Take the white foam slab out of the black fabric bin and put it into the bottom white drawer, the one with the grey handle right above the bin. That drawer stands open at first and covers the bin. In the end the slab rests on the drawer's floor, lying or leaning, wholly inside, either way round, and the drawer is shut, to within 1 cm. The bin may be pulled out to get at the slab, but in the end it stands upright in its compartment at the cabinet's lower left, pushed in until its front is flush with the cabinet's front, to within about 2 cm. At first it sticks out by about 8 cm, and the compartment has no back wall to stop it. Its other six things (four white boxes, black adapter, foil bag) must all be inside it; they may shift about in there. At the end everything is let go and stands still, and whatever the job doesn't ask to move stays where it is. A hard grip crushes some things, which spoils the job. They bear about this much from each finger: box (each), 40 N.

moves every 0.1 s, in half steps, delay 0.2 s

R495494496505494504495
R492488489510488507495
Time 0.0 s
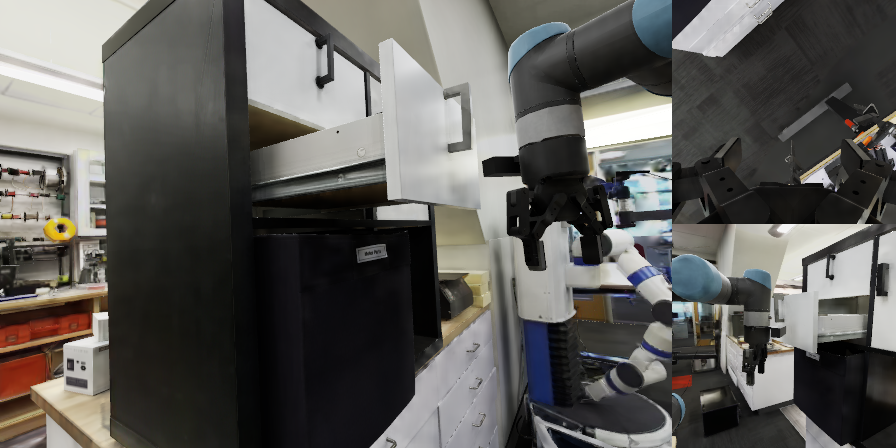C498 R574517359502600497596499526085

R481472475524468519481
R472460462538452527481
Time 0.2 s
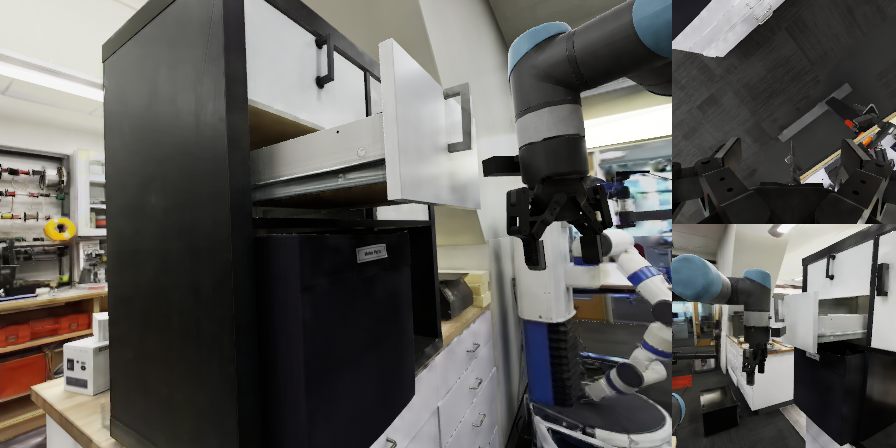C498 R574516359502600498596499527085

R459444447551436536471
R450432438559424542472
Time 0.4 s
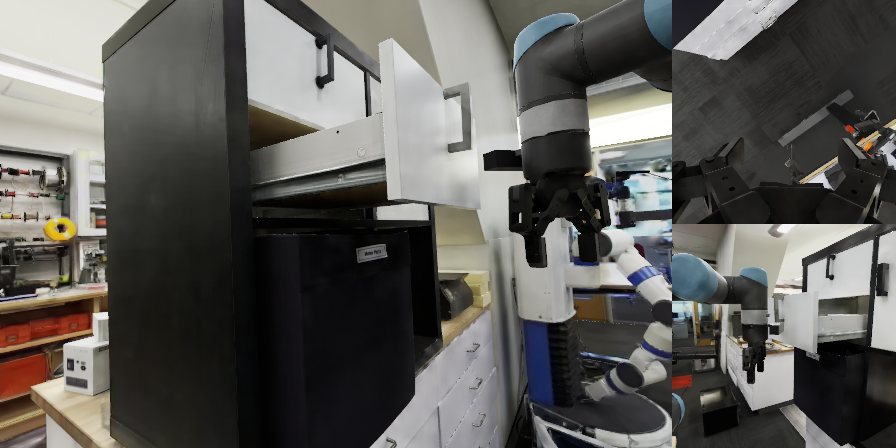C498 R573514357497600504594501534080

R428418433561422543475
R411408432561422543477
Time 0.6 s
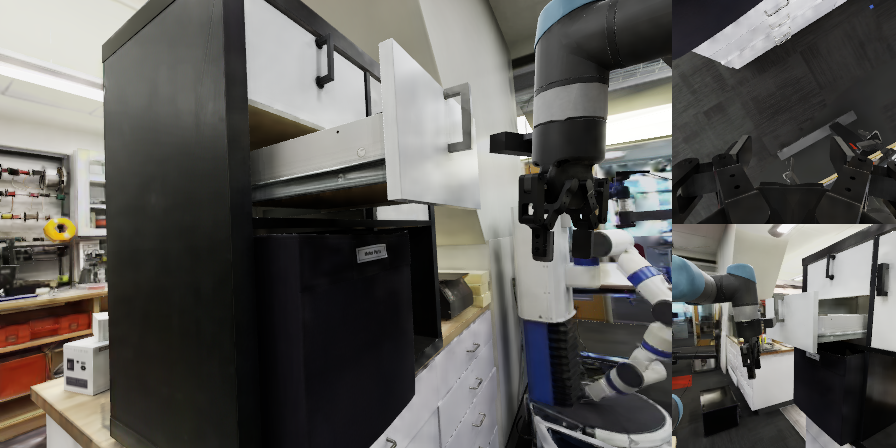C498 R570510354488598514588504547066

R392404438553432537489
R379402443546442534491
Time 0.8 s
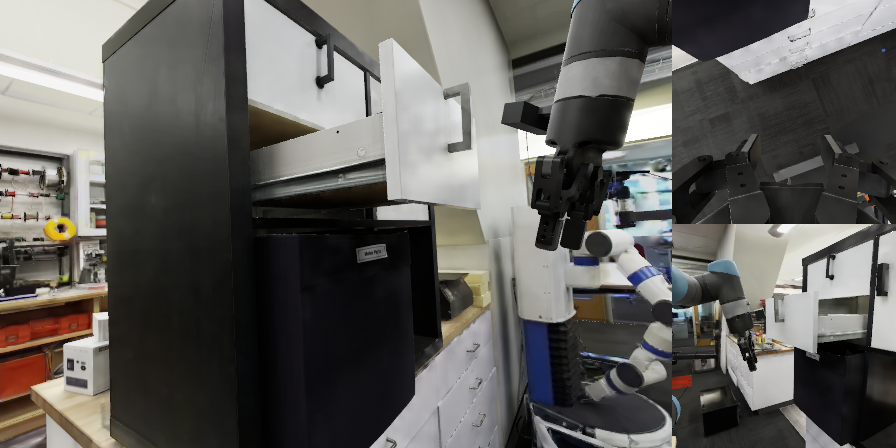C498 R566505351476594524579505561051

R393418454534456526500
R408434464524468519500
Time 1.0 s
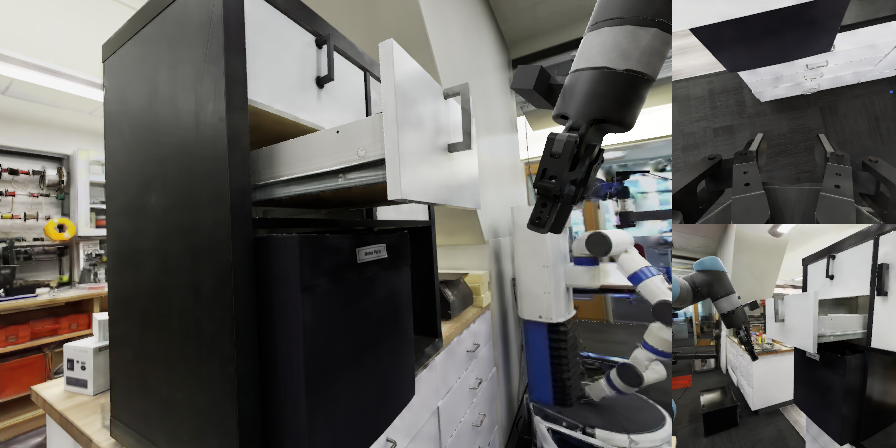C498 R559499347465589530569503572042

R438456476514480512500
R462474486508488506500
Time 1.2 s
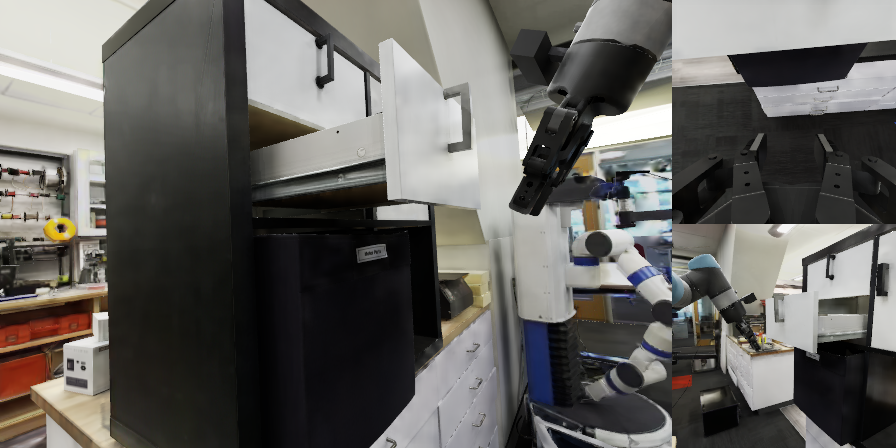C498 R552494344457584533562501578042

R481488493504494502500
R490496497
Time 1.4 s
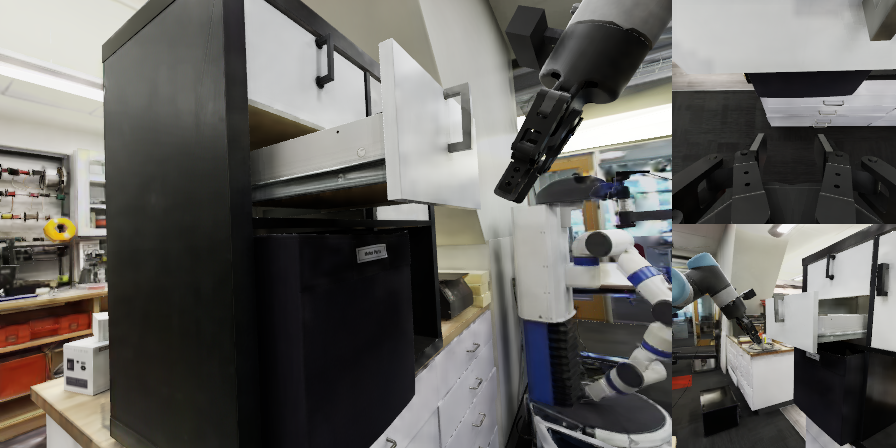C498 R549491343454582533559500581042

R496500498
hold
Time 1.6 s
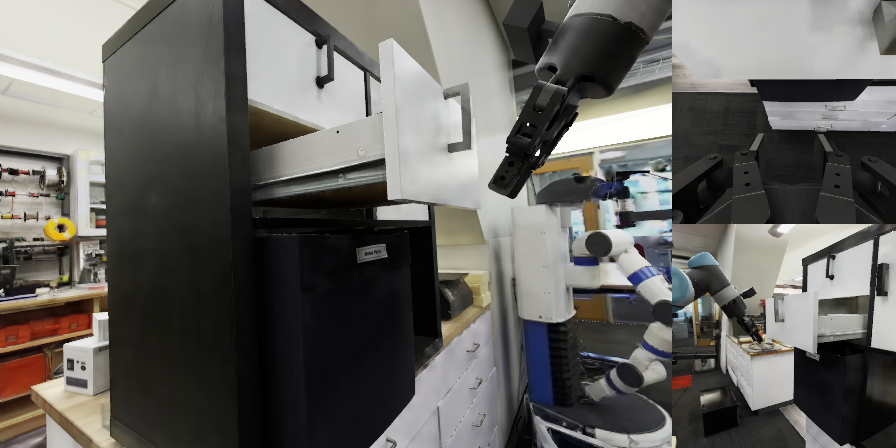C498 R548491343454582533558500581042

hold
hold
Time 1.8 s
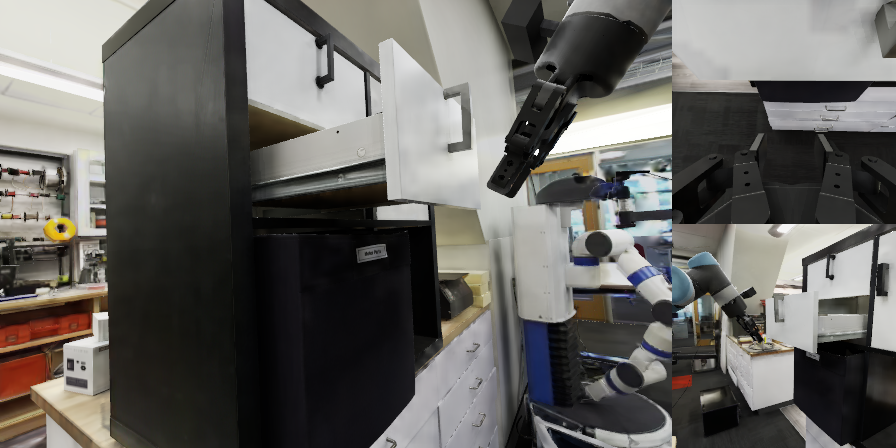C498 R548491343454582533558500581042

hold
R488498492
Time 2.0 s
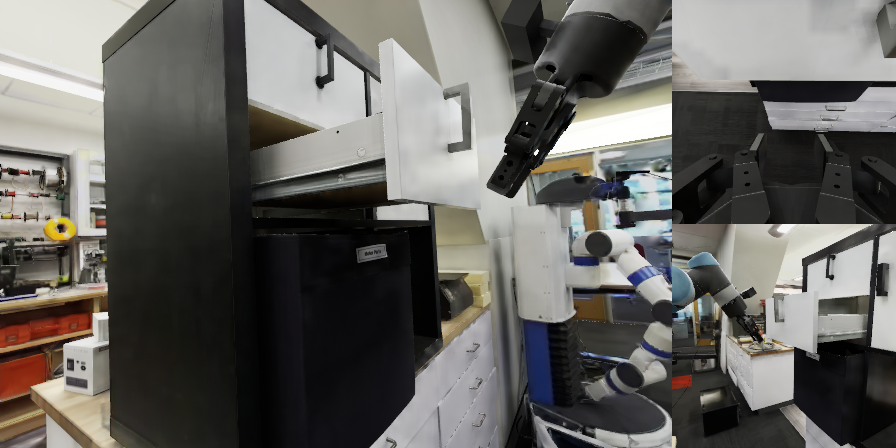C498 R548491343454582533558500581042

R475498483
R441494462
R411492441
R390490428
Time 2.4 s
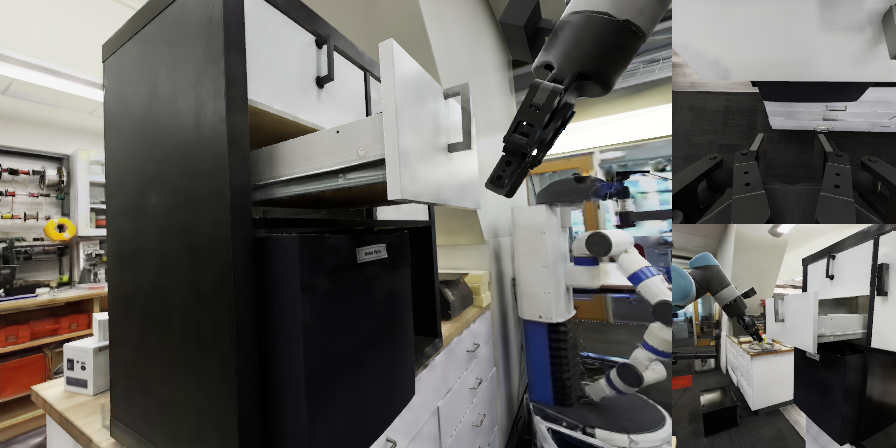C498 R546491341454582533558500581042

R376490421
R385492439
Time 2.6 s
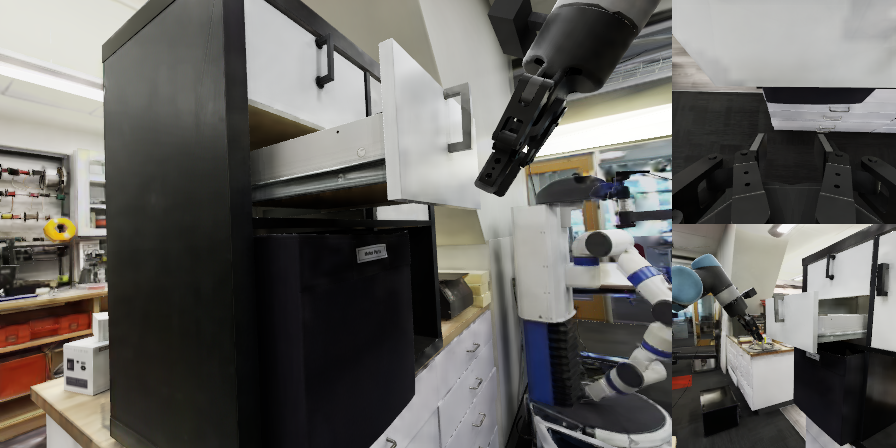C498 R540490338454582533558500581042

R396494458
R417496484
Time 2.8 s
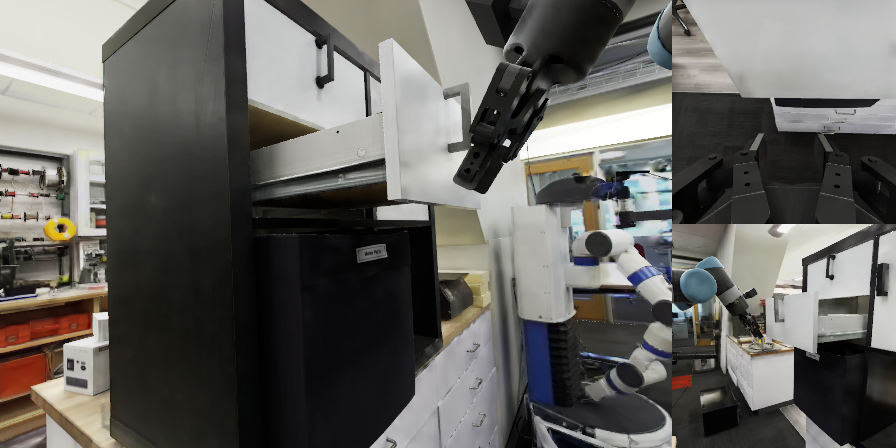C498 R533490333454582533558500581042

R432498502
R436498522
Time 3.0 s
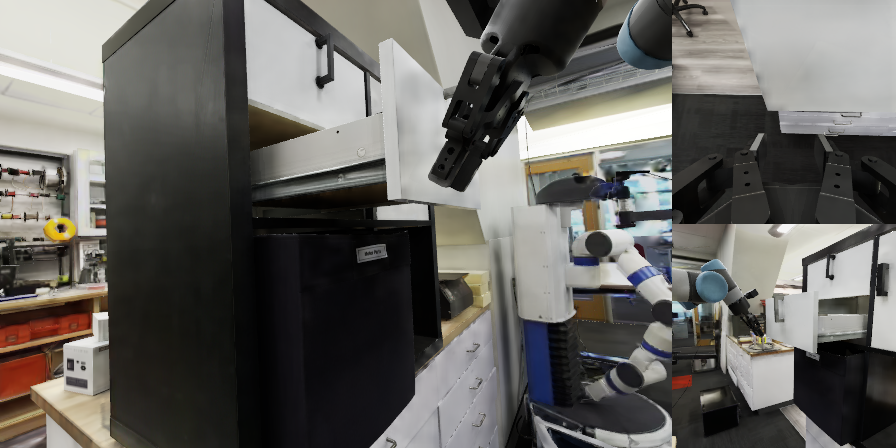C498 R527489331454582533558500581042

R433500536
R411500559
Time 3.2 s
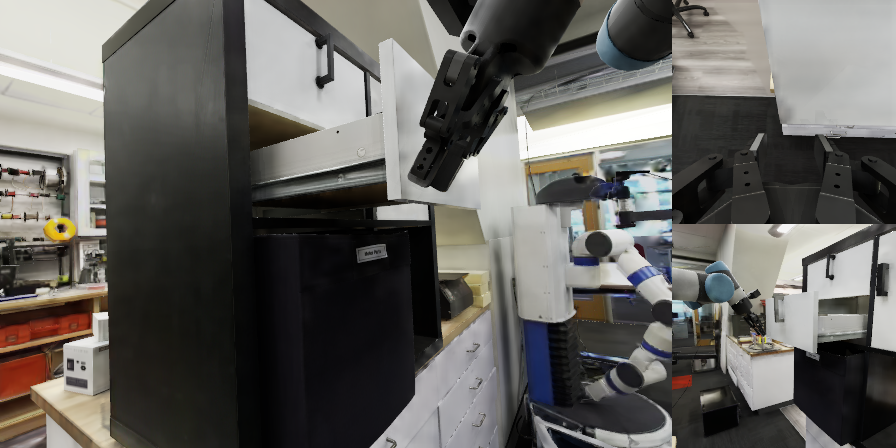C498 R523489331454582533558500581042

R388500579
R368500596
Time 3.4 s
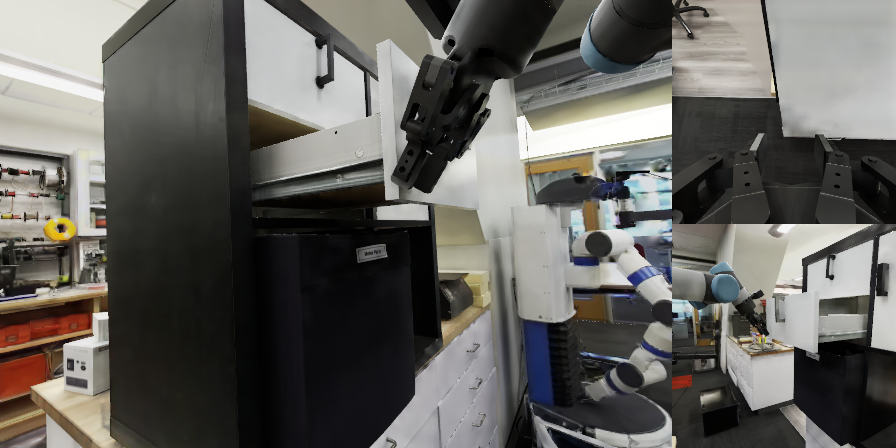C498 R519489334454582533558500581042

R354500607
R351500609
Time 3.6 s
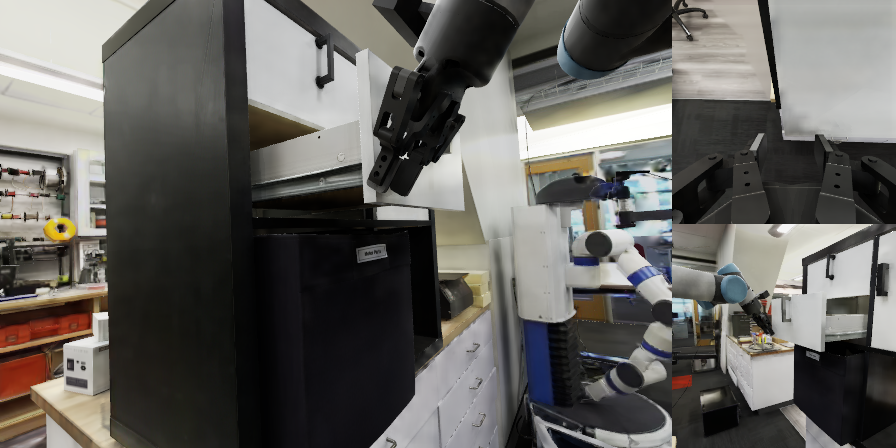C498 R512489339454582533558500581042

R351500609
R374500594
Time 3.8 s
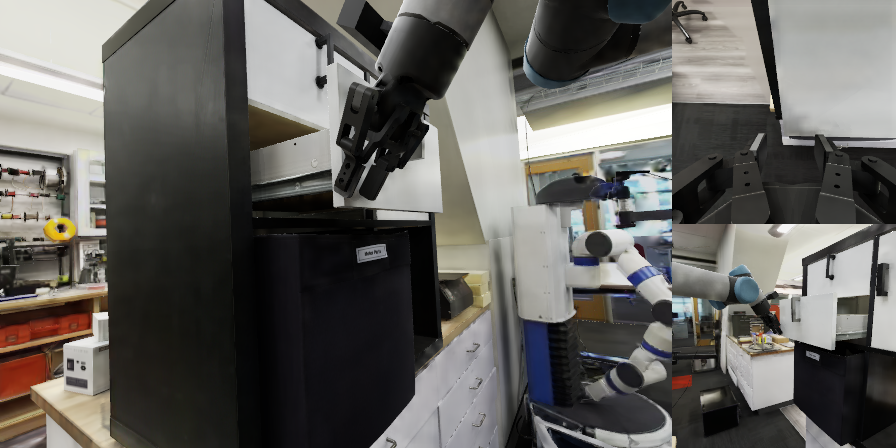C498 R503489345454582533558500581042

R398500577
R432500553
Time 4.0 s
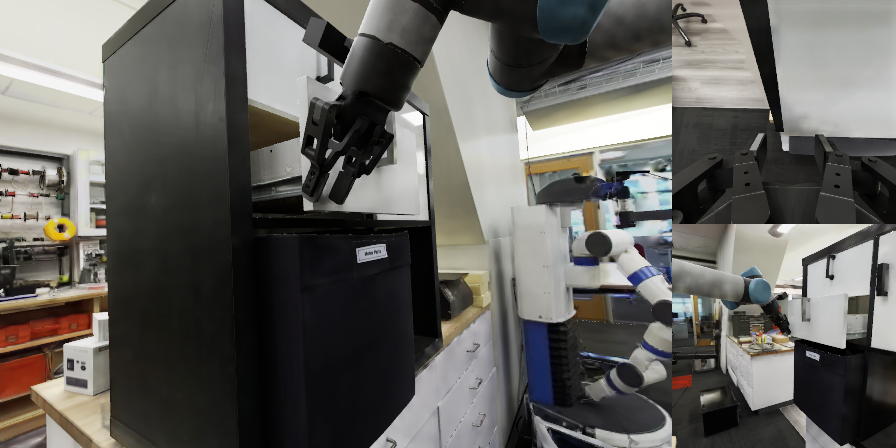C498 R494489351454582533558500581042

R459500533
R480500519
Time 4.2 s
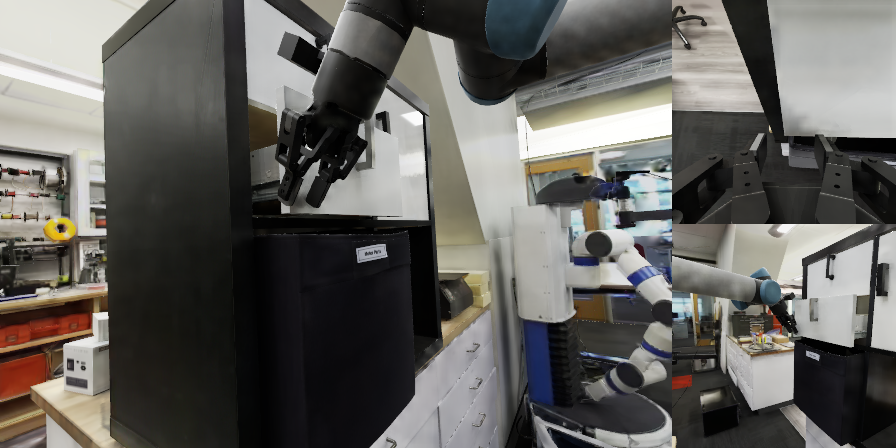C498 R488489355454582533558500581042

R490500511
R496500507
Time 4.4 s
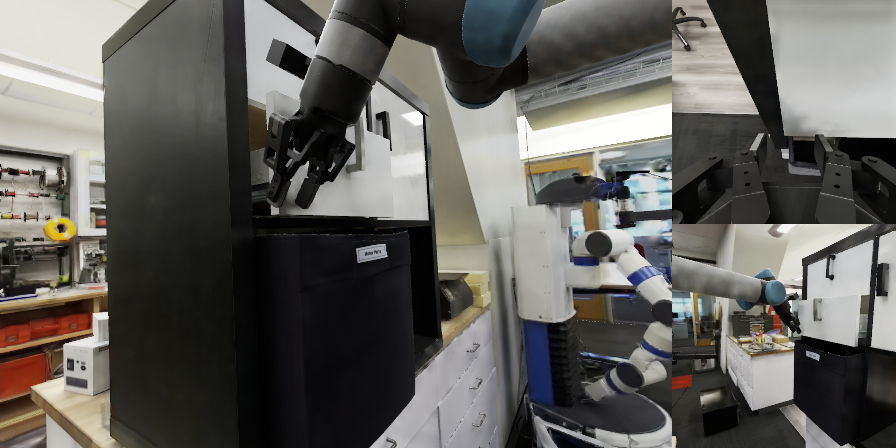C498 R486489357454582533558500581042

hold
hold
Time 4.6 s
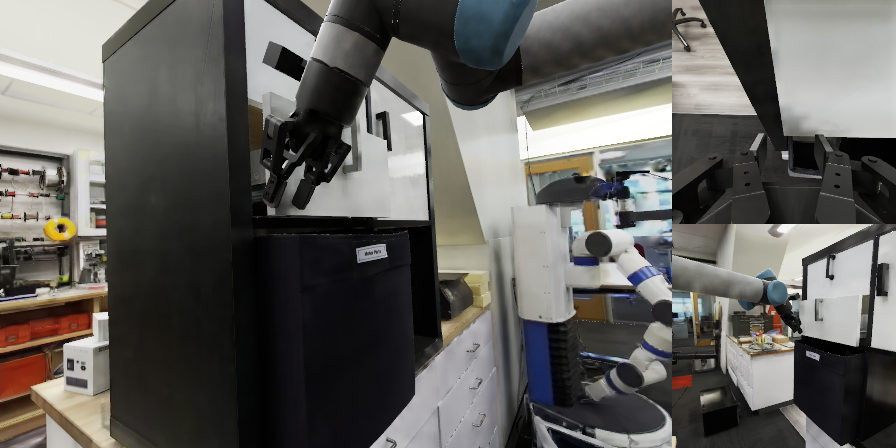C498 R485489358454582533558500581042

R504500497
R504500497
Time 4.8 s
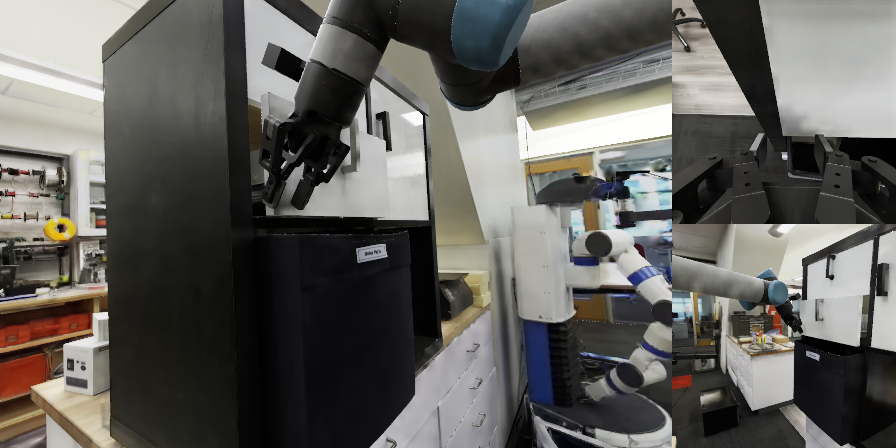C498 R485489358454582533558500581042

R504500495
R504500495
R504500497
R502498496
hold
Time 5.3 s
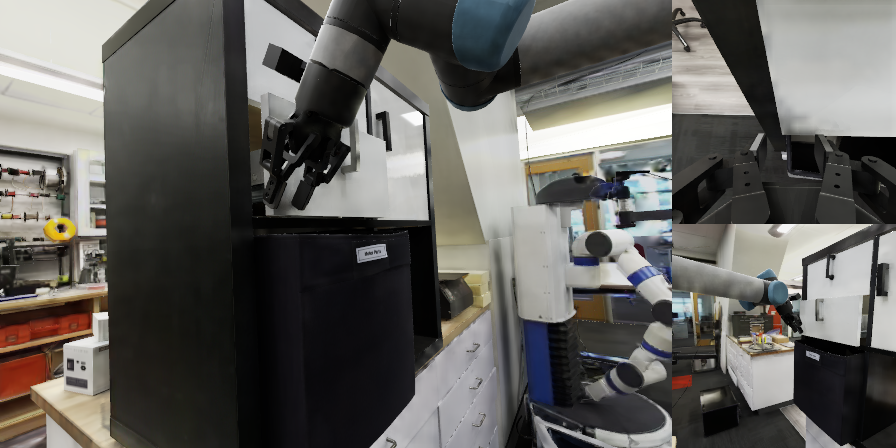C498 R485489358454582533558500581042

hold
hold
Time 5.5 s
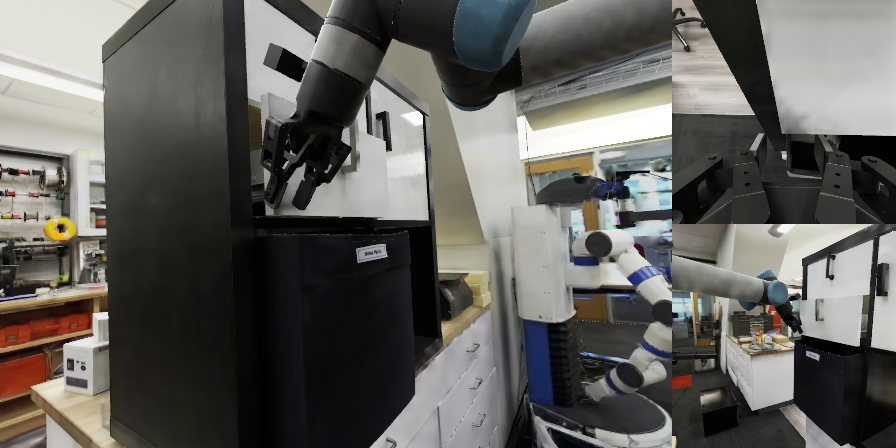C498 R485489358454582533558500581042

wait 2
R500512500
R501524498
R500546500500498500500
R498566499
R491574505500496500500
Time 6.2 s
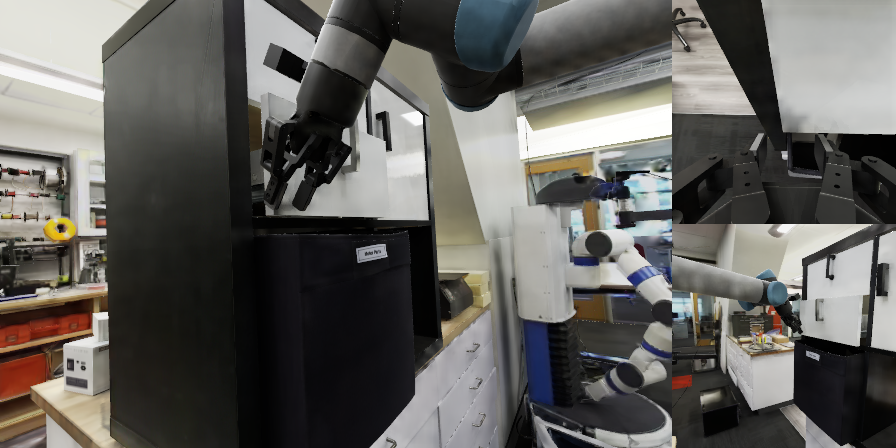C498 R485491357454582533558500581042

R484580510
R480574513
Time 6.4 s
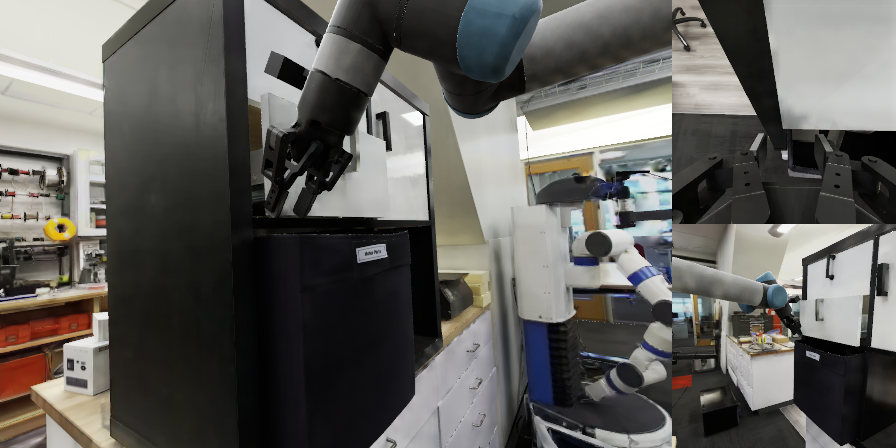C498 R485494357453582533558500582042

R479566516
R482550514500498500460
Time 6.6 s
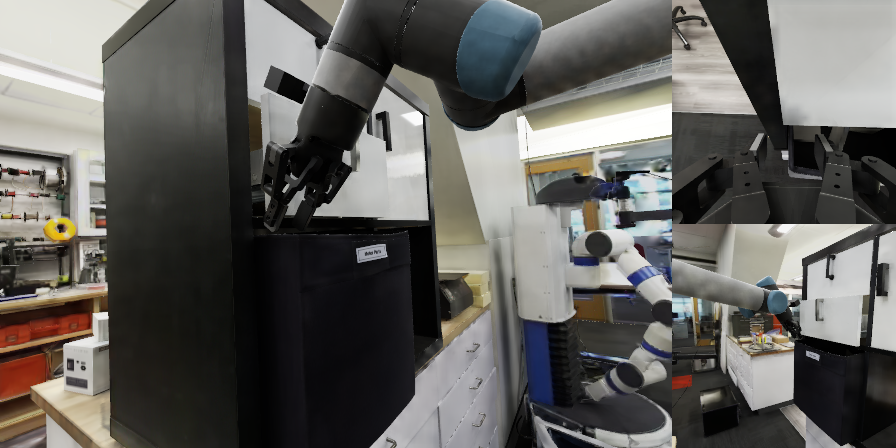C498 R484499358453582533557500582042

R488534510500500500460
R492522507500500500460
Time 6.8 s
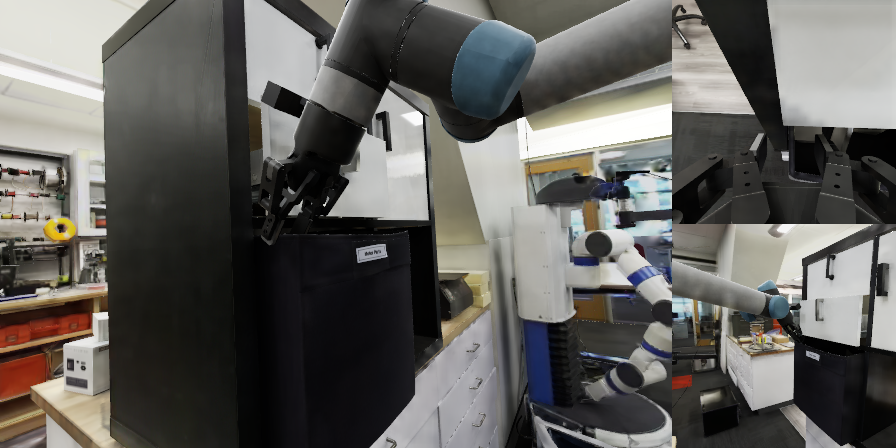C498 R483502359453582533557500582042

R496516505
R498512504500500500472
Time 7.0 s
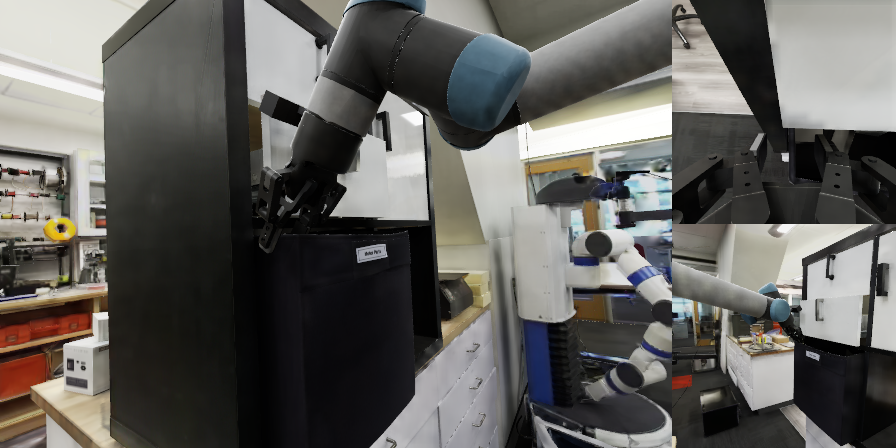C498 R483503359453582533557500582028

R498510504500500500488
R498510504498500499494
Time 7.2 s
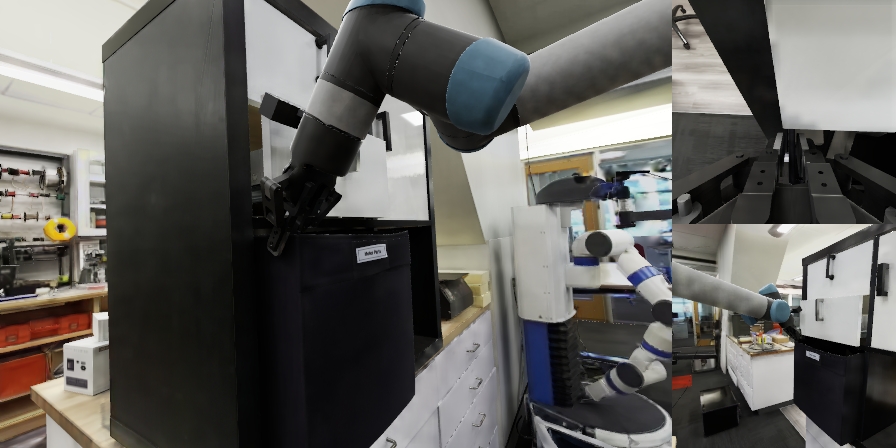C498 R482504359453582533557500582006

R499508502498500499494
R499508502499500497494
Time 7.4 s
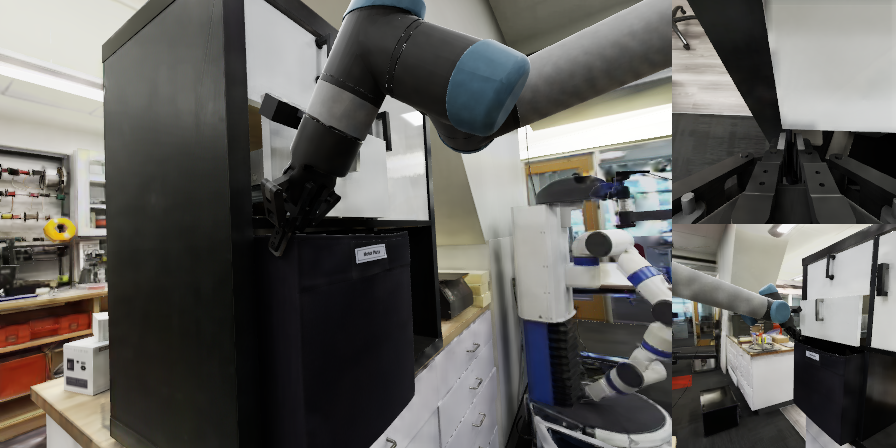C498 R482504359452581533557500582006

R499508502
R499508502
R499510502
R499510502
R499510502
R499508502
R499508502
R499508502
R499508502
R499510502
R499510502
R499510502
R506506496
R511502492
R531500477
R551498465
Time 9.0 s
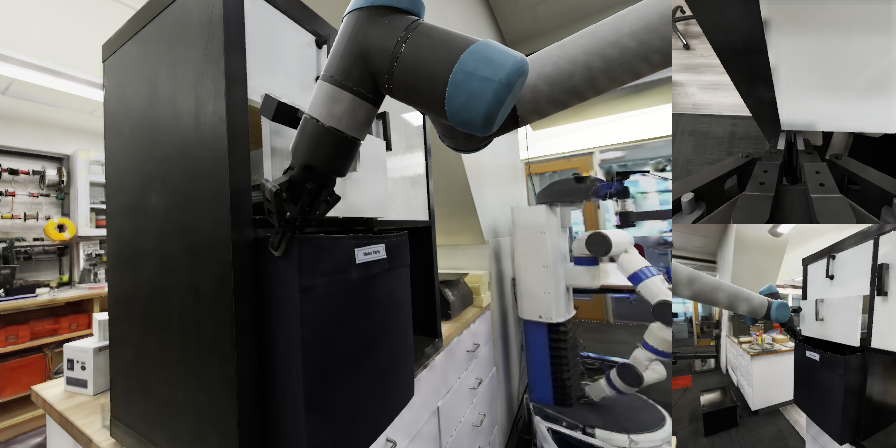C498 R483504359453582533557500582006

R574500449
R591500438
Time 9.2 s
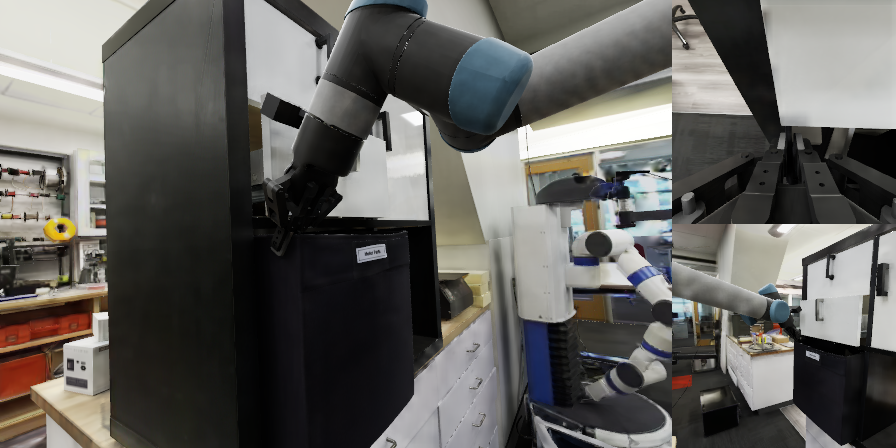C498 R484504358453582533557500582006

R601500429
R608500426
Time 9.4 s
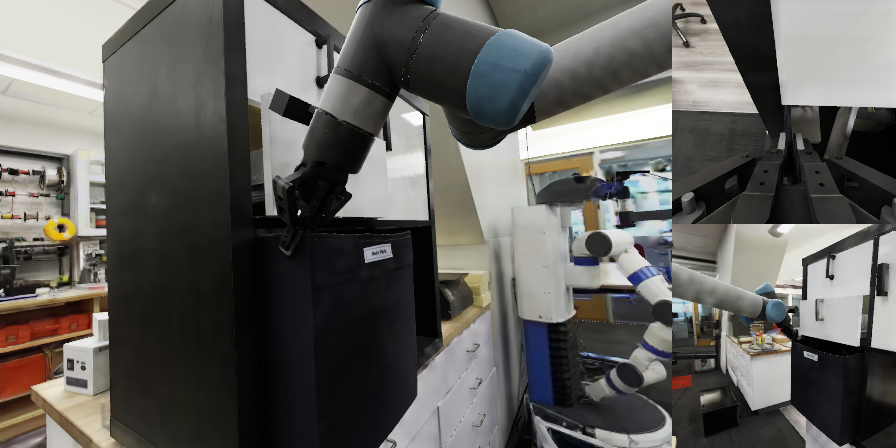C498 R489503355453582533557500582006

R598500432
R585498441
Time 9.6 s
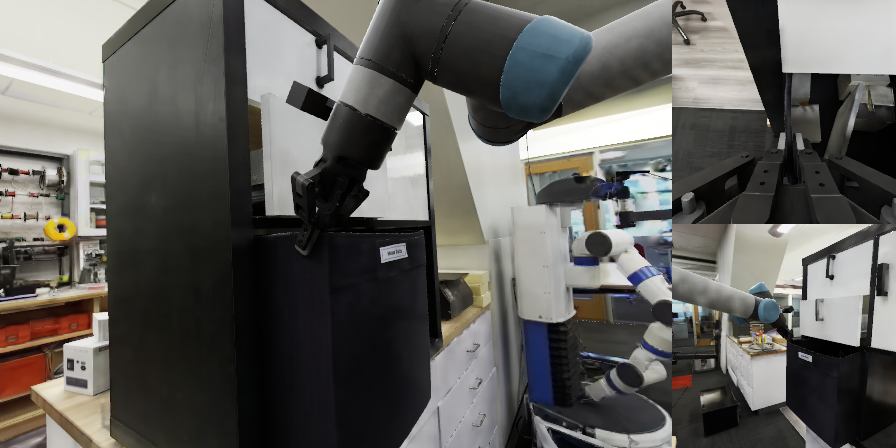C498 R495504351453582533557500582006

R561498458
R537498474
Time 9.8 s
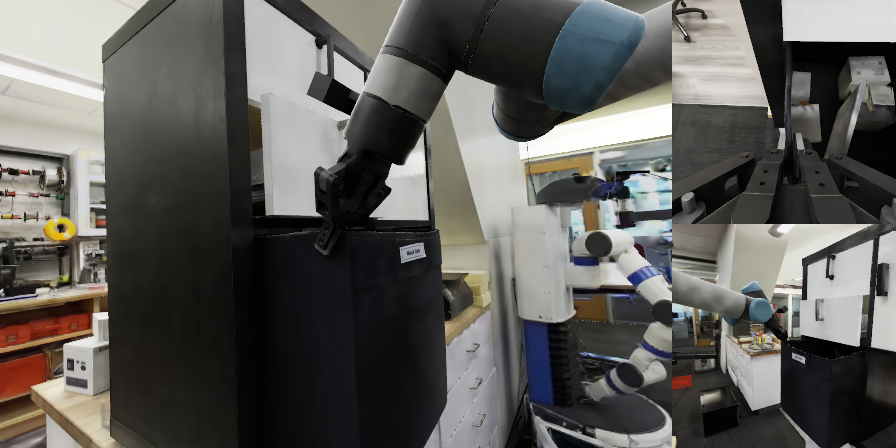C498 R501504347453582533557500582006

R520498486
R511498492
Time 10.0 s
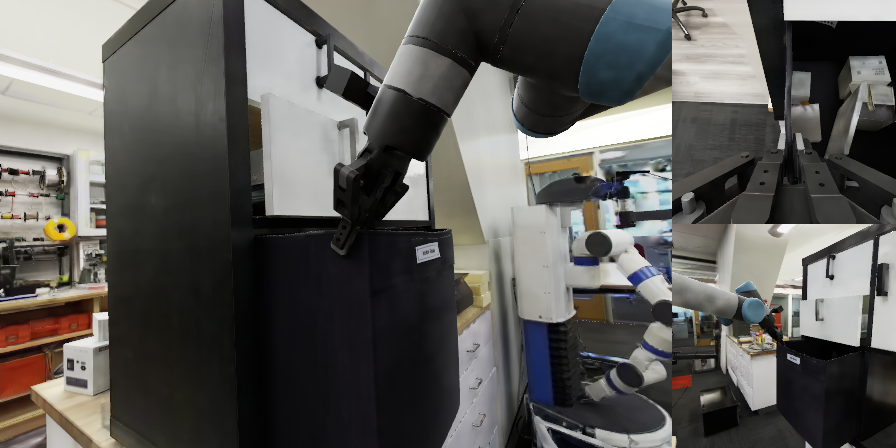C498 R504504344453582533557500582006

R506498496
R504496497
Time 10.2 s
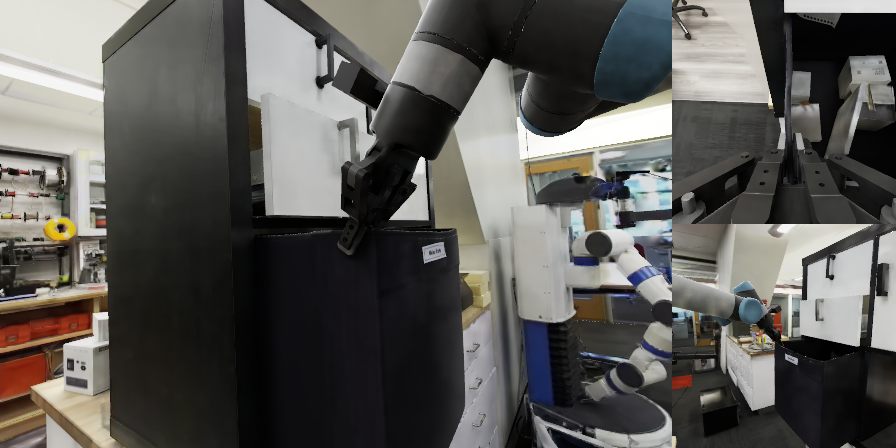C498 R505504344453582533557499582006

R503496499
hold
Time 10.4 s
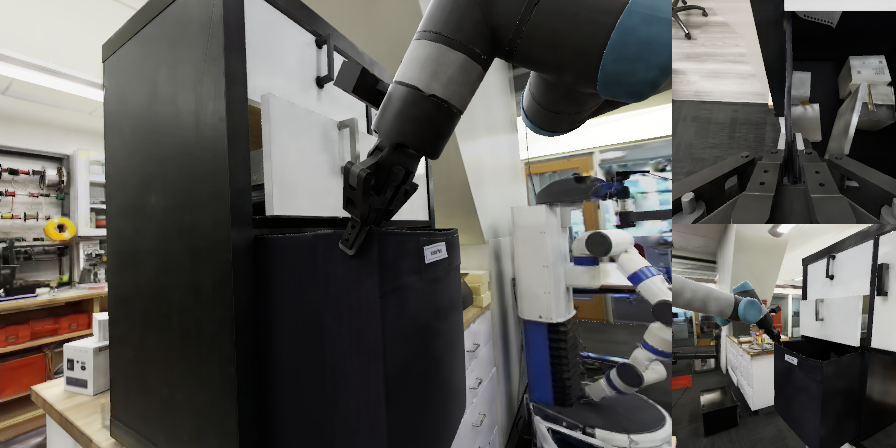C498 R506504343453582533557500582006

hold
hold
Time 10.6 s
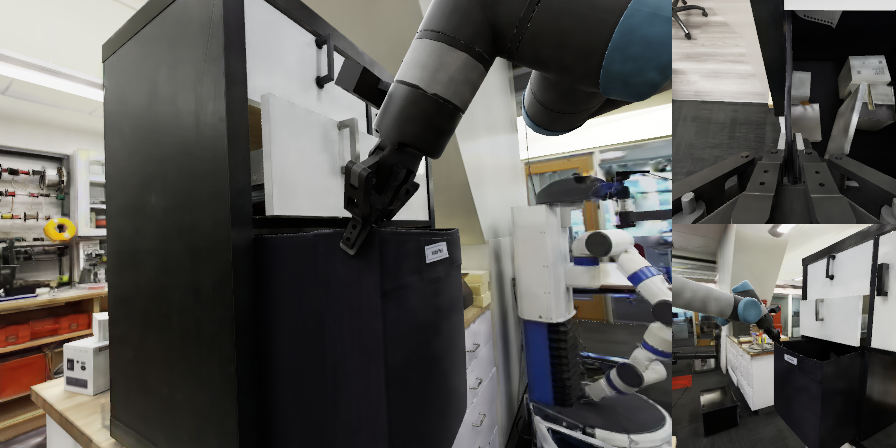C498 R506504343453582533557500582006

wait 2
R498500499499500502520
R498500499499500502520
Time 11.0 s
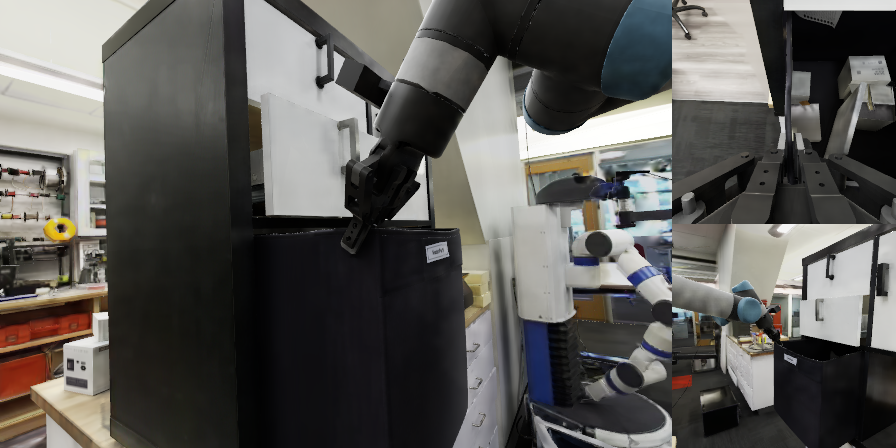C498 R506503343453582533557500582006

R498500499499500502520
R500500500500500500520
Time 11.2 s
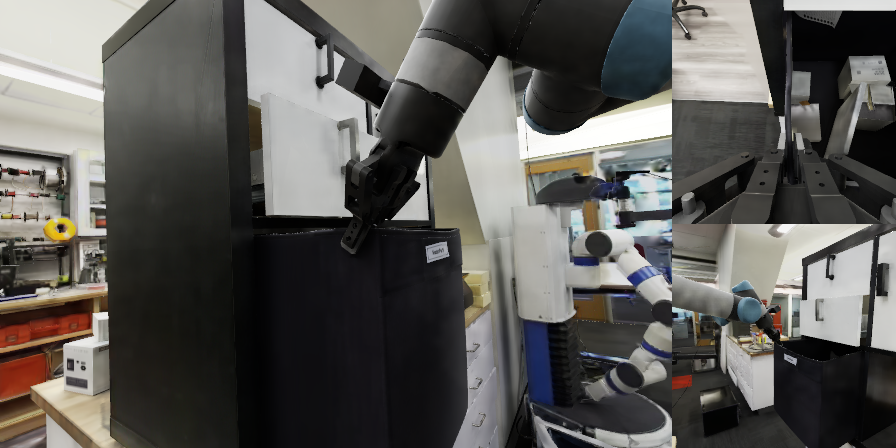C498 R506503343453582533557500582006

R500500500500500500509
hold
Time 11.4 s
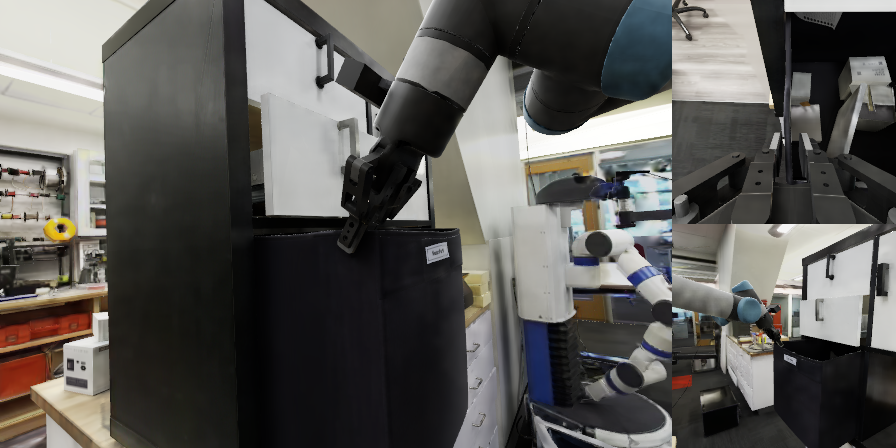C498 R506503343453582533557500582026

hold
hold
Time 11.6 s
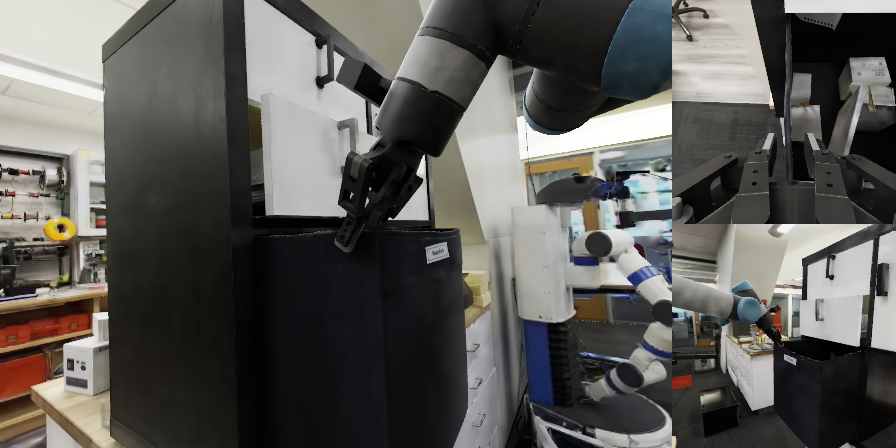C498 R506503343453582533557500582026

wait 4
R502488501499500497507
R502474501498500495507
R505448504494500490515
R506426510489500486515
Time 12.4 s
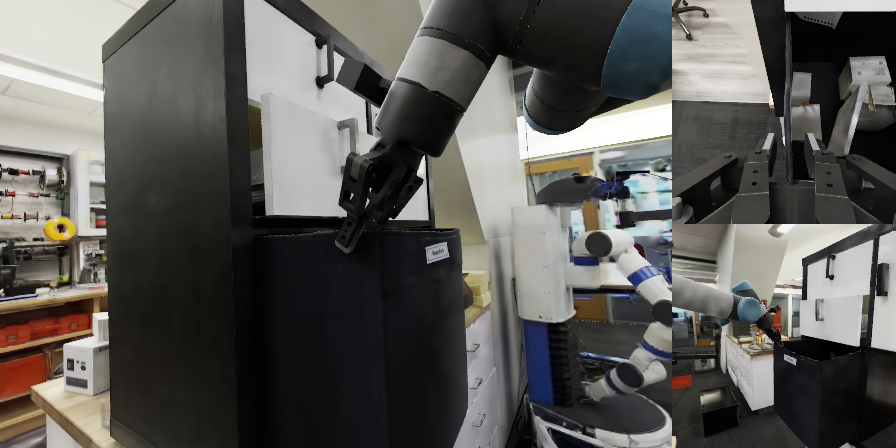C498 R506503343454582532557500582026

R514428531486500482510
R521438553484502479510
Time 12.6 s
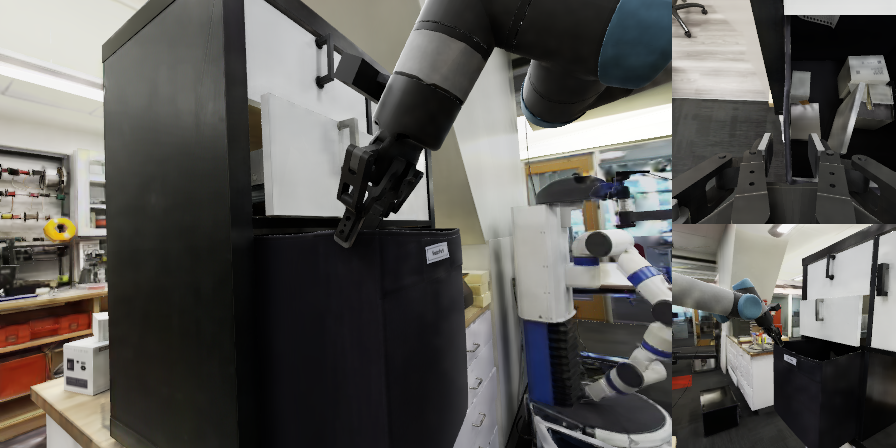C498 R506500343456584531557500582033

R534462586481504475500
R544484615478506472500
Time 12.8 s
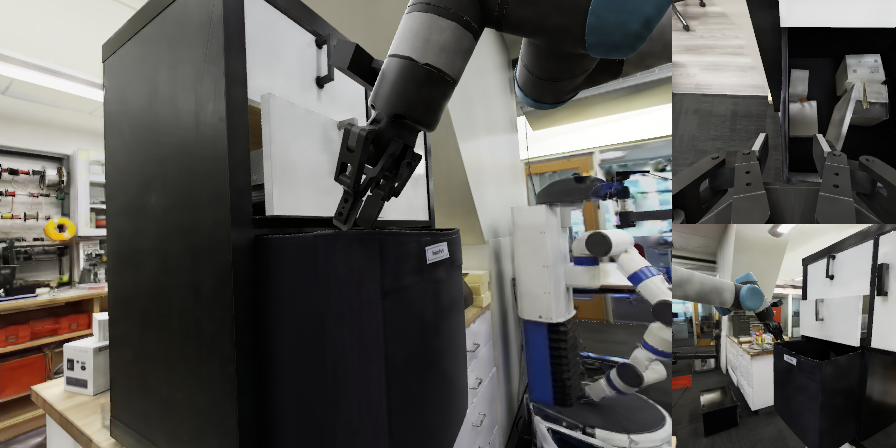C498 R507495345459587529557500582041

R545516622478508472500
R544542620479510474500
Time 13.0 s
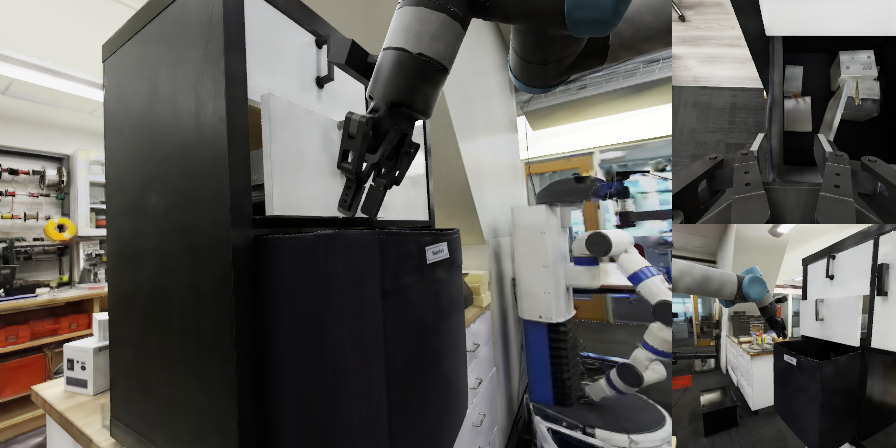C498 R509493351464590526558500581042

R534580604484512479500
R526612588486514484500
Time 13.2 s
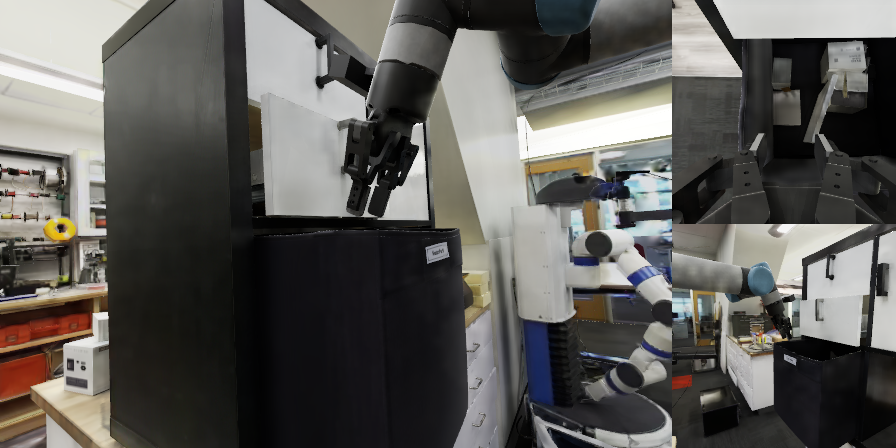C498 R512495358470593522559500580042

R510634570490516488500
R500652555493518492500
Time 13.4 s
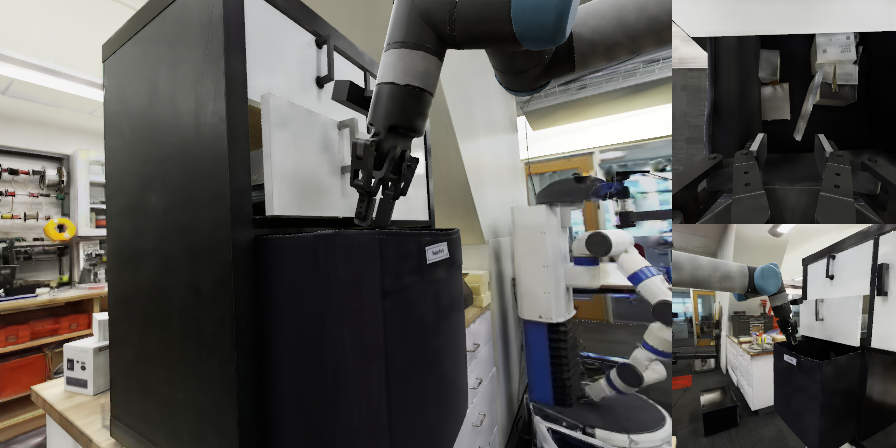C498 R514500365475595520562500579042

R488656543495518496500
R481658535497520496500
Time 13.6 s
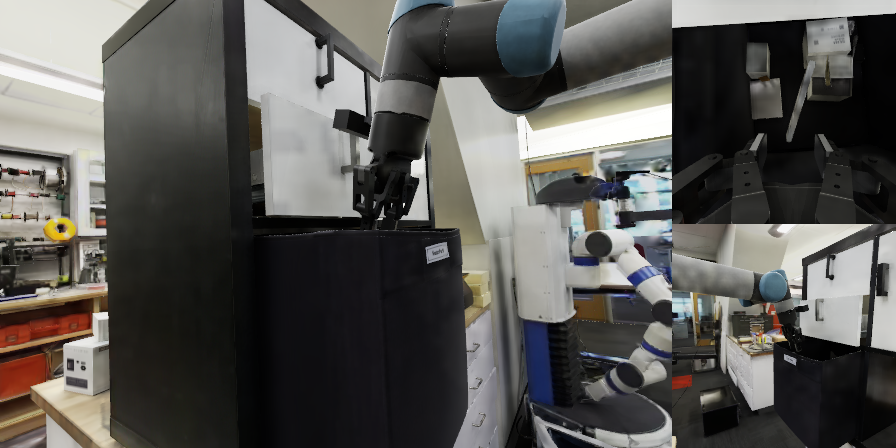C498 R515508369478596518564500577042

R479634525498518499500
R481610520500516500500
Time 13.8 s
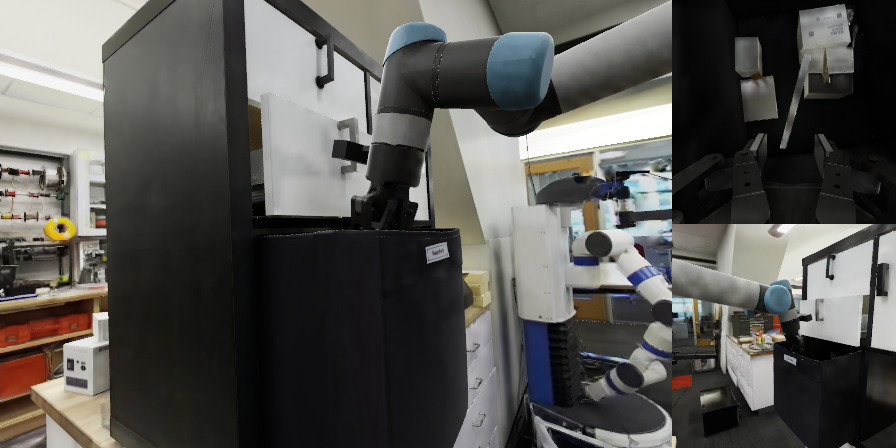C498 R514517371479596519567500574042

R486576511500510500500
R490548506
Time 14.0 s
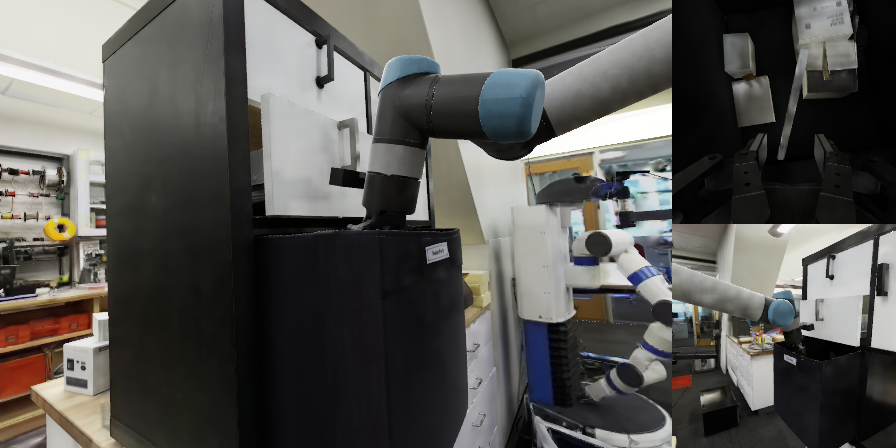C498 R513525373480596519570500571042

R495528502
R497516501
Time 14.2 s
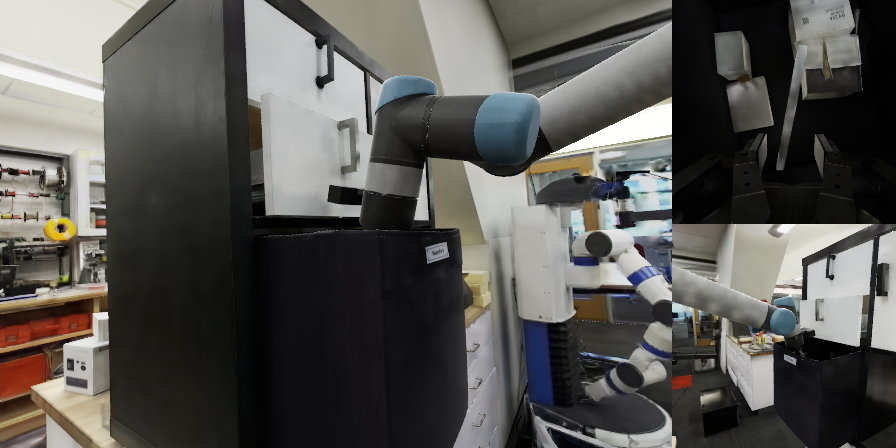C498 R512529373481596520572500570042

R498508499
R498506499
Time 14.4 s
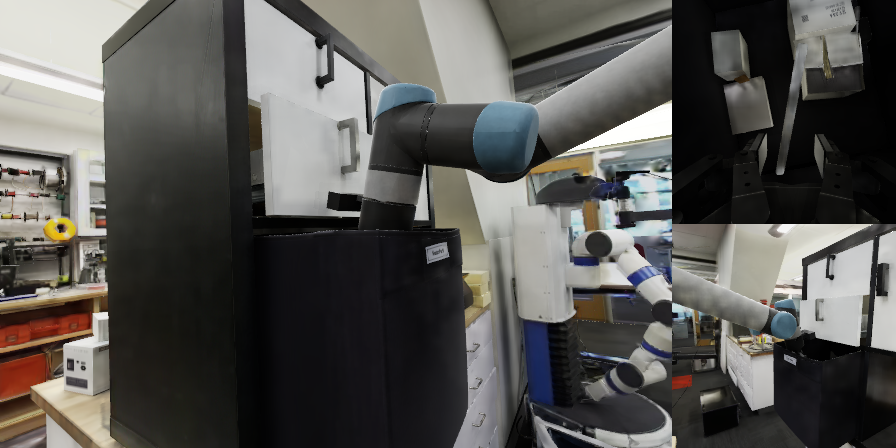C498 R512530374481596520572500570042

hold
hold
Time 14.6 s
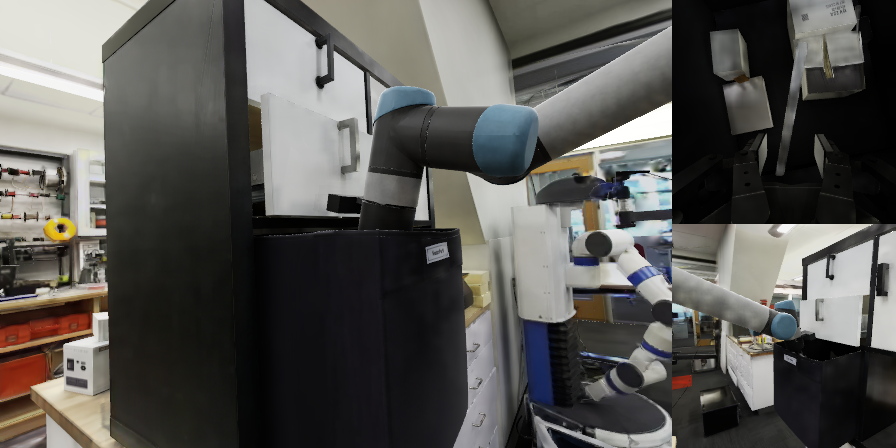C498 R512531374481596520572500569042

hold
hold
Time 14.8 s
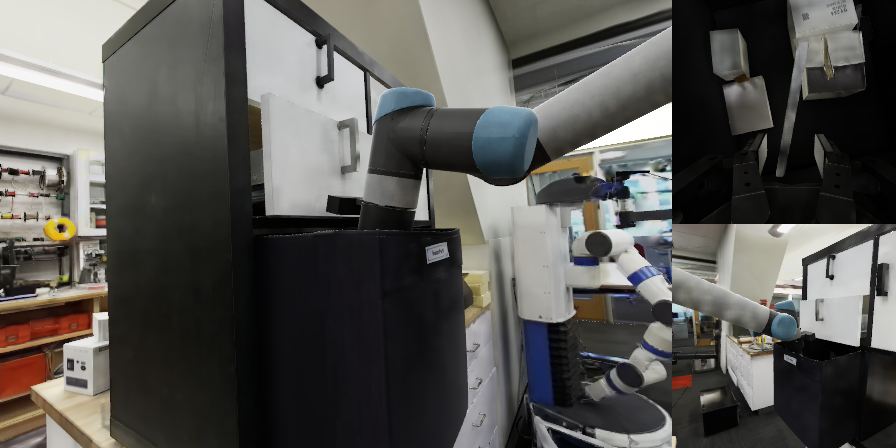C498 R512531373481596520572500569042

hold
R498506504500504500500
R496516505500510500500
R490538511500520500500
R484558514500528500500
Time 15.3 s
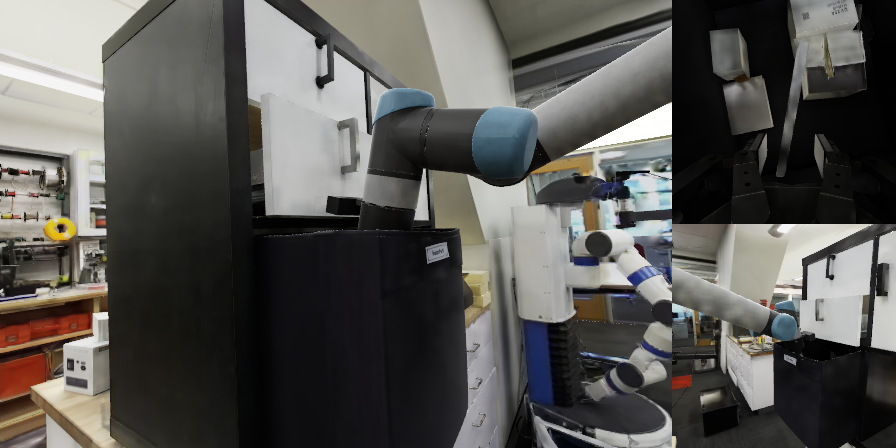C498 R512532374481596520572500569042

R483572516500528500500
R480578517500526500500
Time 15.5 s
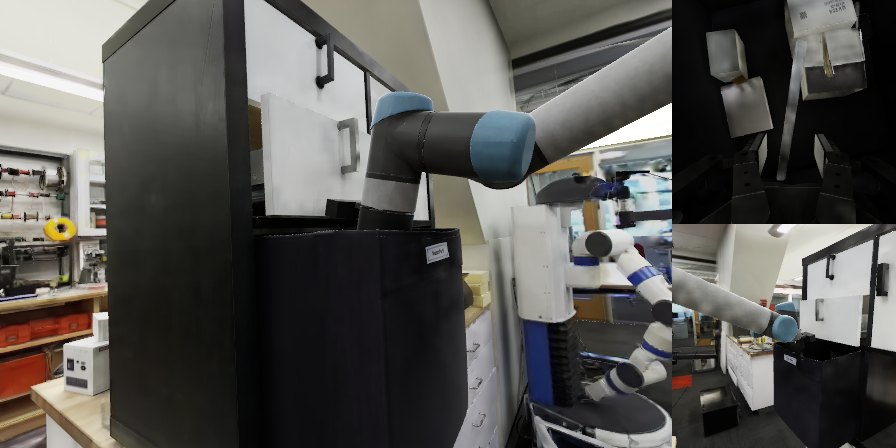C498 R511534374482596521575500566042

R484572514500518500500
R487564514500512500500
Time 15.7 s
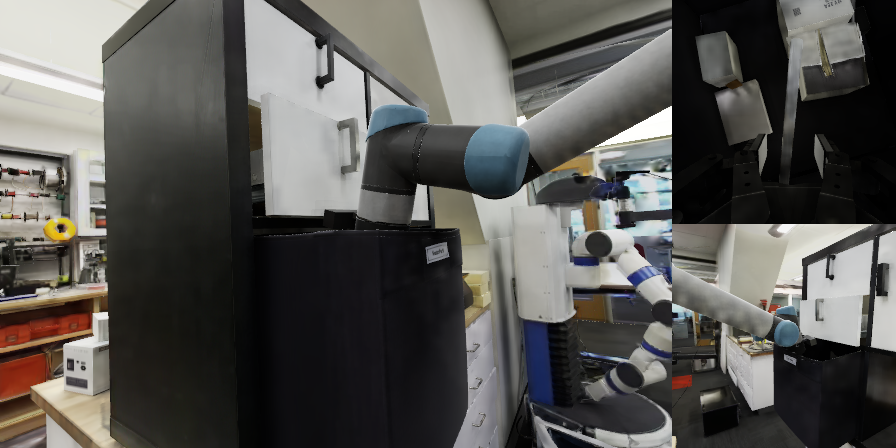C498 R510539375483596522579500561042

R491546509500506500460
R495530506500502500460
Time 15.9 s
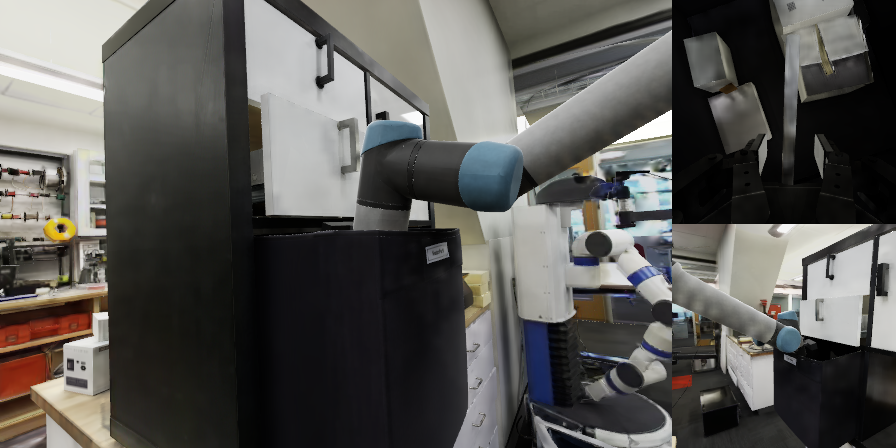C498 R509543376484596522581500558042

R496516503500502500460
R499508502
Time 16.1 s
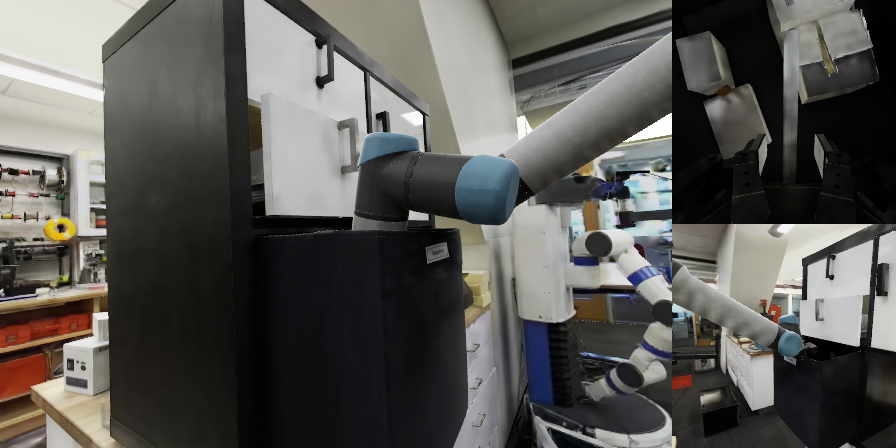C498 R508546377484596522582500557042

R499504502500500500472
R500502500500500500488
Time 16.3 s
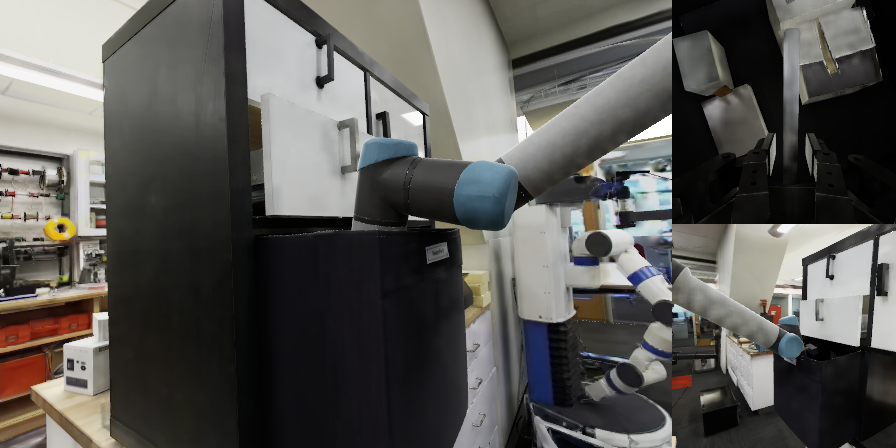C498 R508546377484596522582500557012

hold
hold
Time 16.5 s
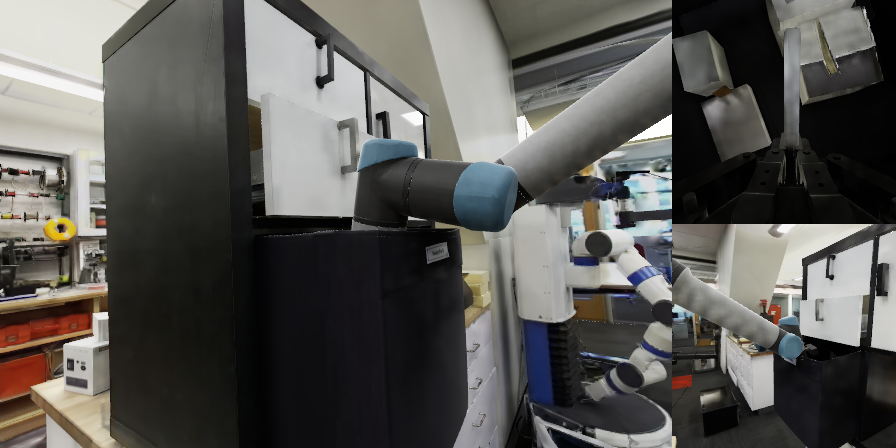C498 R508546377484596522582500557004

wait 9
R503486499501494498496
R504472495501490498496
R511440492502478496496
R515410487503468495496
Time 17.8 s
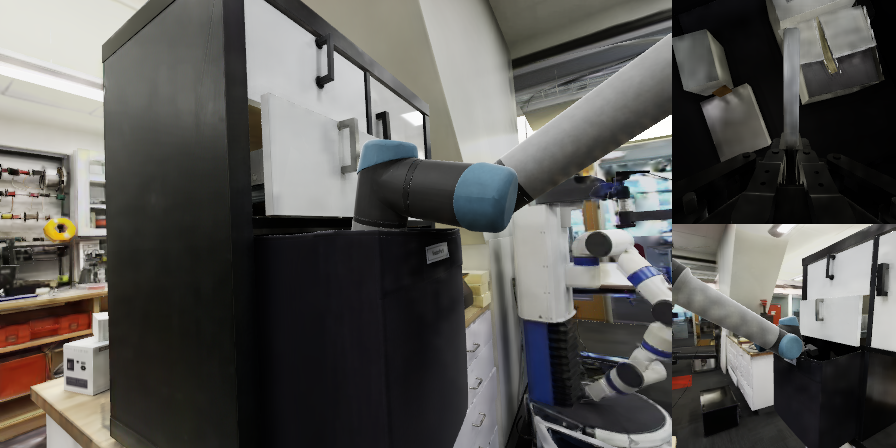C498 R508546377485596522582500558004

R516388486504474497496
R518374486503482499496
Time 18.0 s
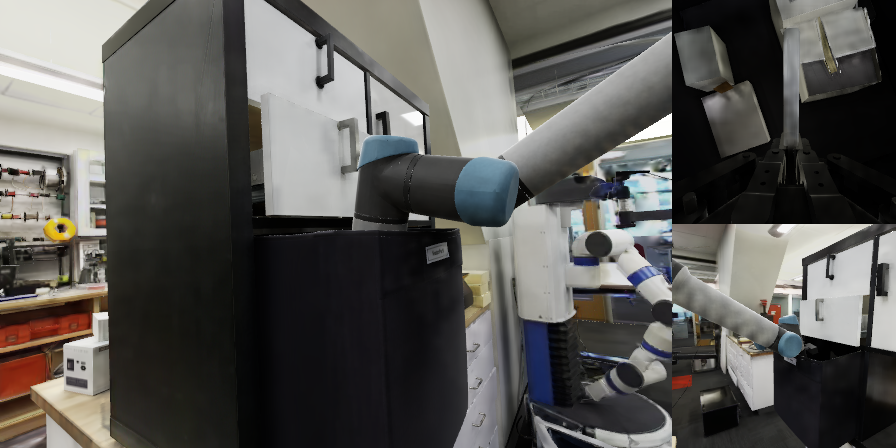C498 R509543376485596522579499562004

R516364486505510504496
R513356486507534508496
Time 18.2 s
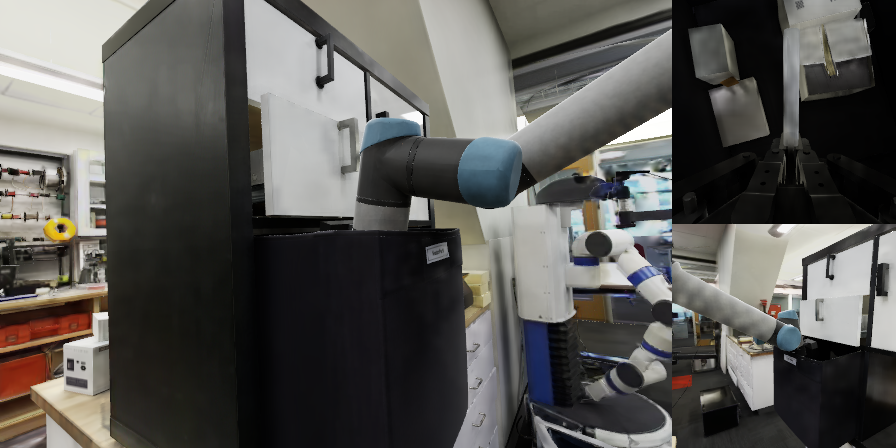C498 R510537375485597521575497567004

R516344486505564512496
R517336484505586513496
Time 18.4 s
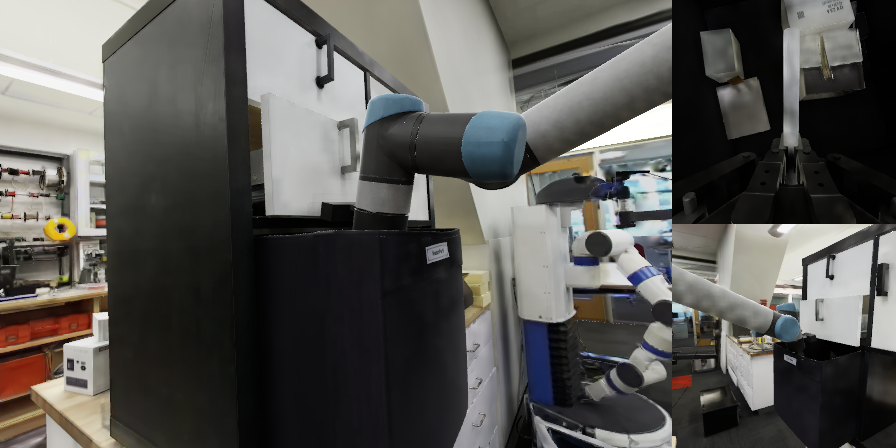C498 R511529374485596522576497565004

R523334485499604515496
R528336485495614515496
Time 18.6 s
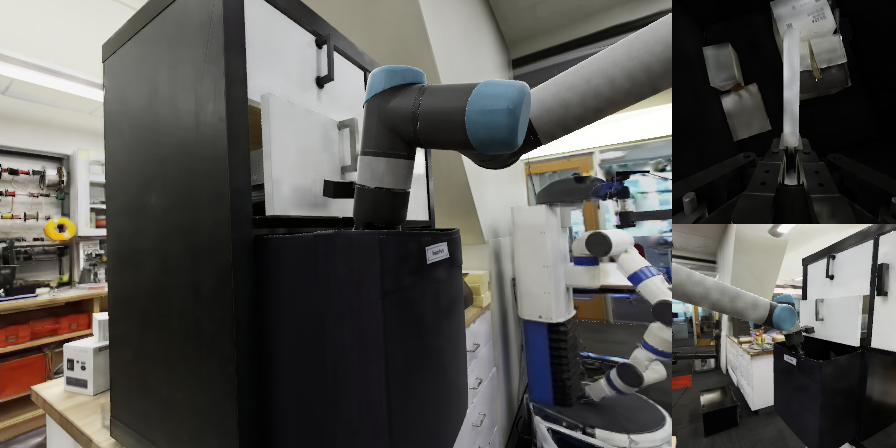C498 R512520373486596525585498553004

R532334485492620516496
R535330484491622518496
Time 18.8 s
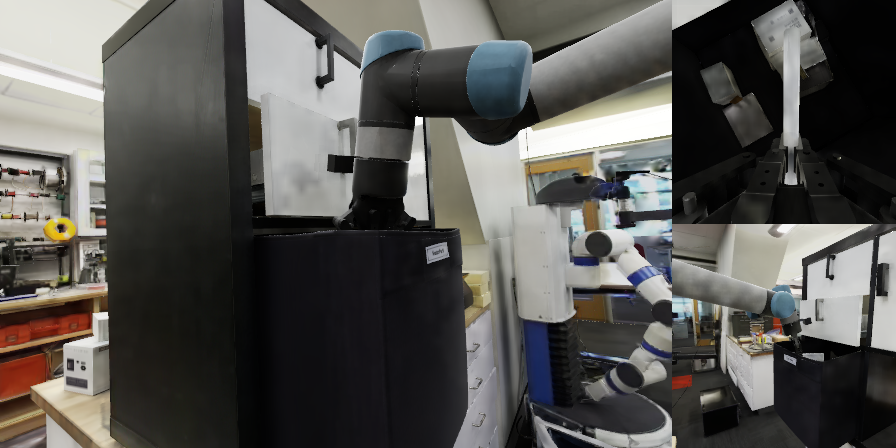C498 R513511372489596527594501533004

R538312481497620523496
R541296480505620527496
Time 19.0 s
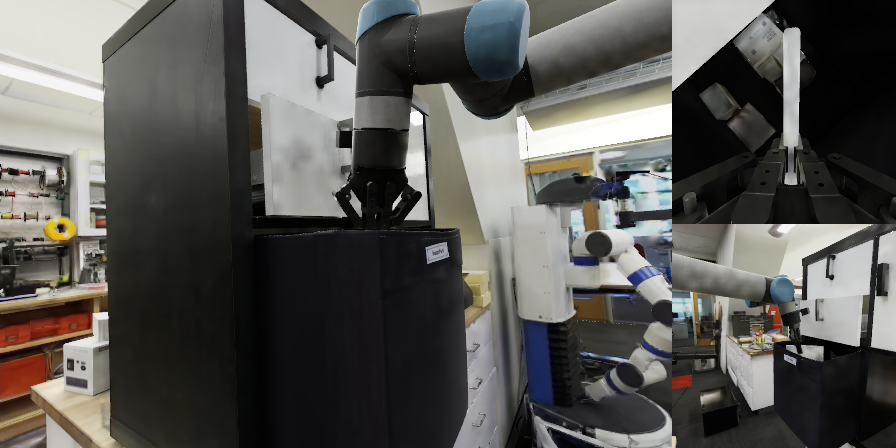C498 R515502371493596527600504508004

R545282480511606532496
R546272483515594537496
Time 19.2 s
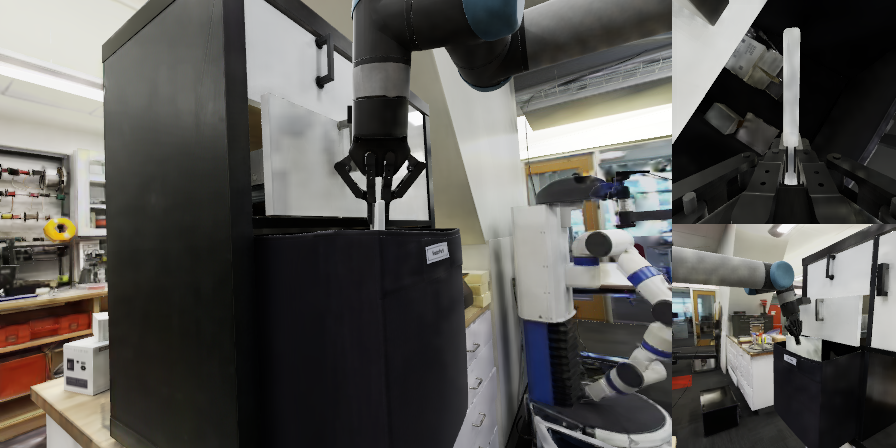C498 R517491370496596528598508483004

R549266486520568541496
R552262490523548545496
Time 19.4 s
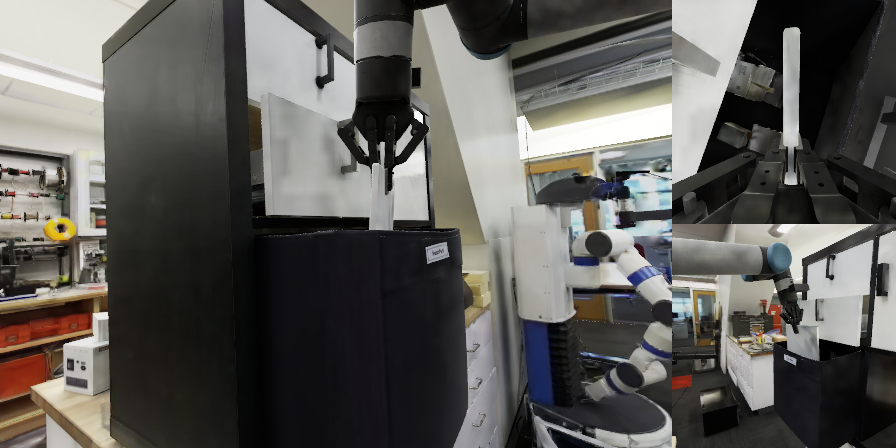C498 R520478369497595531591515462004

R553262492526528546496
R555260493528516547496
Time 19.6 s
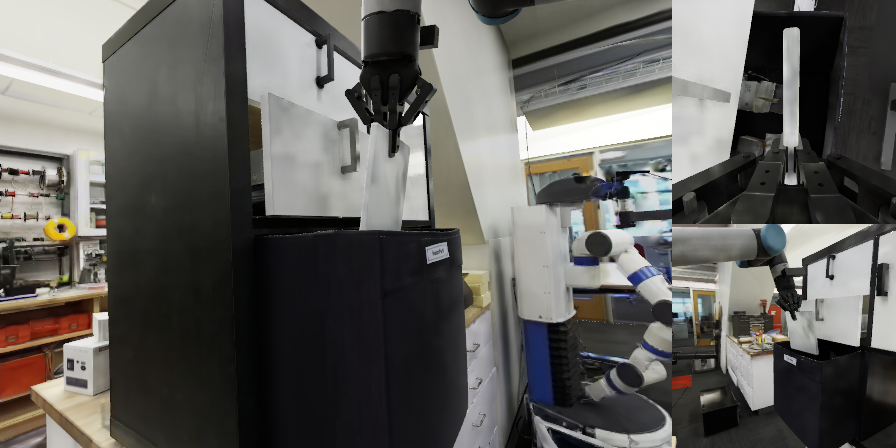C498 R522465369494593536584524451004

R547272499529508545496
R540284504529504545496
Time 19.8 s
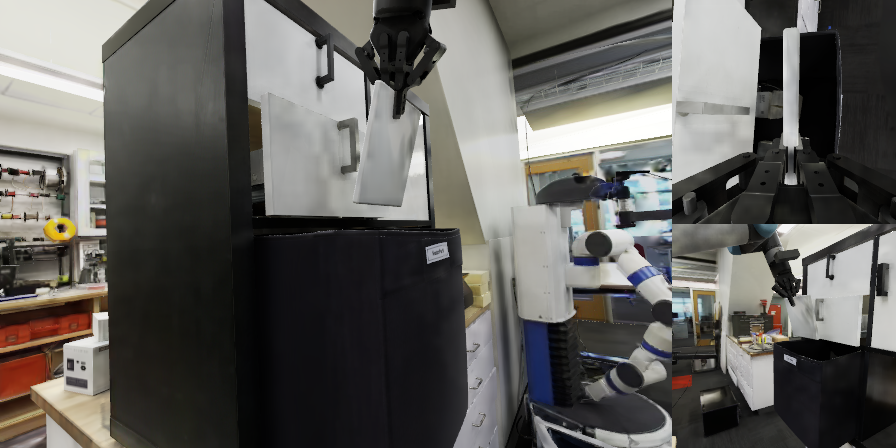C498 R525451368488590541578534448004

R515322514528502543496
R492356525527502540496
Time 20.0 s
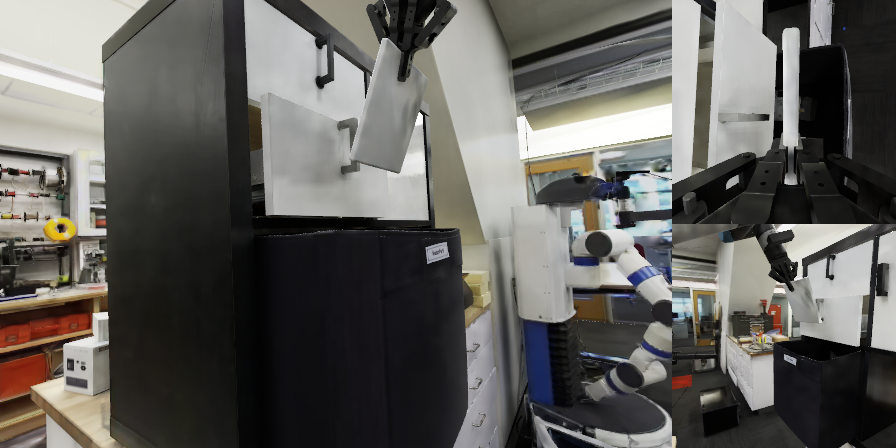C498 R528438368480586547574544450004

R461402539522502533496
R438438550518500527496
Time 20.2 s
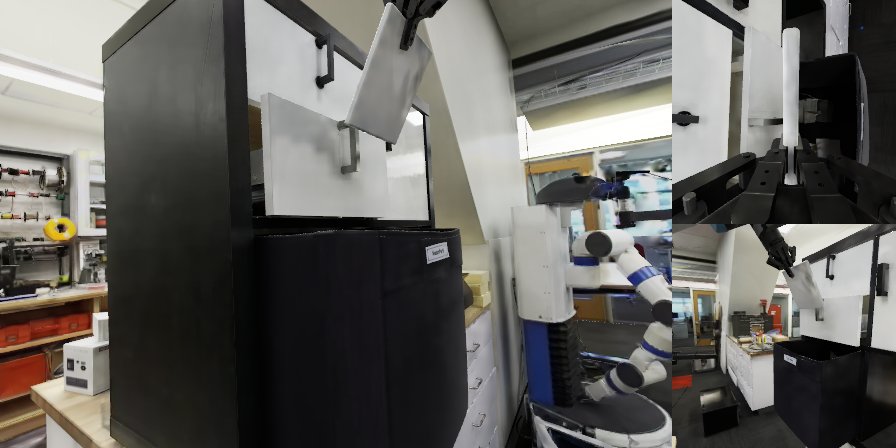C498 R528428369473581551570553452004

R432468551512500517496
R433490550508500511496
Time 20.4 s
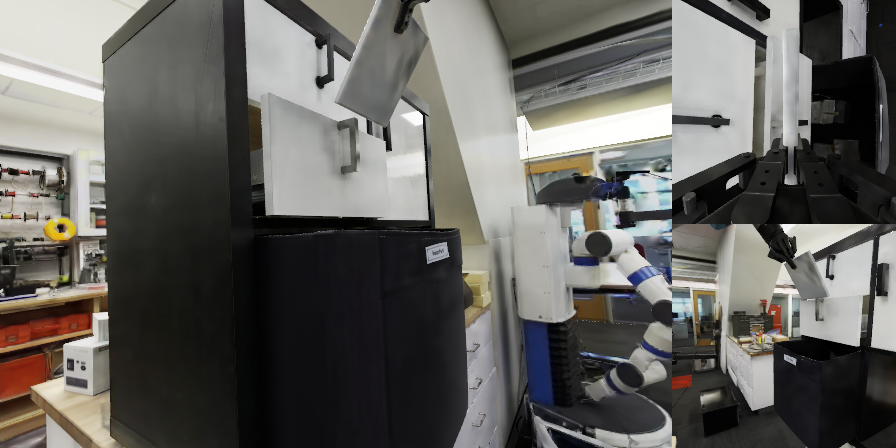C498 R526423372468577555566560455004

R451496536504500506496
R468498524
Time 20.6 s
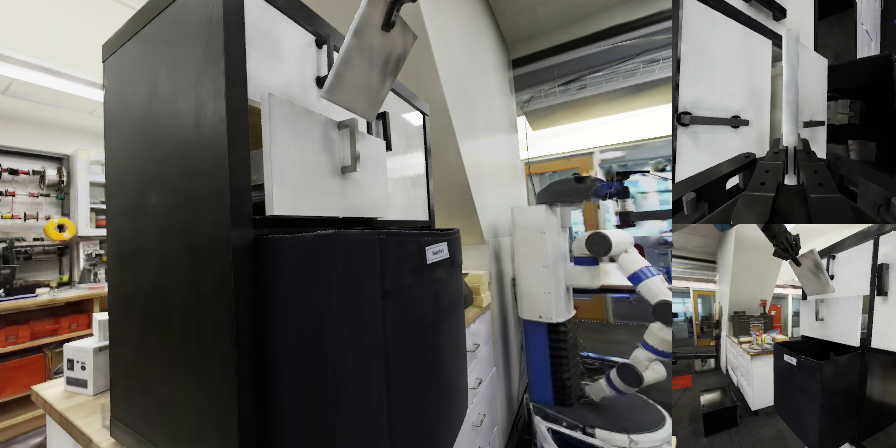C498 R521421375466575557564563456004

R482496514
R492496507
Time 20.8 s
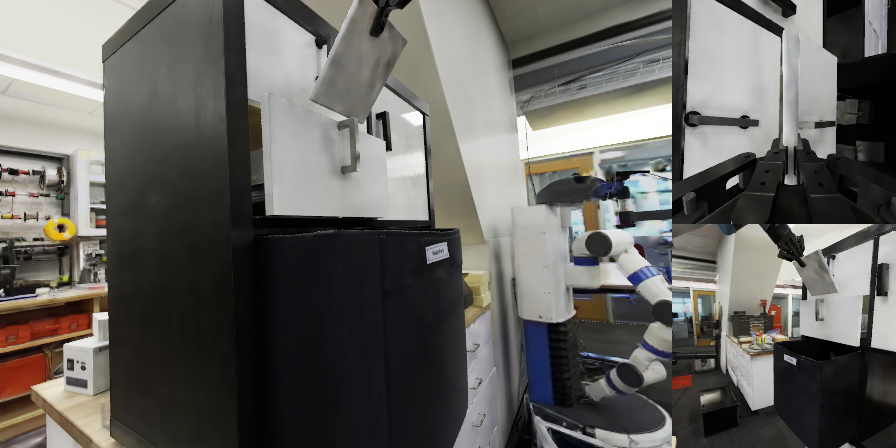C498 R518422377465574557564564456004

R496494505
R499494502
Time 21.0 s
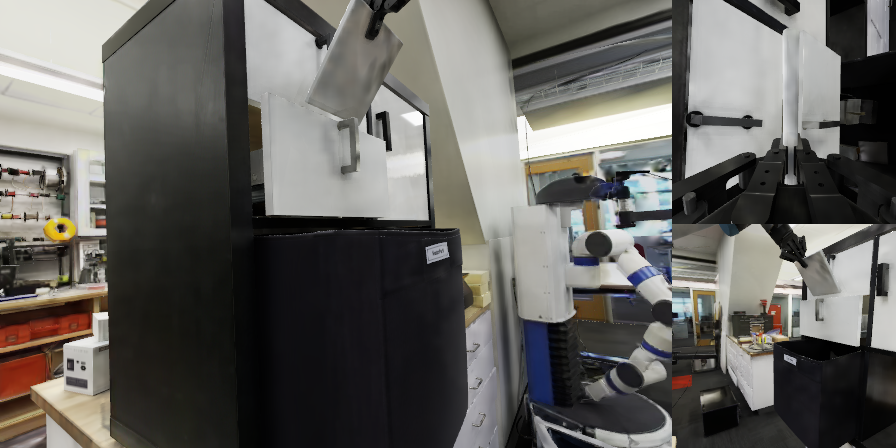C498 R518422377465574557564564456004

R500496500
hold
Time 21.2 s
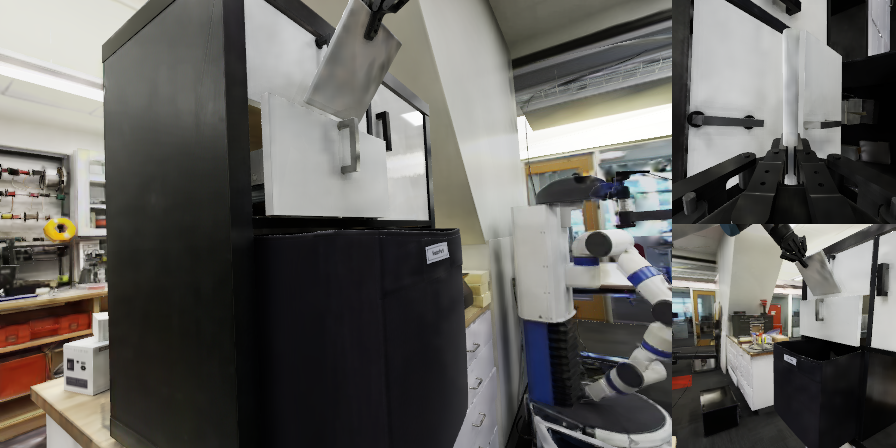C498 R517422378465574557563564456004

hold
hold
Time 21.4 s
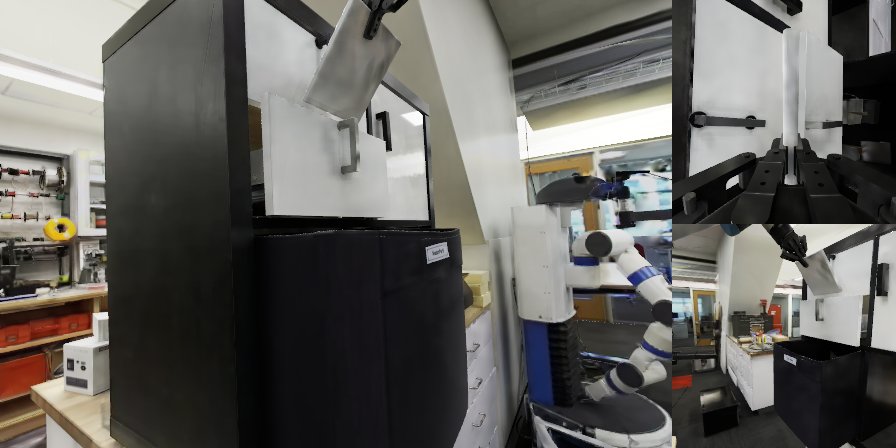C498 R517421378464574557563564457004

hold
R496510503
R489520508
R476540517
R464558524
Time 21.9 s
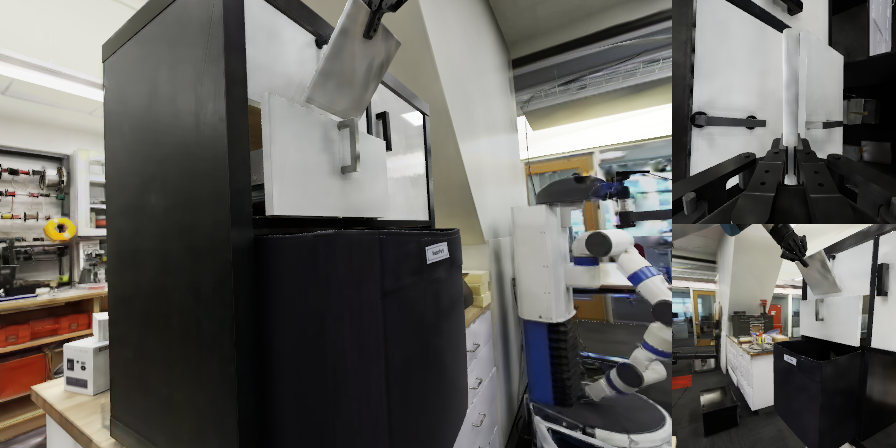C498 R517422378464574557563564457004

R453574533
R444586537
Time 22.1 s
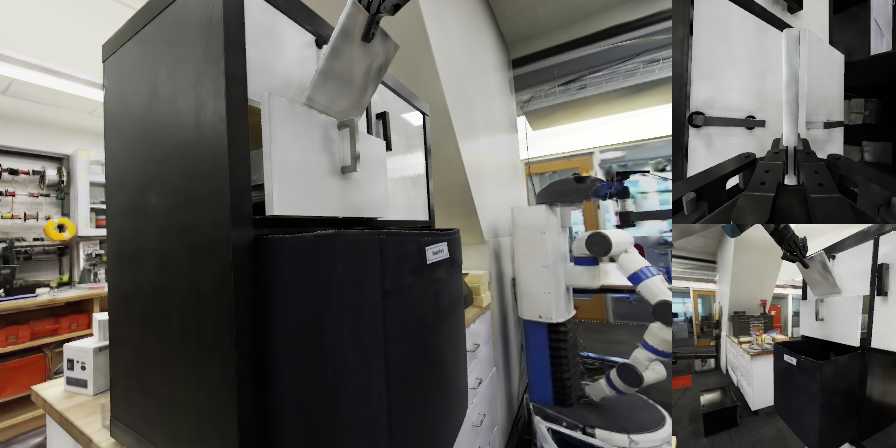C498 R516424379464574557563565457004

R451582532
R461574525
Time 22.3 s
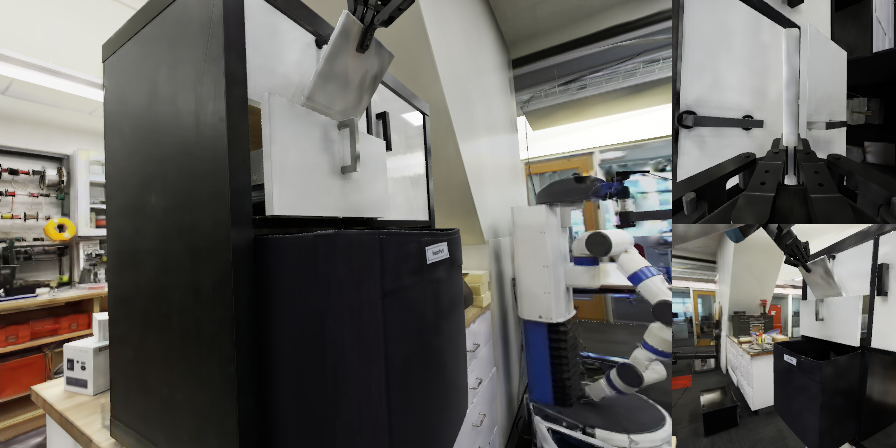C498 R513428381464574557563565457004

R490556506
R516540490
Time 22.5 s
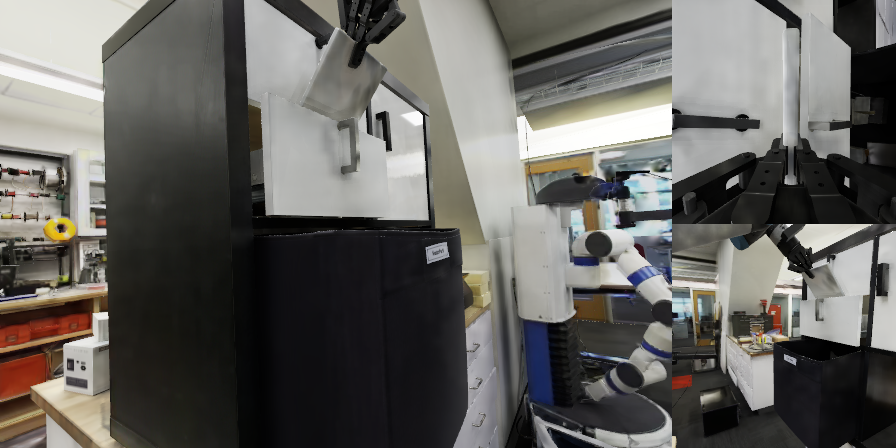C498 R510433383464574557563565457004

R551528465
R581516444
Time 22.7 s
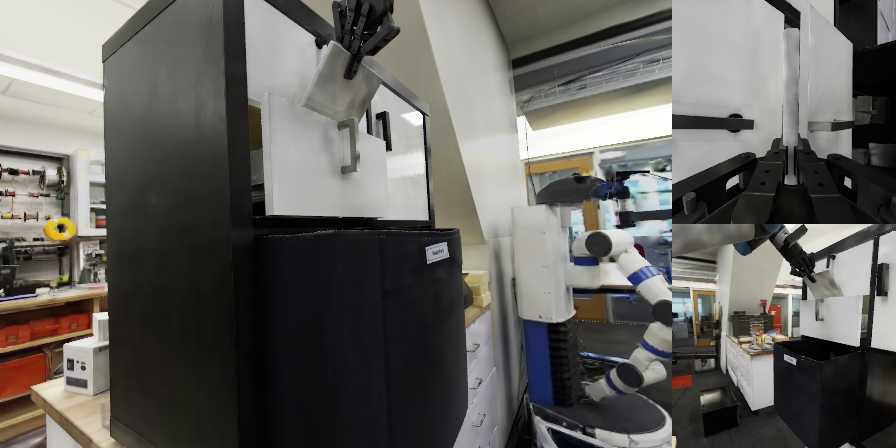C498 R509436383464574557563564457004

R604510429
R620508419
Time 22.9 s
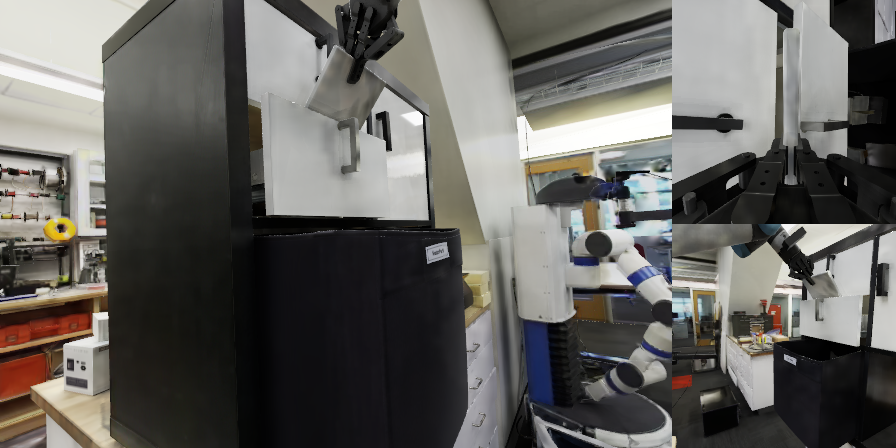C498 R512437381464574557563565457004

R628508411
R632510409
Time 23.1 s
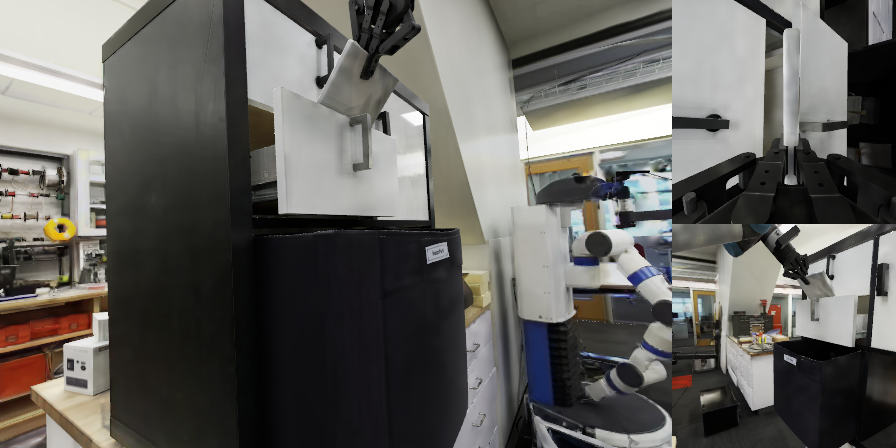C498 R519437377464573557563565457004

R633510407
R633510407
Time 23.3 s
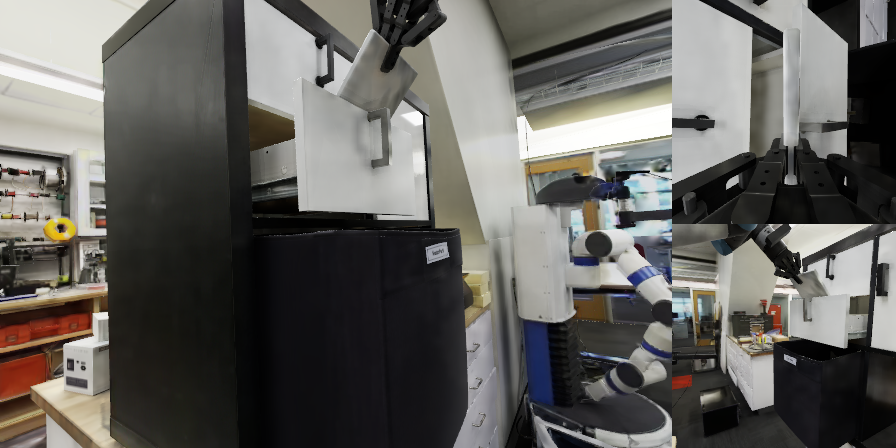C498 R526437372464573557563565457004

R612510421
R594510435
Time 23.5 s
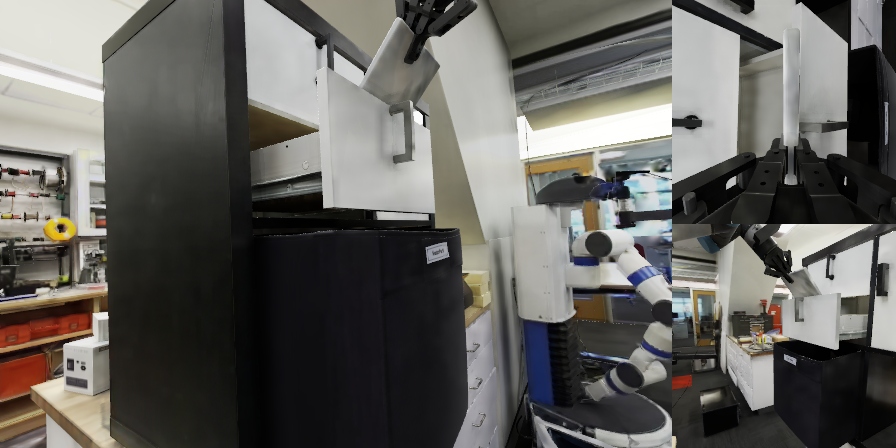C498 R534437366464573557562565457004

R564510456
R540510473
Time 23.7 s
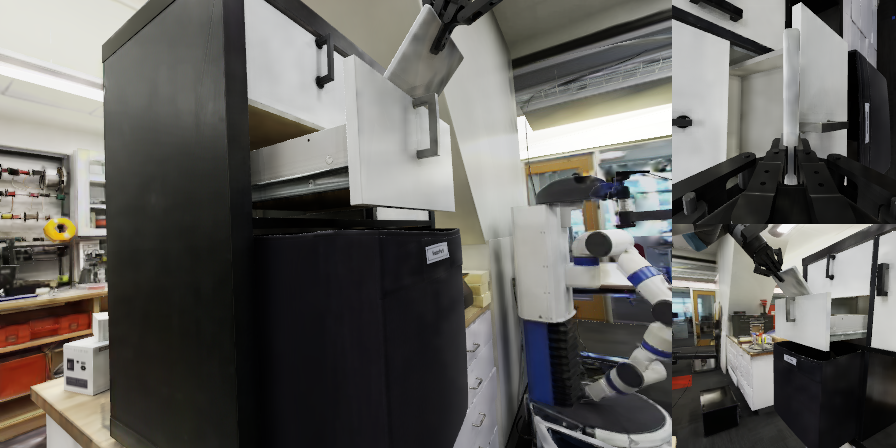C498 R541437361464573558562565457004

R521508484
R511508492
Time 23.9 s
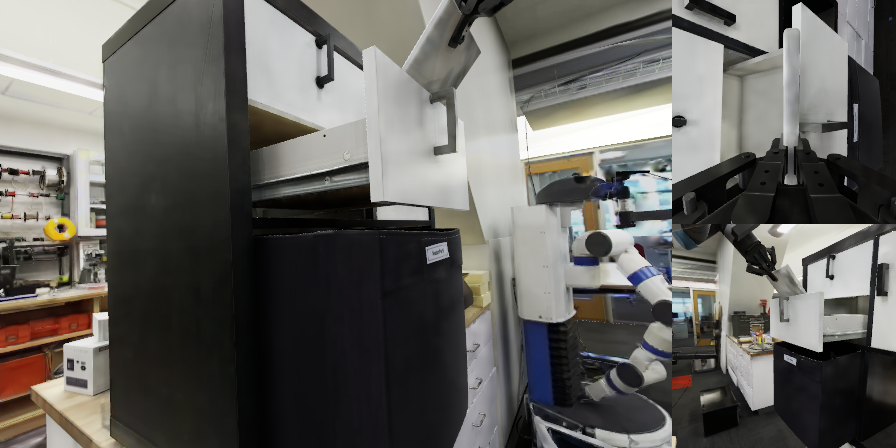C498 R545437359464573558562565457004

R507508495
R504508497
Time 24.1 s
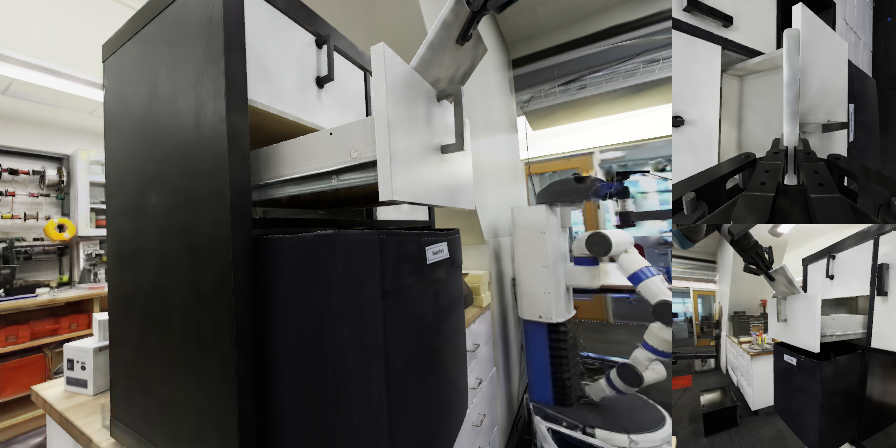C498 R546437358464573558562565457004

R504508497
R501508498
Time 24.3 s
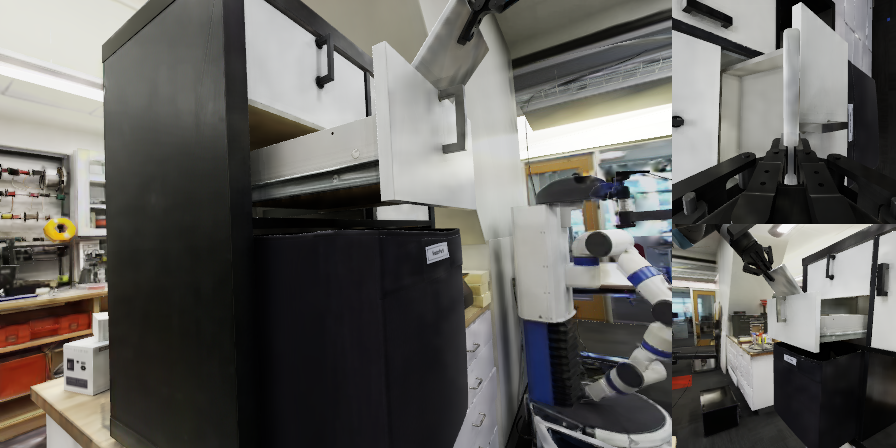C498 R546437358464573558562565457004

R501508498
R490512506
R477516515501500498496
R440528540502500501496
R408538564505502504496
R373548587505502507496
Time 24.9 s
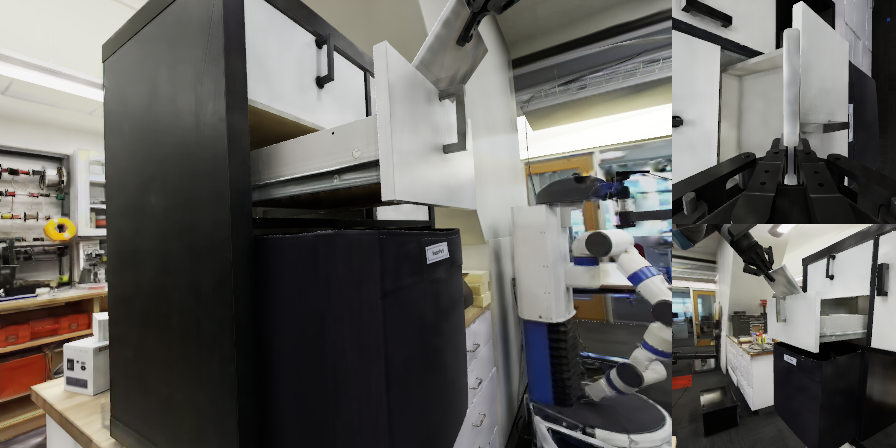C498 R544438359464573558563565457004

R349556604507502508496
R335560613506500510496
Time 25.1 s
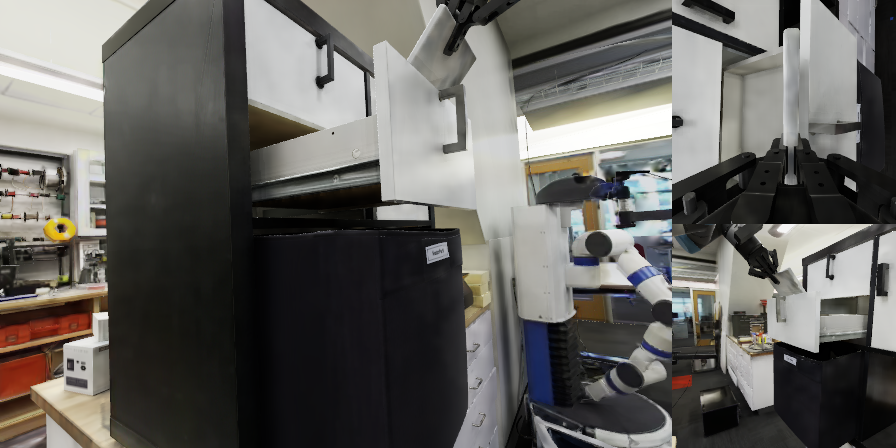C498 R538440363463572558562566457004

R332564616507500508496
R338562612505500507496
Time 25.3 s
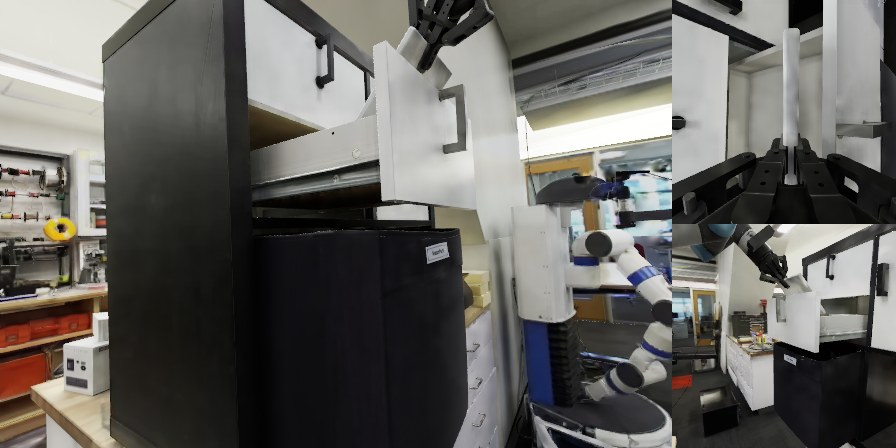C498 R529444370462571560560568458004

R344562608505500504496
R367560593
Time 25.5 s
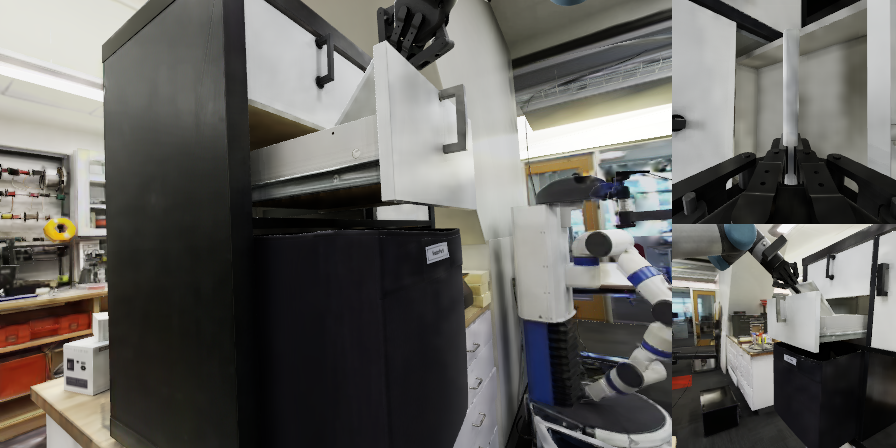C498 R519448377461569560559569459004

R391558578
R423552558
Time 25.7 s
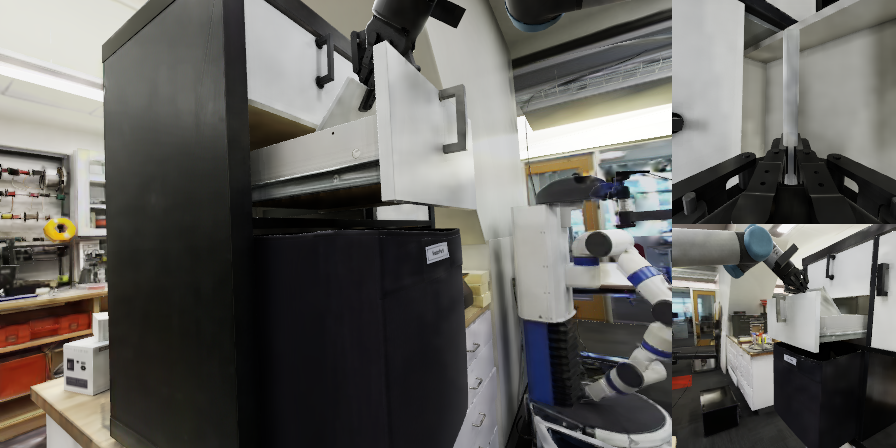C498 R509451383460569561559570459004

R448548539
R472540522498500499516
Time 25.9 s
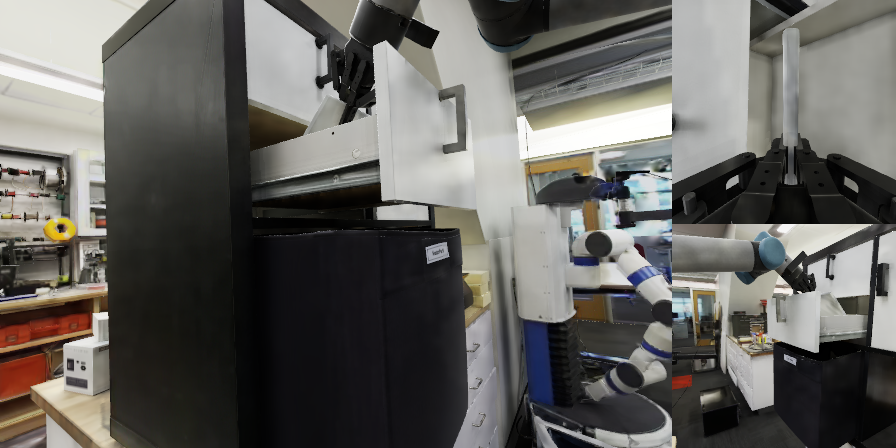C498 R503455387460568561558570459004

R488532510497500496516
R504536500494500490537
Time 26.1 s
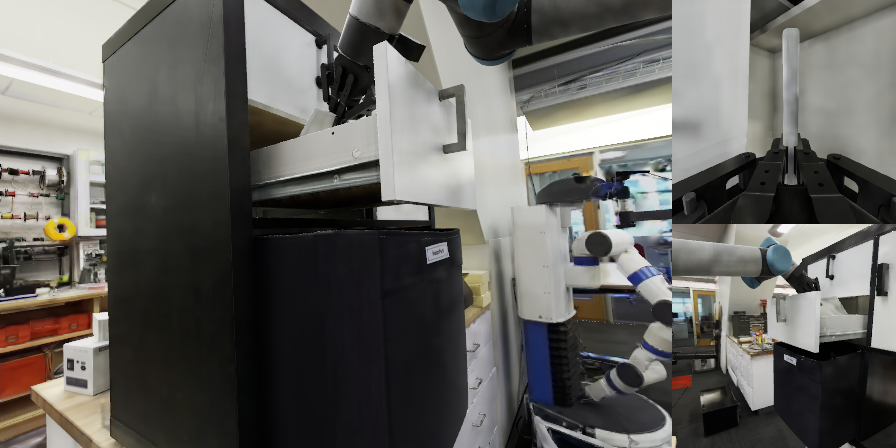C498 R501457389460568561558570459004

R515542492490500484537
R525556486485500477539
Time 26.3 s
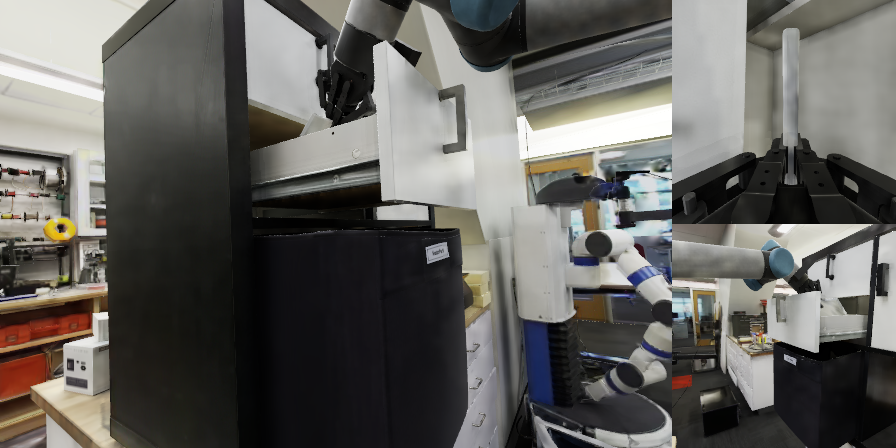C498 R500459389461569561559570459015

R532568480482500473533
R536572477482500473522
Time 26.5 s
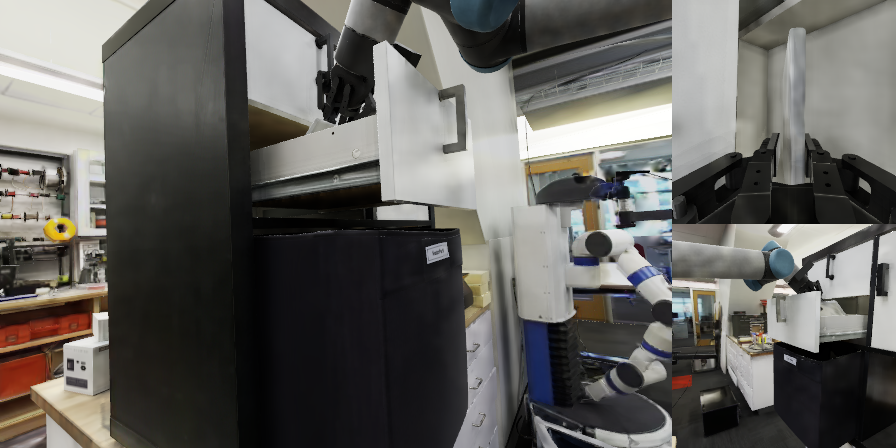C498 R501462389463572559561567457034

R536574476482500473515
R540560473486500480500
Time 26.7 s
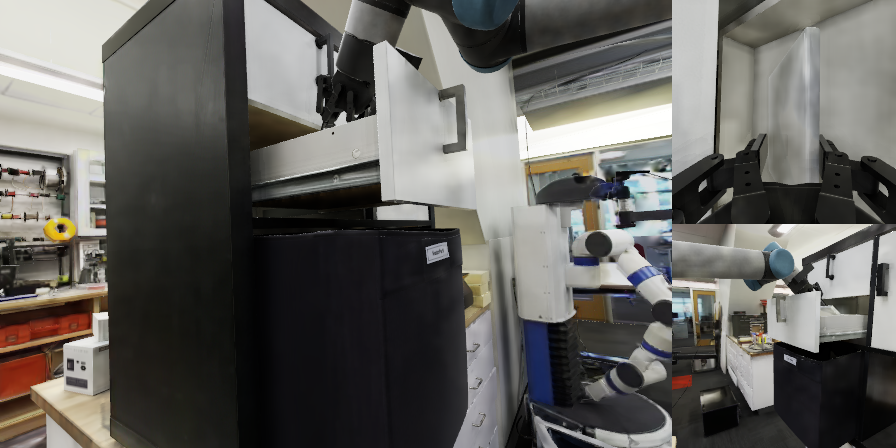C498 R503466388467576556565561455052

R541546471487500485500
R533528478494500490500
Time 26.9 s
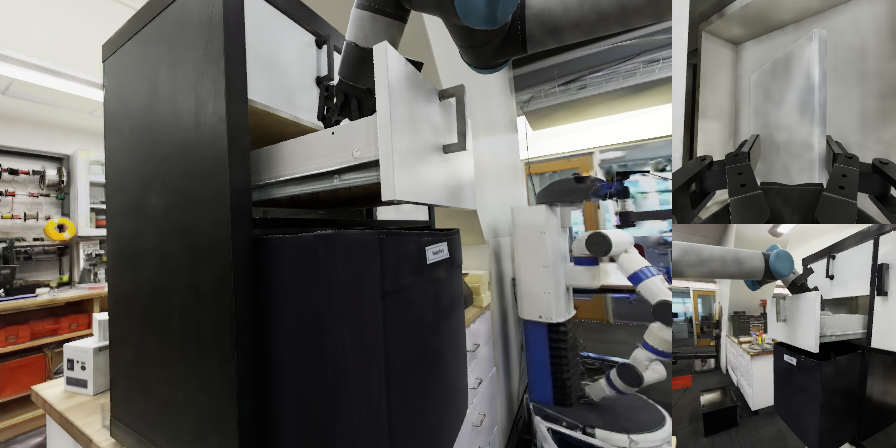C498 R505470386472580553568556453055

R523516485495500496500
R513508491
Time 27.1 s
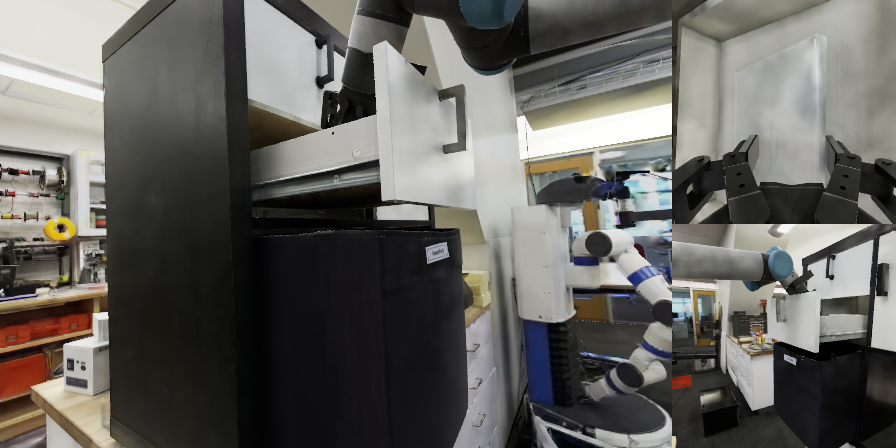C498 R507473384474582551570553451056

R507504495
R505500498
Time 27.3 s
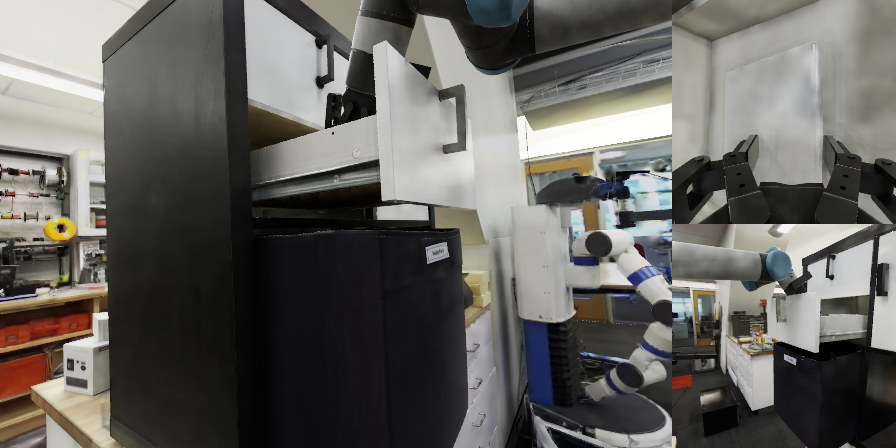C498 R509474384475582551570552451056

hold
hold
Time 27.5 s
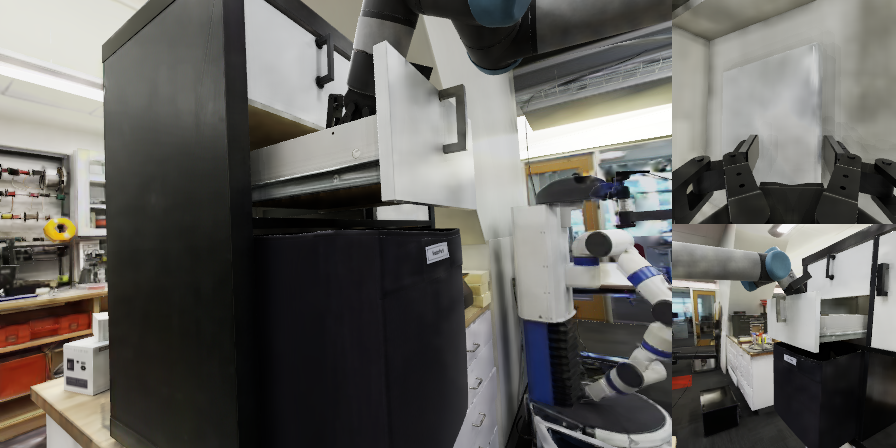C498 R509474383475582551570552451056

hold
hold
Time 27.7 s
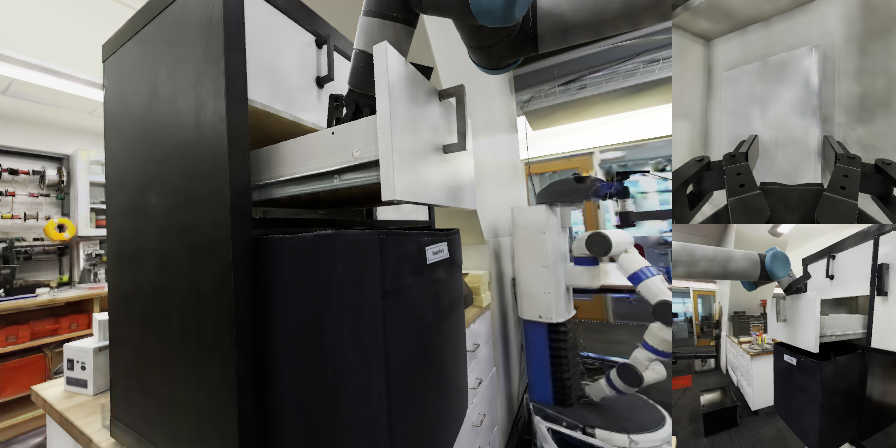C498 R509474383475582551570552451056

hold
hold
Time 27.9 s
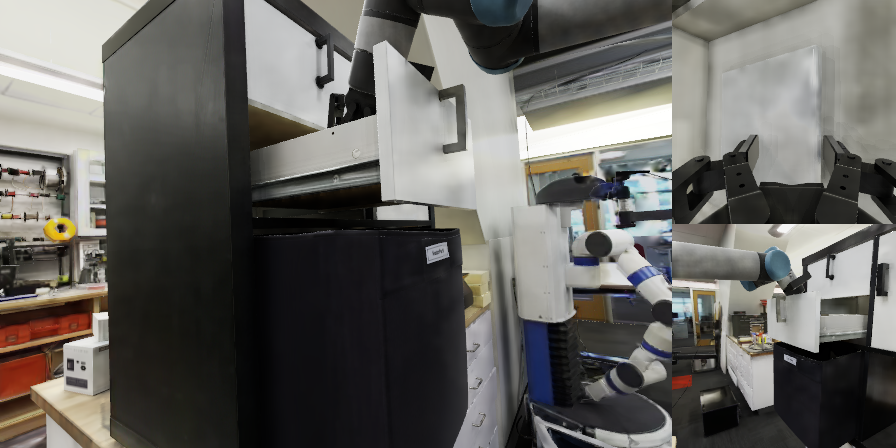C498 R509474383475582551570552451056

hold
hold
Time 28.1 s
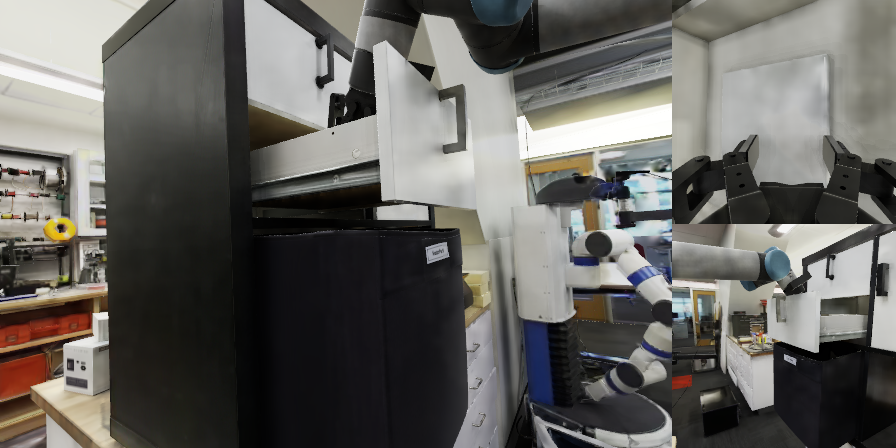C498 R509474383475582551570552451056

R498486499501500498495
R496470500499500497495
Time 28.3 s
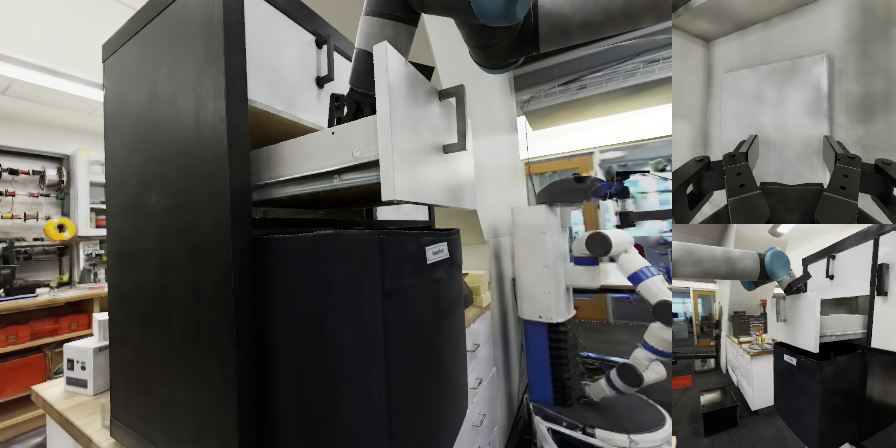C498 R509474383475582551570552451056

R494424499499500497480
R489384499497500496480
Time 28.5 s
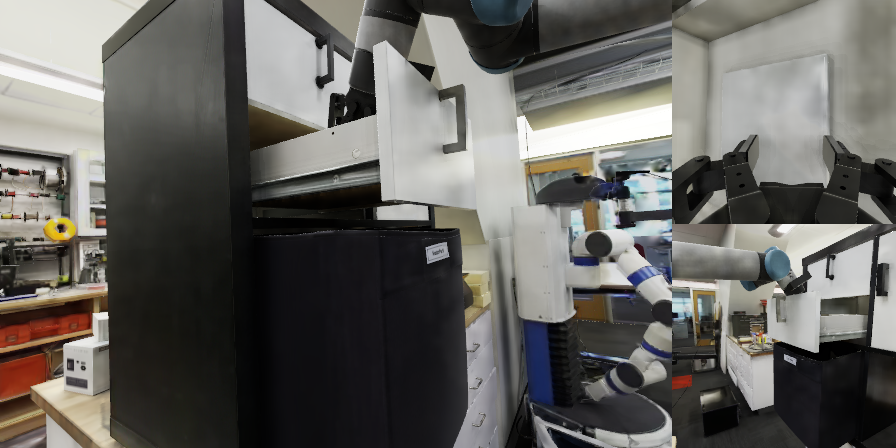C498 R510473383475583551570551451056

R498358490498500495469
R507344481498500495470
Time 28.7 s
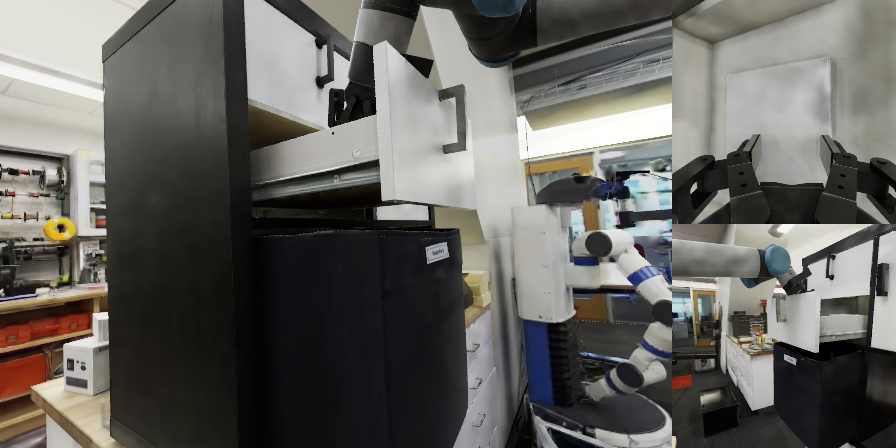C498 R509468383475583550571551451050

R532358462498500495471
R551374445497500496474
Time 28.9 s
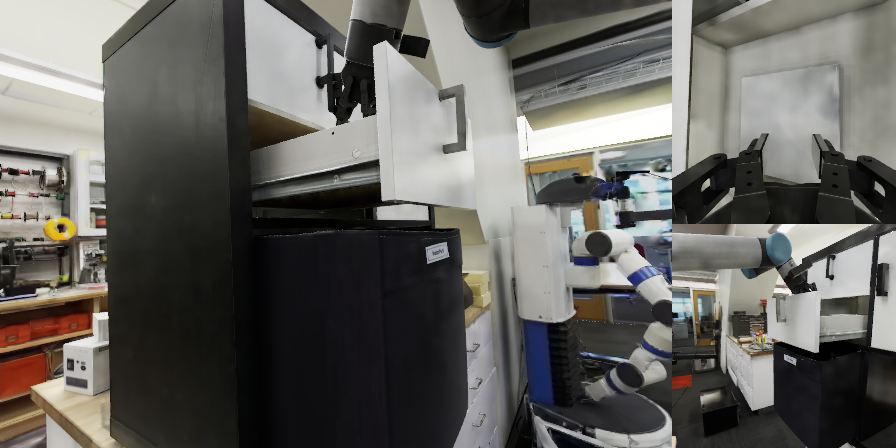C498 R509459383476583550571550450035

R587402418499500497478
R616424394500500500481
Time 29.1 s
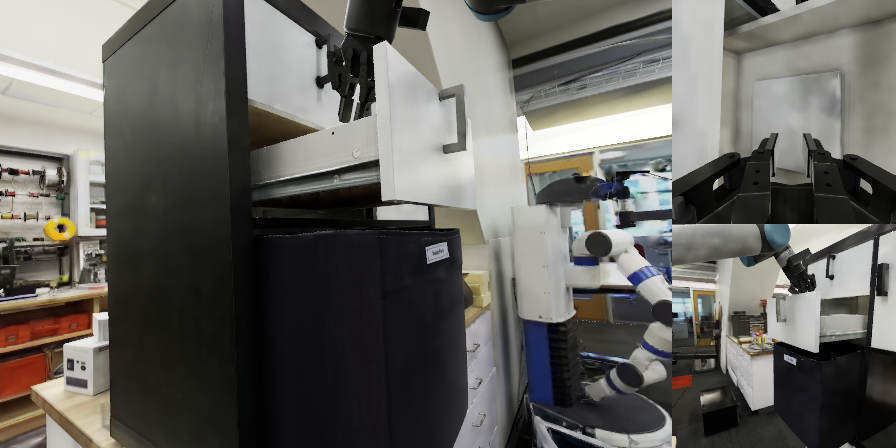C498 R511451381477584549572549450020

R642456378500500500490
R656482369500500500491
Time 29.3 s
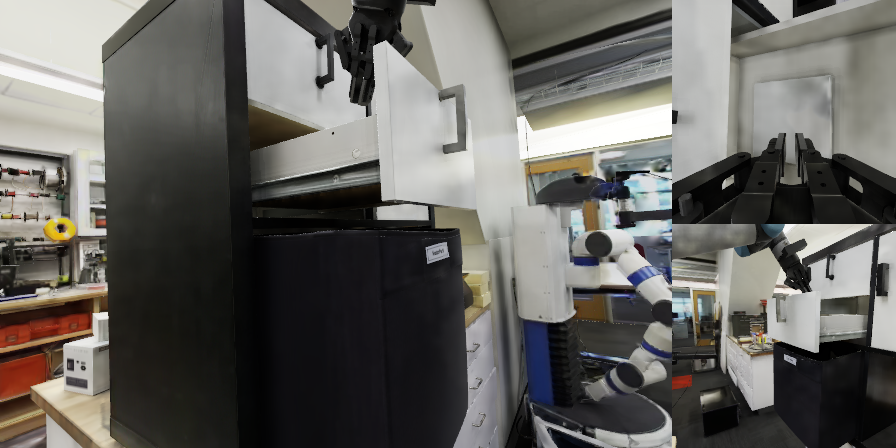C498 R516445376478584549572548450009

R646516380
R631542393
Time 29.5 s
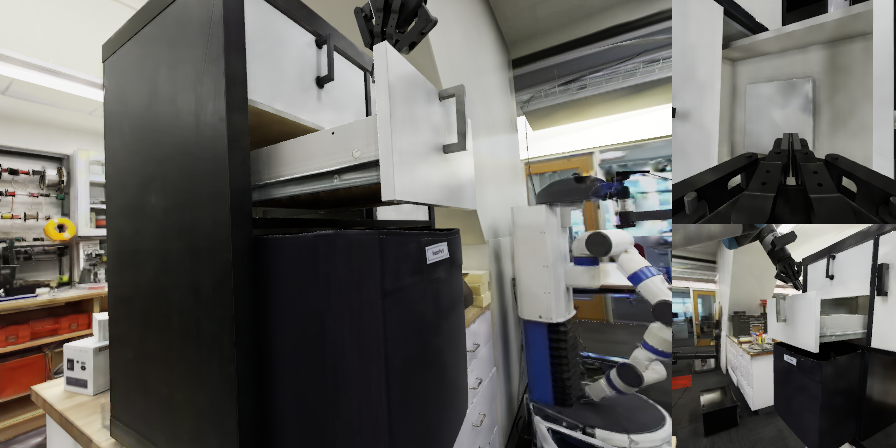C498 R525442368478584549572548450001

R600578420
R576606441
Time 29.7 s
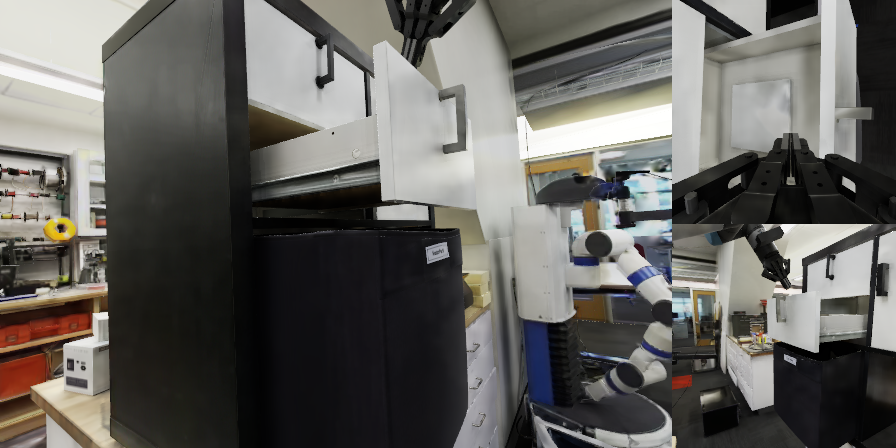C498 R534443361478584549572548450001

R547644463
R528676480
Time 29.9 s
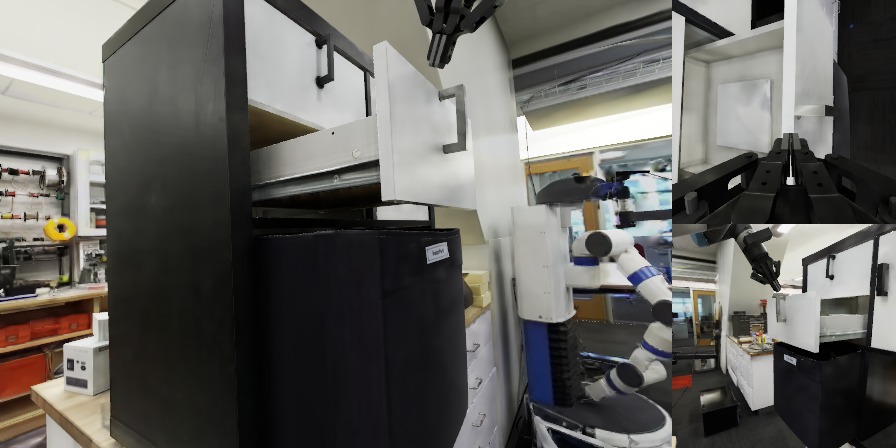C498 R540448356478584549572548450001

R515700492
R508716497
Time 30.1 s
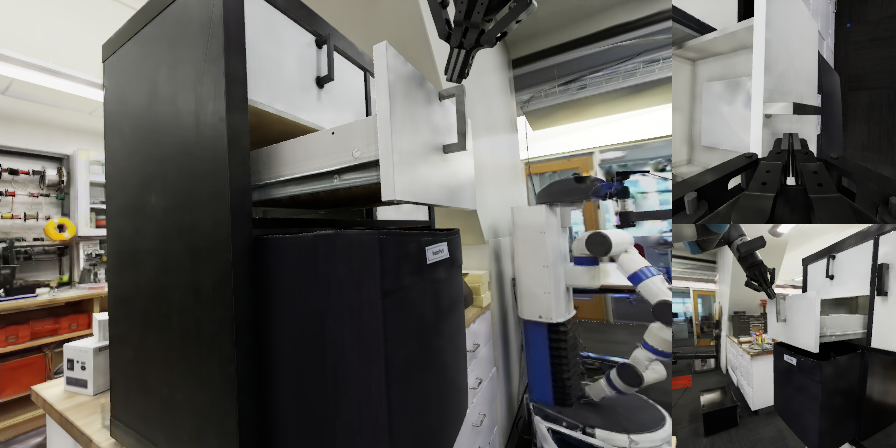C498 R543457354478584549572548450001

R510722512
R513724524
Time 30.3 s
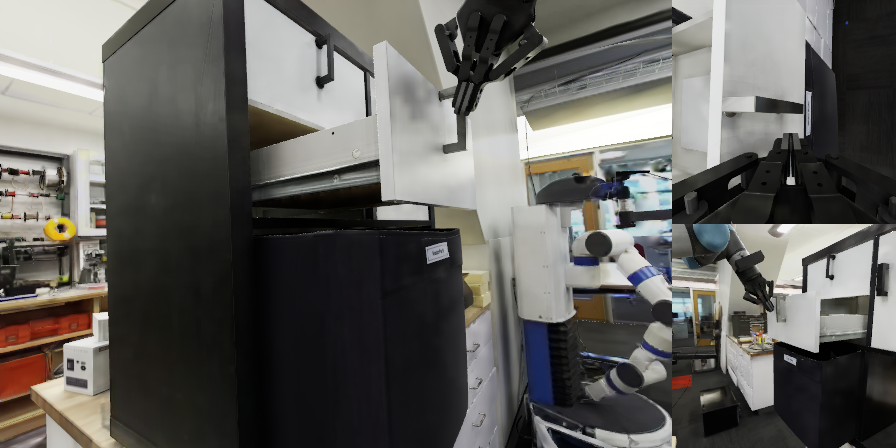C498 R543470354478584549572548450001

R515702538
R516682548
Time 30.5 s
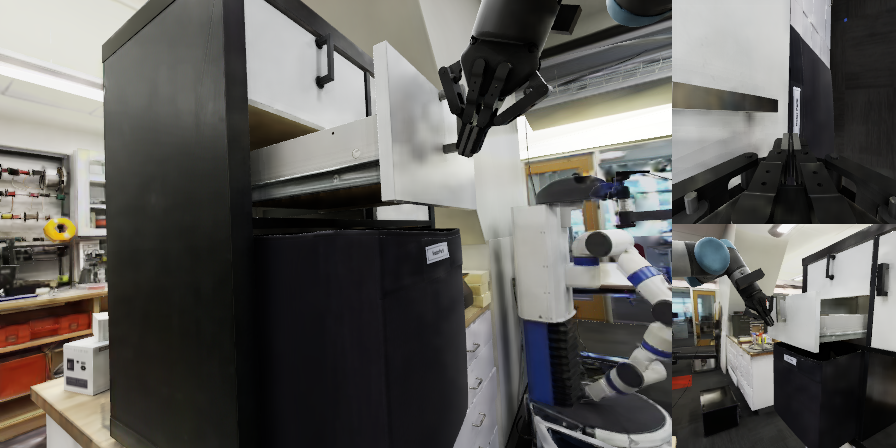C498 R544483354478584549572548450001

R507636550
R494596548
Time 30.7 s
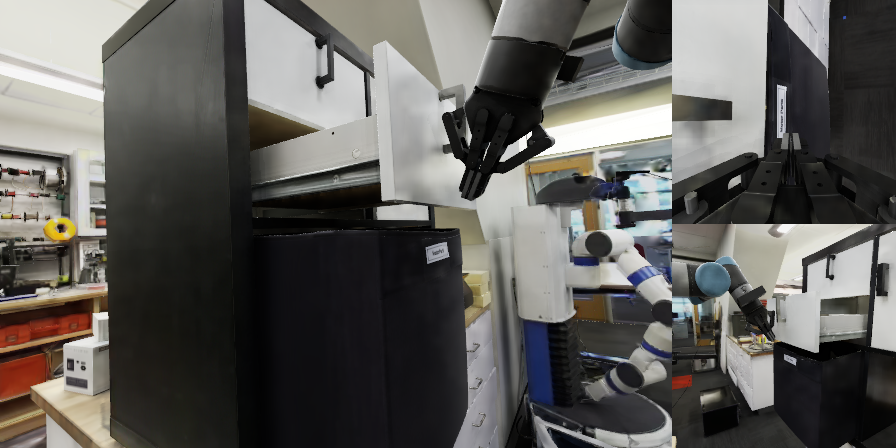C498 R545495357478584549572548450001

R479560548
R466536546
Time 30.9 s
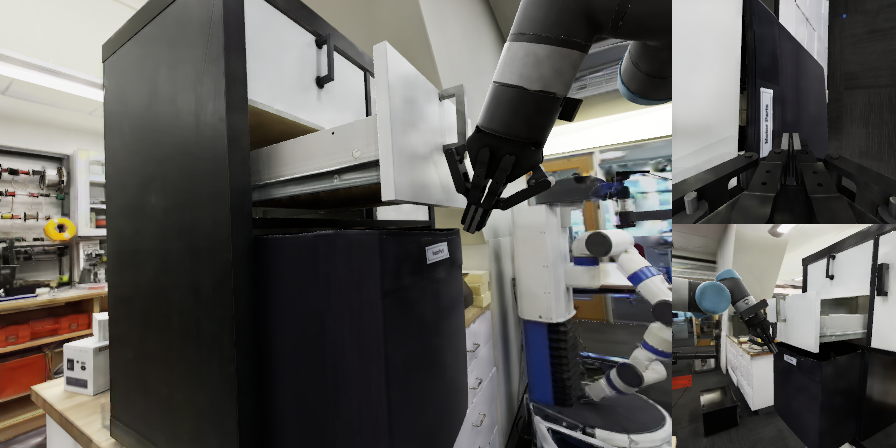C498 R545503360478584549572548450001

R440520555
R416512566
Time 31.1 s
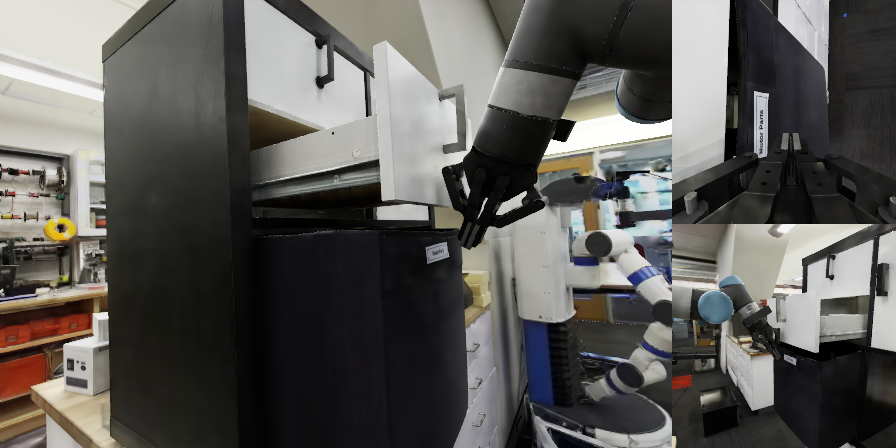C498 R544506363478584549572548450001

R393506577
R378504585
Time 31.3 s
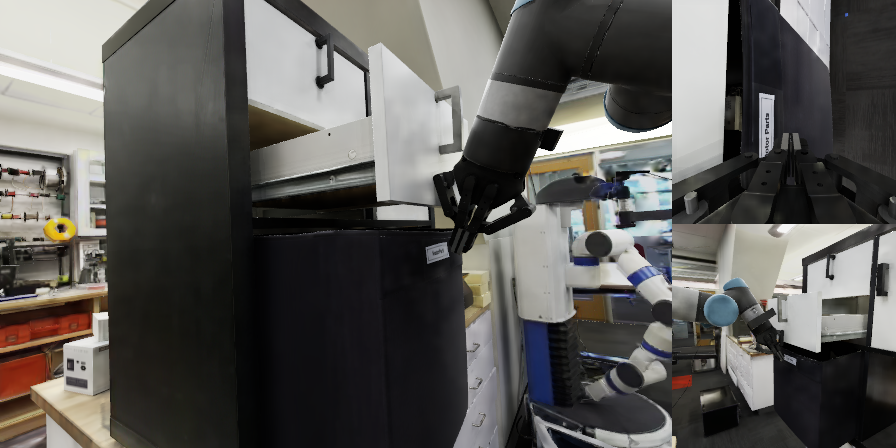C498 R540507366478584549572548450001

R369502590
R365502594
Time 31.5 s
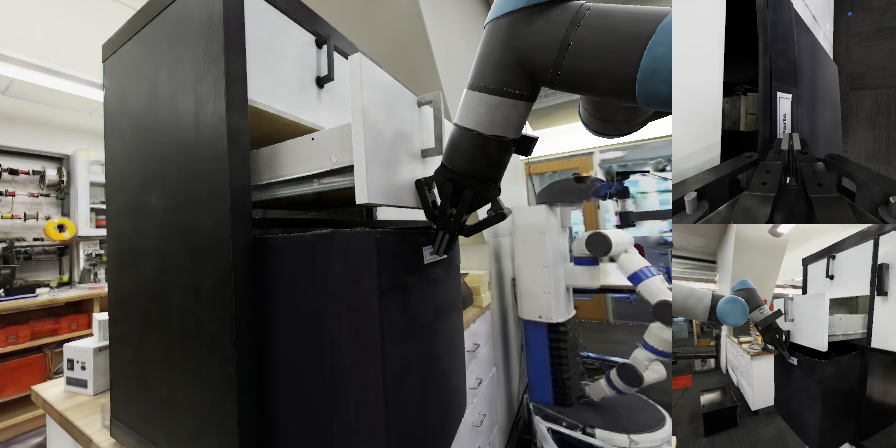C498 R534508370478584549572548450001

R362502595
R362500595
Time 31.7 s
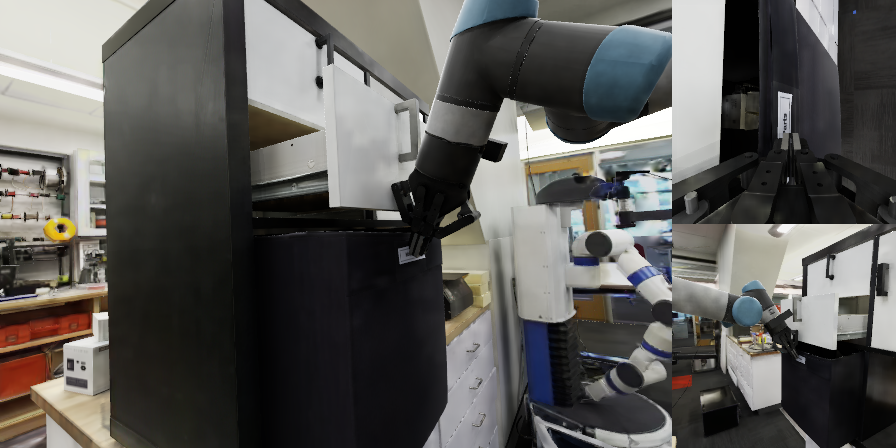C498 R526508376478584549572548450001

R375500586
R387500576
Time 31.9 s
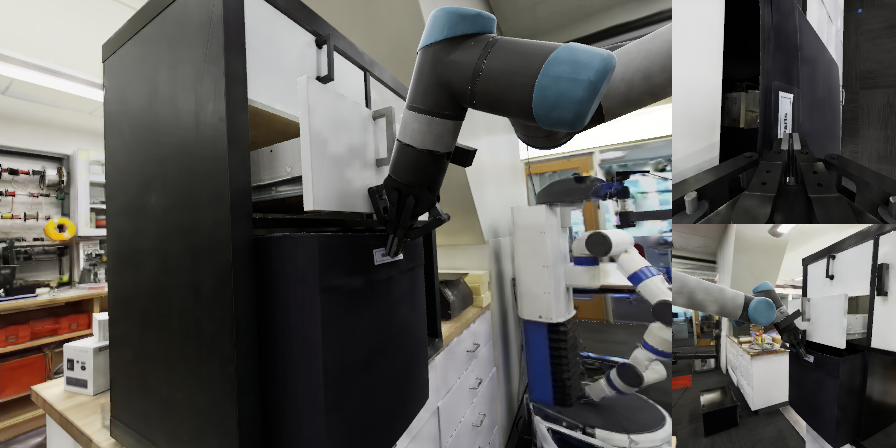C498 R518508381478584549572548450001

R407500563
R423500552
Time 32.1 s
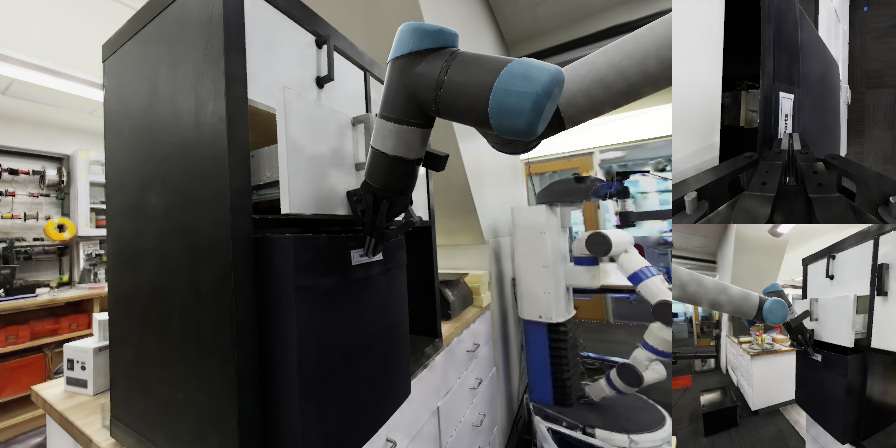C498 R511508386478585549572548450001

R438500541
R447502534
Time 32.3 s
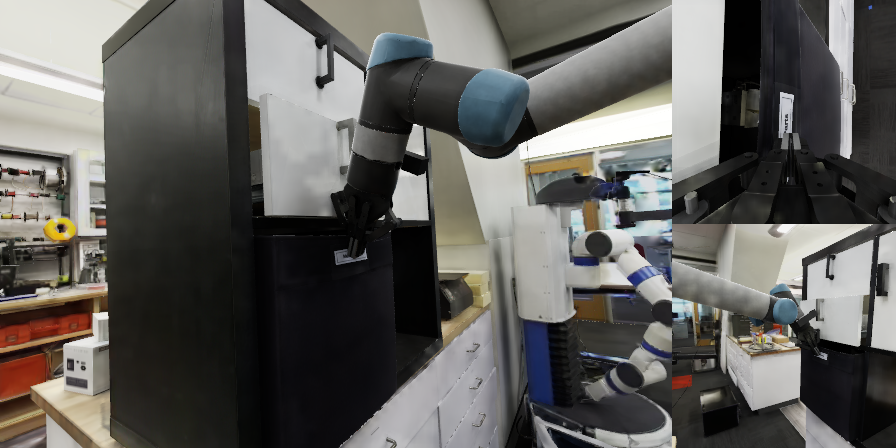C498 R506508390478584549572548450001

R462502524
R474502516
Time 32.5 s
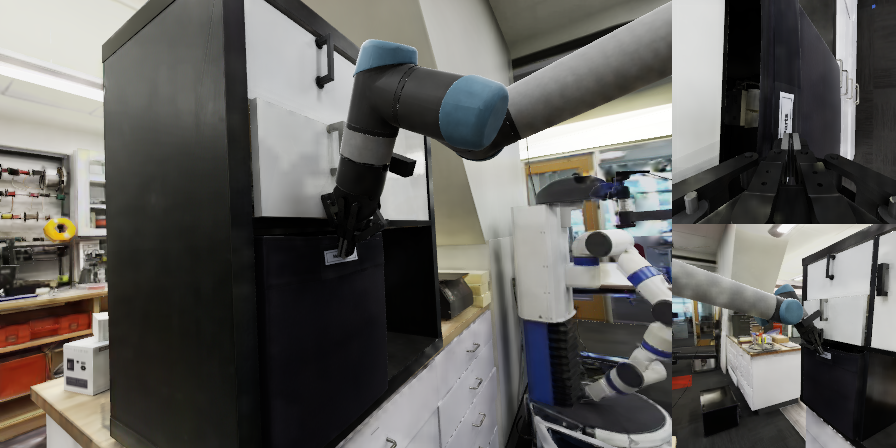C498 R502508392478584549572548450001

R484502510
R488500505
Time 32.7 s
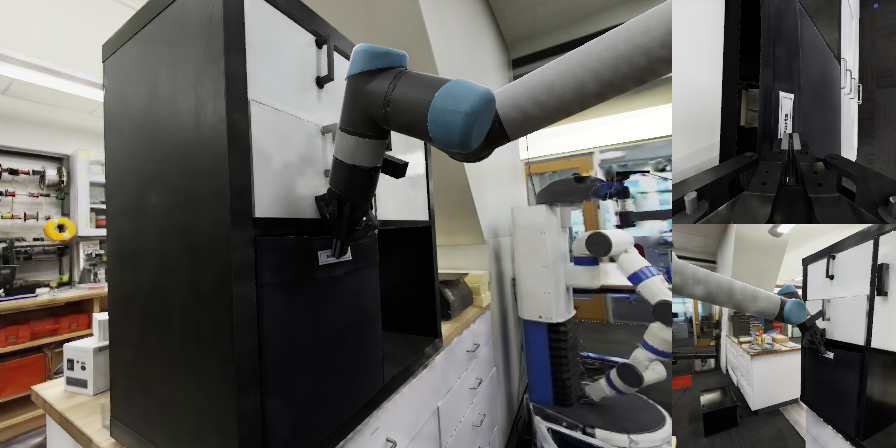C498 R500508394478584549572548450001

R494500504
R496500500
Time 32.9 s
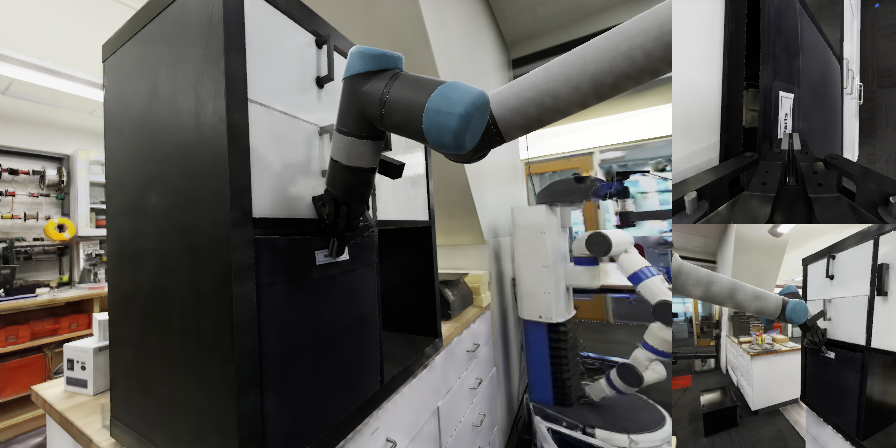C498 R500508394478584549572548450001

R500500500
hold
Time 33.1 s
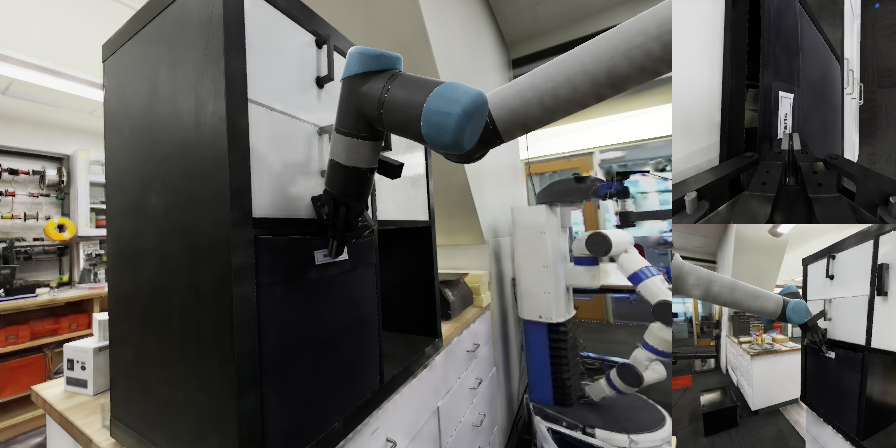C498 R500508394478584549572548450001

R503500499
R504500497
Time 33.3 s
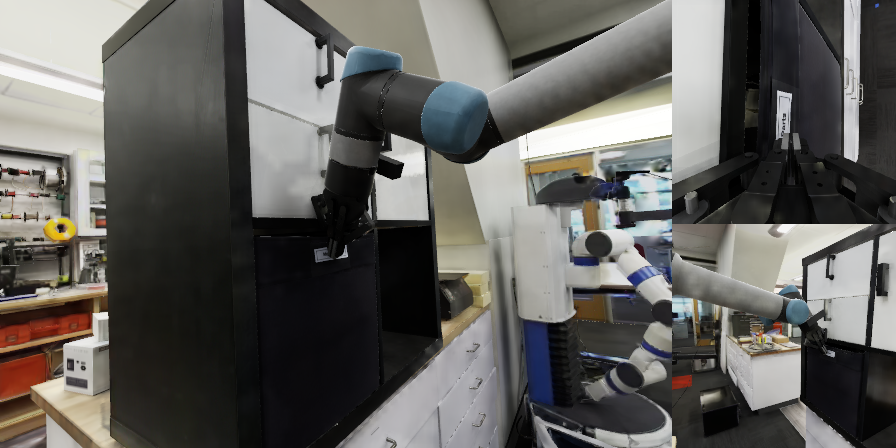C498 R500508394478584549572548450001

R504500495
R507500495
R504498495
R504498495
R504498497
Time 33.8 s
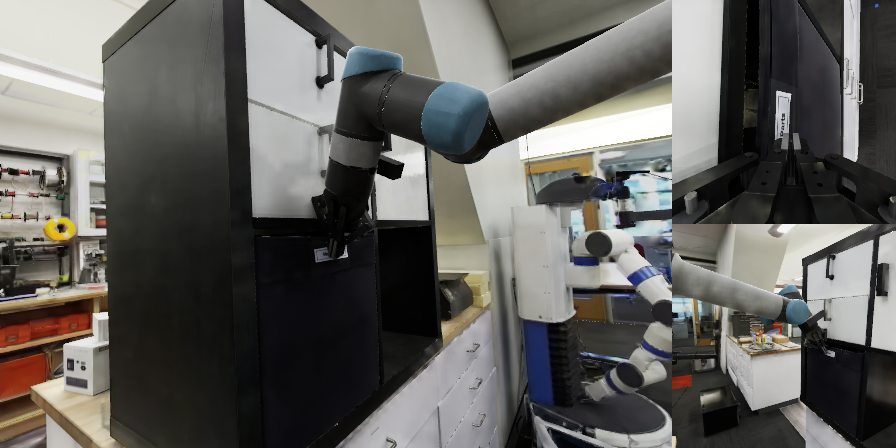C498 R500508394478584549572548450001

R504498497
R504498497
R504498497
hold
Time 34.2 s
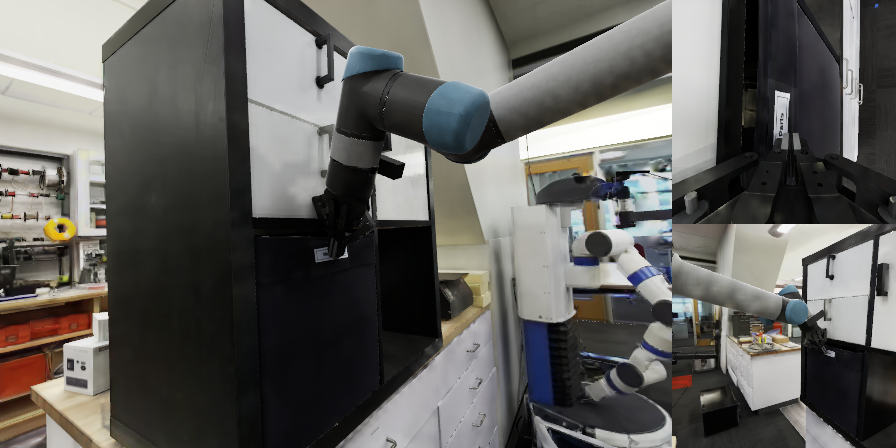C498 R500508394478584549572548450001

hold
hold
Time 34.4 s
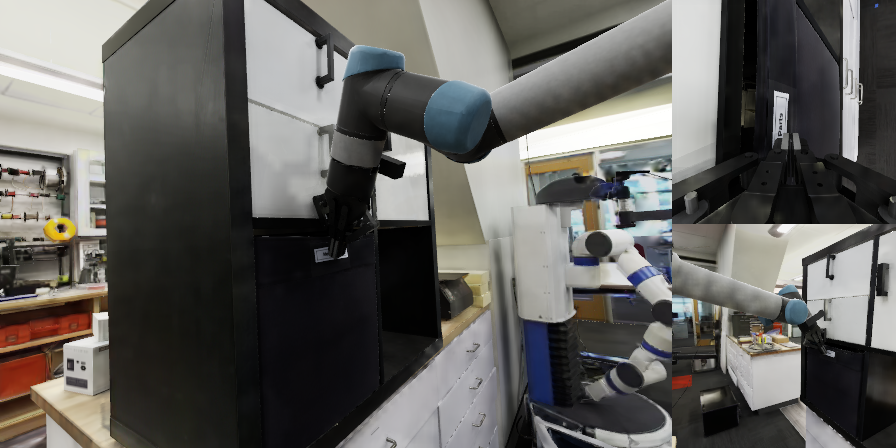C498 R500508394478584549572548450001

hold
hold
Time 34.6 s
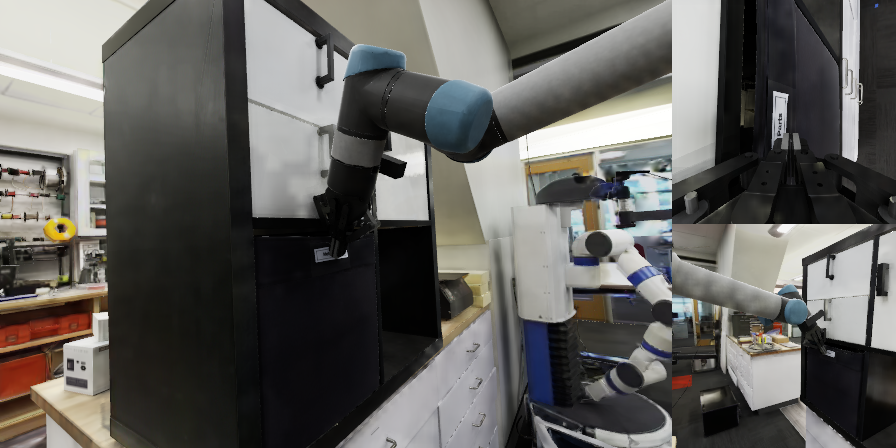C498 R501508394478584549572548450001

R510500494
R520498486
R548494466500500500514
R571490450500500500510
R582488442500500500528
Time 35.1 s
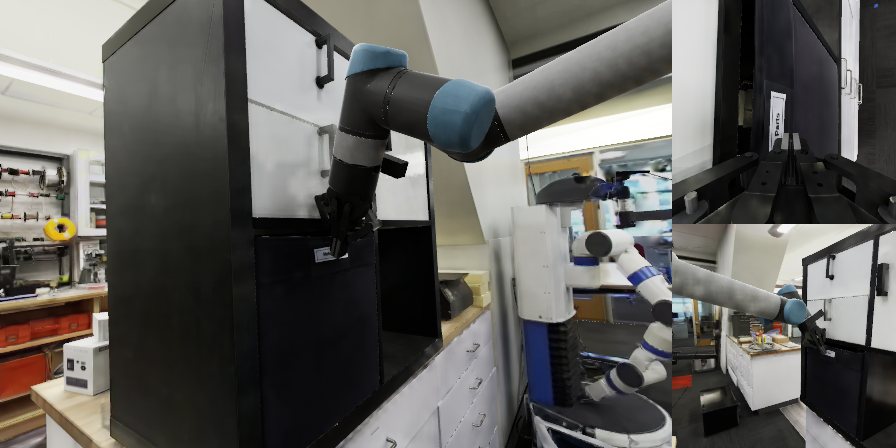C498 R502507393478584549572548450001

R585486441500500500528
R584486443500500500535
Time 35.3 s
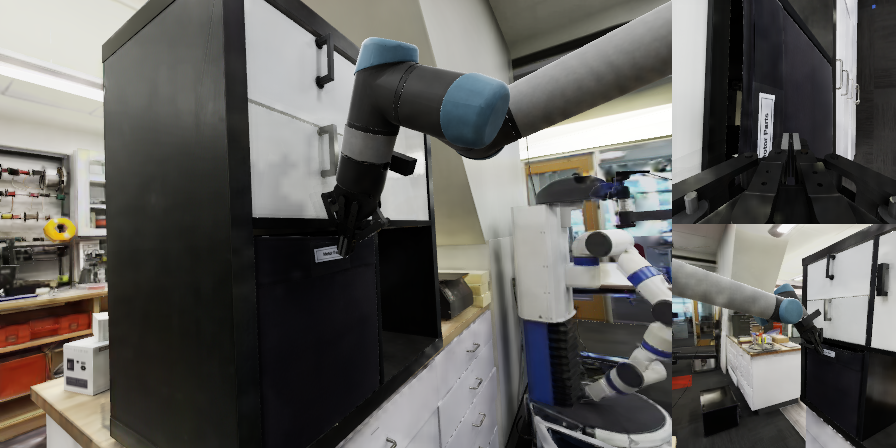C498 R507507389478584549572548450013

R580486446500500500537
R570488452500500500535
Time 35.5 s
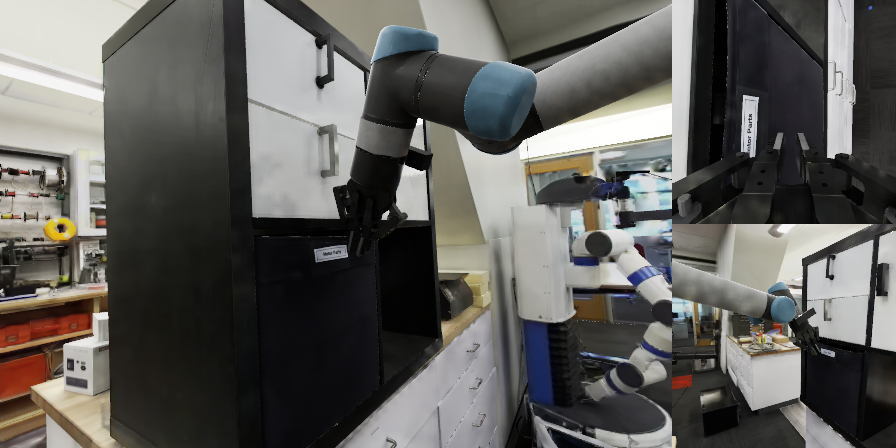C498 R512506386477584549572548450025

R563490457498500499530
R545494471498500499517
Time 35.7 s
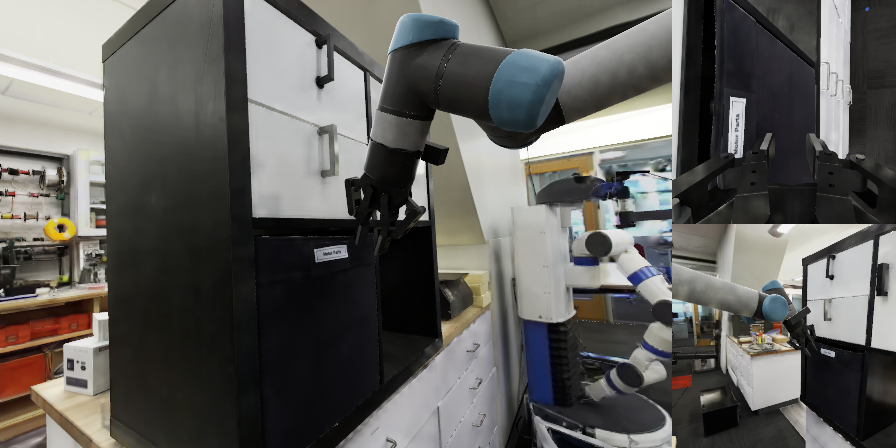C498 R516505382477584549572549450043

R529496481498500499511
R516500490
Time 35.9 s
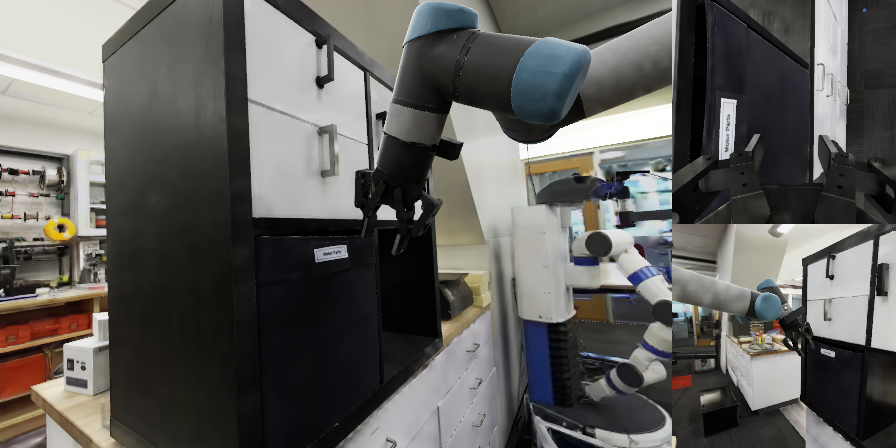C498 R520504380477584549572548450058

R509500495
R505502498
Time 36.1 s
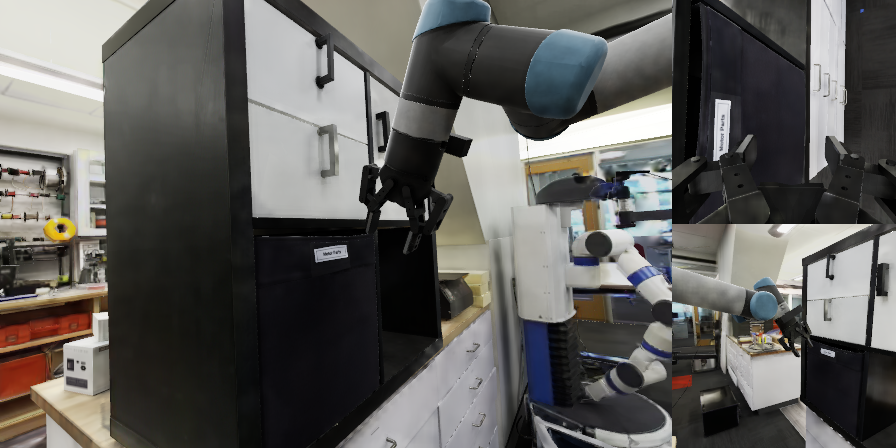C498 R521504379477584549572548450059

hold
hold
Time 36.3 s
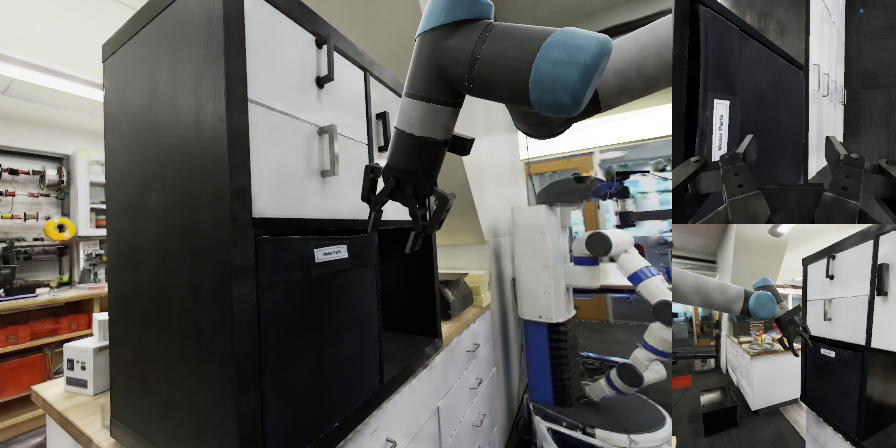C498 R522504379477584549572548450059

hold
hold
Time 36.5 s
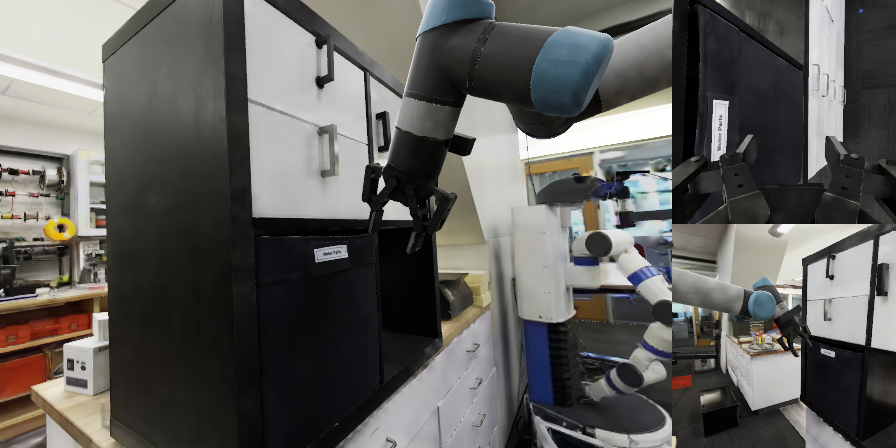C498 R522504379478584549572548450059

hold
hold
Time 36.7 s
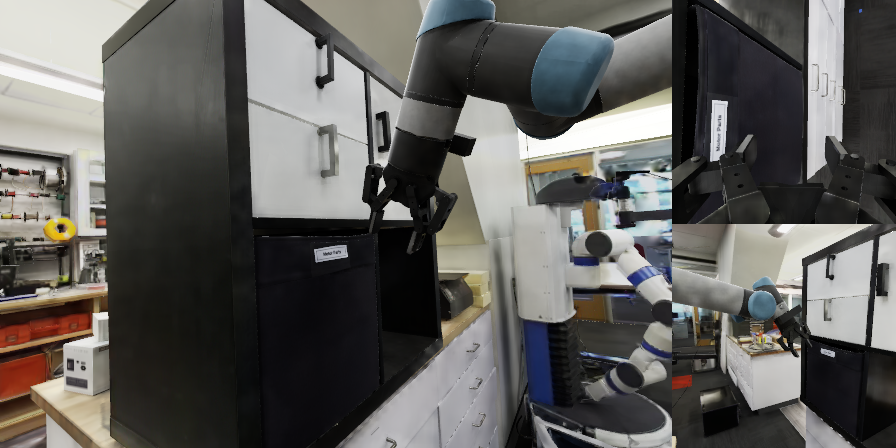C498 R522504379478585549572548450059

hold
hold
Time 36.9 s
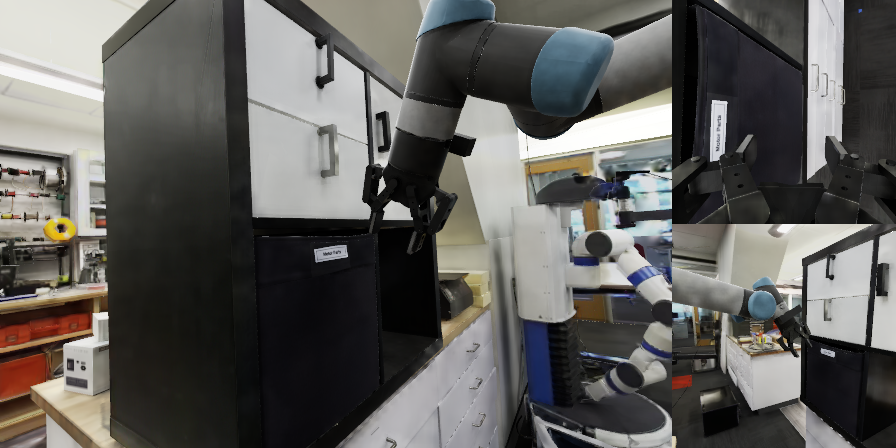C498 R522504379478585549572548450059

hold
hold
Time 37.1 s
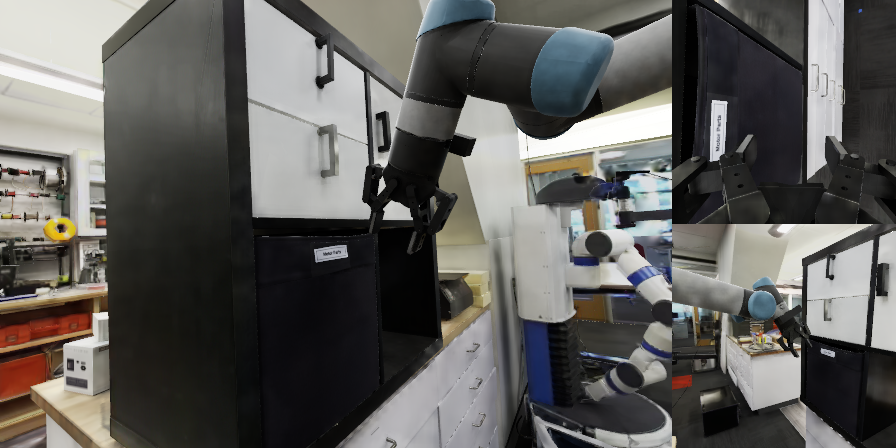C498 R522504379478585549572548450059

hold
hold
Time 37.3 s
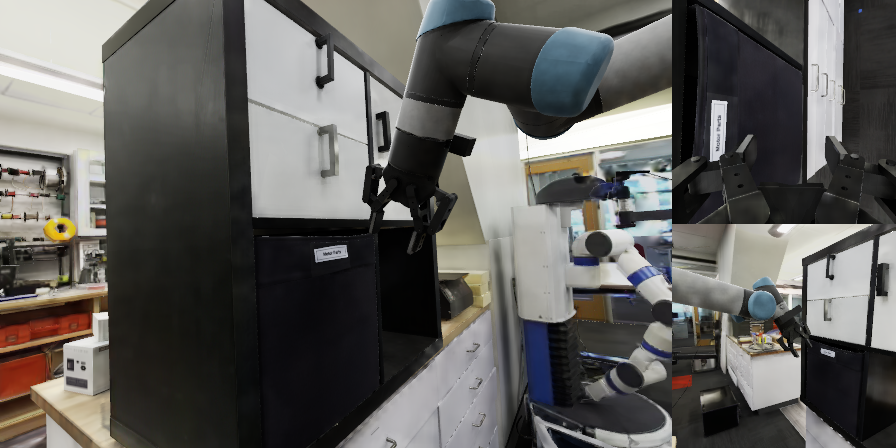C498 R522504379478585549572548450059

hold
hold
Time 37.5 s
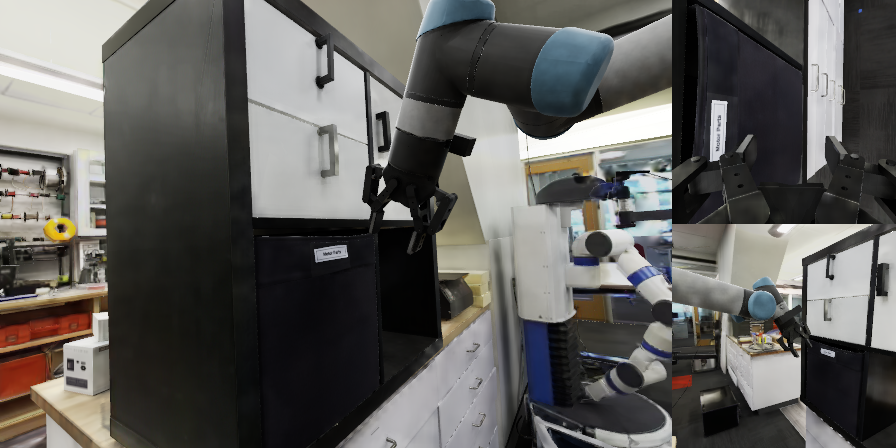C498 R522504379478585549572548450059

done
